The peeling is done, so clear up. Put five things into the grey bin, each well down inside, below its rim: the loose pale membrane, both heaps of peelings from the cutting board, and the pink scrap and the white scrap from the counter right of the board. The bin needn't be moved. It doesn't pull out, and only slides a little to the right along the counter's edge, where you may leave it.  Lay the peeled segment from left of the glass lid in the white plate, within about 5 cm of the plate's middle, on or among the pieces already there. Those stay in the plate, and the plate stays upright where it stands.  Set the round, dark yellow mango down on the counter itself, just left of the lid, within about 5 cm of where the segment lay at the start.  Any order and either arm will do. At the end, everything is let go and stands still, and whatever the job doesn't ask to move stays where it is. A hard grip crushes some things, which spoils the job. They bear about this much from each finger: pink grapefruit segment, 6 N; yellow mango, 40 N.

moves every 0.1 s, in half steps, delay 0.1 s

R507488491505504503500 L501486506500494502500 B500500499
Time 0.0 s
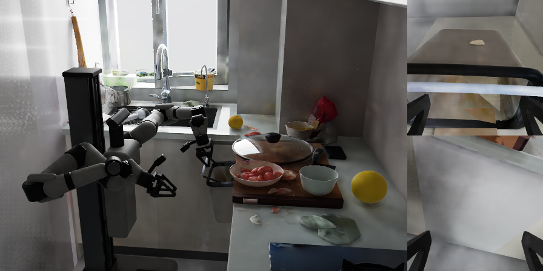C520 R474689607591540493504474404089e350679599 L506704710527596496512501599089e443667780

R514474484507506507500 L500476514499486504500
R524456470508510511500 L501456524497476505500e469442496
R530454468512512514500 L502446532497470506500e463434493
R535446463514514516500 L504434532497468505500
R535448463517516518500 L504430532497468505500
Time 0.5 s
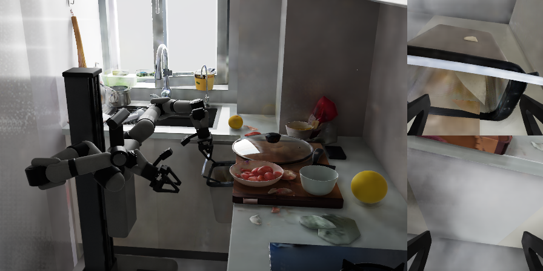C520 R479679600587548490497484401089e357663597 L506695714523597498495503600089e439659779

R535448461515516520500 L503434536497466506500
R535446463513514518500 L503436536497466508500
R534436469510514515500 L501440534497468508500
R532442471512514516500 L502434528497470505500
R528454472510512517500 L503424520500474498500
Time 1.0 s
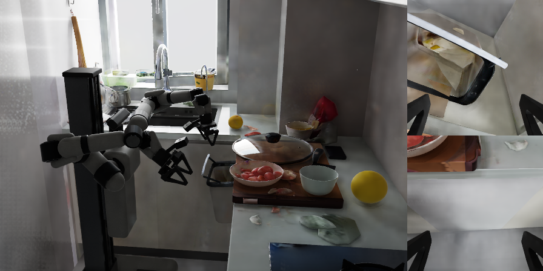C520 R488666589576563486483498401089e371642598 L506682722513599500466504594089e432649776

R529454478510508513500 L505420520501476496500e456432447
R520474483510506511500 L504430516501480496500e465444452
R514480486507506509500 L503438508499486496500e476448471
R511484488507506509500 L500450502499490496500
R512476484507504509500 L499464504498490500500
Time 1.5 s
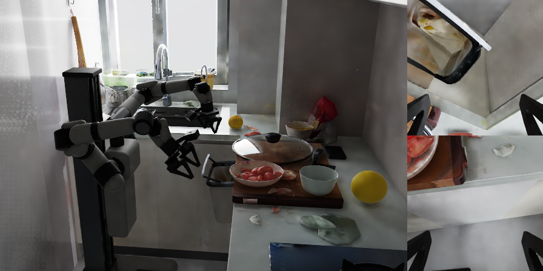C520 R493657583570570486477504403089e383633600 L506669727513599503449504586089e424636768

R507474493505506505500 L499478504496494503500
R507480491505504503500e507438493 L501480508498492502500e490436501
R502486500505508505500e499432492 L501484506498494502500e488426502
R507472493505504503500e505426491 L505464505498492498500e493426505
R504476497505508503500e501426494 L504464499497496496500e493428511
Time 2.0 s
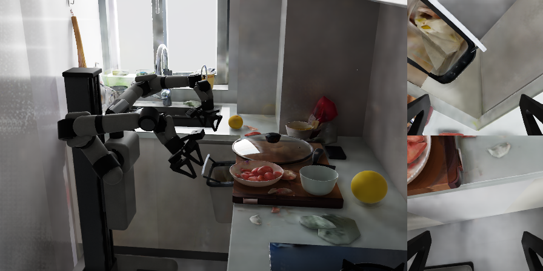C520 R496655581566574487474506404089e387623598 L506667729509600503443503582089e423626767

R507474489505504503500e507426491 L501472508498492500500e495430511
R501478496505508505500e503426494 L499480504e498432512
R505476491505504505500e509426491 L501472508498492500500e498432512
R504478497505508503500e503426494 L499478504e500432512
R507476493505506503500e511426490 L499476510498492500500e500432512
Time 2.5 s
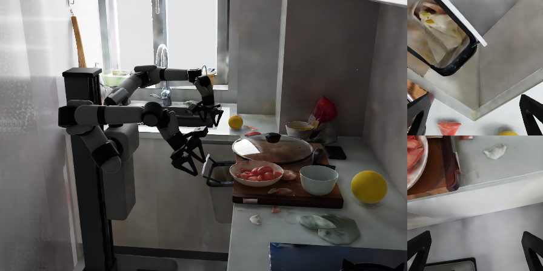C520 R497651578563576487471508405089e389611597 L507663730509600502439504579089e422614767

R502480498505508505500e507426493 L499480506e502432512
R505474493507510505500e513426490 L501474510498492500500e502432512
R508468487507506505500e519426489 L499468510498490502500e503432510
R507474491505510505500e515424492 L501474508498492502500e504432512
R507472489505506503500e517424492 L499476508498492502500e506432511
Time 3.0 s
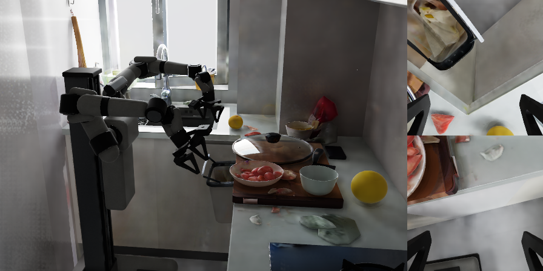C520 R499649577560579489468511406089e392601595 L507659731508600503434504575089e421604767

R504478497503508506500e513426492 L499482504e506434511
R507476495505508507500e519426491 L501478508498492500500e506434513
R509470491507506505500e525428489 L499474510498488502500e506434513
R507474495505508505500e519428491 L499478508498492502500e508434513
R507474489505506505500e521428491 L499478508498492502500e510434511
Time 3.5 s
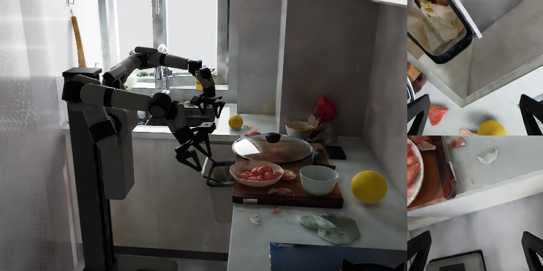C520 R501645573557581489464513408089e397589593 L507654733507600503428503570089e422591768

R503478495503508506500e517428492 L497486505498494502500e512436512
R507474493505510505500e521428491 L499476506498494502500e510436513
R511468490507504505500e527430488 L497474508497490505500e510436513
R507474495505508505500e523430491 L499480510496492503500e512436512
R505476493503510508500e523430491 L499478510498492502500e512436512
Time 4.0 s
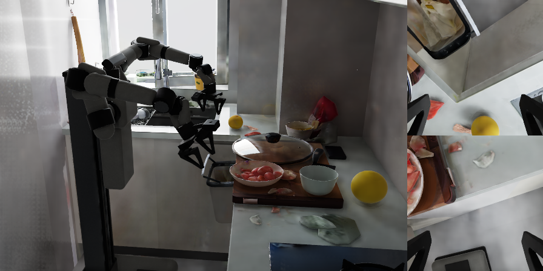C520 R503641571554583490460516410089e402579591 L507651735505600502424503565089e424580769

R509474491505504507500e529432490 L498474512498488502500e510436511
R507474495505508507500e527432490 L499478506498492500500e514436510
R507472495505508507500e525434490 L497478506498492502500e514436512
R509472489507506507500e529436488 L497474508499490504500e516438512
R507472495503508506500e525434490 L499478506498494502500e518438512
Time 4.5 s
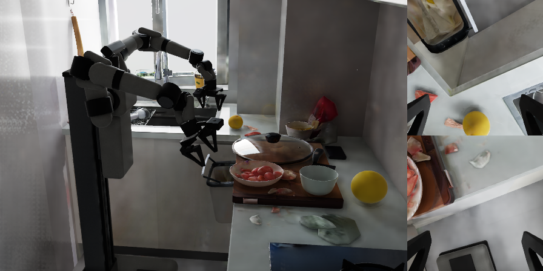C520 R505638568550586492456517412089e407569588 L507647737503600502419502558089e426569769

R505474495503510508500e525436490 L499478506496492503500e517438510
R509472491507506507500e531440490 L497476508497490505500e516438510
R509474495505508507500e527438490 L499480504498492502500e519440509
R505474493503510508500e527438492 L501478508498490500500e519440509
R509472491505506507500e531442492 L497474510498490502500e517440510
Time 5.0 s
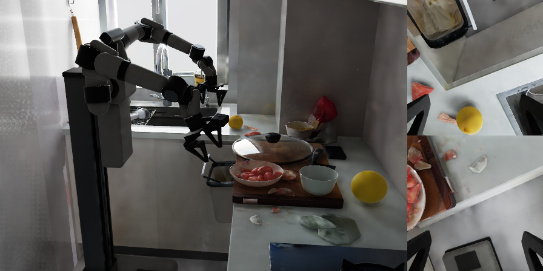C520 R507633565546588493452519414089e413560586 L508642739502600501415501552089e428559770

R507474493503508506500e527442492 L499478506498494502500e521442509
R507472495505508507500e527442492 L501478508498492502500e521442509
R504480501503506506500e519456493 L499486508498494502500e517458510
R500486502501506504500e510468497 L499490506e509474509
R499488506 L496494503
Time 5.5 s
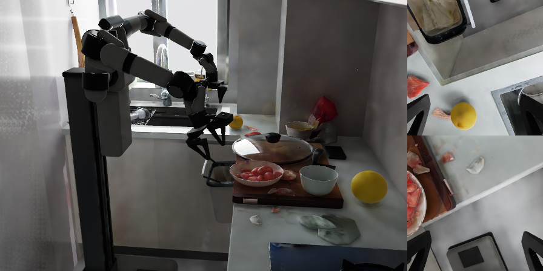C520 R509630563543590494448519417089e419552585 L508639741501600500412501548089e432549770

R499488506e498496500 L490498501e495494497
R499488504e492510501 L494494503e489504493
R501490504e486522502 L504490499e483520496
R500496502e486528504 L508494497e482530499
Re486530502 L494510501e482532499
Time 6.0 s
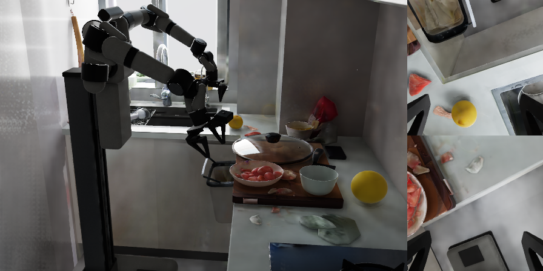C520 R509629563542591493446519418089e420547585 L508638741501600500412501547089e434544771

Re486532502 L494510501e482534499
Re486532502 L498506500e482534499
Re486532502 Le482532499
Re486532502 Le482532499
Re486532502 Le482532500
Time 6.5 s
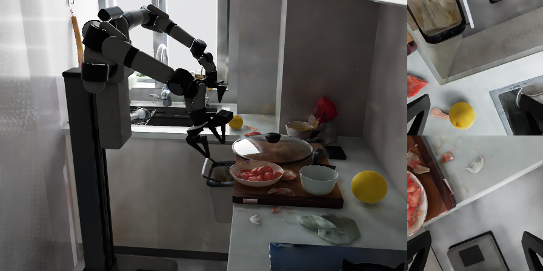C520 R509629563542591493446519418089e420546585 L507639741500600500412500547089e434544771

Re486532502 Le480532501
Re486532502 Le480532501
B505500500
B510500500
B515501501
B518501501
B519501501
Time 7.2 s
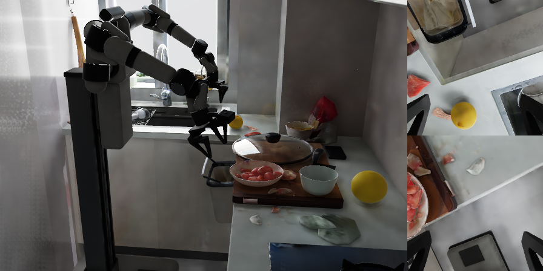C520 R511629563542591493446519418089e422546584 L509639741500600500412500547089e436544771

B519501501
B519501501
B519501501
B519502501
B519502501
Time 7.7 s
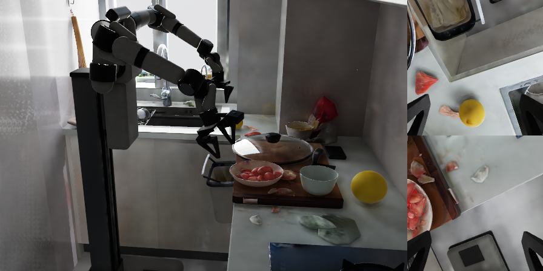C520 R518629562542591493447519418089e429546584 L516639740500600500412500547089e442544770

B519502501
B519501501
B519501501
B519501501
B519501501
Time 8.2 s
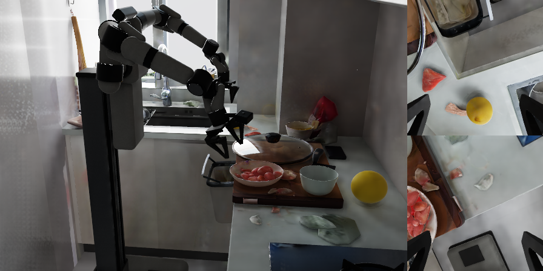C520 R523629562542591494447519418089e434546583 L521639740500600500412500547089e448544769

B519502501
B519502501
B519502501
B519502502
B519501502
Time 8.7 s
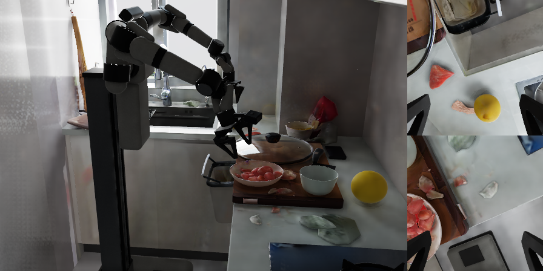C520 R531629562542591494447519417089e442546582 L528639739500600500411500546089e455544769

B519501501
B519501501
B519501501
B519502501
B519502501
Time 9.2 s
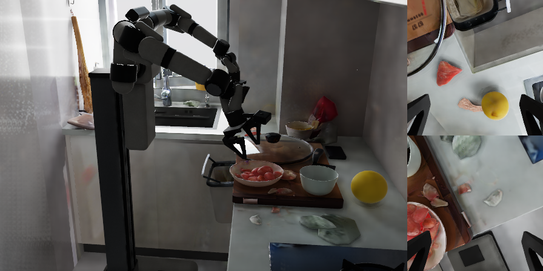C520 R537629561542591494447519417089e448546582 L534639739500600500411500546089e461544768

B519502501
B519502501
B519501501
B519501502
B519501501
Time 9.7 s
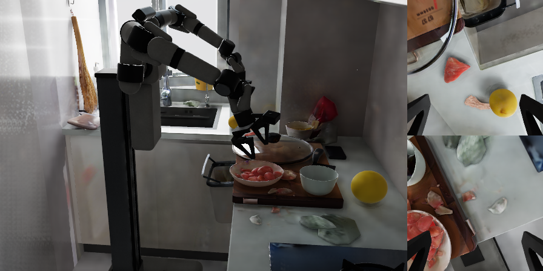C520 R544629561542591494447519417089e455546581 L540639739500600500411500546089e467544768

B519502501
B519502501
B519502501
B519501501
B519501501
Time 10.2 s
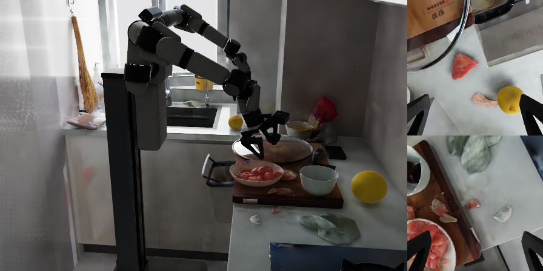C520 R551629561542591494448519417089e461546581 L546639738500600500411500546089e473544767

B519501502
B519502502
B519502501
B519502501
B519501501
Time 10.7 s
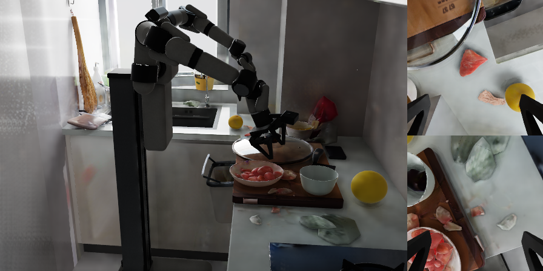C520 R557629561542591494448519417089e468546580 L552639738500600500411500545089e479544767

B519501501
B519501501
B519502501
B514502501
B509501501
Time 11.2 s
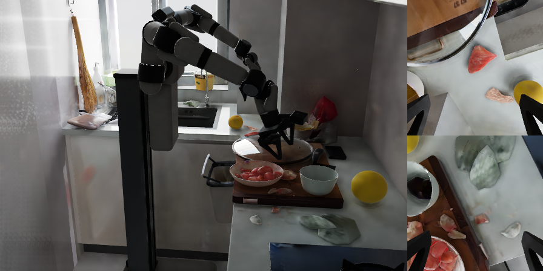C520 R564629560542591494448519417089e474546580 L559639738500600500411500545089e484544766

hold
hold
hold
hold
R500506502500490500460 L499510506494492499500
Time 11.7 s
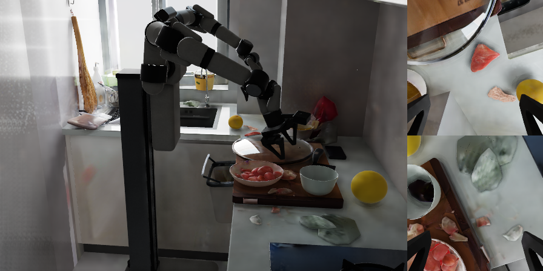C520 R565629560542591494448519417089e476546580 L560639738500600500411500545089e486544766

R498514504498478500460 L495520511488482499500
R498522502496468500471 L492532517480474498500
R496528500494464501491 L493540525478468499500
R496532502494462503500 L492542531478466499500
R495532505494462503500 L491540527475466497500
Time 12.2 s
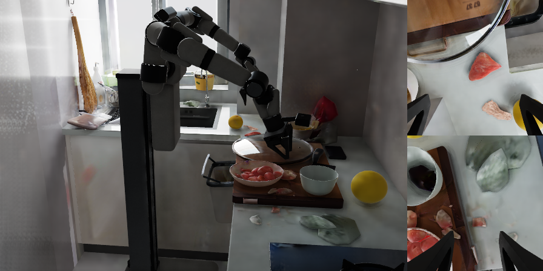C520 R566632561543590500466517407044e476547580 L559643740503599487405507531089e484546768

R495530505494462503500 L493538523475468497500
R494532503494462503500 L491540525476468499500
R496530502494462503500 L491540525476468499500
R498530502494462501500 L491540525475466497500
R498530504494462501500 L491540525477466497500
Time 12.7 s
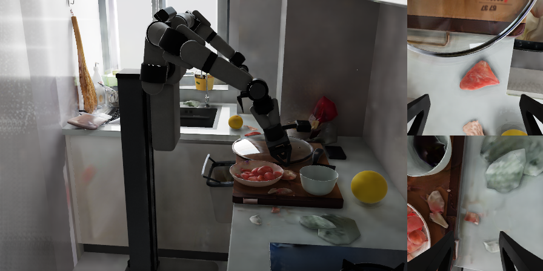C520 R565639562540591510500511401044e478548580 L558652745511594467401513501089e483550770

R496530504494460503500 L491540525478468499500
R496530502494460503500 L491540525476468499500
R498530502494462501500 L491542527476468499500
R496532504494462501500 L489544525478468499500
R495532505494460503500 L491542525478468499500
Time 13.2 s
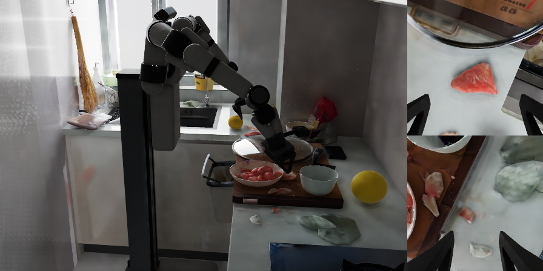C520 R565646564534592519537506407044e481550580 L556662750527583451406512468089e485556772

R494530503494460503500 L493544523476468499500
R496530502494462503500 L493548523476468499500
R495532505494462503500 L495558511478470499500
R495534507494460503500 L500564498478472499500
R493536505494460503500 L505560487484480500500
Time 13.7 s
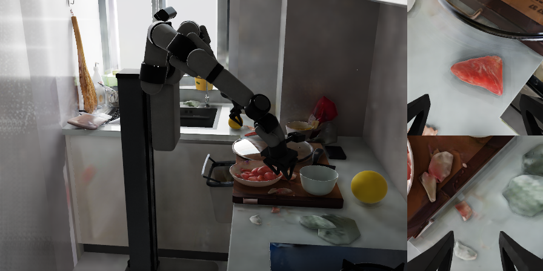C520 R564653565525594525567502426044e485554581 L556673756544571445419504442089e489565774

R492538503494462503500 L506554485488486501500
R491542505494462503500 L509528489494492499500
R491544507495460505500 L504512496
R489552509495460505500
R491556511494460503500
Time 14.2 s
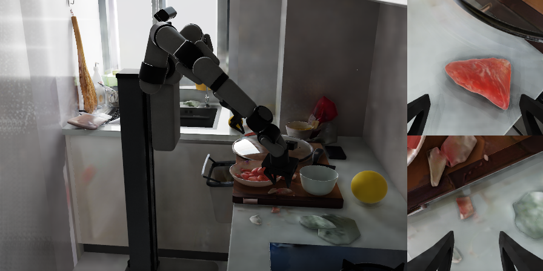C520 R563662566515595527588499453044e490560582 L557680753548567444424500435089e493573773

R489562513496474502500
R489558513498488502500
R493548511498492502500
R497538508498492502500
R499528506
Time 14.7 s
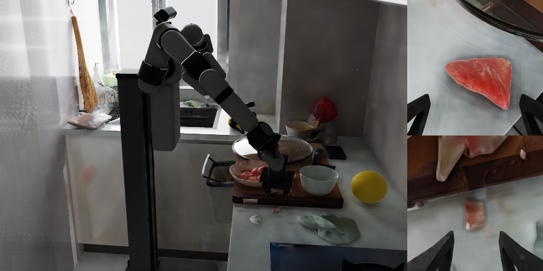C520 R561674569509596527595500468044e495567583 L557681754549567444424500435089e493573773

R498520504
R498518502
R500516500
R498516504
R498514502
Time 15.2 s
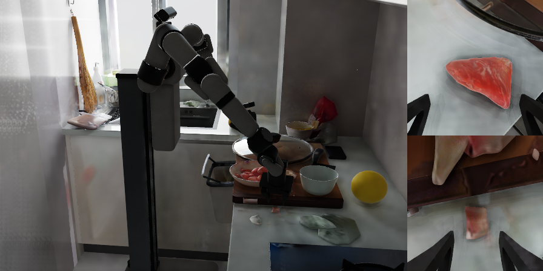C520 R560679570508596527595501470044e497571584 L557681754549567444424500434089e493573773

R498514502
R500514502
R500512502
R500508502
hold
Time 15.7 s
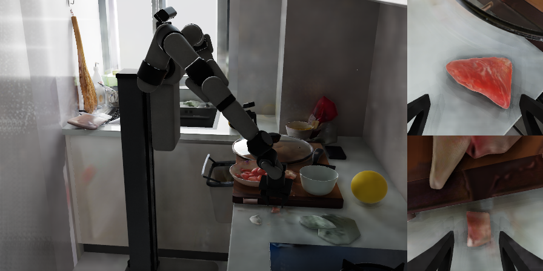C520 R560682571508596527595501470044e497573584 L557681754549567444424500434089e493573773

hold
hold
R502502498490496501500
R504500498482496504500
R506502499480496504500
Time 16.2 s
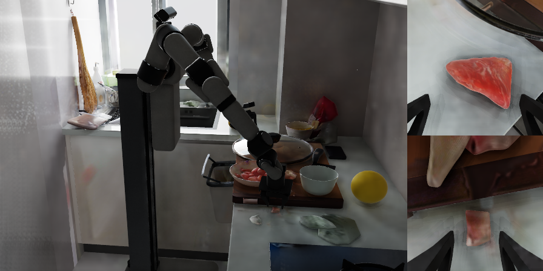C520 R560683570507597523596500470044e498573585 L557681754549567444424500434089e493573773

R512502503482496502500
R504510502490498503500
R500514504
R498510500
R496512498
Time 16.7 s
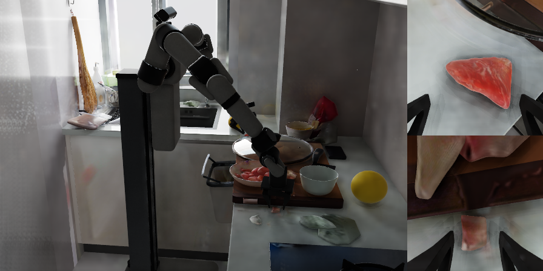C520 R561684571505599514596499473044e500572587 L557681754549567444424500434089e493573773

R500510498
R502510498
R500510500
R500510500
R500512500
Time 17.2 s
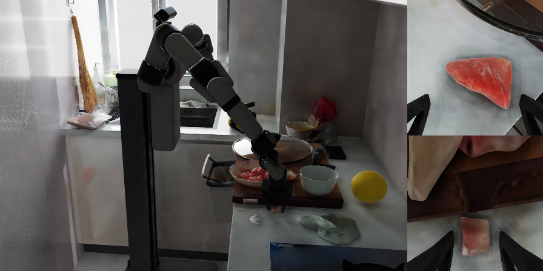C520 R561686570504599514596500472044e501573587 L557681754549567444424500434089e493573773

R500500500
R500500500
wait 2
R500500498500500500495
R500500498500500500495
R500500498500500500492
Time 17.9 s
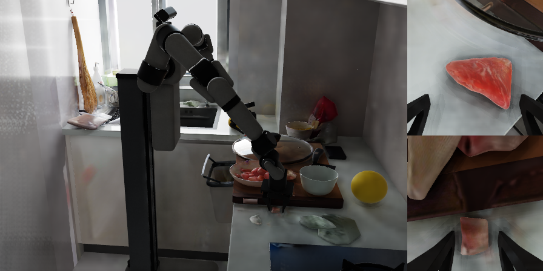C520 R561686570504599514596500472041e501574587 L557681754549567444424500434089e493573773

R500500500500500500492
R500502500500500500492
R500500500500500500492
R500500500500500500492
R500500500500500500492
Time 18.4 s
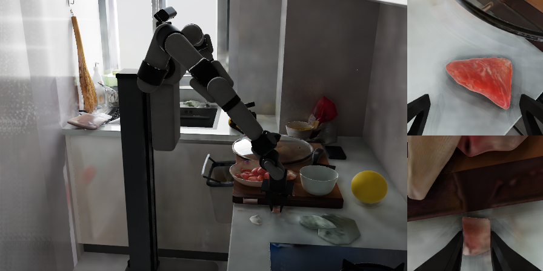C520 R561686570504599514596500472026e501574587 L557681754549567444424500434089e493573773

R500500500500500500495
R500500500500500500495
R500490500500500500506
R500482500
R500464502
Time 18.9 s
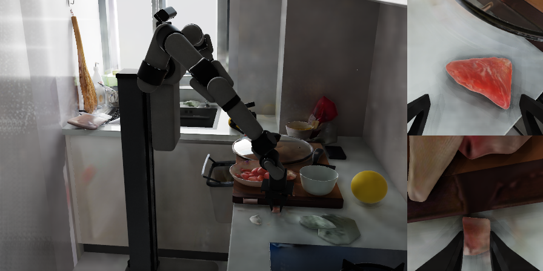C520 R561686571504599515596500473025e500573587 L557681754549567444424500434089e493573773

R499450492
R501434492
R501426494
R502452496
R500480496
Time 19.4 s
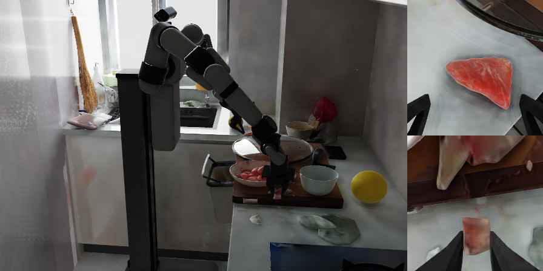C520 R562674571504599514597499474025e497564586 L557681754549567444424500434089e493573773

R494502499
R494504501
R496502500
R496502500
R496502498
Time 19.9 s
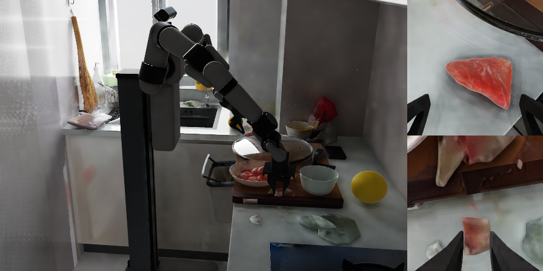C520 R562671571506599514596498473025e496562586 L557681754549567444424500434089e493573773

R496502498
hold
hold
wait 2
R495484513502500500500
R492468521504498500500
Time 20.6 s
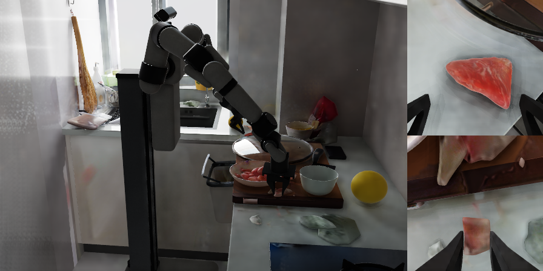C520 R562671571505599514596499473025e496562586 L557681754549567444424500434089e493573773

R490440535508496497500
R487420544509498493500
R482434554509498493500
R480456555507498495500
R490480533
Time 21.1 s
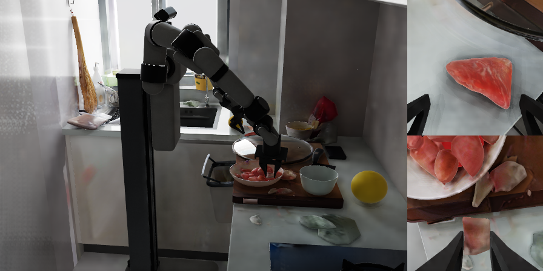C520 R556659583505597522597501475025e488551585 L557681754549567444424500434089e493573773

R488492536504498496500
R484496548503498494500
R475496565507496495500
R481494563507498495500
R481494559505498495500e477496489
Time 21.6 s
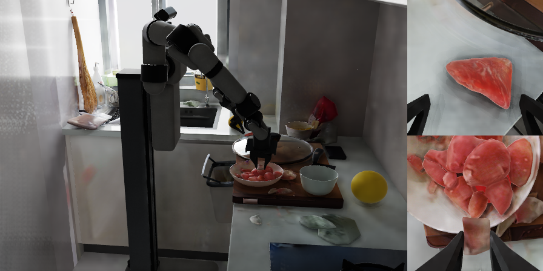C520 R549658597506596528597501478025e483547584 L557681754549567444424500434089e493573773

R479498559505498495500e479500488
R479500559507498495500
R473502558506498497500
R475500561508498497500
R479498563507496495500
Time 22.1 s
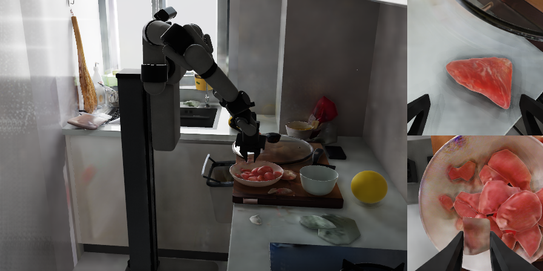C520 R542659613506594534598501479025e480547583 L557681754549567444424500434089e493573773

R479498561505498495500
R475500561505498495500e493508491
R479498563507496495500e495512491
R477502561507496495500
R475504559505498495500
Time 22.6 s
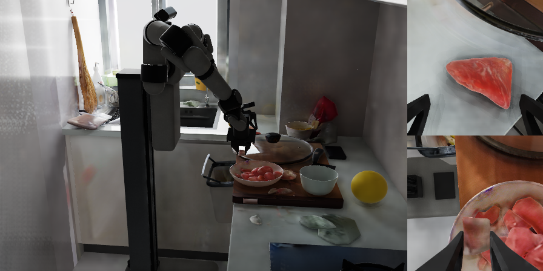C520 R535658630508591541598499482025e479548582 L557681754549567444424500434089e493573773

R473506564508498497500
R474510568508496497500
R473510566508496497500
R471516566508496499500
R473522564508496497500
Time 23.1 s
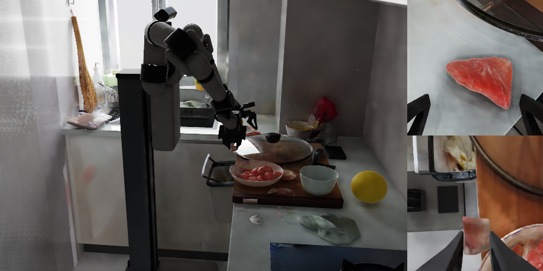C520 R529660645510588547599498483025e483551582 L557681754549567444424500434089e493573773

R473524564508496497500e532544496
R471530564508496499500e534554498
R477538561508496497500
R479540559507494495500
R484542556505496493500
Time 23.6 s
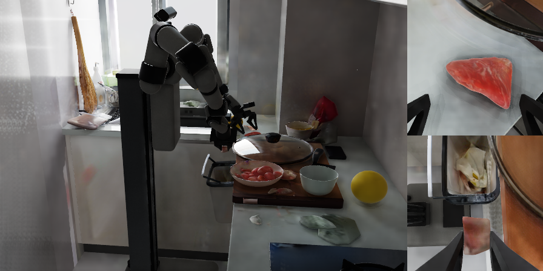C520 R521668660509584553599499485025e491562583 L557681754549567444424500434089e493573773

R490546554505496493500
R488546556505496493500
R494550553503498492500
R498554553503498492500
R502552552503496490500e519584522
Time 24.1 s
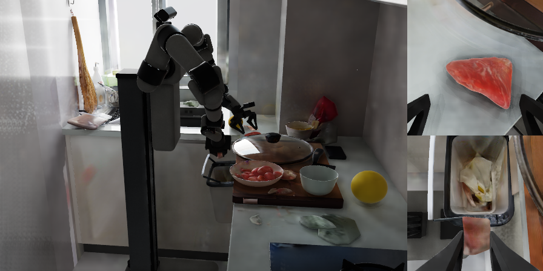C520 R517680672512582555599495486025e501578588 L557681754549567444424500434089e493573773

R504554550501498490500e511584523
R502558550501500490500
R503558546501498490500
R510552549501498490500
R516554550501500492500e494576533
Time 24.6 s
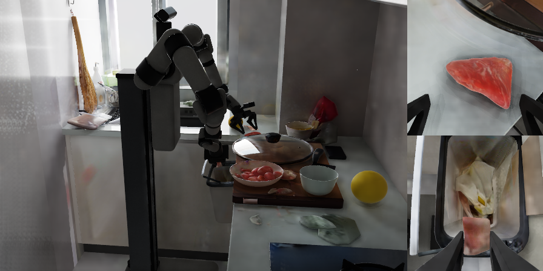C520 R517695683517582555598488488025e504598595 L557681754549567444425500434089e493573773

R514552551501500492500e487578530
R506556548
R505560546
R518554548
R520548552e485556542
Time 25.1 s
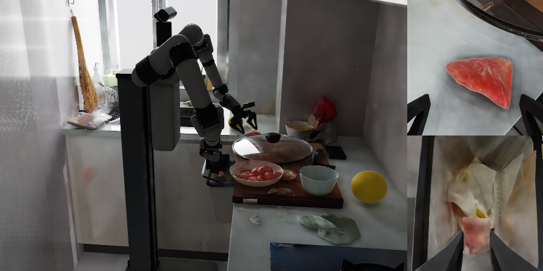C520 R520709692520582554598484487025e503613603 L557681754549567444425500434089e493573773

R516546550e481556541
R507546541
R505534530
R512522531
R515516528
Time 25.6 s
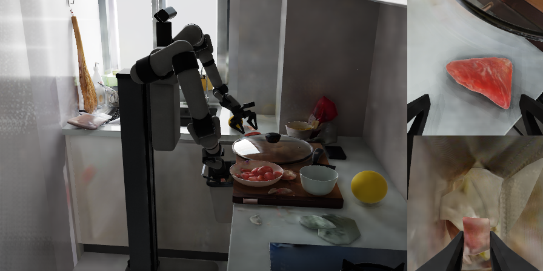C520 R523721701520582554598484487025e499624613 L557681754549567444425500434089e493573773

R513516523
R506512519e487520514
R510510519e487518512
R508512513
R505510507
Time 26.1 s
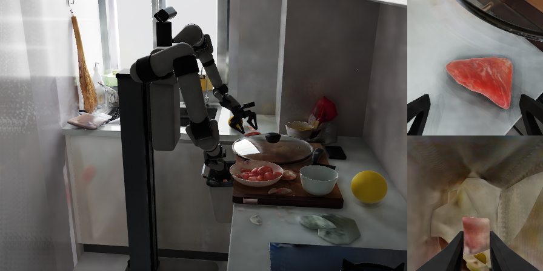C520 R525725705521581555598484487025e498628618 L557681754549567444425500434089e493573773

R507506509502498498516
R512504513502498496516
R510504513502500496511
R507500511
R507498507
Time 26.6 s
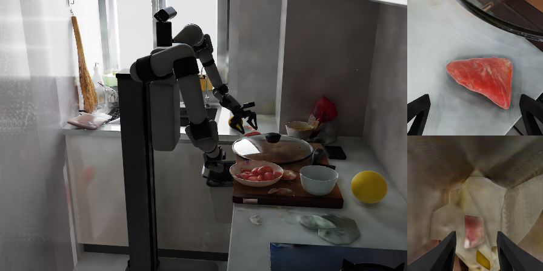C520 R525728706520581555598484488040e497629620 L557681754549567444425500434089e493573773

R509496505
R509496505
R509496505
R509496505
R506498503
hold
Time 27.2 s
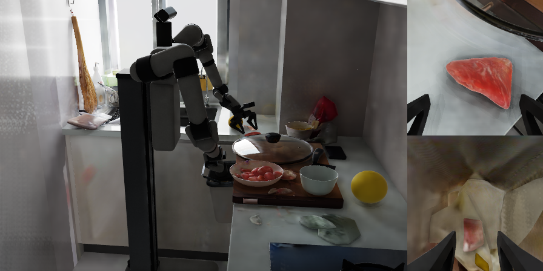C520 R525727707521581555598483488040e497629620 L557681754549567444425500434089e493573773

hold
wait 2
R497484490
R491468479
R487442455
R483430427
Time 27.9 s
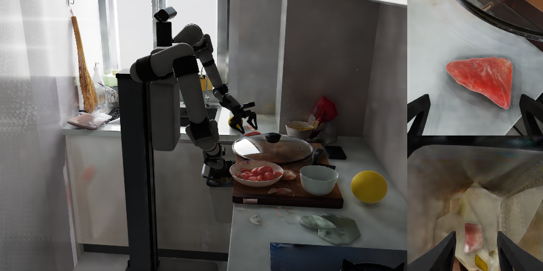C520 R525723708521579558598483488040e497628618 L557681754549567444425500434089e493573773

R482420418
R484416415
R484414415496502504500e488426411
R488414415497502508500e480420414
R490416415495502511500
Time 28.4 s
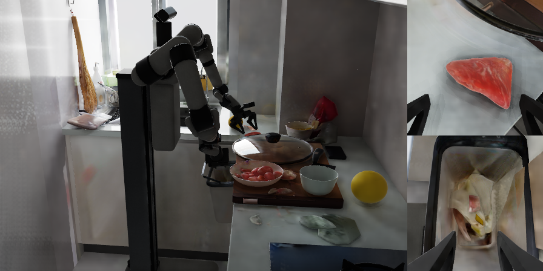C520 R519699691520579558598484488040e497610596 L557681754549567444425500434089e493573773

R494414416495502513500
R494414416498500514500
R498416414497500512500
R504420415497502508500
R505424419499502506500
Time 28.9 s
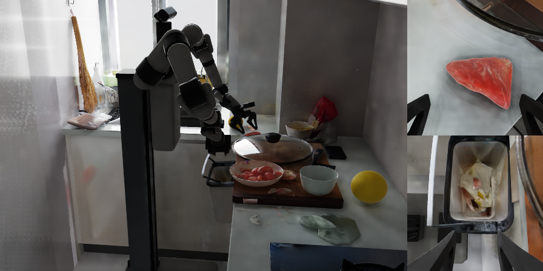C520 R517676672511581558599494489040e490585580 L557681754549567444425500434089e493573773

R505436419498504504500
R507446419496508502500
R509462422495512505540
R511472426493516509540
R513478426493518509526
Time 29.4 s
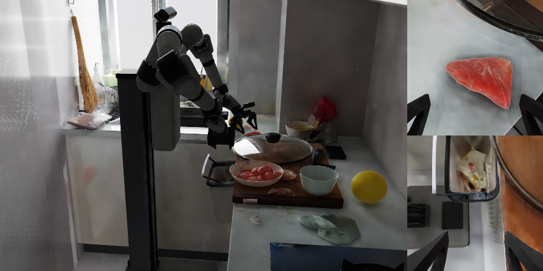C520 R519663653511583555599498484065e476565574 L557681754549567444425500434089e493573773

R509484455496512504506
R511490454495516505500e483470506
R512494444493522509500e483470506
R523496425489526509500
R523498425489528511500
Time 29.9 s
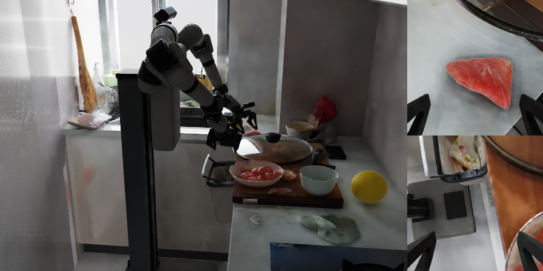C520 R522660639513586549595503469080e469557574 L557681754549567444425500434089e493573773

R517504423487528512500
R515502426489528511500
R515502426489528513500
R517502425489528513500
R516502428489528511500
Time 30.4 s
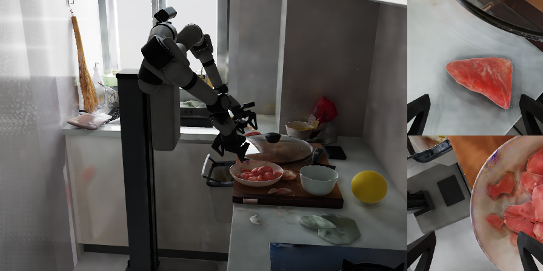C520 R527661621515592537585508448080e466554574 L557681754549567444425500434089e493573773

R514502428489528511500
R514502428489530511500
R516500428489528511500
R514502430489528513500
R514504432489528513500
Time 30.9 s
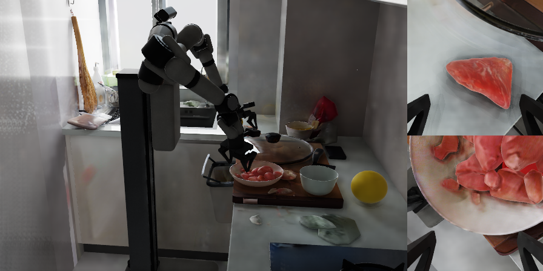C520 R532661601513596524568509428080e467554574 L557681754549567444425500434089e493573773

R515504436489526511500
R512506434491526511500
R512506432491528513500
R512504434489528513500
R513506438489526513500
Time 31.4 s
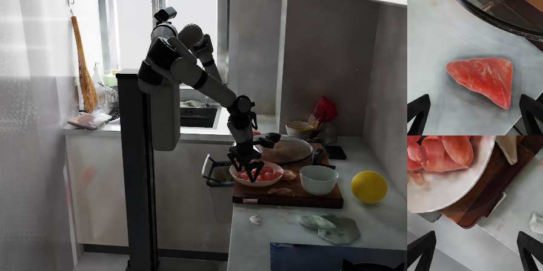C520 R536662583508599512548507413080e472556574 L557681754549567444425500434089e493573773

R513510438491526511500
R511522440493522511500
R507530443495520511500
R507542455497514508500
R504548465499508506500e535528508
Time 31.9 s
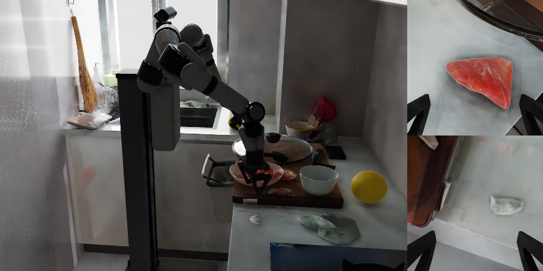C520 R541666566502600503529502404080e479561574 L557681754549567444425500434089e493573773

R500536482e525518507
R503528490
R507528489
R505530487
R497530490
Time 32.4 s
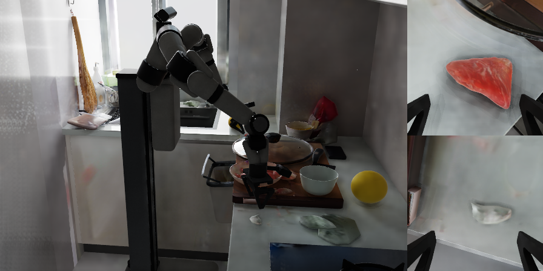C520 R542673560501600502527502404080e484566575 L557681754549567444425500434089e493573773

R501522494
R504516496
R502514496
R500514496
R500510498
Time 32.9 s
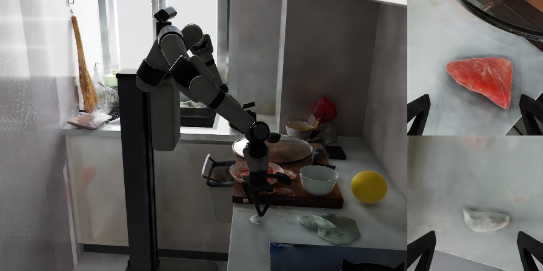C520 R542679558500600502527502404080e487569576 L557681754549567444425500434089e493573773

R502510498
R502512496
R500508498
R498504502
hold
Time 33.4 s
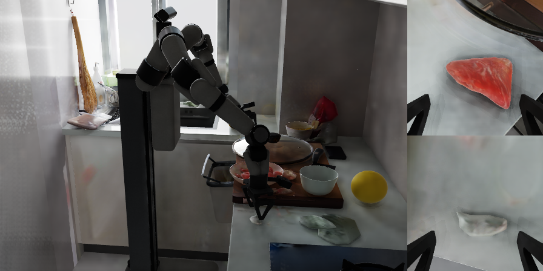C520 R542681557500600502527502404080e488571576 L557681754549567444425500434089e493573773

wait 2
R504506500500504500500
R508516499
R504530502
R496538504
R496530502
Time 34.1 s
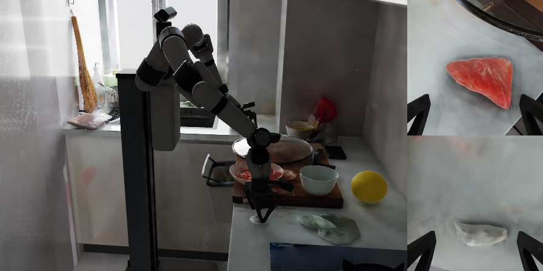C520 R544683557500600503525503403080e489573577 L557681754549567444425500434089e493573773

R498518500
R500510498498502500493
R498506498498502500493
R496504502500500500489
R495504505500500502493
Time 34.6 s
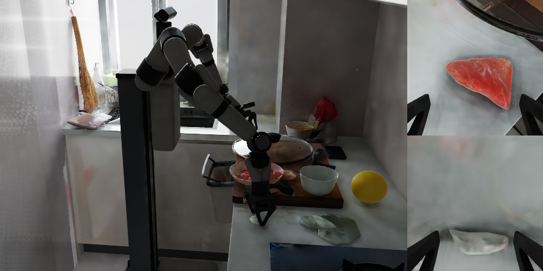C520 R544686556500600502524502403071e490576577 L557681754549567444424500434089e493573773

R496502502500500500489
R496502502500500500493
R496502502500500500489
R496502502500500502493
R496502502500500502495
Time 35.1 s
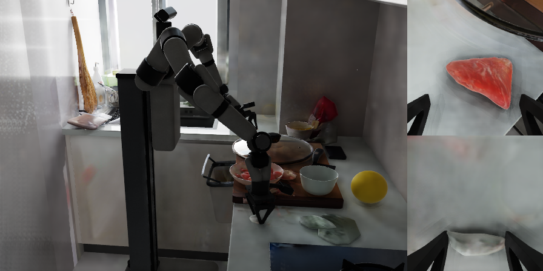C520 R544686557500600502525502403055e490576577 L557681754549567444424500434089e493573773

R494502501500500500495
R496494498
R496484502502500502506
R500462500
R502448498
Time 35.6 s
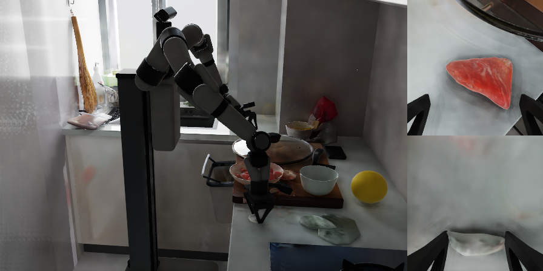C520 R543686557499600502526502403055e490575577 L557681754549567444424500434089e493573773

R507428493
R503420494
R503446494
R505480493
R498504498
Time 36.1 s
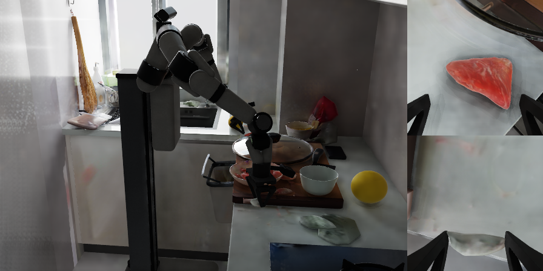C520 R544671557500600502525502403055e486566576 L557681754549567444424500434089e493573773

R496510500
R500500500
R500500500
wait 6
R503482510502494498500
R504466520504490496500
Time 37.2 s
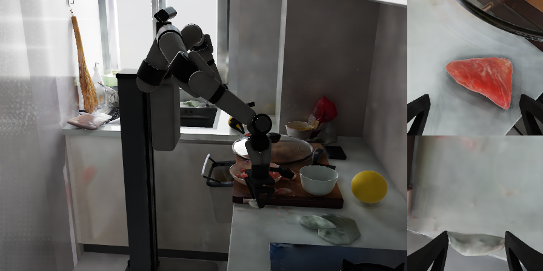C520 R543672558499600503526503403055e485565576 L557681754549567444424500434089e493573773

R508440535507482491500
R511420543507476487500
R506434554507476487500
R505456558507478489500
R498482534504486496500
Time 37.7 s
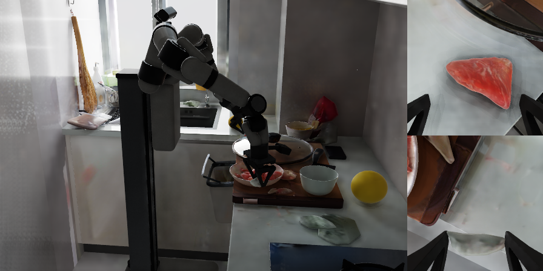C520 R545659570506599510542507410055e478556576 L557681754549567444424500434089e493573773

R494494537504488496500
R494498553503484492500
R494500569505480491500
R496500567505482491500
R495498563505484491500
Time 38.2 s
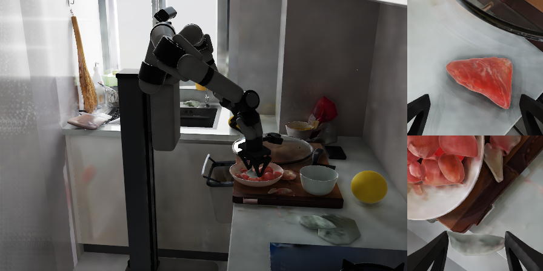C520 R543658586508598517555510417055e475554575 L557681754549567444425500434089e493573773

R493500563505484491500
R494500565507482491500
R494502567507482491500
R495502563505482491500
R496502565505482491500
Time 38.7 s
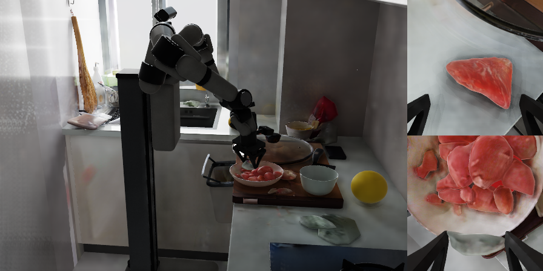C520 R541658603512596525567511427055e474554575 L557681754549567444425500434089e493573773

R494502569505480491500
R494502571505480491500
R496502571505480491500
R496504571505480491500
R492506571507482491500
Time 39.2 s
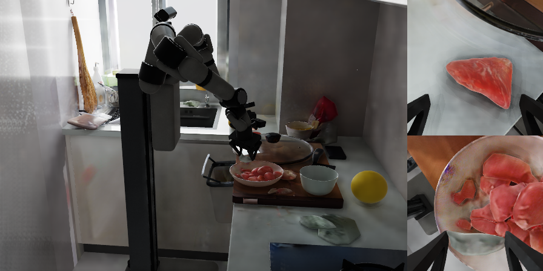C520 R540658620514594532578509438055e476555576 L557681754549567444425500434089e493573773

R489508574507482491500
R488508572505480491500e527508511
R490506572507480491500e530508513
R490506570507480491500
R490508570507478489500
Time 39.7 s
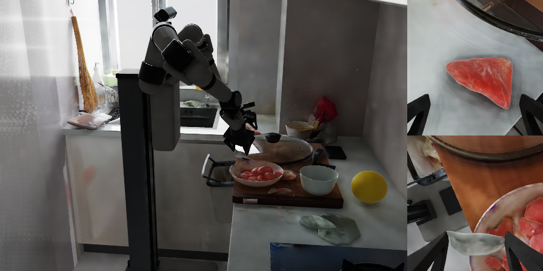C520 R536660638514591540587508451055e481558577 L557681754549567444425500434089e493573773

R478516569507478491500
R468524566507480493500
R467526562507480491500
R465526561507480491500
R463530559507482491500
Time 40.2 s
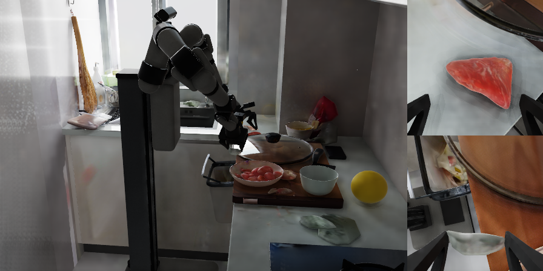C520 R531664652514587547594503466055e487563579 L557681754549567444425500434089e493573773

R463532559507482491500
R460534557507482493500
R468538556507484491500
R474544553505486491500
R474544553505486491500
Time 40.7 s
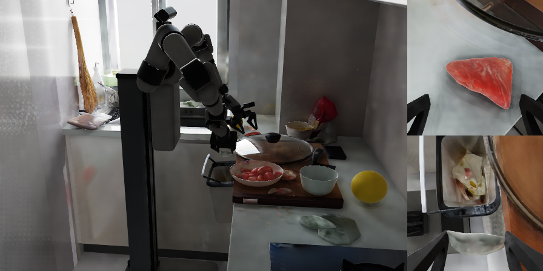C520 R522673667513584553598497481055e494575582 L557681754549567444425500434089e493573773

R480548555505490491500
R488554552503494490500
R490554552501494490500
R494554551501494490500
R500556548499498490500
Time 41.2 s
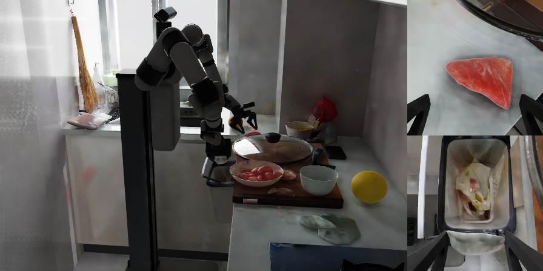C520 R518685678515582556599491487055e501589588 L557681754549567444425500434089e493573773

R503556544499500492500e497580529
R508554547501498492500e491580529
R503562544
R499560542500498498500
R508554547
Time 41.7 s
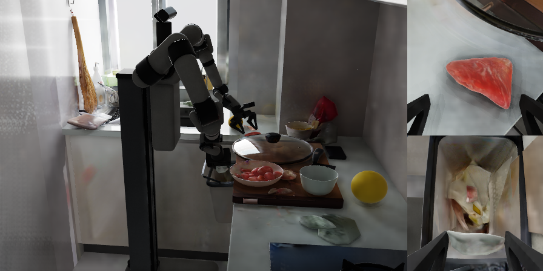C520 R520701689520581555598484487055e501608598 L557681754549567444425500434089e493573773

R516554550e487562544
R514554549e483562542
R503552544
R502548538
R508536535
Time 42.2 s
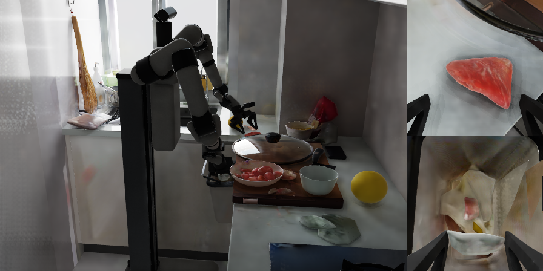C520 R523715698521581555598483488055e499621608 L557681754549567444425500434089e493573773

R510524533
R505520526
R502512516e485520510
R504510514500498498514e485518508
R501512512500500498514
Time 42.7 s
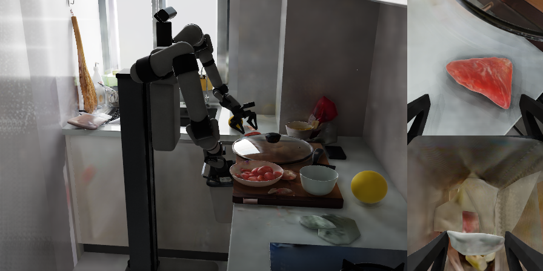C520 R525721704521580556598483488057e498626615 L557681754549567444425500434089e493573773

R499518506498500500509
R501514510
R508510513
R506510513
R503508510
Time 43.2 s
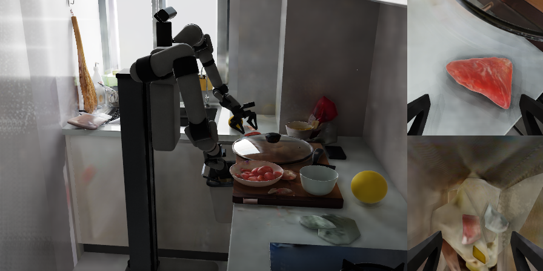C520 R525724706521581555598483487067e497629617 L557681754549567444425500434089e493573773

R503502508
R502500504
hold
hold
R497484492
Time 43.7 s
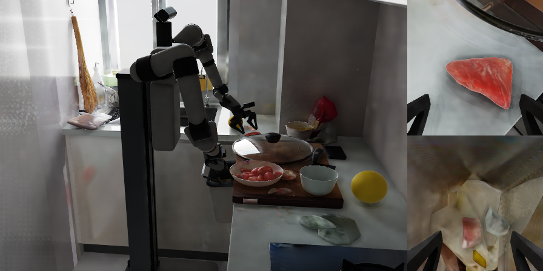C520 R525725706521581555598483488067e496629617 L557681754549567444425500434089e493573773

R492468481
R487440457
R483430427
R484418417
R486416415
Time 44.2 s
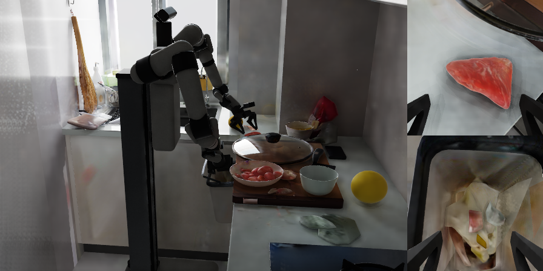C520 R522713703520579557598484489067e497623608 L557681754549567444425500434089e493573773

R488412417496502502500e486424413
R490412417497502506500e480418418
R492414416497502512500
R498414416498502514500
R498416416497500512500
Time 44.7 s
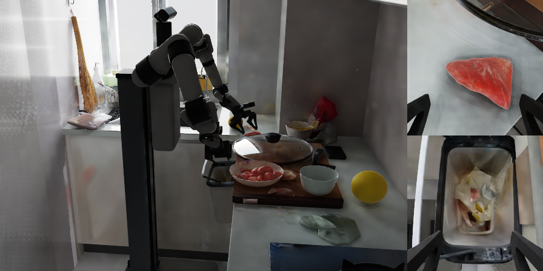C520 R518689685517580558599488488067e495604588 L557681754549567444425500434089e493573773

R500416415499500510500
R504424417499502506500
R508430416
R509442418498504502500
R513450420
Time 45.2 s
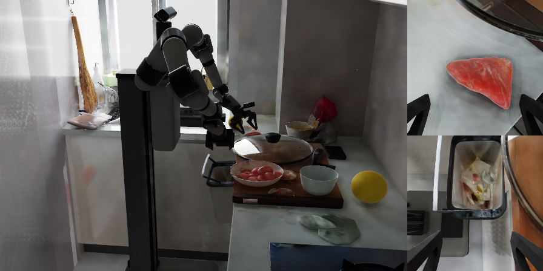C520 R518669666510581558599495489067e484577575 L557681754549567444425500434089e493573773

R517466421502508500473e445428494
R520474427504508498473e449442498
R525482423504510498486
R518486452502506498500
R516494450502508500500
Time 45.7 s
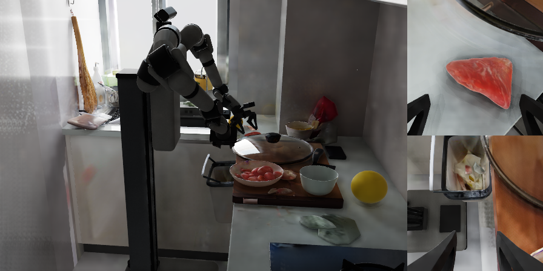C520 R522660647513579560599496484039e470561573 L557681754549567444425500434089e493573773

R522494443508510499500
R529498424508514499500
R523502423506512501500
R522498431508512499500
R526498432510512499500
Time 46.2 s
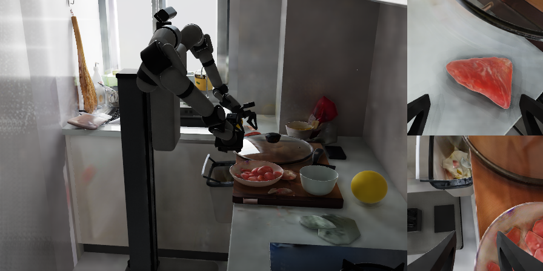C520 R528658632519575564597495477039e465558572 L557681754549567444425500434089e493573773

R524500431510512499500
R524500431510512499500
R522500433508512499500
R522500431508512499500
R522500433510512499500
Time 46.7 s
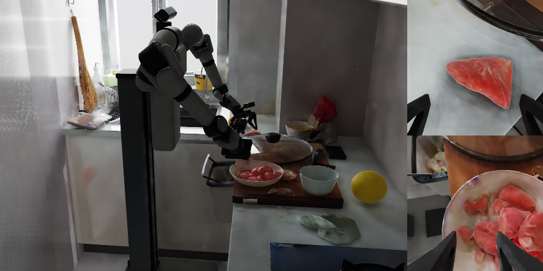C520 R536658615526569568595495469039e464559572 L557681754549567444425500434089e493573773

R524500431510512501500
R522500433510512501500
R524500433510512499500
R523502437510510499500
R525502439510510499500
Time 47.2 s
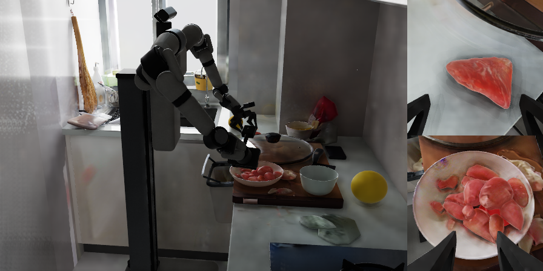C520 R542657597534563570591496459039e466562571 L557681754549567444425500434089e493573773

R527500438510510499500
R525500437510510499500
R526510443510510499500
R528518446510510499500
R526540481508508499500
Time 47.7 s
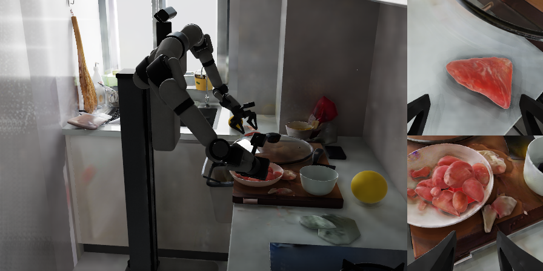C520 R549657580541557571587498451039e470569570 L557681754549567444425500434089e493573773

R521556510506504499500
R511542523
R508534519
R511528511
R513528509e521518510
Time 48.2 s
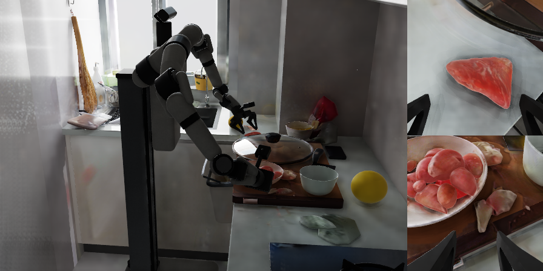C520 R552666581542554573587501450039e475578570 L557681754549567444425500434089e493573773

R506528517e519516510
R510520513
R515508506
R508510503
R505514505
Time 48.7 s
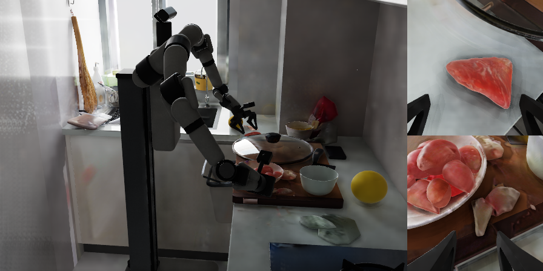C520 R555672583543554573586500450039e479583572 L557681754549567444425500434089e493573773

R502510504
R504508504
R504510504
R502508504
R502504502
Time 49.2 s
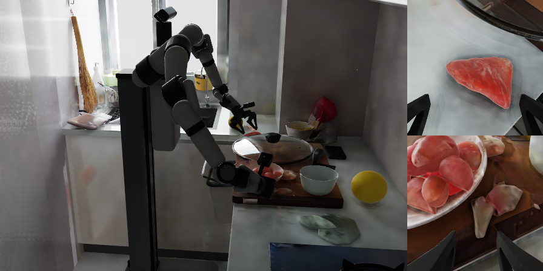C520 R555674584543554573586500449039e480584572 L557681754549567444425500434089e493573773

hold
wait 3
R502504500498510500500
R504508500498520500500
R501512506500516502500
R506508499500512502500
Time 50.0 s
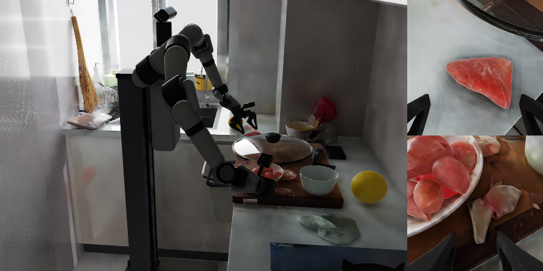C520 R556676586548554569583499444039e480584572 L557681754549567444425500434089e493573773

R506504499500508502500
R507504505
R505508507
R504510504
R505510505
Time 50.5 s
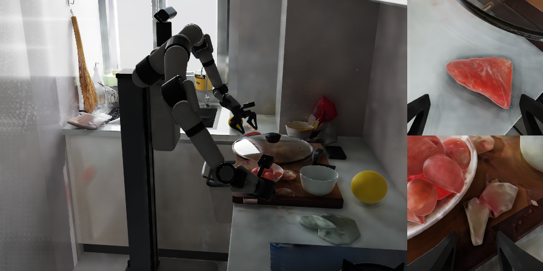C520 R557677586551554567580499440039e480585572 L557681754549567444425500434089e493573773

R502512502
R502512502
R502512504
R502512504
R500500500
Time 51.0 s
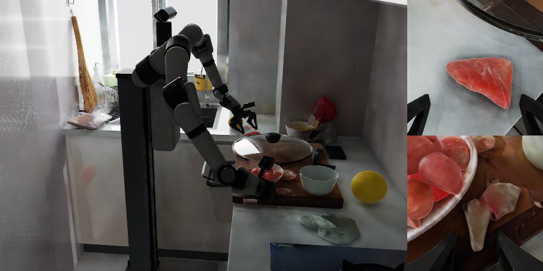C520 R558679587551554567580499440040e481586573 L557681754549567444424500434089e493573773

R500500500500500500500
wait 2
R500502500500500500495
R500502500500500500495
R500502500500500500492
R500502500500500500492
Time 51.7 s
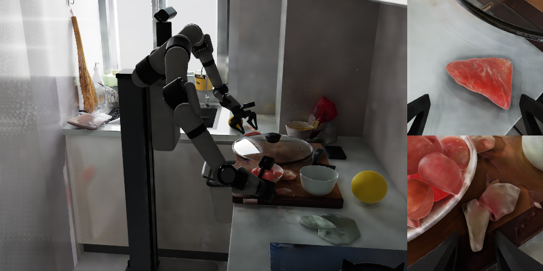C520 R558679587551554567580499440035e481586573 L557681754549567444424500434089e493573773

R500502500500500500492
R500502498500500500492
R500502498500500500492
R500500498500500500492
R500500500500500500492
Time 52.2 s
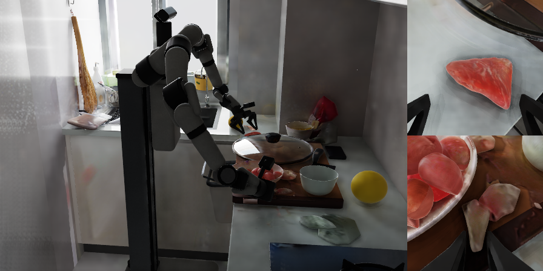C520 R558679587551554567580499440020e481586573 L557681754549567444424500434089e493573773

R500500500500500500493
R500500500500500500493
R500500500500500500494
R500500500500500502494
R500500500500500502495
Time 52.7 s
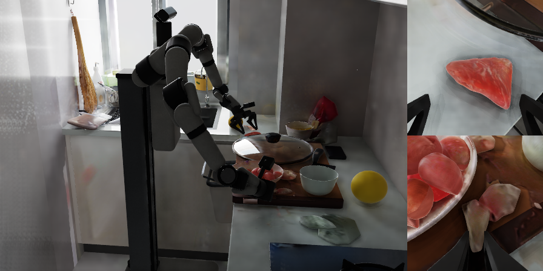C520 R558679587551554567580499440014e481586573 L557681754549567444424500434089e493573773

R500500500500500500506
R493492491
R488480483
R474460465
R464444448
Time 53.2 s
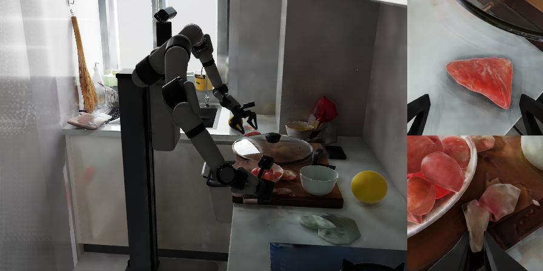C520 R557677585550554567580499440014e479584572 L557681754549567444425500434089e493573773

R472416453
R484398470
R499428488
R503470492
hold
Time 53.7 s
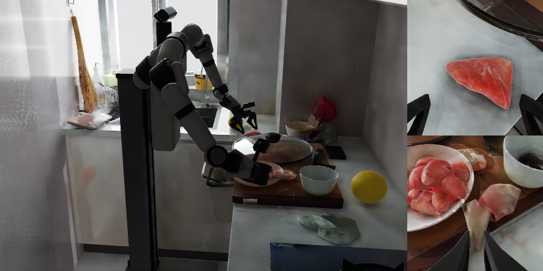C520 R552659577552554567580497440014e472571570 L557681754549567444425500434089e493573773

R496504502
R496502502
hold
hold
hold
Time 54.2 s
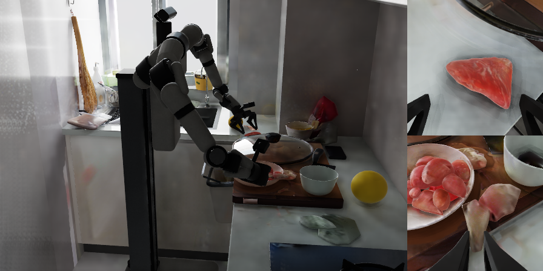C520 R552660577551554567580498440014e471570570 L557681754549567444425500434089e493573773

hold
R494492517498498500500
R488484534496494500500
R482480550492490499500
R480478551487490495500
R477480557487488495500
R477488559488488497500
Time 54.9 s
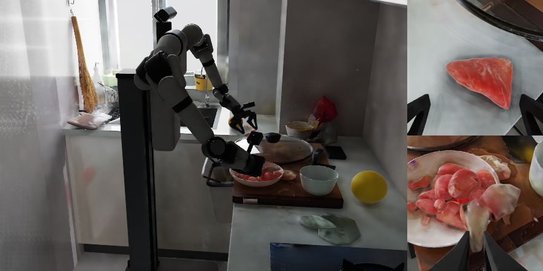C520 R546658590545557568584497446014e468565570 L557681754549567444425500434089e493573773

R479494559490488497500
R480496557490490497500
R478500557490490497500
R477498561489488495500
R479498559490488497500
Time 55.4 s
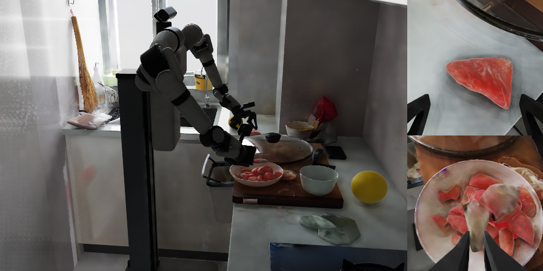C520 R540658607539562568589493456014e465560572 L557681754549567444425500434089e493573773

R479498559490488497500
R481498559489488495500
R479500563490488497500
R479500563490488497500
R480498567491488495500
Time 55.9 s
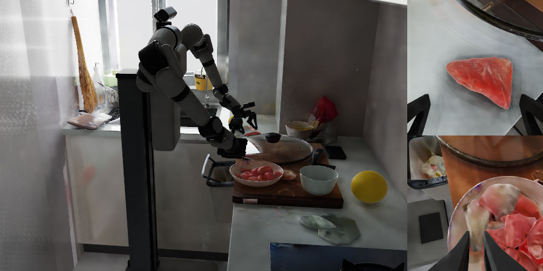C520 R532659622532568566593490465014e464558572 L557681754549567444425500434089e493573773

R479498565491488495500
R479502565492486497500
R481504565491486495500
R479504565491488495500
R477510565492486497500
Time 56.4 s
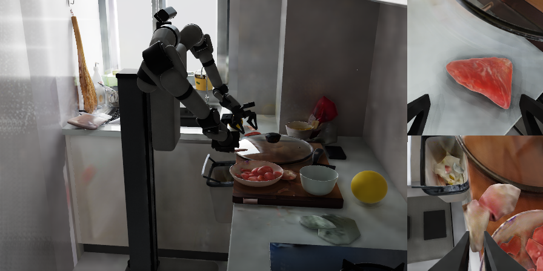C520 R526660639526573564596487476014e467559573 L557681754549567444425500434089e493573773

R482514567489486495500e548514511
R481518565491486495500e554518512
R482520567494486497500
R485526562491486495500
R479532563492486497500
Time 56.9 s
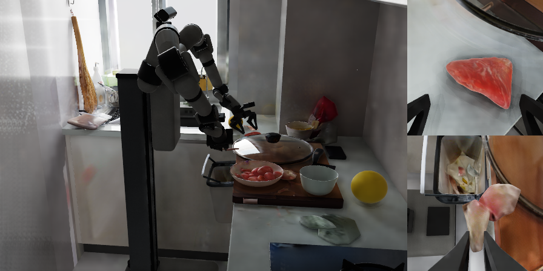C520 R520664653521577560598485486014e477563575 L557681754549567444425500434089e493573773

R481538563494488497500
R485544562496490496500
R489546558496490496500
R498548553497492494500
R504550554499494492500
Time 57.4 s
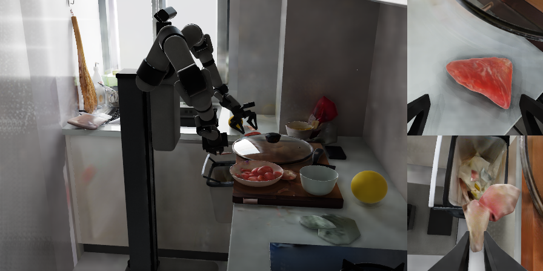C520 R515676668516581556598483497014e492578581 L557681754549567444425500434089e493573773

R506552550499496492500
R508554549499498494500
R512556549501498494500
R514554547501498492500e503580530
R514554547501500494500e497578529
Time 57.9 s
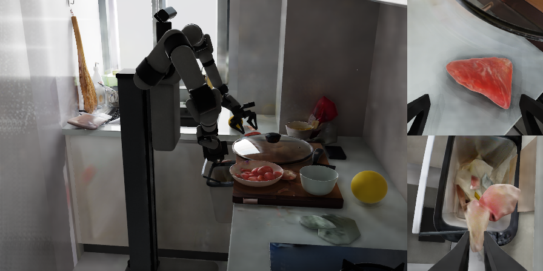C520 R517690679519581555598478499014e499595589 L557681754549567444425500434089e493573773

R510558547
R507558543500498498500
R516554547
R518554548
R518552546e489558540
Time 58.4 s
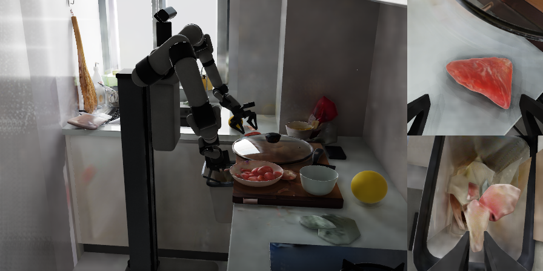C520 R520705689520582554597476499014e499611598 L557681754549567444425500434089e493573773

R508526533e486540522
R503524526
R507530523
R511530525
R509518527
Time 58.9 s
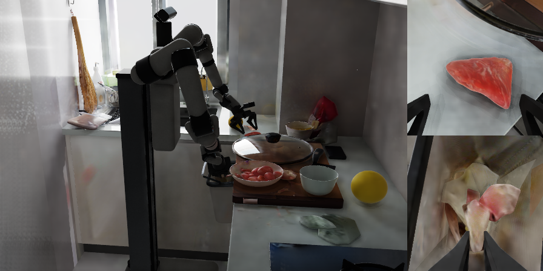C520 R522715695520582554597477499014e498620605 L557681754549567444425500434089e493573773

R511514521
R508512517
R510510515
R508508513e489516509
R510508513502500496516e489516507
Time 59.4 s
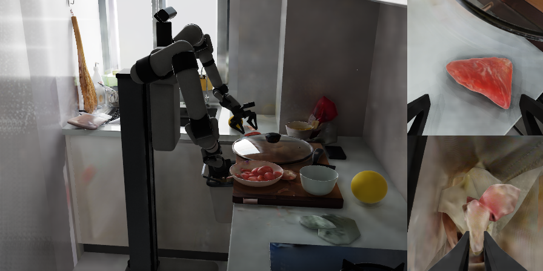C520 R523718699520581555597476499014e497624609 L557681754549567444425500434089e493573773

R505512509502500498516
R503512508502500498510
R505504505
R507498505
R508496503
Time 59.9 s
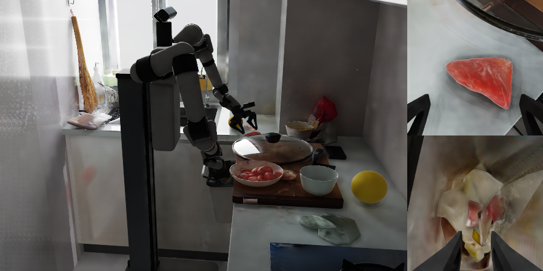C520 R523721700520581555597476499028e496626611 L557681754549567444425500434089e493573773

R508496503
R508498503
R506498503
hold
hold
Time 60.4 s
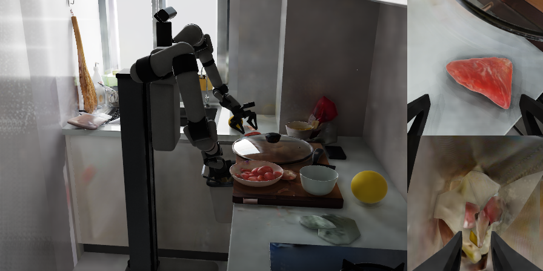C520 R524720701521581555597475499028e496626610 L557681754549567444425500434089e493573773

hold
R495484489
R491470479
R487444455
R482430432
R481418422
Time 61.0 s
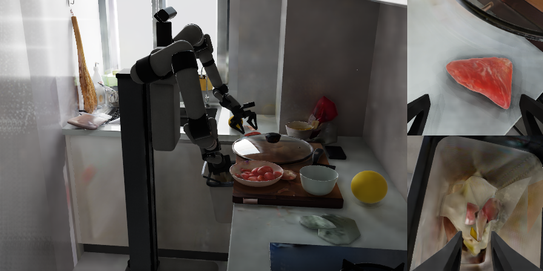C520 R521711698521579558597475499028e496621604 L557681754549567444425500434089e493573773

R483416421
R484416419495502505500
R486416419495502507500
R490414419497502506500
R488414419497502508500
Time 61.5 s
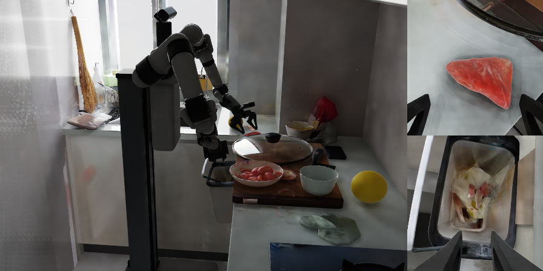C520 R517688681519580557597477499028e494599586 L557681754549567444425500434089e493573773

R492418418499502506500
R499422420498502504500
R502434417496502504500
R505438419
R521450425491502505495
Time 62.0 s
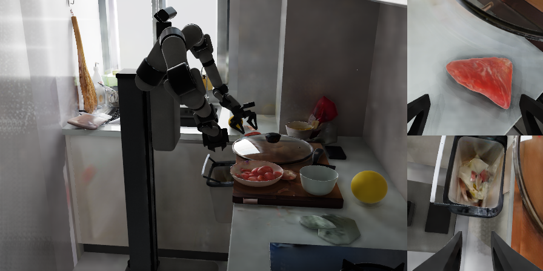C520 R515668663515581557598481500028e482573575 L557681754549567444425500434089e493573773

R534458434483500506495
R555466453477498507492
R560476465473498511492e533464520
R564486478471496513492e558476529
R569490486469492512493
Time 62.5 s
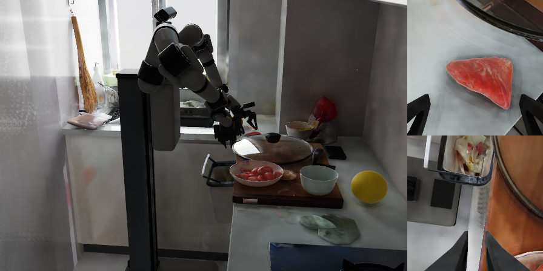C520 R526660649508591542599490504015e480560576 L557681754549567444424500434089e493573773

R568492492469492514494
R564496493468494516495
R566496492467494514500
R564496496469492514500
R566496494469492514505
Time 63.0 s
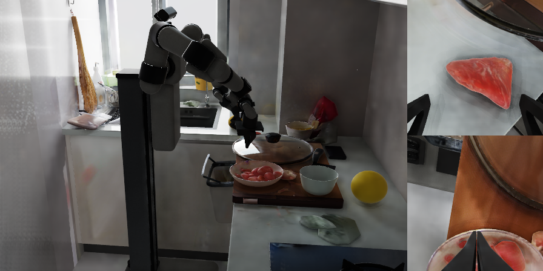C520 R544659645493599514599505511001e497559587 L557681754549567444424500434089e493573773

R568494492467492512505
R568494494467494512505
R568494496469494514505
R566500494469492514505
R560506495471492511505
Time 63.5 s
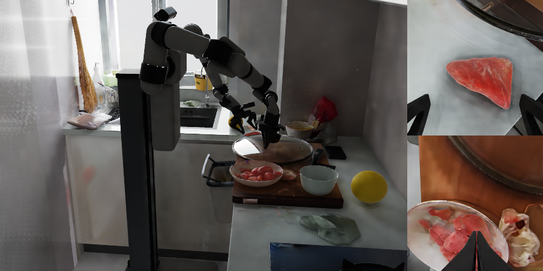C520 R561659641481597485597521512001e512560604 L557681754549567444425500434089e493573773

R532506502483494508505
R510522501491496505505
R499536494495498505505
R499538488494500503505
R498530496496500502505
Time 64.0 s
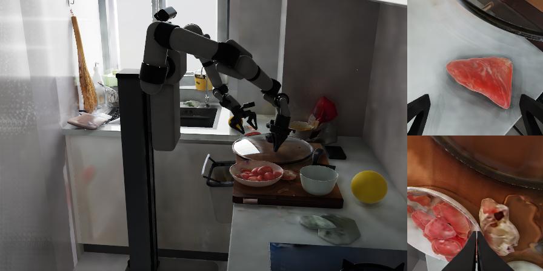C520 R569662640478594473596526513001e518564614 L557681754549567444425500434089e493573773

R500518500498500502505
R498516496498500502505
R495516495500500500505
R494518497500500500505
R493518495498500502505e503504508
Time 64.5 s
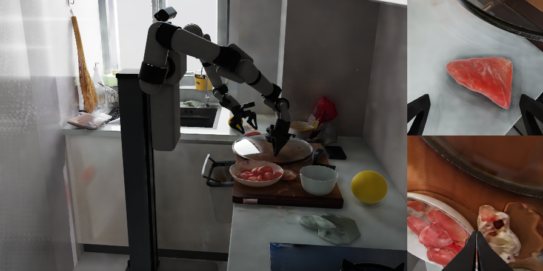C520 R569667640477593472595528513001e519567616 L557681754549567444425500434089e493573773

R495518495498500500505e503504508
R496514500500500500505
R496508502502500500505
R496504500502502502505
R496502498500502502505
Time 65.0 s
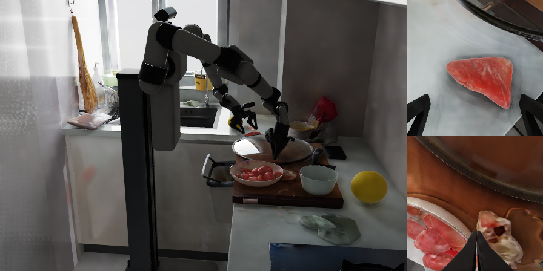C520 R569670639477593471595527513001e520568617 L557681754549567444425500434089e493573773

R496502500500502502505
R496502498500502502505
R496502498500500500505
R498502498500500500505
R498500500500500500505
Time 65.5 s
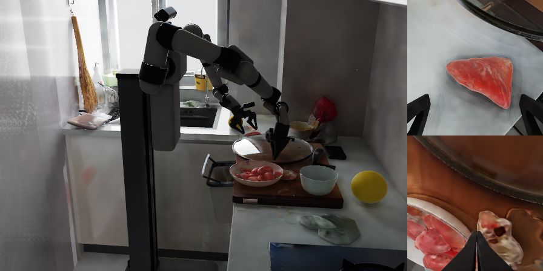C520 R568670639477593471595528513001e520568617 L557681754549567444425500434089e493573773

R500500500500500500505
R500500502500500500505
R498504504500492504505
R495508507501484510505
R495510507499478512505
R495510509497478512505
R495508509499482508505
R497510506499484506505
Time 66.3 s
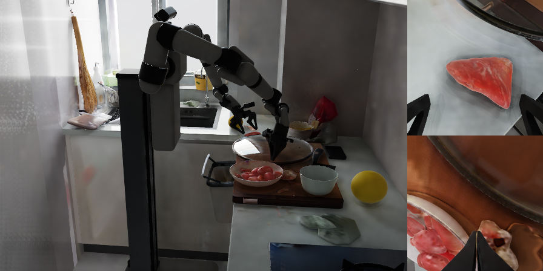C520 R567671641473591469590535526001e520569618 L557681754549567444425500434089e493573773

R496514500499484506505
R496512500499488506505
R496512496498494502505
R499512494498498500505
R499512492498498500505
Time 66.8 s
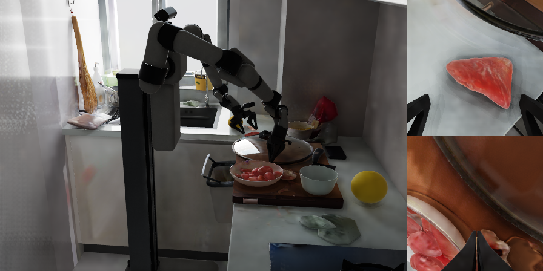C520 R566673642472590466586539533001e521571619 L557681754549567444425500434089e493573773

R499514492500498498505
R497514494500498498505
R499512494498500500505
R499514494498498500505
R499514490500498498505
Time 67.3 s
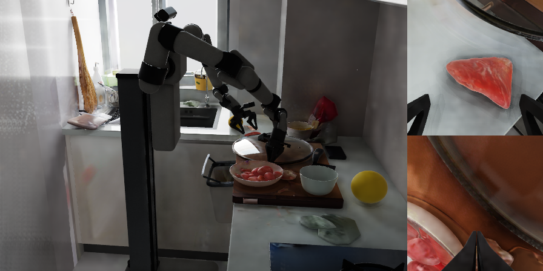C520 R565676641471590466586540533001e521573619 L557681754549567444425500434089e493573773

R497512494500498498505
R500510496500498500505e501502508
R501510494498500500505
R502510498498500498505
R503508506500498498505
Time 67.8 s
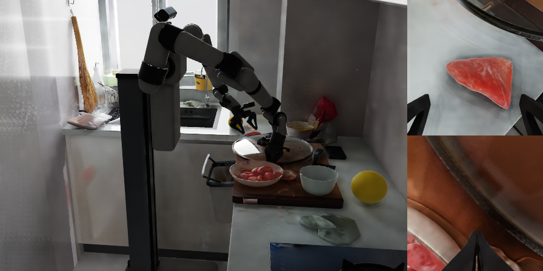C520 R564679639471589465585540533001e521574619 L557681754549567444425500434089e493573773

R502510502500498498505
R502510498500500500505
R500500500500500500505
R500500500500500500505
R502500500500500500505
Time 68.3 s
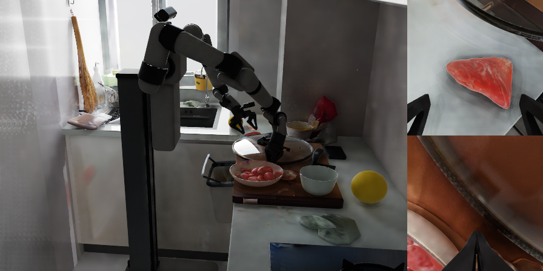C520 R564680640471589466585540533001e521574620 L557681754549567444425500434089e493573773

R502500500500500500505
R507500493500500500505
R513500486500500500505
R527500487500500498505
R536500494500498498505
R540500499498498500505
R539502508500498500505
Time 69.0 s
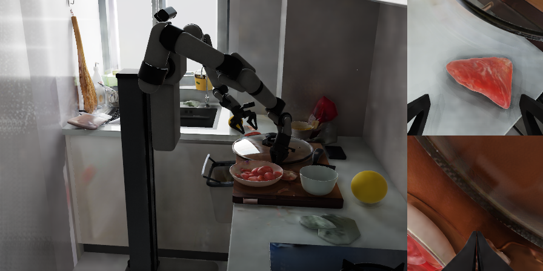C520 R570679637471590466586540532001e521575622 L557681754549567444425500434089e493573773

R537504510500498500505
R533504506500498500505
R519488504499510488505
R506472503499522478505
R514456498501526474505
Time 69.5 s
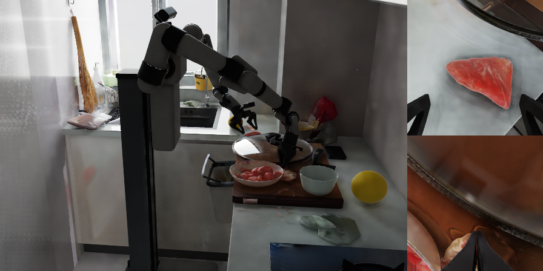C520 R576679639472590467588538530001e523578626 L557681754549567444425500434089e493573773

R532450480499530472505
R530466478499524476505
R519484488500516484505
R514492496501514488505
R514492496501514488505
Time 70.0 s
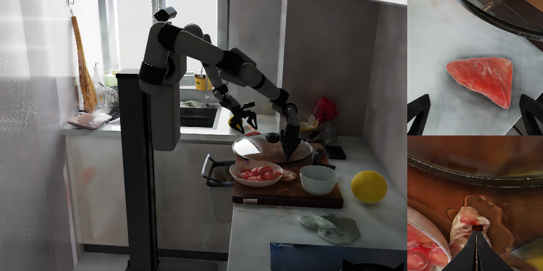C520 R581671638485595472598518509001e521571621 L557681754549567444425500434089e493573773

R511494495501510490505
R509498495500516484540
R512498497501526476540e497498494
R506500497502516484540
R504498498500504496540
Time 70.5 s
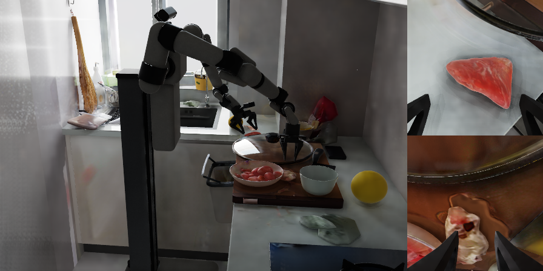C520 R584670638494597475600504494041e521571620 L557681754549567444425500434089e493573773

R503498494498500500529
R504498496498500498512
R502500496
R502500496
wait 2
R496502498498502498495
R490504499496504498495
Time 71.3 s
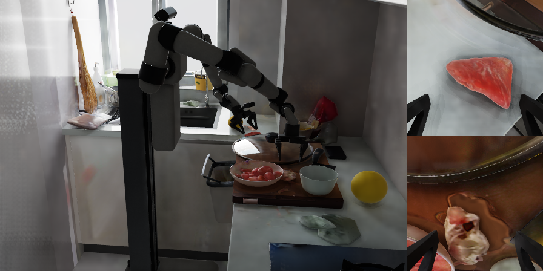C520 R583670637495597474600503493074e521571620 L557681754549567444425500434089e493573773

R490506501496502498492
R488508501496504498494
R487508506496504496500
R487508508
R489514505
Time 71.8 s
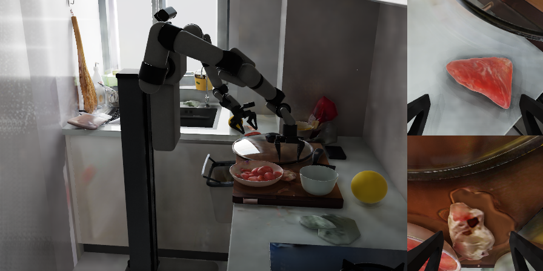C520 R582670635497595470599500489065e521571620 L557681754549567444425500434089e493573773

R492518499500502500500
R494518497
R494516499
R498516498
R498516498
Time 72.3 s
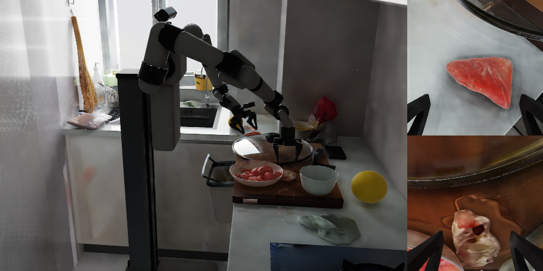C520 R580673636497595470599500489065e521573620 L557681754549567444425500434089e493573773

R498518498
R500518498
R500516496
R500516498
R502516498
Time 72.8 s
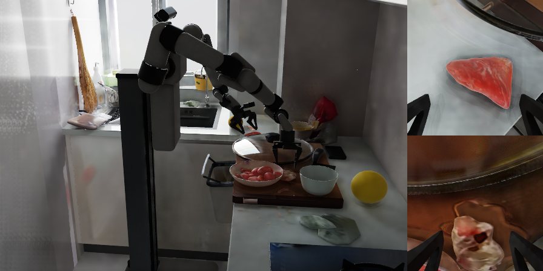C520 R580676634496595469599500488065e521575620 L557681754549567444425500434089e493573773

R502512500
R500512504
R502512504
R500514502
R500514502
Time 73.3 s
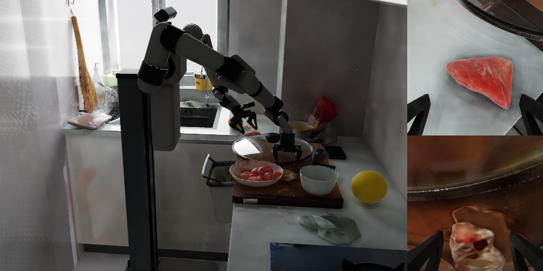C520 R580678634496595469599500488065e521577620 L557681754549567444425500434089e493573773

R500514504
R502514502
R502514502
R500500500500500500500
hold
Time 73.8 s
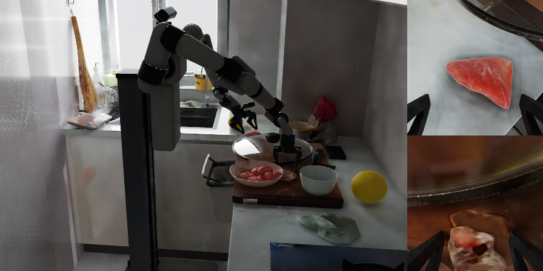C520 R580679634496595469599500487064e521578621 L557681754549567444425500434089e493573773

hold
R498504502
R500502504500500500495
R500502502500500500495
R500502500500500500492
R500502500500500500492
R500500498500500500492
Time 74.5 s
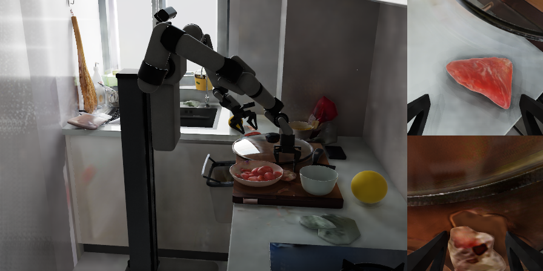C520 R580679634496595469599500487054e521578621 L557681754549567444425500434089e493573773

R500502500500500500492
R500502500500500500492
R500500500500500500492
R500502500500500500492
R500500500500500500492
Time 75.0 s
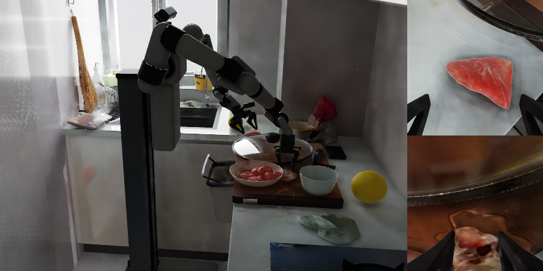C520 R580679634496595469599500488041e521578621 L557681754549567444425500434089e493573773

R500500500500500500492
R500502500500500500492
R500502500500500500492
R498502500500500500492
R498504498500500500492
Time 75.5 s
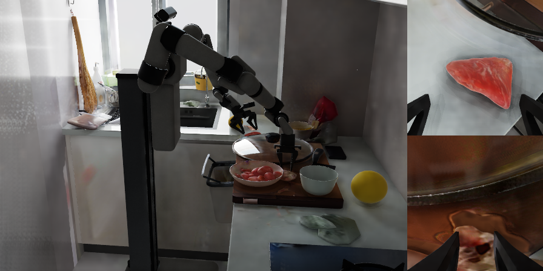C520 R580679634497595469599500488032e522578621 L557681754549567444425500434089e493573773

R498504498500500500492
R496506498500500502492
R496506498500500502492
R496506498500500502492
R496508498500500502492
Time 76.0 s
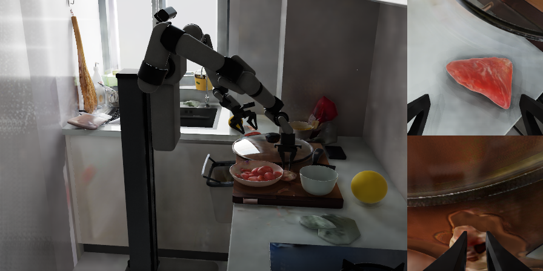C520 R581679635497595469599499488017e522577621 L557681754549567444425500434089e493573773

R494508497500500502494
R494506497500500502495
R494508497500502502495
R493508495500502502495
R494508497
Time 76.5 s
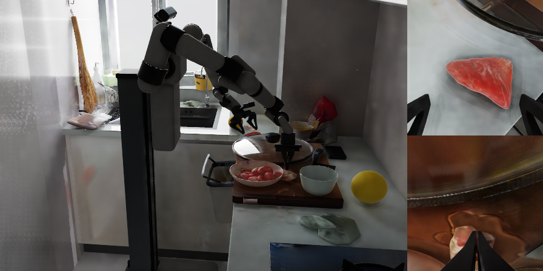C520 R581678635497595469599499488001e522577621 L557681754549567444425500434089e493573773

R494508497
R494506497
R494506497
R503504506502500502500
R512502515506500501500
R521502526508500499500
R523502527508498497500
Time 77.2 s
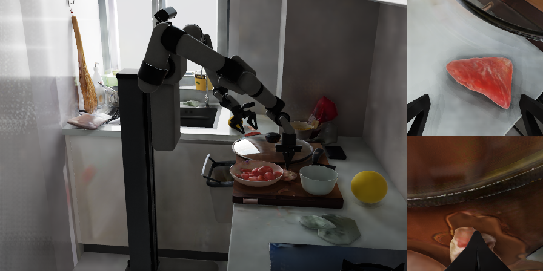C520 R581679635496595471599501487000e522578621 L557681754549567444425500434089e493573773

R513504527506496499500
R504504520504496500540
R502502514504498500540
R499502512502498502540
R497500510502500502540
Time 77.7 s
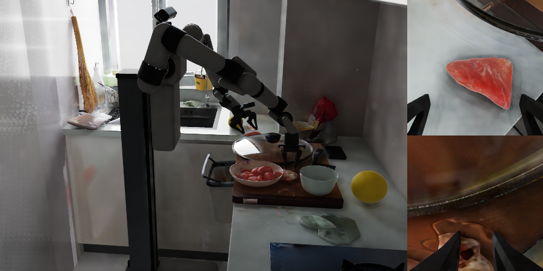C520 R585679637498596473599498487037e522579623 L557681754549567444424500434089e493573773

R497500510502500502533
R499500506502500500518
R500498504
hold
hold
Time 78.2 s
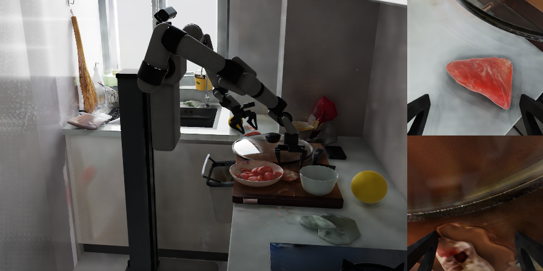C520 R584679638497596474599500487076e522579623 L557681754549567444424500434089e493573773

hold
R503490494
R502484486
R505480477
R508476469
R506486479
R503494490
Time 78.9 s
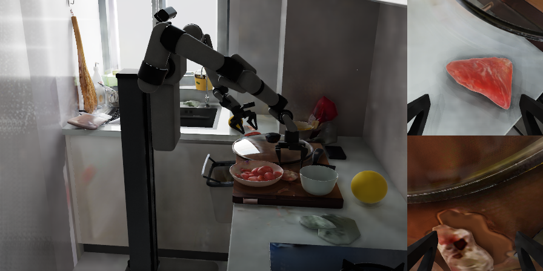C520 R584676636497597475599499488076e522576621 L557681754549567444425500434089e493573773

R499498494
R500500496
R501500494
R503498492
R501498494
R502498496
R502500496
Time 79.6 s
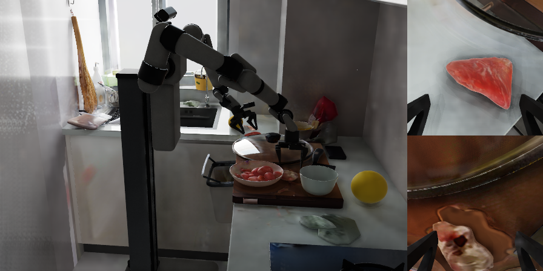C520 R584676636497597475599500488076e522576621 L557681754549567444425500434089e493573773

hold
hold
R498494498499494506500
R496490498499490512500
R502488500499492506500
R500488502499492508500
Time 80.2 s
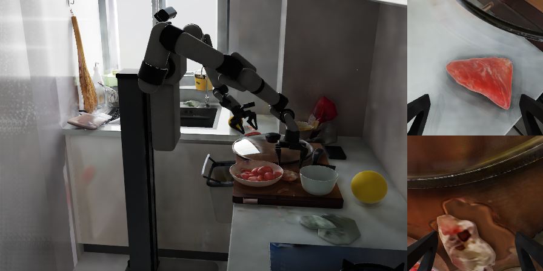C520 R583675634493596474599505491076e521575621 L557681754549567444425500434089e493573773

R495488505500488514500
R498488504499488510500
R496490504499488510495
R488494503500486514495
R490496503501490512492
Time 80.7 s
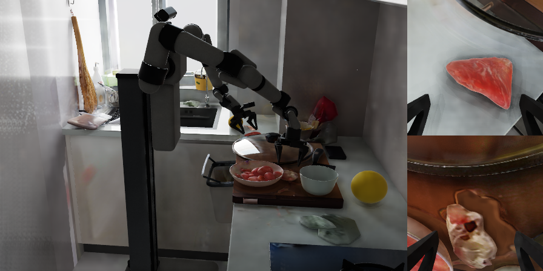C520 R582673634486595473599515499074e522573622 L557681754549567444425500434089e493573773

R492498503501490510492
R490500501499490510492
R490500501499490510492
R492500503499490510492
R490500503499488512492
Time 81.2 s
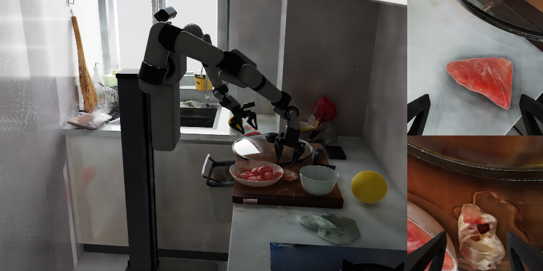C520 R578673634477593472596526508057e521572622 L557681754549567444425500434089e493573773

R490500503499490510492
R488502503499490510492
R488502501499488512492
R490502503501490510492
R488502503501490510492
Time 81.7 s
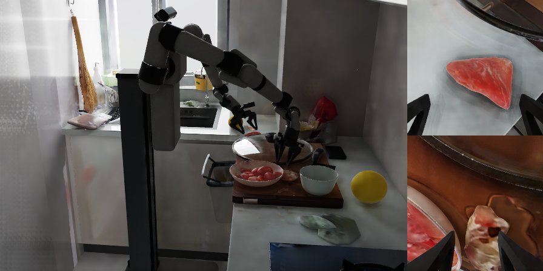C520 R575672634470591470592536517041e522573623 L557681754549567444425500434089e493573773

R486504502499490512492
R488504501499492510492
R490510501501494506492
R490514501500494504492
R492512499500496504492
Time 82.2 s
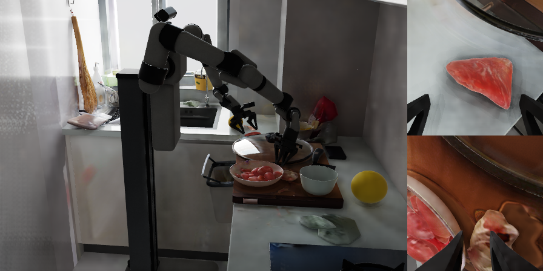C520 R573673634466588468588542523024e522573623 L557681754549567444425500434089e493573773

R494512499500498502492e501502510
R496514498500500500492e501502510
R496512504502500500493
R499510508502498500495
R496514504
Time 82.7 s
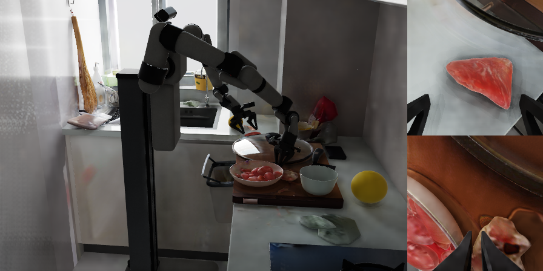C520 R571676632464587466586545523008e522574624 L557681754549567444425500434089e493573773

R496514504
R495516505
R496514502
R498514502
R498514502
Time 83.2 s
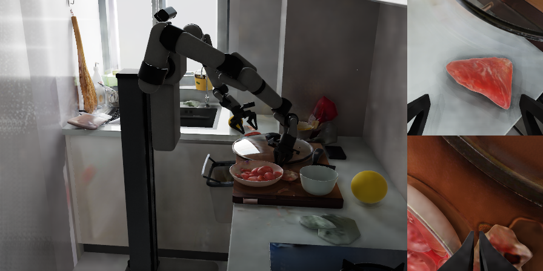C520 R570678632464587467586545523005e522575624 L557681754549567444425500434089e493573773

R500514502
R498516504
R498518502
R500500500
R500500500500500500500
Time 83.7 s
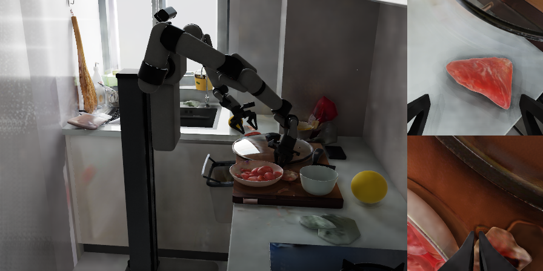C520 R570679632464587467587544523005e522576624 L557681754549567444425500434089e493573773

hold
R500502504
R511502505500506496500
R521500508499510492500
R528502513498518484500
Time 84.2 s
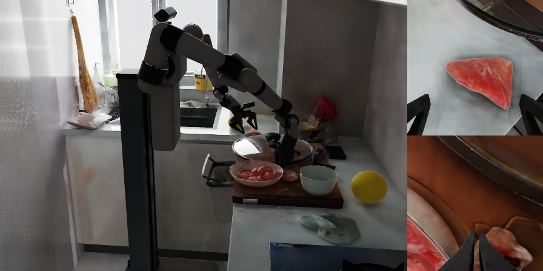C520 R571679631464587467588544521005e522576625 L557681754549567444425500434089e493573773

R532504518500522480500
R531504521499526478500
R526504519499528478500
R512488517500526480500
R501472512500524482500
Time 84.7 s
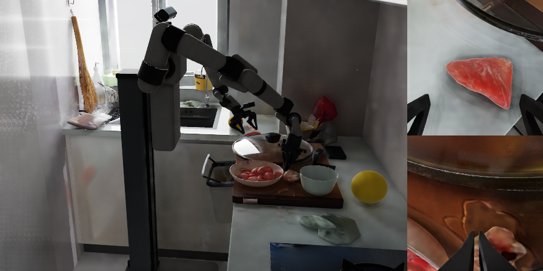C520 R579678632473592470596529502005e523578627 L557681754549567444425500434089e493573773

R511458505500522482500
R529452487497524478500
R528466485498520482500
R517484494501514488500
R512494499501512492500
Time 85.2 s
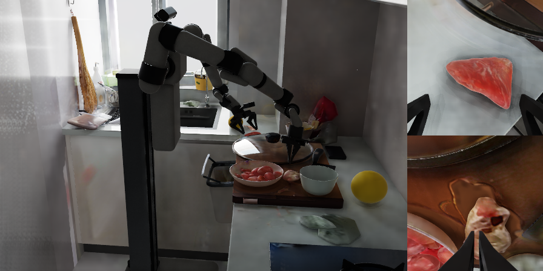C520 R582670632483595474598513483005e522572625 L557681754549567444425500434089e493573773

R510496497499510492500
R508498499499508494500
R508502501501514490540
R510504499500522484540
R504504500501514492540
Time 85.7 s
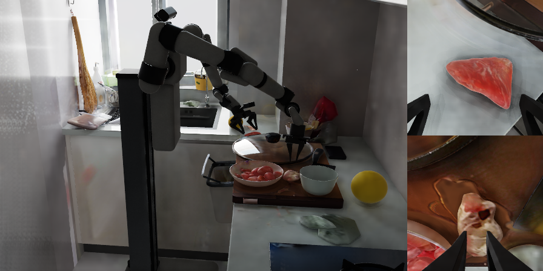C520 R586668631490596474596503472029e522572624 L557681754549567444425500434089e493573773

R496504502502504500538
R498502504500500500526
R498502502500502500510
R498502504
R498502504
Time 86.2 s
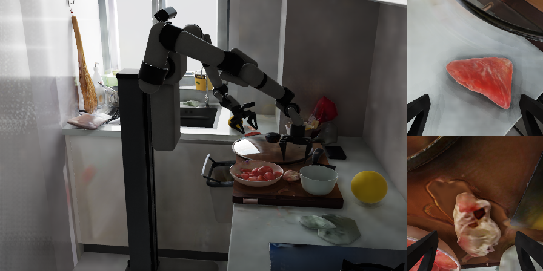C520 R587669631492596475595500468076e522572624 L557681754549567444425500434089e493573773

R498502504
hold
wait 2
R498508498
R498512498502500500500
R498512496
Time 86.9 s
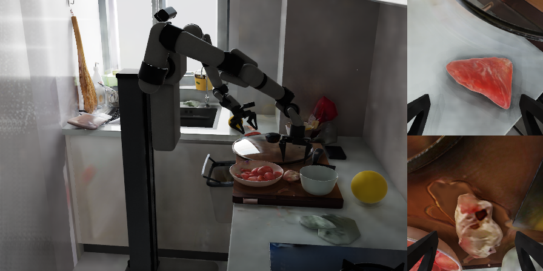C520 R586670631491596475595501468076e522573624 L557681754549567444425500434089e493573773

R500512498
R500514496
R500514496502500498500
R502512496
R501512494
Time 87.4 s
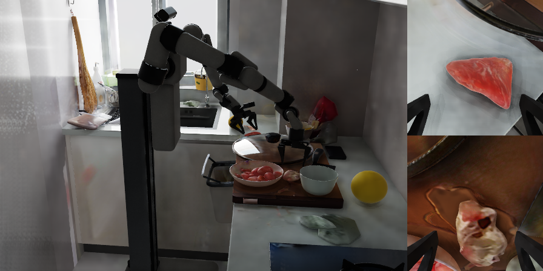C520 R585672631491597476594500467076e522575624 L557681754549567444425500434089e493573773

R500514496
R502514496
R502514496
R504510496
R504512498
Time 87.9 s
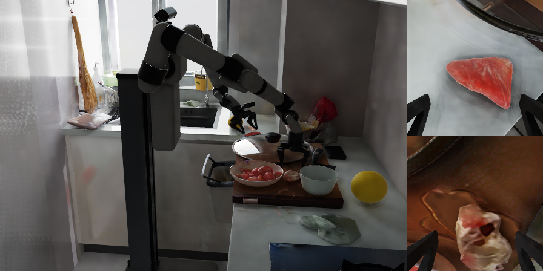C520 R584676630490597477594501466076e522577623 L557681754549567444425500434089e493573773

R505512495
R504512496
R504510502
R506508501
R506508501
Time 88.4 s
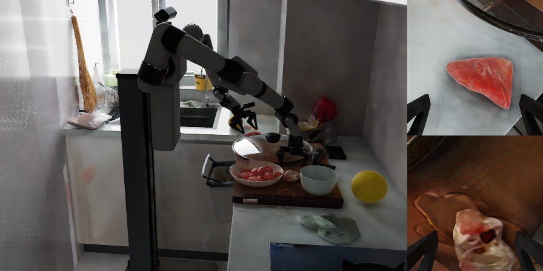C520 R584678628490597477594501465076e522579623 L557681754549567444425500434089e493573773

R504510502
R504510502
R500500500500500500500
hold
hold
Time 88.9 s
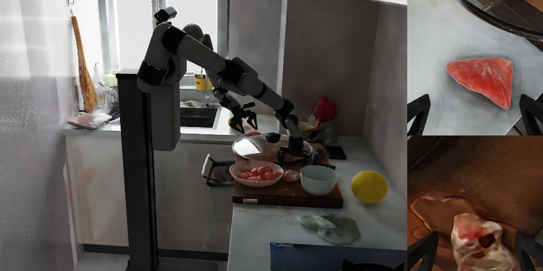C520 R584679628490597477594501465075e522579623 L557681754549567444425500434089e493573773

hold
R502500502500498500495
R502500502500498500495
R502500500500500500492
R502500498500500498492
R502500500500500498492
R500500502500500500492
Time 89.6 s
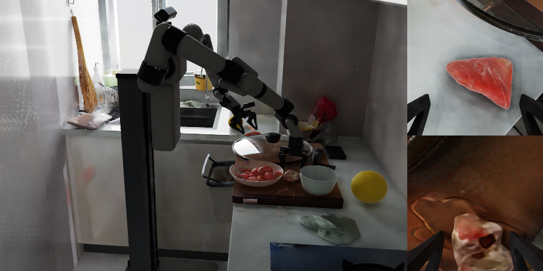C520 R584679629491597477594501466063e522579623 L557681754549567444425500434089e493573773

R500500498500500500492
R500502498500500500492
R500502498500500500492
R500500500500500500492
R500500500500500500492
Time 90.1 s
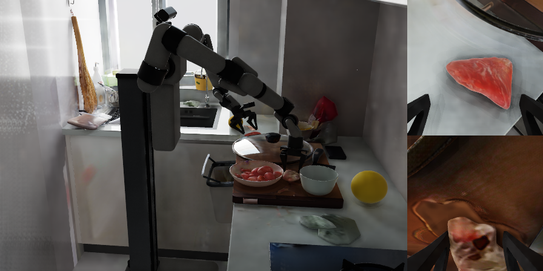C520 R584679629491597477594501466050e522579623 L557681754549567444425500434089e493573773

R500500500500500500492
R500500500500500500495
R500500500500500500495
R504492504500500500506
R509484507
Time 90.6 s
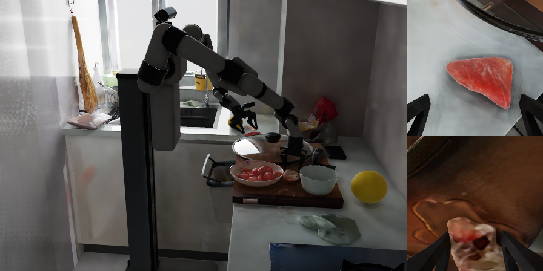C520 R584679629491597477594501466049e522579624 L557681754549567444425500434089e493573773

R516474512
R522464518
R518436514
R509412507
R504436500
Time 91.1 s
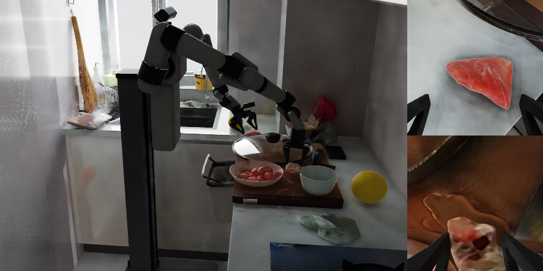C520 R587670633491597478594501467049e523575625 L557681754549567444425500434089e493573773

R503476488
R493504493
R494506499
R496502498
hold
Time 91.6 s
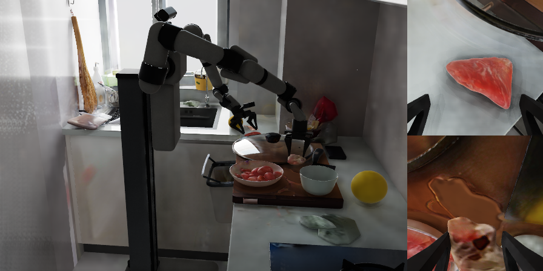C520 R588664632492597477594500466049e522570624 L557681754549567444425500434089e493573773

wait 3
R489486509504498500500
R480472516508496497500
R473450527511494493500
R465438530513494492500
R458452535515494492500
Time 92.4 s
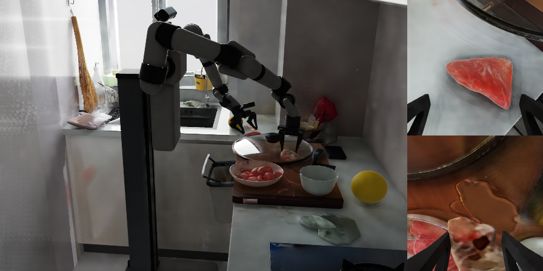C520 R582661636491598482595503469049e520565618 L557681754549567444425500434089e493573773

R458468537515494490500
R454488538513494492500
R452498540513494494500
R455500542513494494500
R451502542513494494500
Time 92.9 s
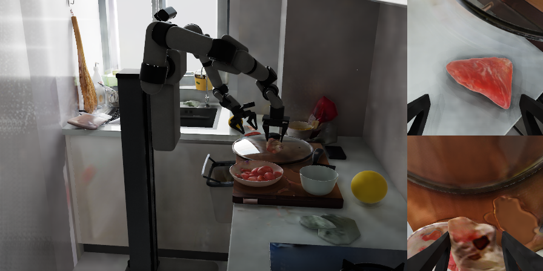C520 R569654647497600495597501475049e514559607 L557681754549567444425500434089e493573773

R449502544513494494500
R451502544513494494500
R453504544513494494500
R451504544513494494500
R451502544514496496500
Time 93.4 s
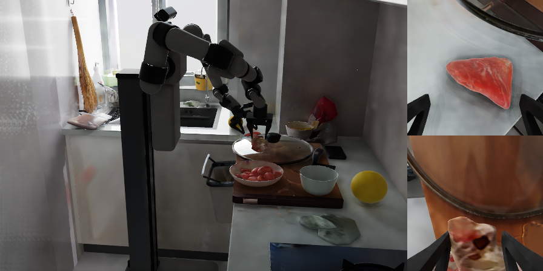C520 R555655659501600507598500481049e512562601 L557681754549567444425500434089e493573773

R451504544516494496500e495512489
R453506546515494494500e495512491
R451508546513494494500
R451514548515494494500
R449522546515492494500
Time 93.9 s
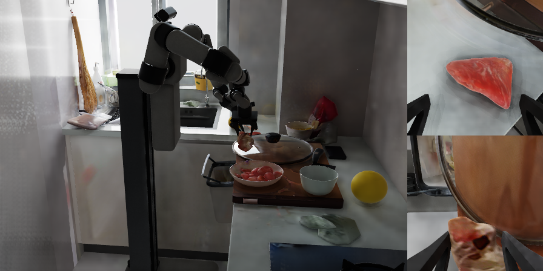C520 R541656671505598520599498487049e510567597 L557681754549567444425500434089e493573773

R449524544516494496500
R453528546515494494500
R455534548517492494500
R457538545515492494500
R465538546515494492500
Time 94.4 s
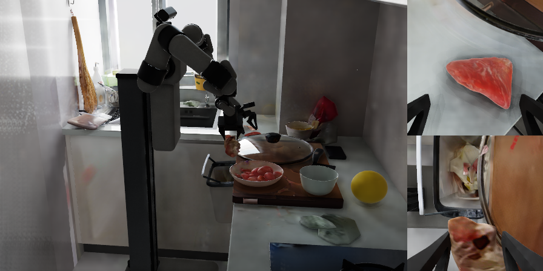C520 R528665680507595532600496492049e510578596 L557681754549567444425500434089e493573773

R467544548513494492500
R467548544511494493500
R479552545511494489500
R487556546509496489500
R491556543507498489500e493580525
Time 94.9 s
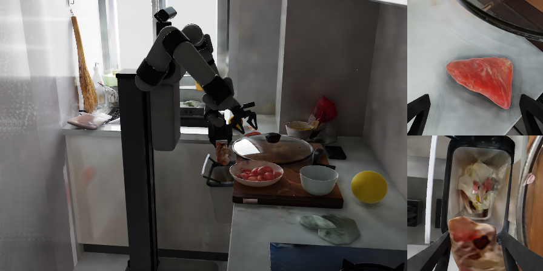C520 R519677690511591540599490496049e511591600 L557681754549567444425500434089e493573773

R495556545505498487500e487582528
R499562540501500490500
R507560539501500488500
R509558539501498490500
R509560541503498494500e478566535
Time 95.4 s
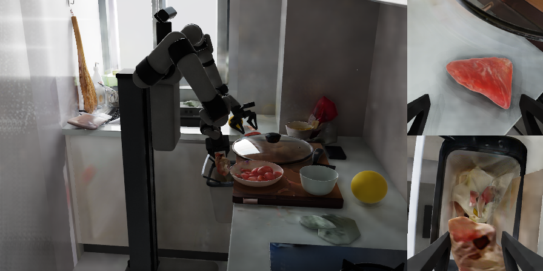C520 R519693698518590540598482497049e509608608 L557681754549567444425500434089e493573773

R513556543503500494500e473566531
R508556537
R508548533
R514536533
R514528531
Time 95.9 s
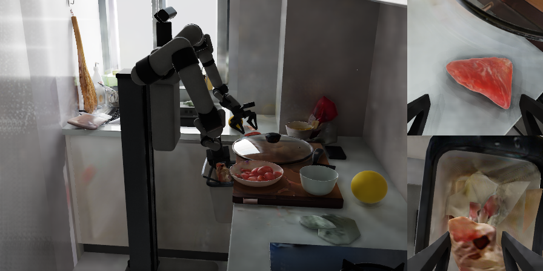C520 R521708705520589540598479497049e505620616 L557681754549567444425500434089e493573773

R513522525e482528516
R508508517e482524504
R503510512502500500517
R503514510500500500517
R507516507500500498510
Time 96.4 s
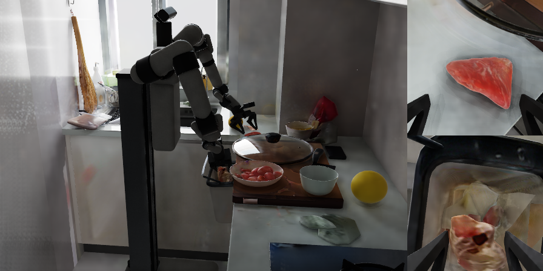C520 R522713708520589541598479497059e502624620 L557681754549567444425500434089e493573773

R508508517
R510508517
R510510513e487516508
R509506511e486516504
R503502508
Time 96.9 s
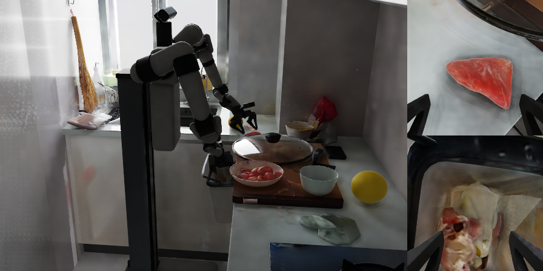C520 R523716710521589541598478497064e501626622 L557681754549567444425500434089e493573773

hold
R504500502
R504500502
R504500502
hold
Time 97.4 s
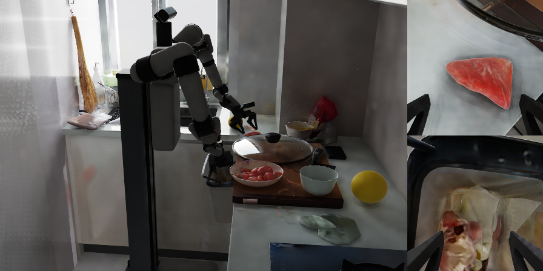C520 R523716711521588542598478497064e500627622 L557681754549567444425500434089e493573773

hold
R497484492
R494466483
R491446475
R492440463
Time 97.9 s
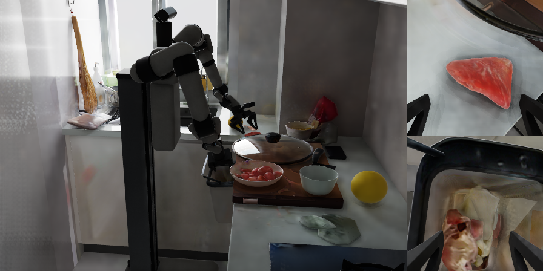C520 R522711710520588543598479497064e500626619 L557681754549567444425500434089e493573773

R488440463
R491440461498500502500
R491438461e494476450
R495436460500502504500e492476449
R497462472
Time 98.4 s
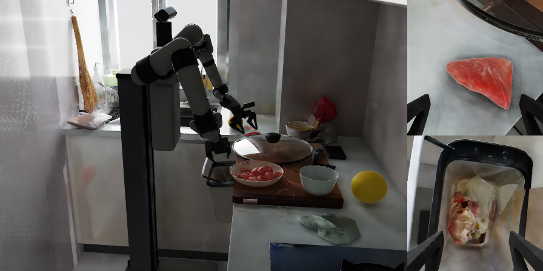C520 R519694702519588543598480498064e501619608 L557681754549567444425500434089e493573773

R499462472499500506500
R500446468499500508500
R504430465501500510500
R505456471499502506500
R504462465499502506500 L503504492500506500500
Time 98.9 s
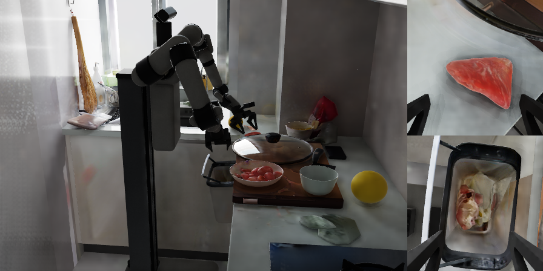C520 R518683696514589544599486498064e501612600 L557681754549567444425500434089e493573773

R499452460501500508500 L508506485498510500500
R507440453501500506500 L512508480498512500500
R510462467 L508506485500508500500
R506466463500502502500 L506506485
R501460454 L510504483500504500500
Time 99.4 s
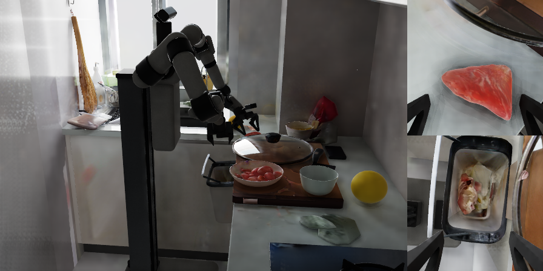C520 R518671687510590543600491497064e500599590 L559682751546567441421500438089e494575773

R507458453500500502500 L512504482
R516466448502502502500e477420462 L514502484
R517468440504506500500e467408462 L513502488
R520468427502508498500 L516500486
R510476450 L515498488
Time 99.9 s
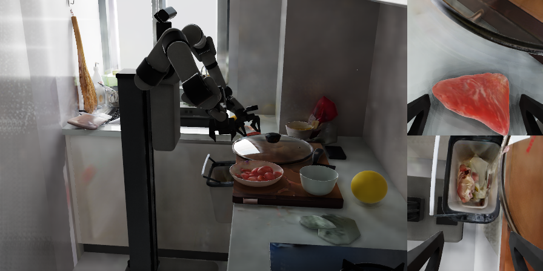C520 R521663674510589545600492495064e494583581 L560683748544567440420499440089e496576772

R517482452504506500500 L513498492
R522484447508508499500e455436481 L509498493
R530484428506512497500e448428484 L511498493
R533486424506514497500 L509498493
R530486428510514499500 L507498495
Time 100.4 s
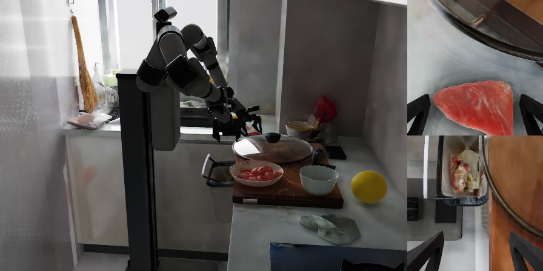C520 R525659662512587548599492489064e484569575 L561683746544567440420499439089e496576772

R528490428510514499500 L506498497
R526490427508514499500 L506498497500500498491
R517492425508514499500e454464499 L506498497500500498490
R515492426510514499500e456466501 L506498497500500498495
R512488426510514499500 L504500498500502500495
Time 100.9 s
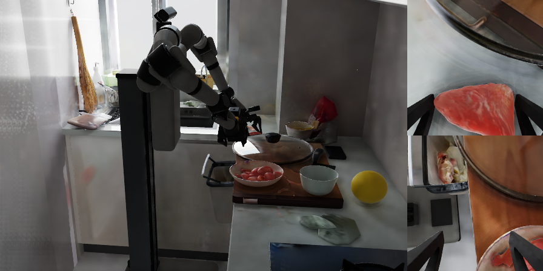C520 R531656642519582554597493477064e470560573 L562683746545567440420499439079e497577772

R508486427510514497500 L502500498500502500495
R503488425510516497500
R499490424510516499500
R495490426510514501500
R496490428510514499500
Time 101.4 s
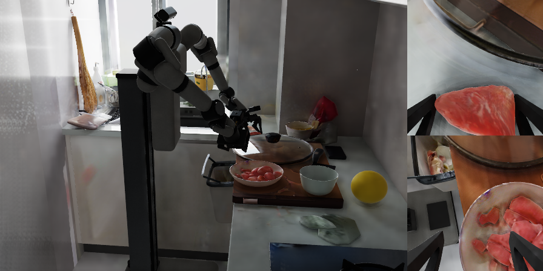C520 R531654624526577559594494466064e459554573 L562683745545566440420499440076e497577772

R494490428510514499500 L498490502
R492492428510514499500 L496482504
R493492426510514499500 L497476506
R494490430510514499500 L493470509
R495492438508512499500 L493468507
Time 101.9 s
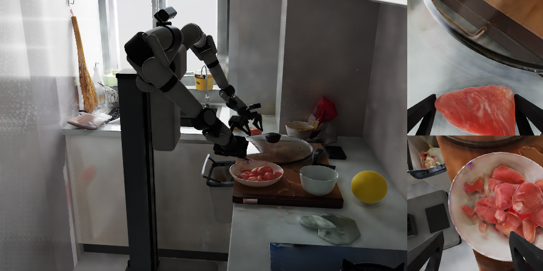C520 R530652607532572561590497456064e454552574 L563680745545566440420500440076e496575772

R496492450508510499500 L497466506
R497494460506508499500 L497474506
R499494472504506498500 L494482503
R502494480504506498500 L496482502
R502494486504504500500 L496480502
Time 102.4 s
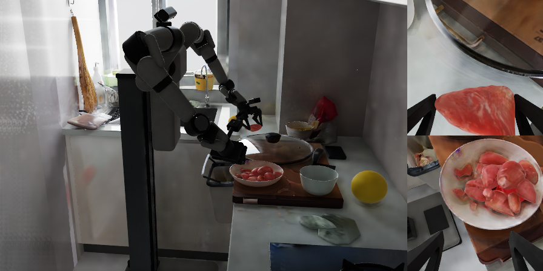C520 R528651595537569562586499449064e452551574 L562673746544566440419500441076e493569773

R502494486504504500500 L498480504
R503494488 L496484504
R503496490 L496488502
R503496492 L496488502
R503494492504504498500 L496488504
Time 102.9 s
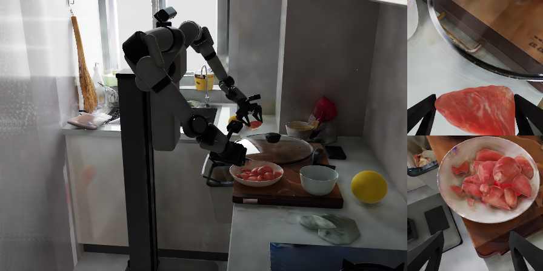C520 R528651592538568563585500448064e452551574 L562669746544566440419500441076e491566773

R503494490 L496488502
R503496492 L496492502
R504496496 L496496500
R504494500 L496498502
R504494500 L496500502
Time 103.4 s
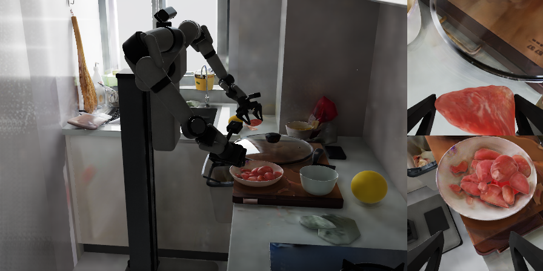C520 R527651591539567563585500447064e452551574 L562667746544566440419501441076e490564773

R504494500 L496500502
R504494500
R504496500
hold
hold
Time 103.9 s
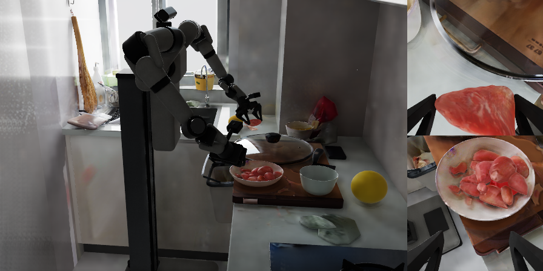C520 R528650590540567563585500447064e452551574 L562667747544567440420500441076e489563773

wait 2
L498486484502502500500
L495474470
L498452452504506496500
L499440444505508495500
L501448436505510493500
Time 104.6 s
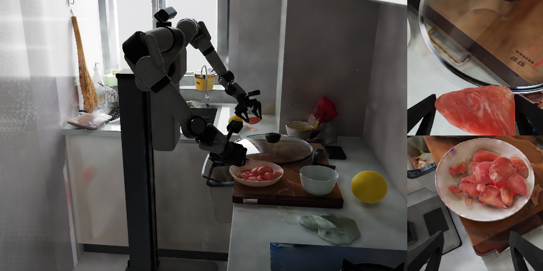C520 R528650590540567563585500447064e452551574 L560662740542567439418499442076e487560773

L501462437505508493500
L495474436505508495500
L497484460504506498500
L501490460504504496500
L497498444505506495500
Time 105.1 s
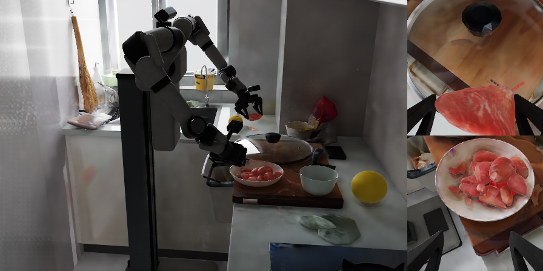C520 R528650590540567563585500447064e452551574 L558653724539568438415502448076e484555772

L493494420504510496500
L497494420504510496500
L497498426504508496500
L495500426504508498500
L493498422504510498500
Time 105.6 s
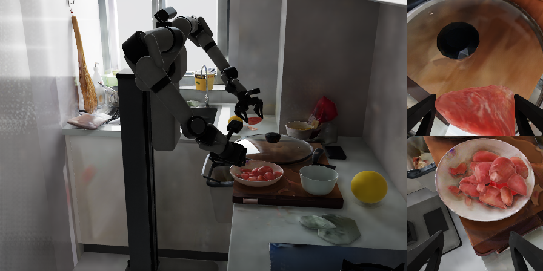C520 R528650590540567563585500447064e452551574 L557652709537570439412505452076e487556771

L495498422504510496500
L495498424504508496500e534526494
L493498424502508496500e536528494
L493500422502508496500
L489506427504508498500
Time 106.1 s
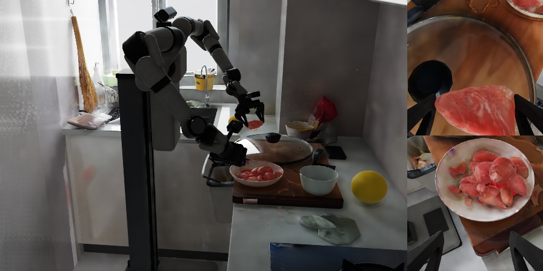C520 R528650590540567563585500447064e452551574 L555651690534571438409509459076e496560769

L491500421502510498500
L493498418502508498500
L495498420502508496500
L490498417500508496500
L493498418500508498500
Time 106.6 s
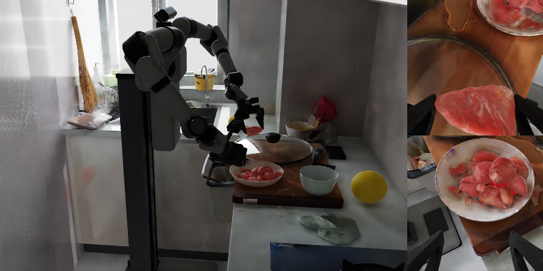C520 R528650590540567563585500447064e452551574 L552652672531573439406511466076e507566763

L493498420502508498500e545546469
L495498422502508496500e542550465
L489504421500508498500
L489504421500508498500
L499504424502506496500
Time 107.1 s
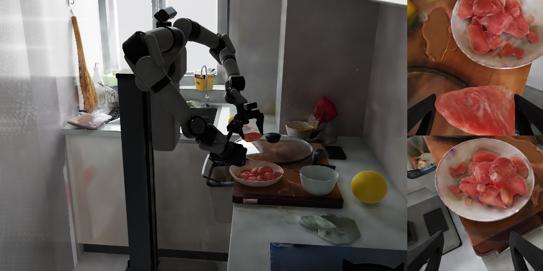C520 R528650590540567563585500447064e452551574 L549652653526574438404512474076e518575754

L497506424502506496500
L493508420502506498500
L495510420502506498500e528556442
L495510420500506496500e523560441
L493514422500506496500
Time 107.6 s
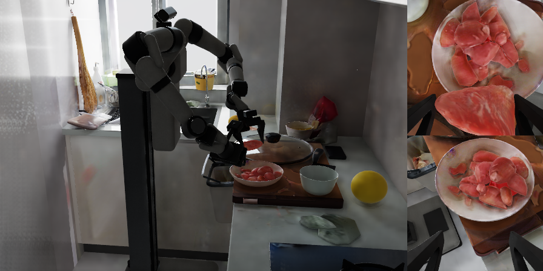C520 R528650590540567563585500447064e452551574 L547654635524575439403514480076e526585740

L493514424502506498500
L499508422502506496500
L499506426499506494500e507546441
L500504450500504496500e500544462
L496510462
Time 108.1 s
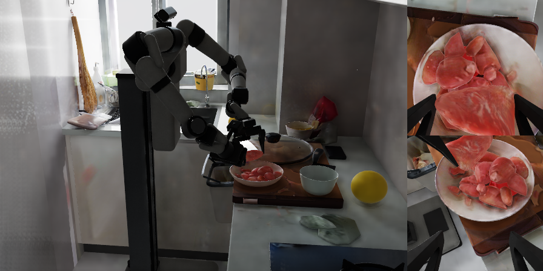C520 R528650590540567563585500447064e452551574 L545657619522576439402517486076e530594726

L498514466500502500500
L502510466
L499512474e492532483
L500518486500502498500e489538491
L499520492
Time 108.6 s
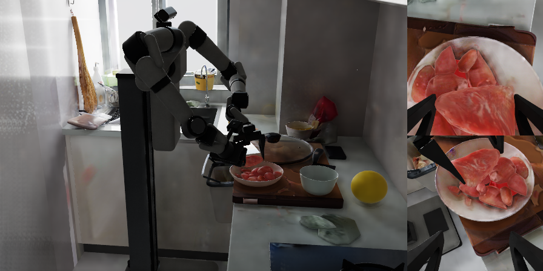C520 R528650590540567563585500447064e452551574 L544660613521577439402517489076e529600720

L501510492
L505506491
L503508494e490530499
L504512496e486536502
L499512494
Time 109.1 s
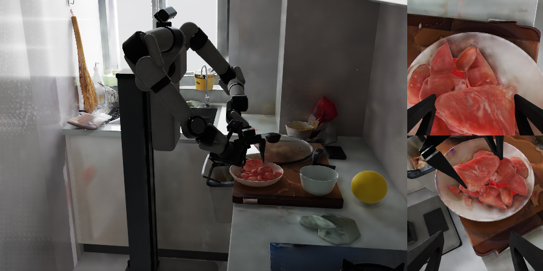C520 R528650590540567563585500447064e452551574 L545664612521577440402518489076e527604720

L499508494
L504504496498498498514
L504502496498498498514e494514501
L506502497498498498508
L504500498
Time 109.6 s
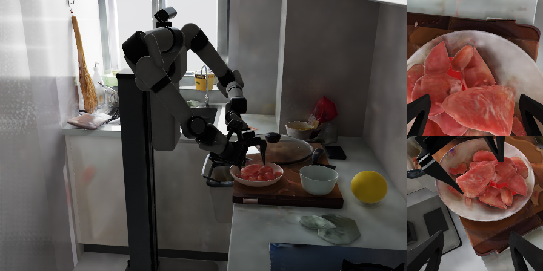C520 R528650590540567563585500447064e452551574 L544665612521577439402517489088e526608720

L504498496
L504498496
L504498498
hold
hold
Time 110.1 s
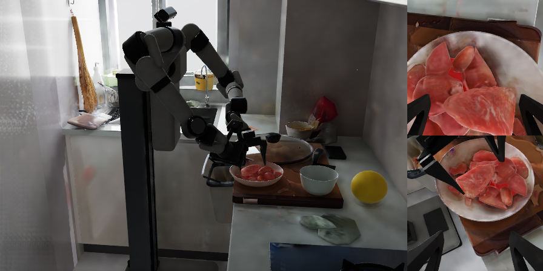C520 R528650590540567563585500447064e452551574 L544665612521576439402517488088e526608721

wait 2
L497486508
L494474517
L493466527
L498466534e492508531
L493460545e487510544
L482462554
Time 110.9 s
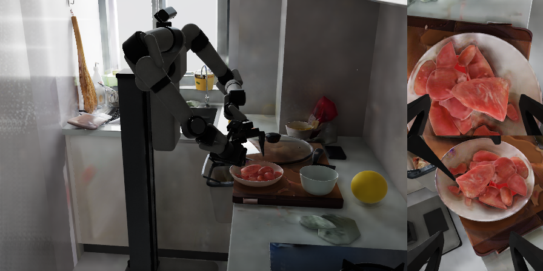C520 R528650590540567563585500447064e452551574 L543656616522575438402518488088e525608726

L480474569506500501500
L488476574506498499500e481500559
L498484549e480514537
L494500549508496501500
L489506566512496503500
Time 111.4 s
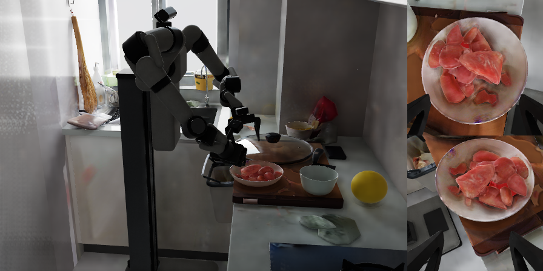C520 R528650590540567563585500447064e452551574 L540649630522577440403519488088e521608738

L495498575512496501500
L499502581514496498500e478486551
L501504580516494498500e477484549
L499508575514494500500
L495510577514496500500
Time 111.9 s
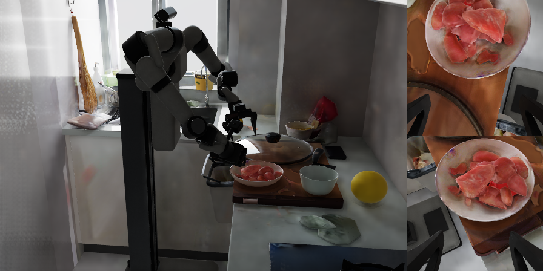C520 R528650590540567563585500447064e452551574 L539649645524582448403521487088e517605748

L497504581516496498500
L497504577516496498500
L495506575514496500500
L493506579514496502500
L495504577514496500500e474424539
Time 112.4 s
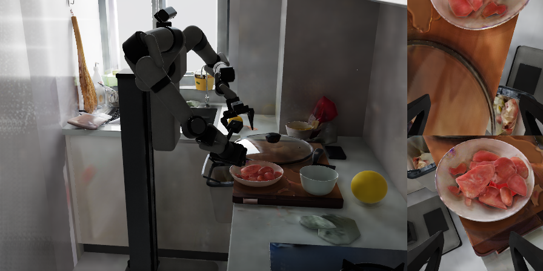C520 R528650590540567563585500447064e452551574 L538651666527588460404522485088e511594761

L497502575514496498500e476412533
L503500578516494496500
L505498578516494496500
L496500573512496499500e462422520
L500496572512496499500
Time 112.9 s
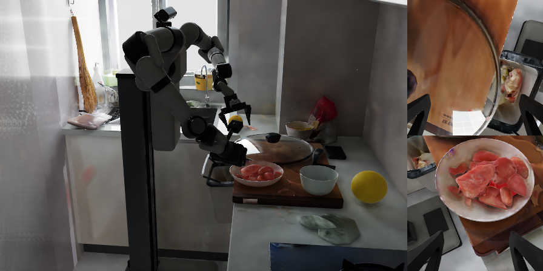C520 R528650590540567563585500447064e452551574 L537652683528592472404525484088e504578768

L505498576514494496500
L503500576514494496500
L495502575514496500500e452438506
L500496572512496499500e454440501
L511494577513494494500
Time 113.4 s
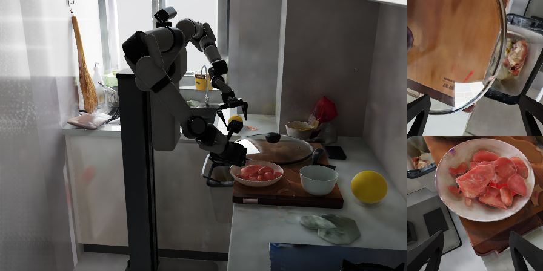C520 R528650590540567563585500447064e452551574 L535653702529594483405526485088e492562772

L507496580514494496500
L497504577514494500500
L501502578514494498500
L499502579514494498500e455466493
L499502579514494498500e457468491
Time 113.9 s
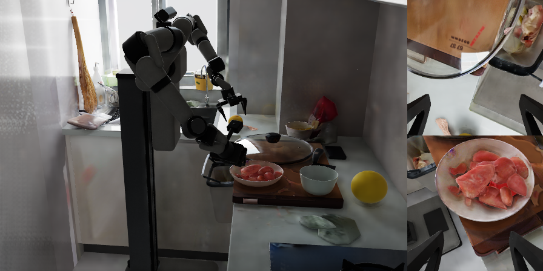C520 R528650590540567563585500447064e452551574 L535653721531595496406530484088e481553772

L509494575513496494500
L508492572511496495500
L495502579512492501500
L497504577512494499500
L499504575512496499500
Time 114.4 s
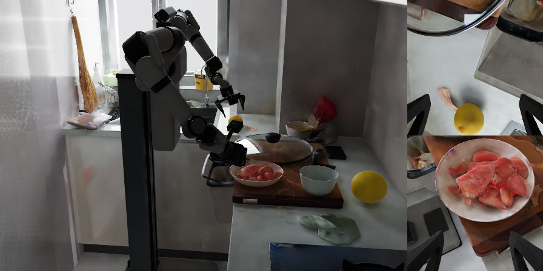C520 R528650590540567563585500447064e452551574 L535653739533594508407534484088e472548772

L495506575510496499500
L497508575508496499500
L495514577506496501500
L494514571506496499500
L492518567
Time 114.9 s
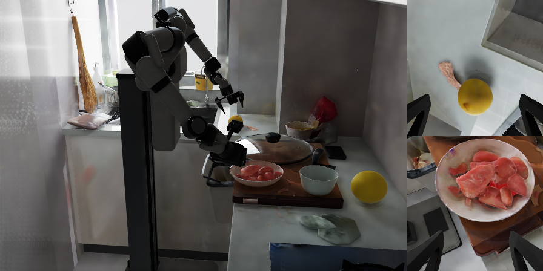C520 R528650590540567563585500447064e452551574 L536655757534593516408536485088e466547771

L491520561
L493518559
L495514543
L498510534
L499508530
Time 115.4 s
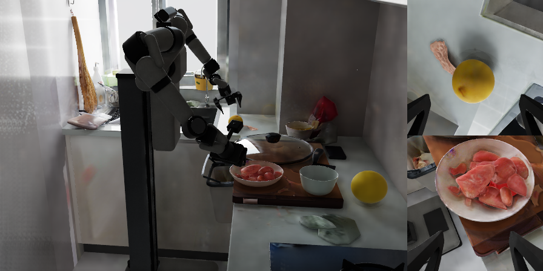C520 R528650590540567563585500447064e452551574 L534659770533593517408535484088e464547771

L501506528
L501506522
L502504518
L502502516
L502502514
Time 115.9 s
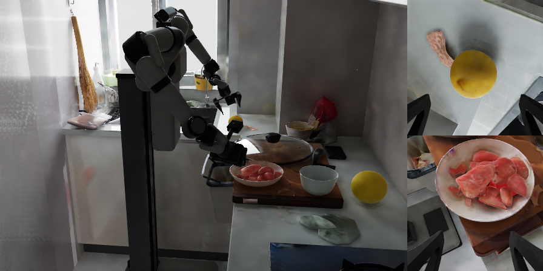C520 R528650590540567563585500447064e452551574 L534661775533593517408535484088e465547771

L501502510
L501502510
L501502512
L501502512
L503500506
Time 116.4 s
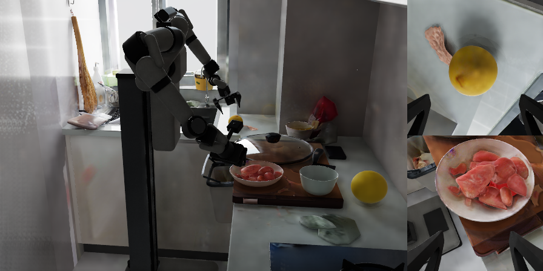C520 R528650590540567563585500447064e452551574 L534661777533593517408535484088e465547771

hold
L502500502
L502500504
L502500504
hold
hold
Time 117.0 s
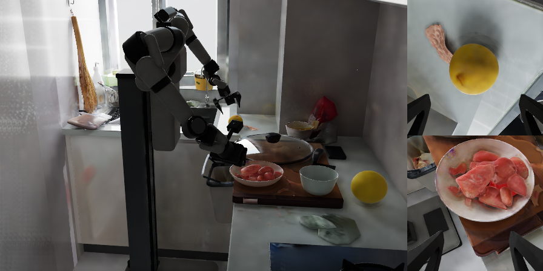C520 R528650590540567563585500447064e452551574 L534661778533593517408536484088e466547771

hold
L507514505
L513530511
L517544508
L517548504
L514546502
L512544503
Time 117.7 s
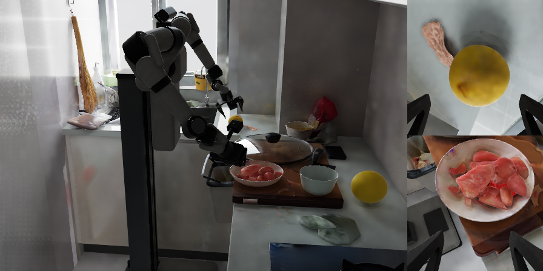C520 R528650590540567563585500447064e452551574 L538669781534592518408537485088e474551773

L512544501
L512544501
L508532497
L504522496
L502510498498500502495
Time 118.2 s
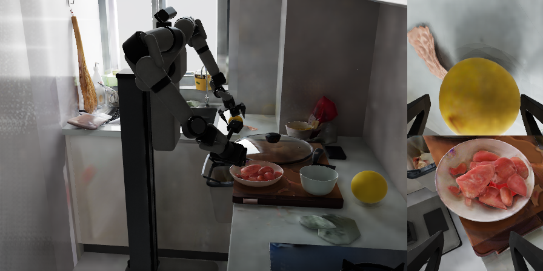C520 R528650590540567563585500447064e452551574 L541678783534592518408536485088e483557773

L502504498500500502495
L500502498500498500492
L500502496498498500492
L500502496498500502492
L500500498500500502492
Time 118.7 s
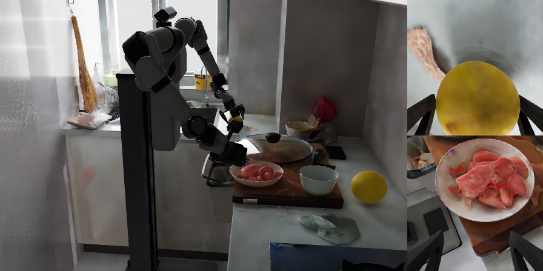C520 R528650590540567563585500447064e452551574 L541679782533593517408536484076e484558773

L502500498500500500492
L500502498500500500492
L500500498500500500492
L500500498500500500492
L500500500500500500495
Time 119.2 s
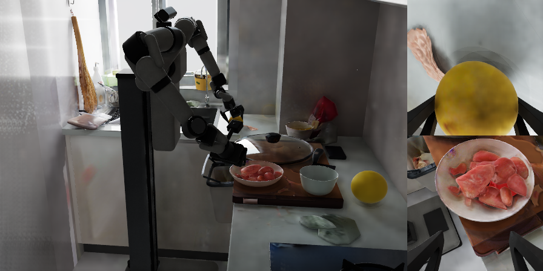C520 R528650590540567563585500447064e452551574 L541679782533593517408536484069e484558773

L500500500500500500495
L500484500500500500506
L500466500
L500448502
L499440512
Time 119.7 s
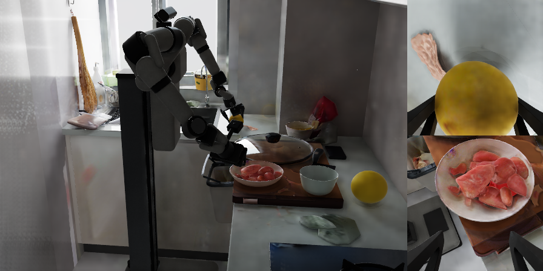C520 R528650590540567563585500447064e452551574 L541675781533593516408535484069e482556773

L499460512
L501482508
L496498502
L496498502
L496498502
L498498504
L498498504
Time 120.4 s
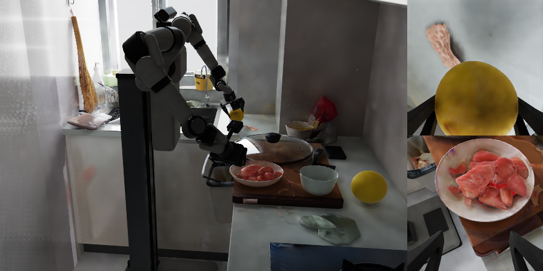C520 R528650590540567563585500447064e452551574 L541669782533593517408536484069e476552773

hold
hold
hold
L510502483
L518502468
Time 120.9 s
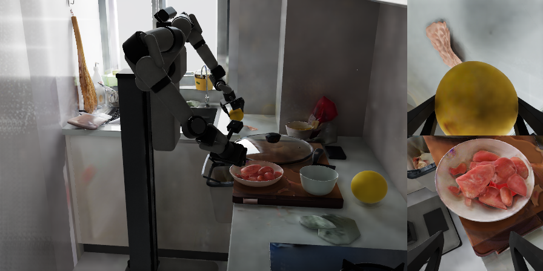C520 R528650590540567563585500447064e452551574 L541669782533593518408536484069e477552773

L532506442
L542506429498500500500
L546504428
L544506428
L540508431498498498500
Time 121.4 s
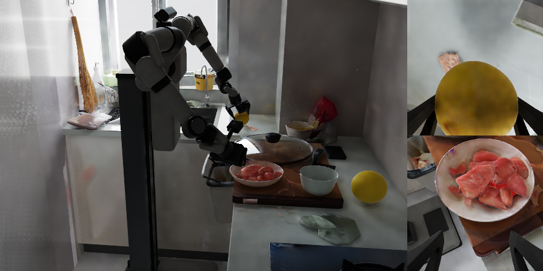C520 R528650591540567563585500447064e452551574 L548670770532593519408535484069e483555772

L540506431
L536510429
L533512436
L523508455
L518512462
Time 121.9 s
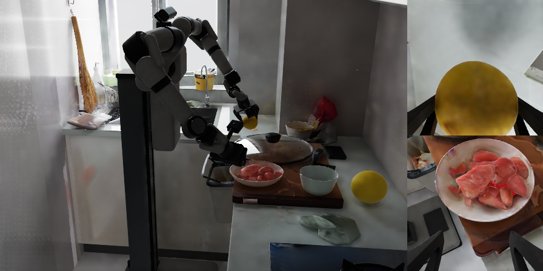C520 R528650590540567563585500447064e452551574 L557670756533593519408536483069e493559770

L517516470498498500500
L515514472
L512514483
L511518491
L511520487
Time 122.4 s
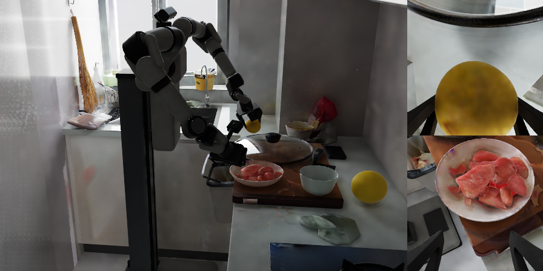C520 R528650590540567563585500447064e452551574 L559673750532593518408535483069e498562769

L508514485
L507512489
L508512497
L507514495
L507512493
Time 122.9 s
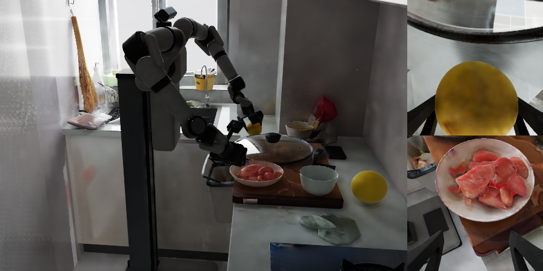C520 R528650590540567563585500447064e452551574 L560676748532593518408535483069e500565768

L507508493
L506508495
L504510500
L504508500500498498521
L504504498500498498521
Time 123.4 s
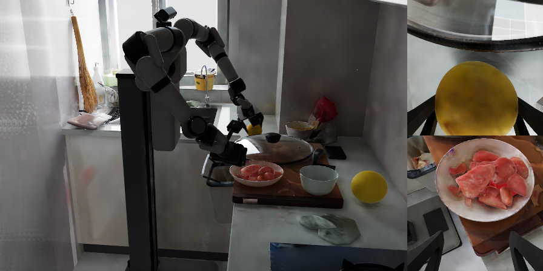C520 R528650590540567563585500447064e452551574 L561678747532593518408535483073e502567767

L506502497500498498513
L502506496
L502506496
L500504498
hold
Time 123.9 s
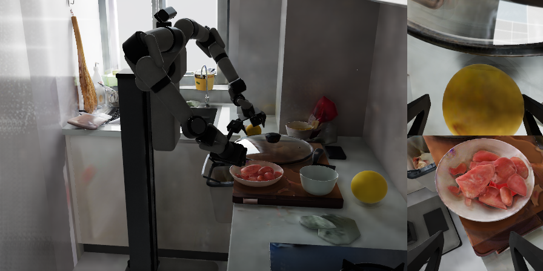C520 R528650590540567563585500447064e452551574 L561678747533593518408536482089e502567767

hold
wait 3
L490486497
L481472492
L474448487
L475430489
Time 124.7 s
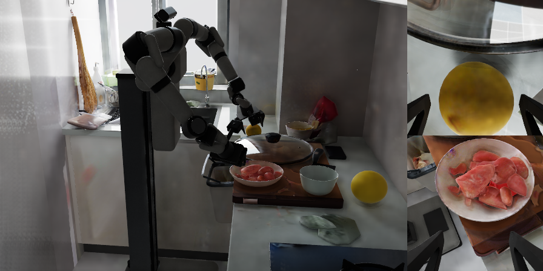C520 R528650590540567563585500447064e452551574 L559675745533593518408536482089e500565768

L479434512495492507500
L482450534490484515500
L493476561486478518500
L504498568482476518500
L507510574484474518495
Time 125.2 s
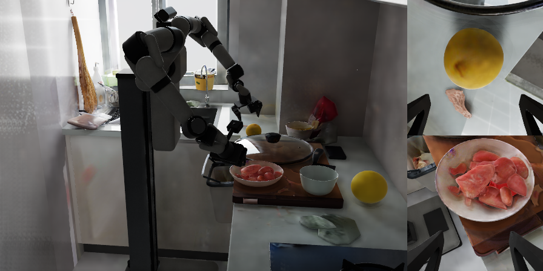C520 R528650590540567563585500447064e452551574 L555664750523596515408526472089e492556770

L502514568482474520495
L495522563482476522492
L497522565484478520492
L499530559486484516492
L499536546489490511492
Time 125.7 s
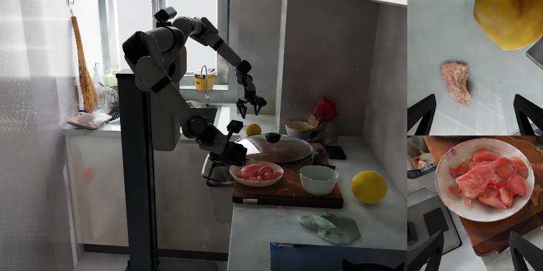C520 R528650590540567563585500447064e452551574 L557667771504600504415505447076e493558770

L498534534491494509492
L499526522491496507495
L500522516494498505500
L499522510
L498522504
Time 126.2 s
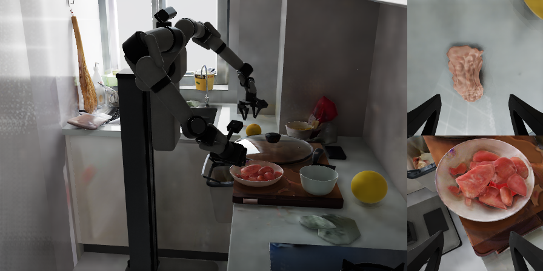C520 R528650590540567563585500447064e452551574 L558674780499600499419499442067e496562770

L498516504
L500512504
L500510504
L500510504
L498508500
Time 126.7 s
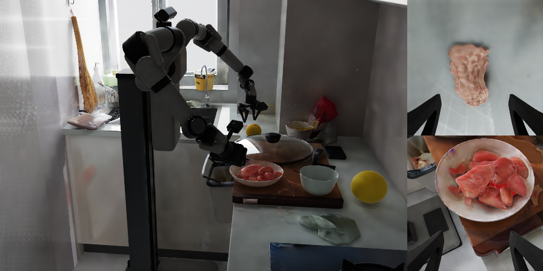C520 R528650590540567563585500447064e452551574 L558677782498600499419498441067e498565770

L498506500
L500508502
L500506502
L498504500
L500502496
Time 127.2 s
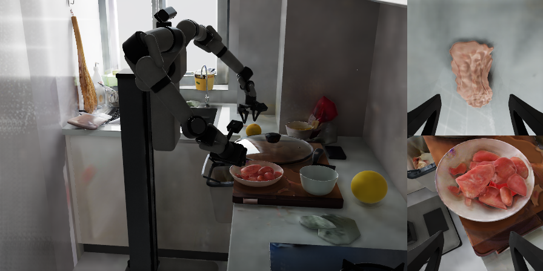C520 R528650590540567563585500447064e452551574 L558679784498600499419498441067e498566770

hold
hold
hold
hold
hold
hold
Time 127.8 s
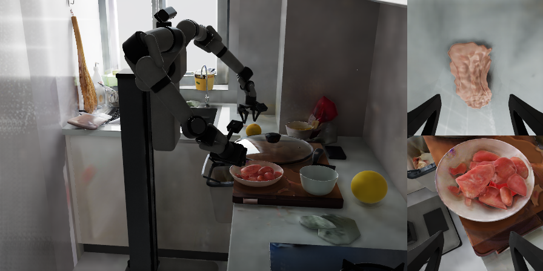C520 R528650590540567563585500447064e452551574 L558679783498600498419497442067e499566770

L502506500500496500500
L502510500500490500500
L502512500500488500500
L500512502500492500500
L500512504
L500512504502496500500
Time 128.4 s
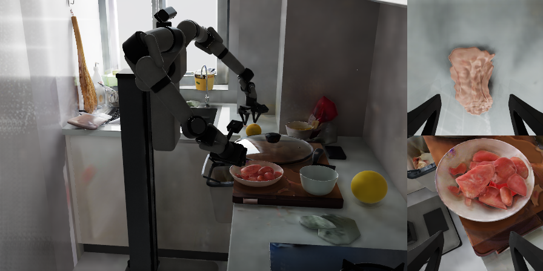C520 R528650590540567563585500447064e452551574 L559681783498600497421496439067e500568770

L500508502
L500508500
L500510502
L500512502
L500512502
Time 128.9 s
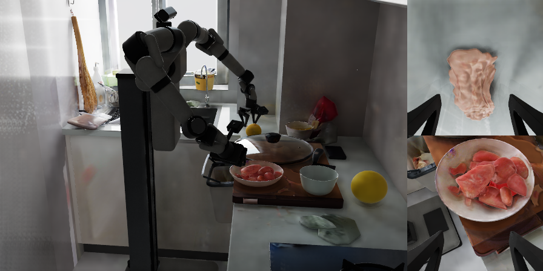C520 R528650590540567563585500447064e452551574 L559683783497600497421496438067e501570770

L500510502
L500510502
L502510502
L504510500
L502510500
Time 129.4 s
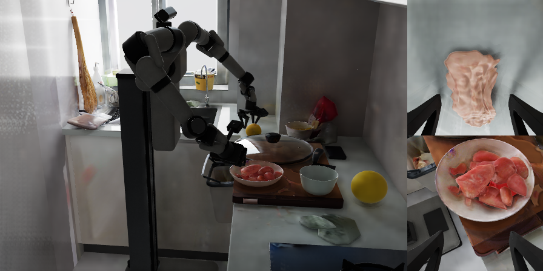C520 R528650590540567563585500447064e452551574 L558686783497600498422496438067e501571769

L502510500
L500500500
hold
hold
hold
L502500502500500500495
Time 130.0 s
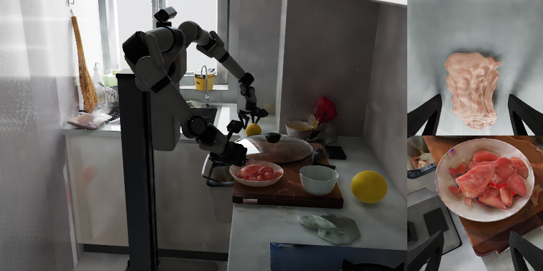C520 R528650590540567563585500447064e452551574 L558686784497600498422497437066e502572769

L500500500500500500495
L500500500500500500492
L500500500500500502492
L500500500500500502492
L498502500500500500492
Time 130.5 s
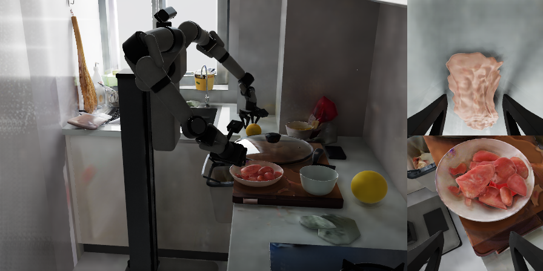C520 R528650590540567563585500447064e452551574 L559686783498600498422497437053e502572769

L498502500500500500492
L498500502500500500492
L500500500500500500492
L500500500500500500492
L500500500500500500492
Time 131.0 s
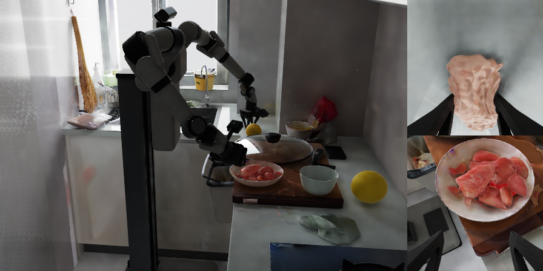C520 R528650590540567563585500447064e452551574 L559686783498600498422497438040e502572769

L498500502500500500492
L498502500500500500495
L500500500500500500495
L500490500500500500506
L500480500
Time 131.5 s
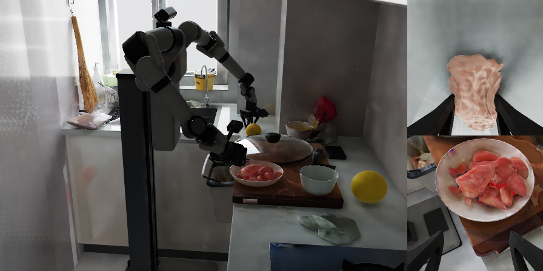C520 R528650590540567563585500447064e452551574 L559686783498600498422497438039e502572769

L500464500
L502450502
L502436504
L500426504
L502450504
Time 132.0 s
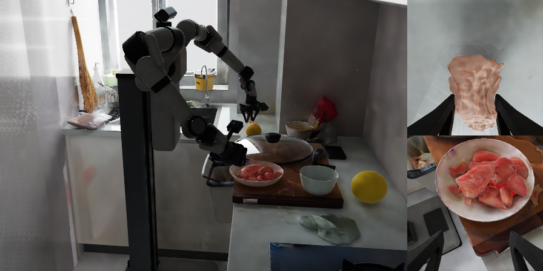C520 R528650590540567563585500447064e452551574 L558678783497600498422496438039e499566770

L504478504
L498498500
L496502498
L496502498
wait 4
L488494485500504500500
L476488471500510498500
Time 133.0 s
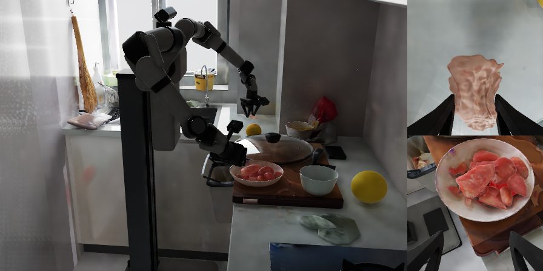C520 R528650590540567563585500447064e452551574 L558671783497600497422496438039e495561771

L469480459502514496500
L475468459503516490500
L471466457505518489500
L485476478503510494500
L487482473503510494500
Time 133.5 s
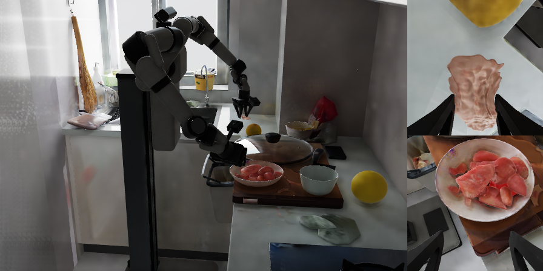C520 R528650590540567563585500447064e452551574 L548668770498600497414497449039e487555772

L479484458503514492500
L469486441501518492500
L476488446503518492500
L480492448505518489500
L481496444503518490500
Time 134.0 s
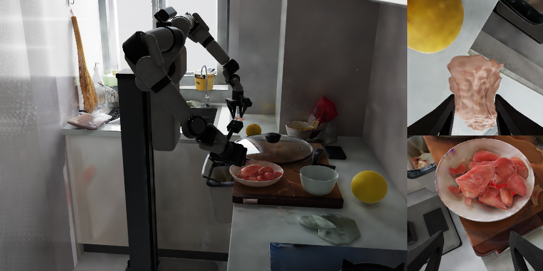C520 R528650590540567563585500447064e452551574 L540666758502600498408501461039e482552772

L481500442503516492500
L483502442503516492500
L483506440501518492500
L482508436501520492500
L482510436503520492500
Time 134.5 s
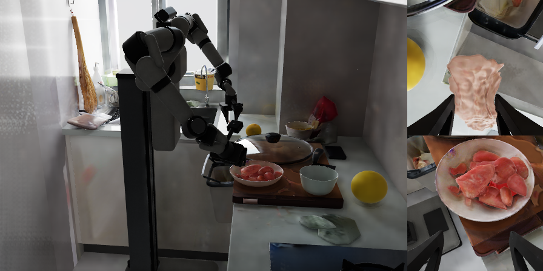C520 R528650590540567563585500447064e452551574 L532667743506600499404506474039e482553772

L480512434501518492500
L480518434501520494500
L477526436501520494500
L478528434499520494500
L479534436499520494500
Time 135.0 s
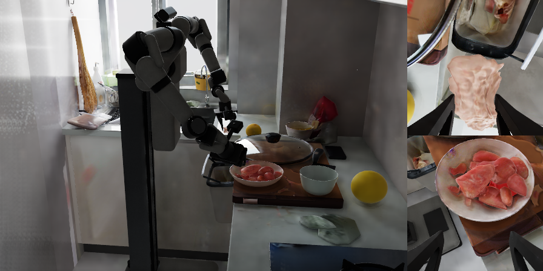C520 R528650590540567563585500447064e452551574 L526671727511599500401511490039e489558771

L481538438501520494500
L477540438499518494500
L481550444499516494500
L489560455500514496500
L493564460500514496500
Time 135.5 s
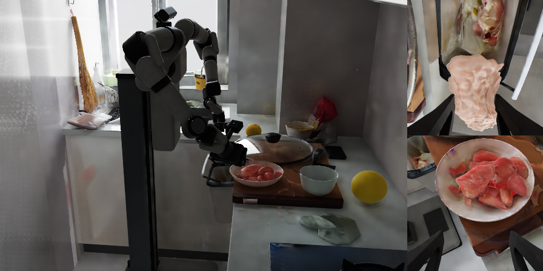C520 R528650590540567563585500447064e452551574 L519682714514599498401514505039e501571767

L508564469499510494500
L509570475500506496492
L512570481500506496495
L500500500500500500492
L500500500500500500492
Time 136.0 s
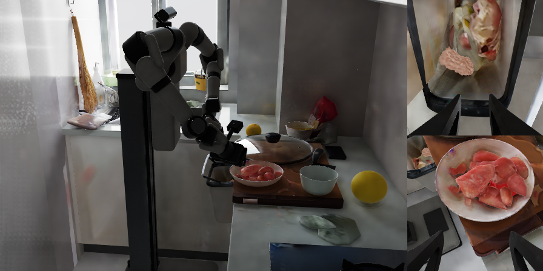C520 R528650590540567563585500447064e452551574 L519697709515599499402515511027e508586762

L512506501502500498492
L504516504502500500492
L503500494498500498492
L507500495498500498493
L506500495498500498495
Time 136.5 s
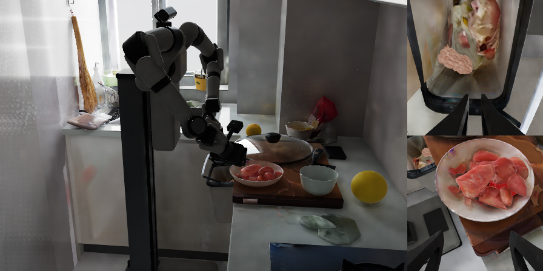C520 R528650590540567563585500447064e452551574 L519697710514599500402514511011e508586762

L506500495498500498495
L506500495498500498495
L506500495
hold
hold
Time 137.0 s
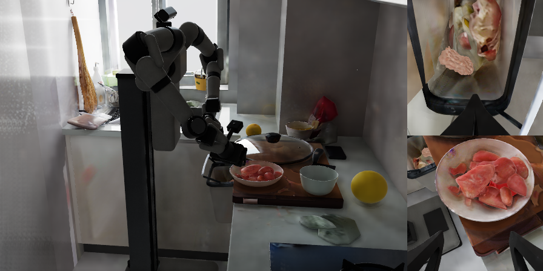C520 R528650590540567563585500447064e452551574 L519697709515599499402515511000e508586762

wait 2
L502504502502498498540
L504508502502496496540
L504512504502494496540
L501510508504496500528
L501510508504496500515
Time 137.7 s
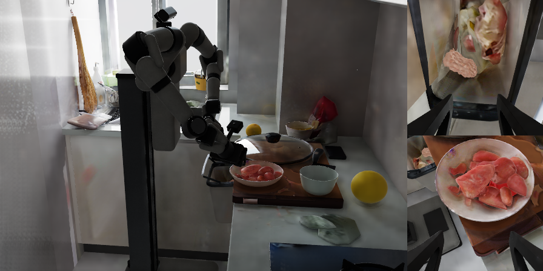C520 R528650590540567563585500447064e452551574 L520698709517598499402517509048e507589762

L505510506504494498506e487526508
L505512507504494496500e483530510
L491512509
L493510509504496500500
L503510510504494498500
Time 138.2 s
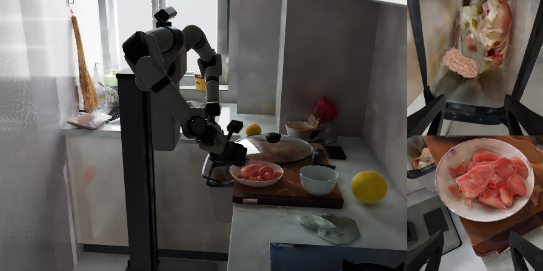C520 R528650590540567563585500447064e452551574 L521700709519598500402519505058e505593763

L505510507504494496500
L501510508504496498500e483524508
L499510506504496500500e481526508
L495512507502494500500
L491514511504494500500
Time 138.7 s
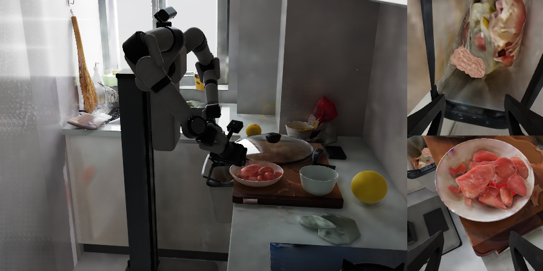C520 R528650590540567563585500447064e452551574 L524702709523597502403523502058e503598764

L499508508504494500500
L503508508504494500500
L503512508504494498500e481524506
L501514508504494498500e477530507
L489512505
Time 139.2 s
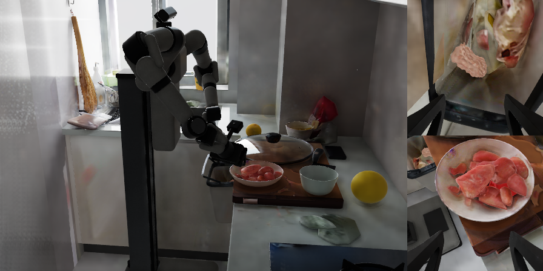C520 R528650590540567563585500447064e452551574 L525704710526596505403526497058e501602764

L491510507502496500500
L503508508504494498500
L503510510504494496500
L501508508e478522505
L498512504504496500500e476526503
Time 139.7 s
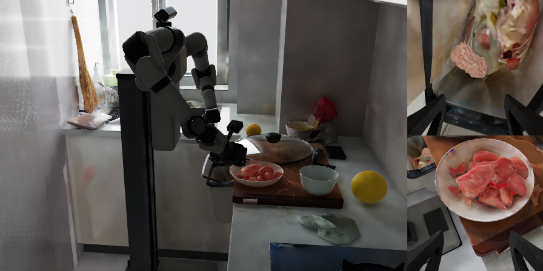C520 R528650590540567563585500447064e452551574 L526706710528596506404528494058e498606764

L493512507504494502500
L491514505502494500500
L500508502
L500508502502496498500
L502512504504494498500e478526499
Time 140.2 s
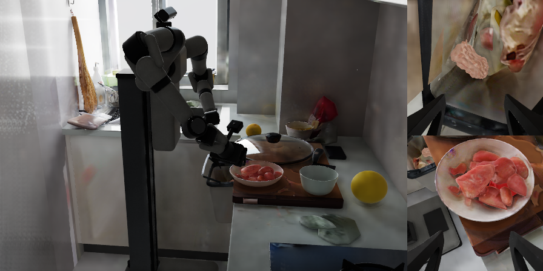C520 R528650590540567563585500447064e452551574 L526708711530595508405530490058e494611765

L500514504504494498500e473530497
L490510499
L490510497500496502500
L500508500502494498500
L502510502502494498500
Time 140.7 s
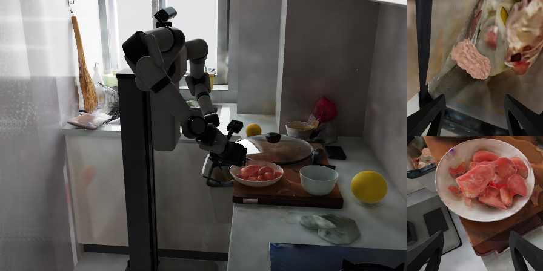C520 R528650590540567563585500447064e452551574 L527711712532594511406533487058e491615764

L498510504
L501510506504494498500e477524497
L502510504504494496500e471530495
L492514497500494500500
L489512495
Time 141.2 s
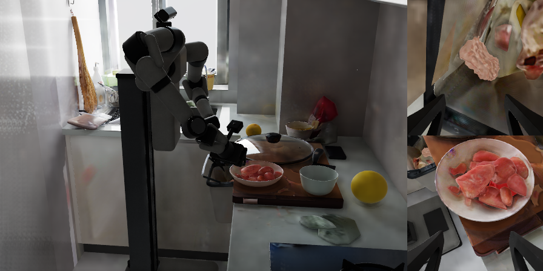C520 R528650590540567563585500447064e452551574 L530712714535593514409537483058e487619763

L502508500502496500500
L504508502502494498500
L502512504502494498500e479522492
L498510504e479520494
L490512503502496502500
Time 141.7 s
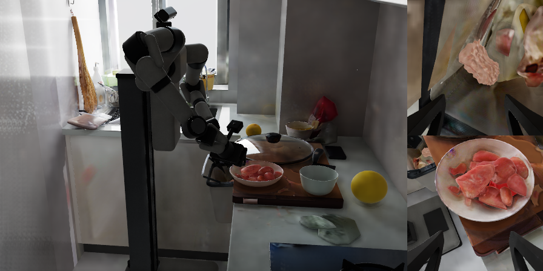C520 R528650590540567563585500447064e452551574 L530715713536592515410539480058e484623762

L496510496
L504510500502496498500
L504508504
L502508504502496498500
L502510504
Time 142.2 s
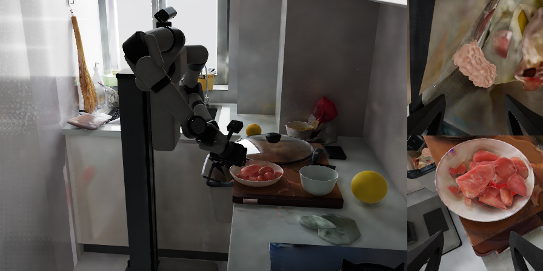C520 R528650590540567563585500447064e452551574 L530717713536592516411539477058e482626760

L502512504
L502510504e487514493
L504510502502498498500e485514492
L496512496
L497512494
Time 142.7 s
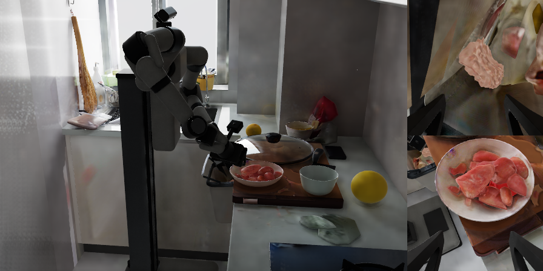C520 R528650590540567563585500447064e452551574 L532719715538591518412541477058e480628759

L498510500
L498512500
L502512500
L502514502
L502510502
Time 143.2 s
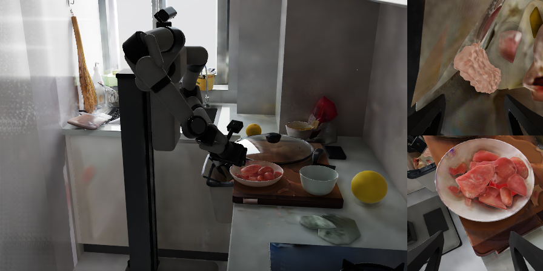C520 R528650590540567563585500447064e452551574 L532721714537591518412541477058e480629758

L502510500
L502512500
L502512500e491510493
L500510500
L498510498
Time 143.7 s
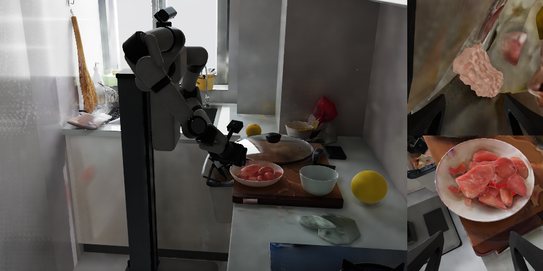C520 R528650590540567563585500447064e452551574 L533724715537591519412541477058e480630757

L498512496
L502514502
L502512502
L500510500
L502512500
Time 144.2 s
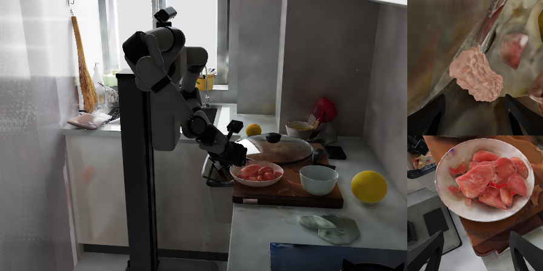C520 R528650590540567563585500447064e452551574 L534726715537591518412541476058e479631756

L502514502
L500510502
L500504498
L498504498
L498504498
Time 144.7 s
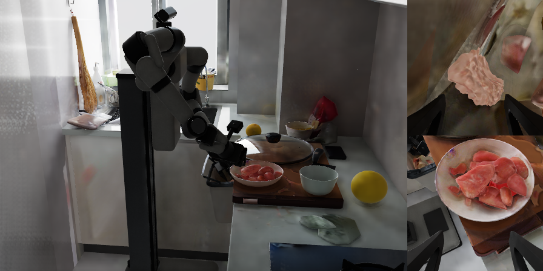C520 R528650590540567563585500447064e452551574 L534727715537591518412541476058e479632755

hold
hold
hold
hold
L500506502
L500510502
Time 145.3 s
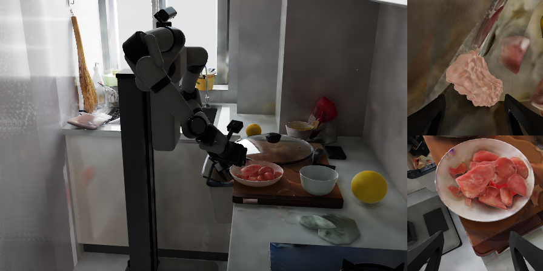C520 R528650590540567563585500447064e452551574 L534728715537591518412540476058e479632755

L500510504
L498508502
L498508502
L500510502
L500512502
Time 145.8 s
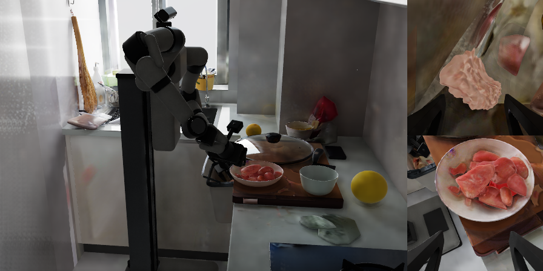C520 R528650590540567563585500447064e452551574 L534730716536591518411540476058e479632755

L500508500500498500500
L500508500
L500508502
L500510504
L500508502
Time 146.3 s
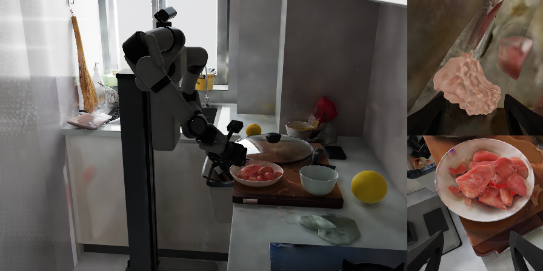C520 R528650590540567563585500447064e452551574 L534732717536591519412540476058e479633753

L502508502500500500500
L502510502
L500508504
L502508502
L502510502
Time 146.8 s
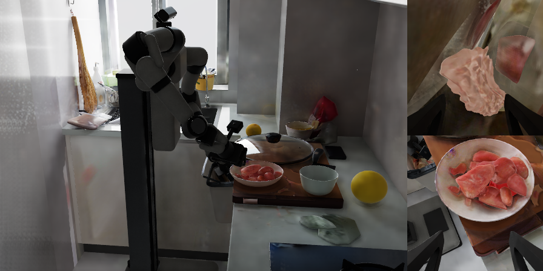C520 R528650590540567563585500447064e452551574 L534735717536591519412540476058e479634753

L500510502
L500510504
L501512506
L500500500
L500500500
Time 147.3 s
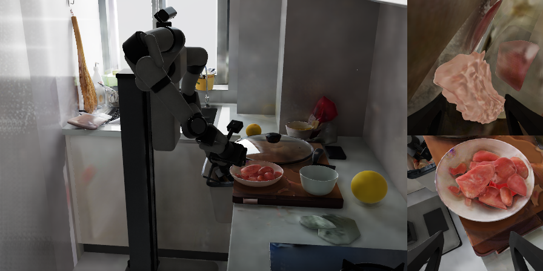C520 R528650590540567563585500447064e452551574 L535736717536591518412540476058e479635752

hold
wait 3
L498502502
L498504502
L498506502
L496506500
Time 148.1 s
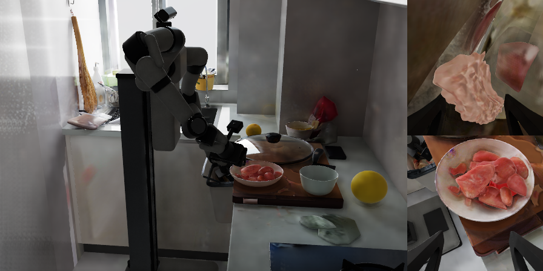C520 R528650590540567563585500447064e452551574 L535736717536591518412540475058e479635751

L494502501500500500495
L492498501500500500495
L492498501500500500492
L496498500500500500492
L498498502500500498492
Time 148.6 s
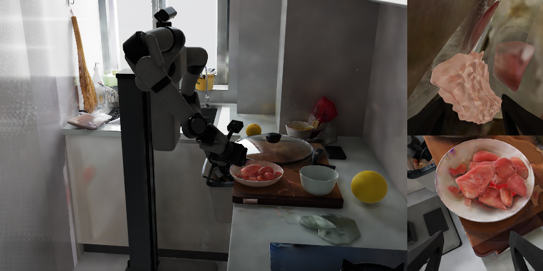C520 R528650591540567563585500447064e452551574 L534737717536592518412540475050e479635751

L498498502500500498492
L498498500500502498492
L498498500500502500492
L500498502500500500492
L502498500500500498495
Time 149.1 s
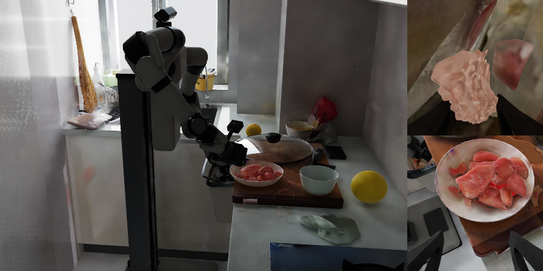C520 R528650591540567563585500447064e452551574 L534737717536591518412540475042e478635752

L502498500500500498495
L502498498500500500506
L502494498
L499488494
L495484493
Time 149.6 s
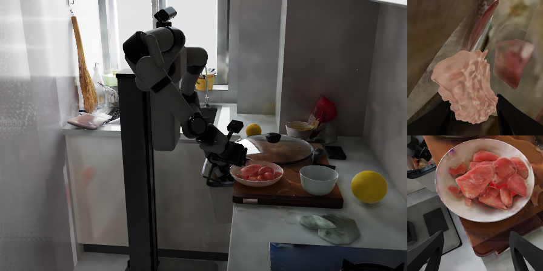C520 R528650591540567563585500447064e452551574 L534736717537591518412540476042e478635752

L495484491
L497484492
L500490496
L504498500
L504506502
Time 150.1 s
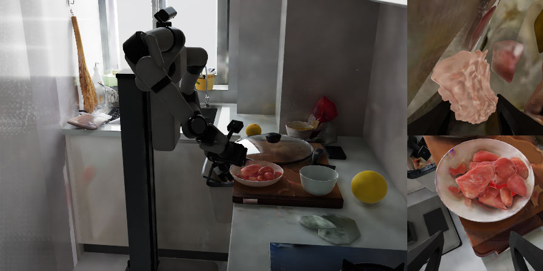C520 R528650591540567563585500447064e452551574 L533732715537591518412540476042e478634753

L504508502
L500500500
L500500500
hold
hold
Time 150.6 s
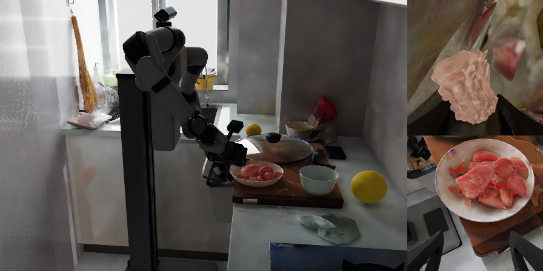C520 R528650591540567563585500447064e452551574 L533733716536591519412540476042e478634753

hold
hold
hold
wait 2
L500496498500504502500
L500492498500506504500
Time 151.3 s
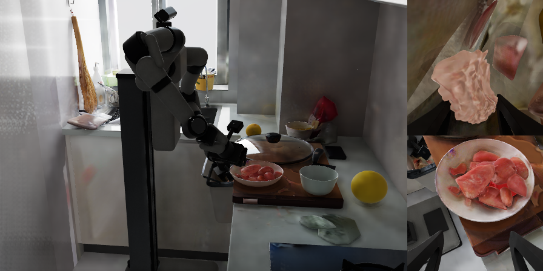C520 R528650591540567563585500447064e452551574 L533733717536591519412540476042e478633754

L500488496499510506500
L502490500500506502500
L502490502500506502500
L500490498498508504500
L500488498499510506500
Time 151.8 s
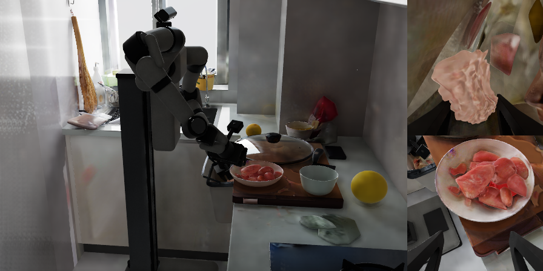C520 R528650591540567563585500447064e452551574 L532731716534593516409536480042e480631756

L502490500498508502500
L500490498496510504500
L498490496497516508500
L500488498497516508500
L506494501499512506500
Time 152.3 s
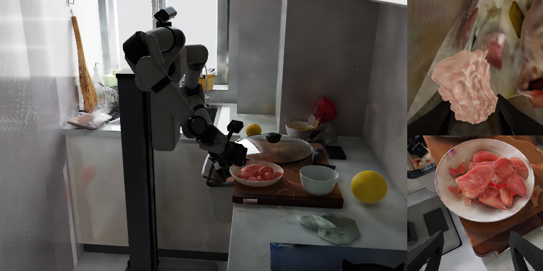C520 R528650591540567563585500447064e452551574 L531729715529595510405530487042e484627759

L502504502499512506500
L498510500499512506500
L497514508500510504500
L499512506500508502500
L496512504500506504500
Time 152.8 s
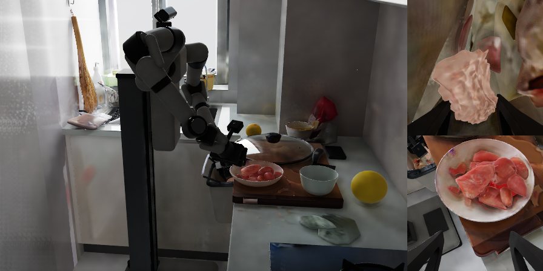C520 R528650591540567563585500447064e452551574 L532730714526597505404526494042e486624760

L496510504502504504500
L498510504502506502500
L500512500500508502500
L498514498498508504500
L500508498
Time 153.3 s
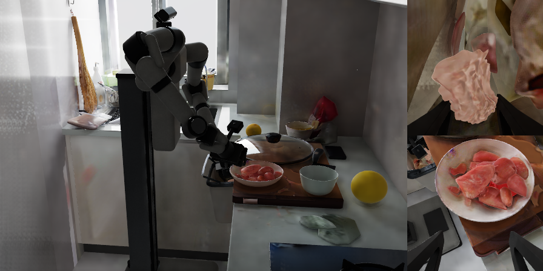C520 R528650591540567563585500447064e452551574 L531733715523597504403523499042e487624760

L500508498500504502500
L498512498500506502500
L496514498498508504500
L498508498500506502500
L500504500502502500515
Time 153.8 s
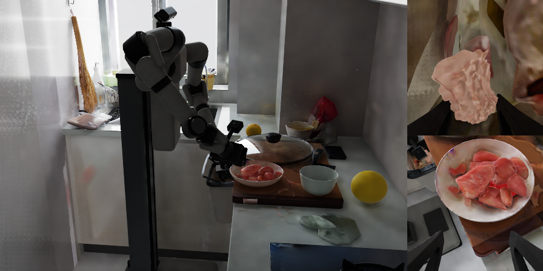C520 R528650591540567563585500447064e452551574 L531735715521598501402521502042e487624759

L500502498500502500515
L498502500500502500510
L498502502
L498502502
L498502504
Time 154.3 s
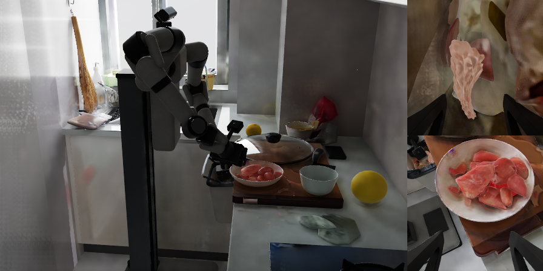C520 R528650591540567563585500447064e452551574 L531735714521598501402521503056e488624759

hold
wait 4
L496484500
L494468499
L494450501
L496444502
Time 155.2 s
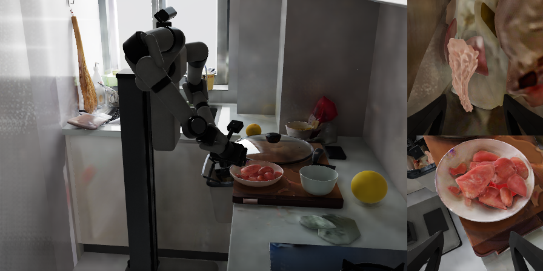C520 R528650591540567563585500447064e452551574 L530731714521598501402521504056e488621761

L491440505
L487438506
L483426508
L483414508
L481408510
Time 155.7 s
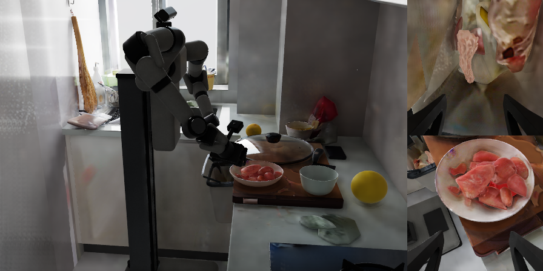C520 R528650591540567563585500447064e452551574 L527717714521598500402521504056e488613767

L483408512
L488404519
L493402523502500502500
L500396532502502502500
L500392538502502504500
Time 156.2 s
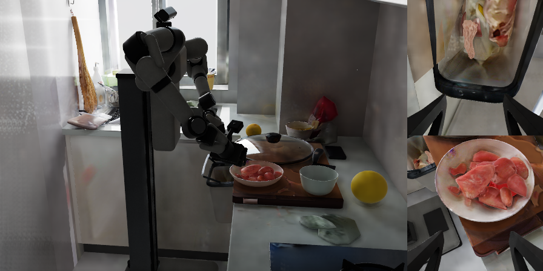C520 R528650591540567563585500447064e452551574 L522691716521598500402521505056e487591775

L501396540502504504500e488352501
L516396536
L529416527501502494500
L518440520
L500472504
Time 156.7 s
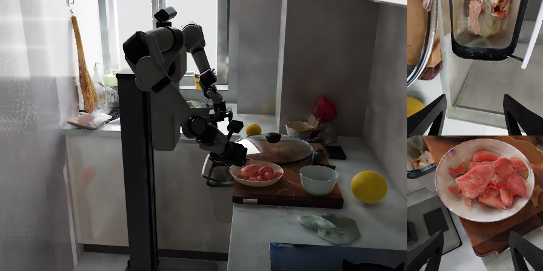C520 R528650591540567563585500447064e452551574 L523669725519598501402519509056e482562775

L500490500
L499496494
L499498494
L499498494
L500498496
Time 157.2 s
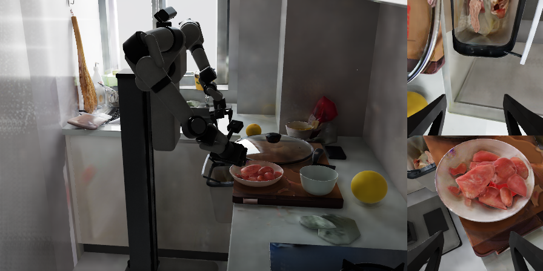C520 R528650591540567563585500447064e452551574 L523667725519598501402518509056e480559775

L500498496
L500498496
hold
hold
hold
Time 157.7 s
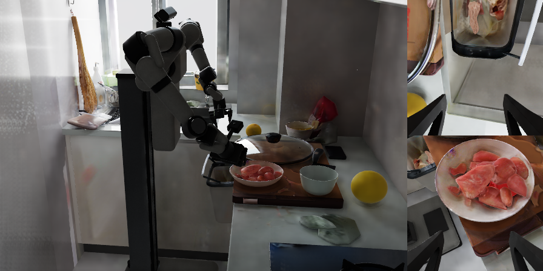C520 R528650591540567563585500447064e452551574 L522666725518598500402518508056e480559775

hold
hold
hold
hold
hold
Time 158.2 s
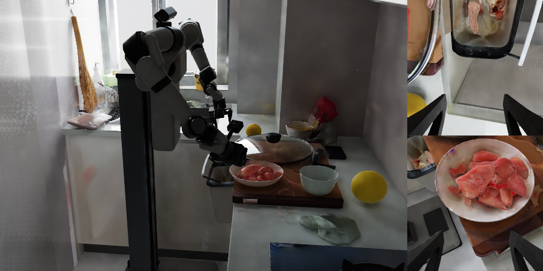C520 R528650591540567563585500447064e452551574 L522666725518598500402518508056e480559775

hold
hold
hold
hold
hold
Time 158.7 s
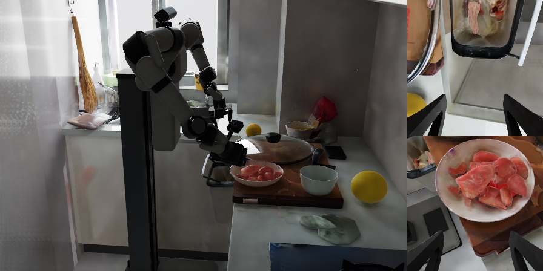C520 R528650591540567563585500447064e452551574 L522666725518598500402518508056e480559775

done
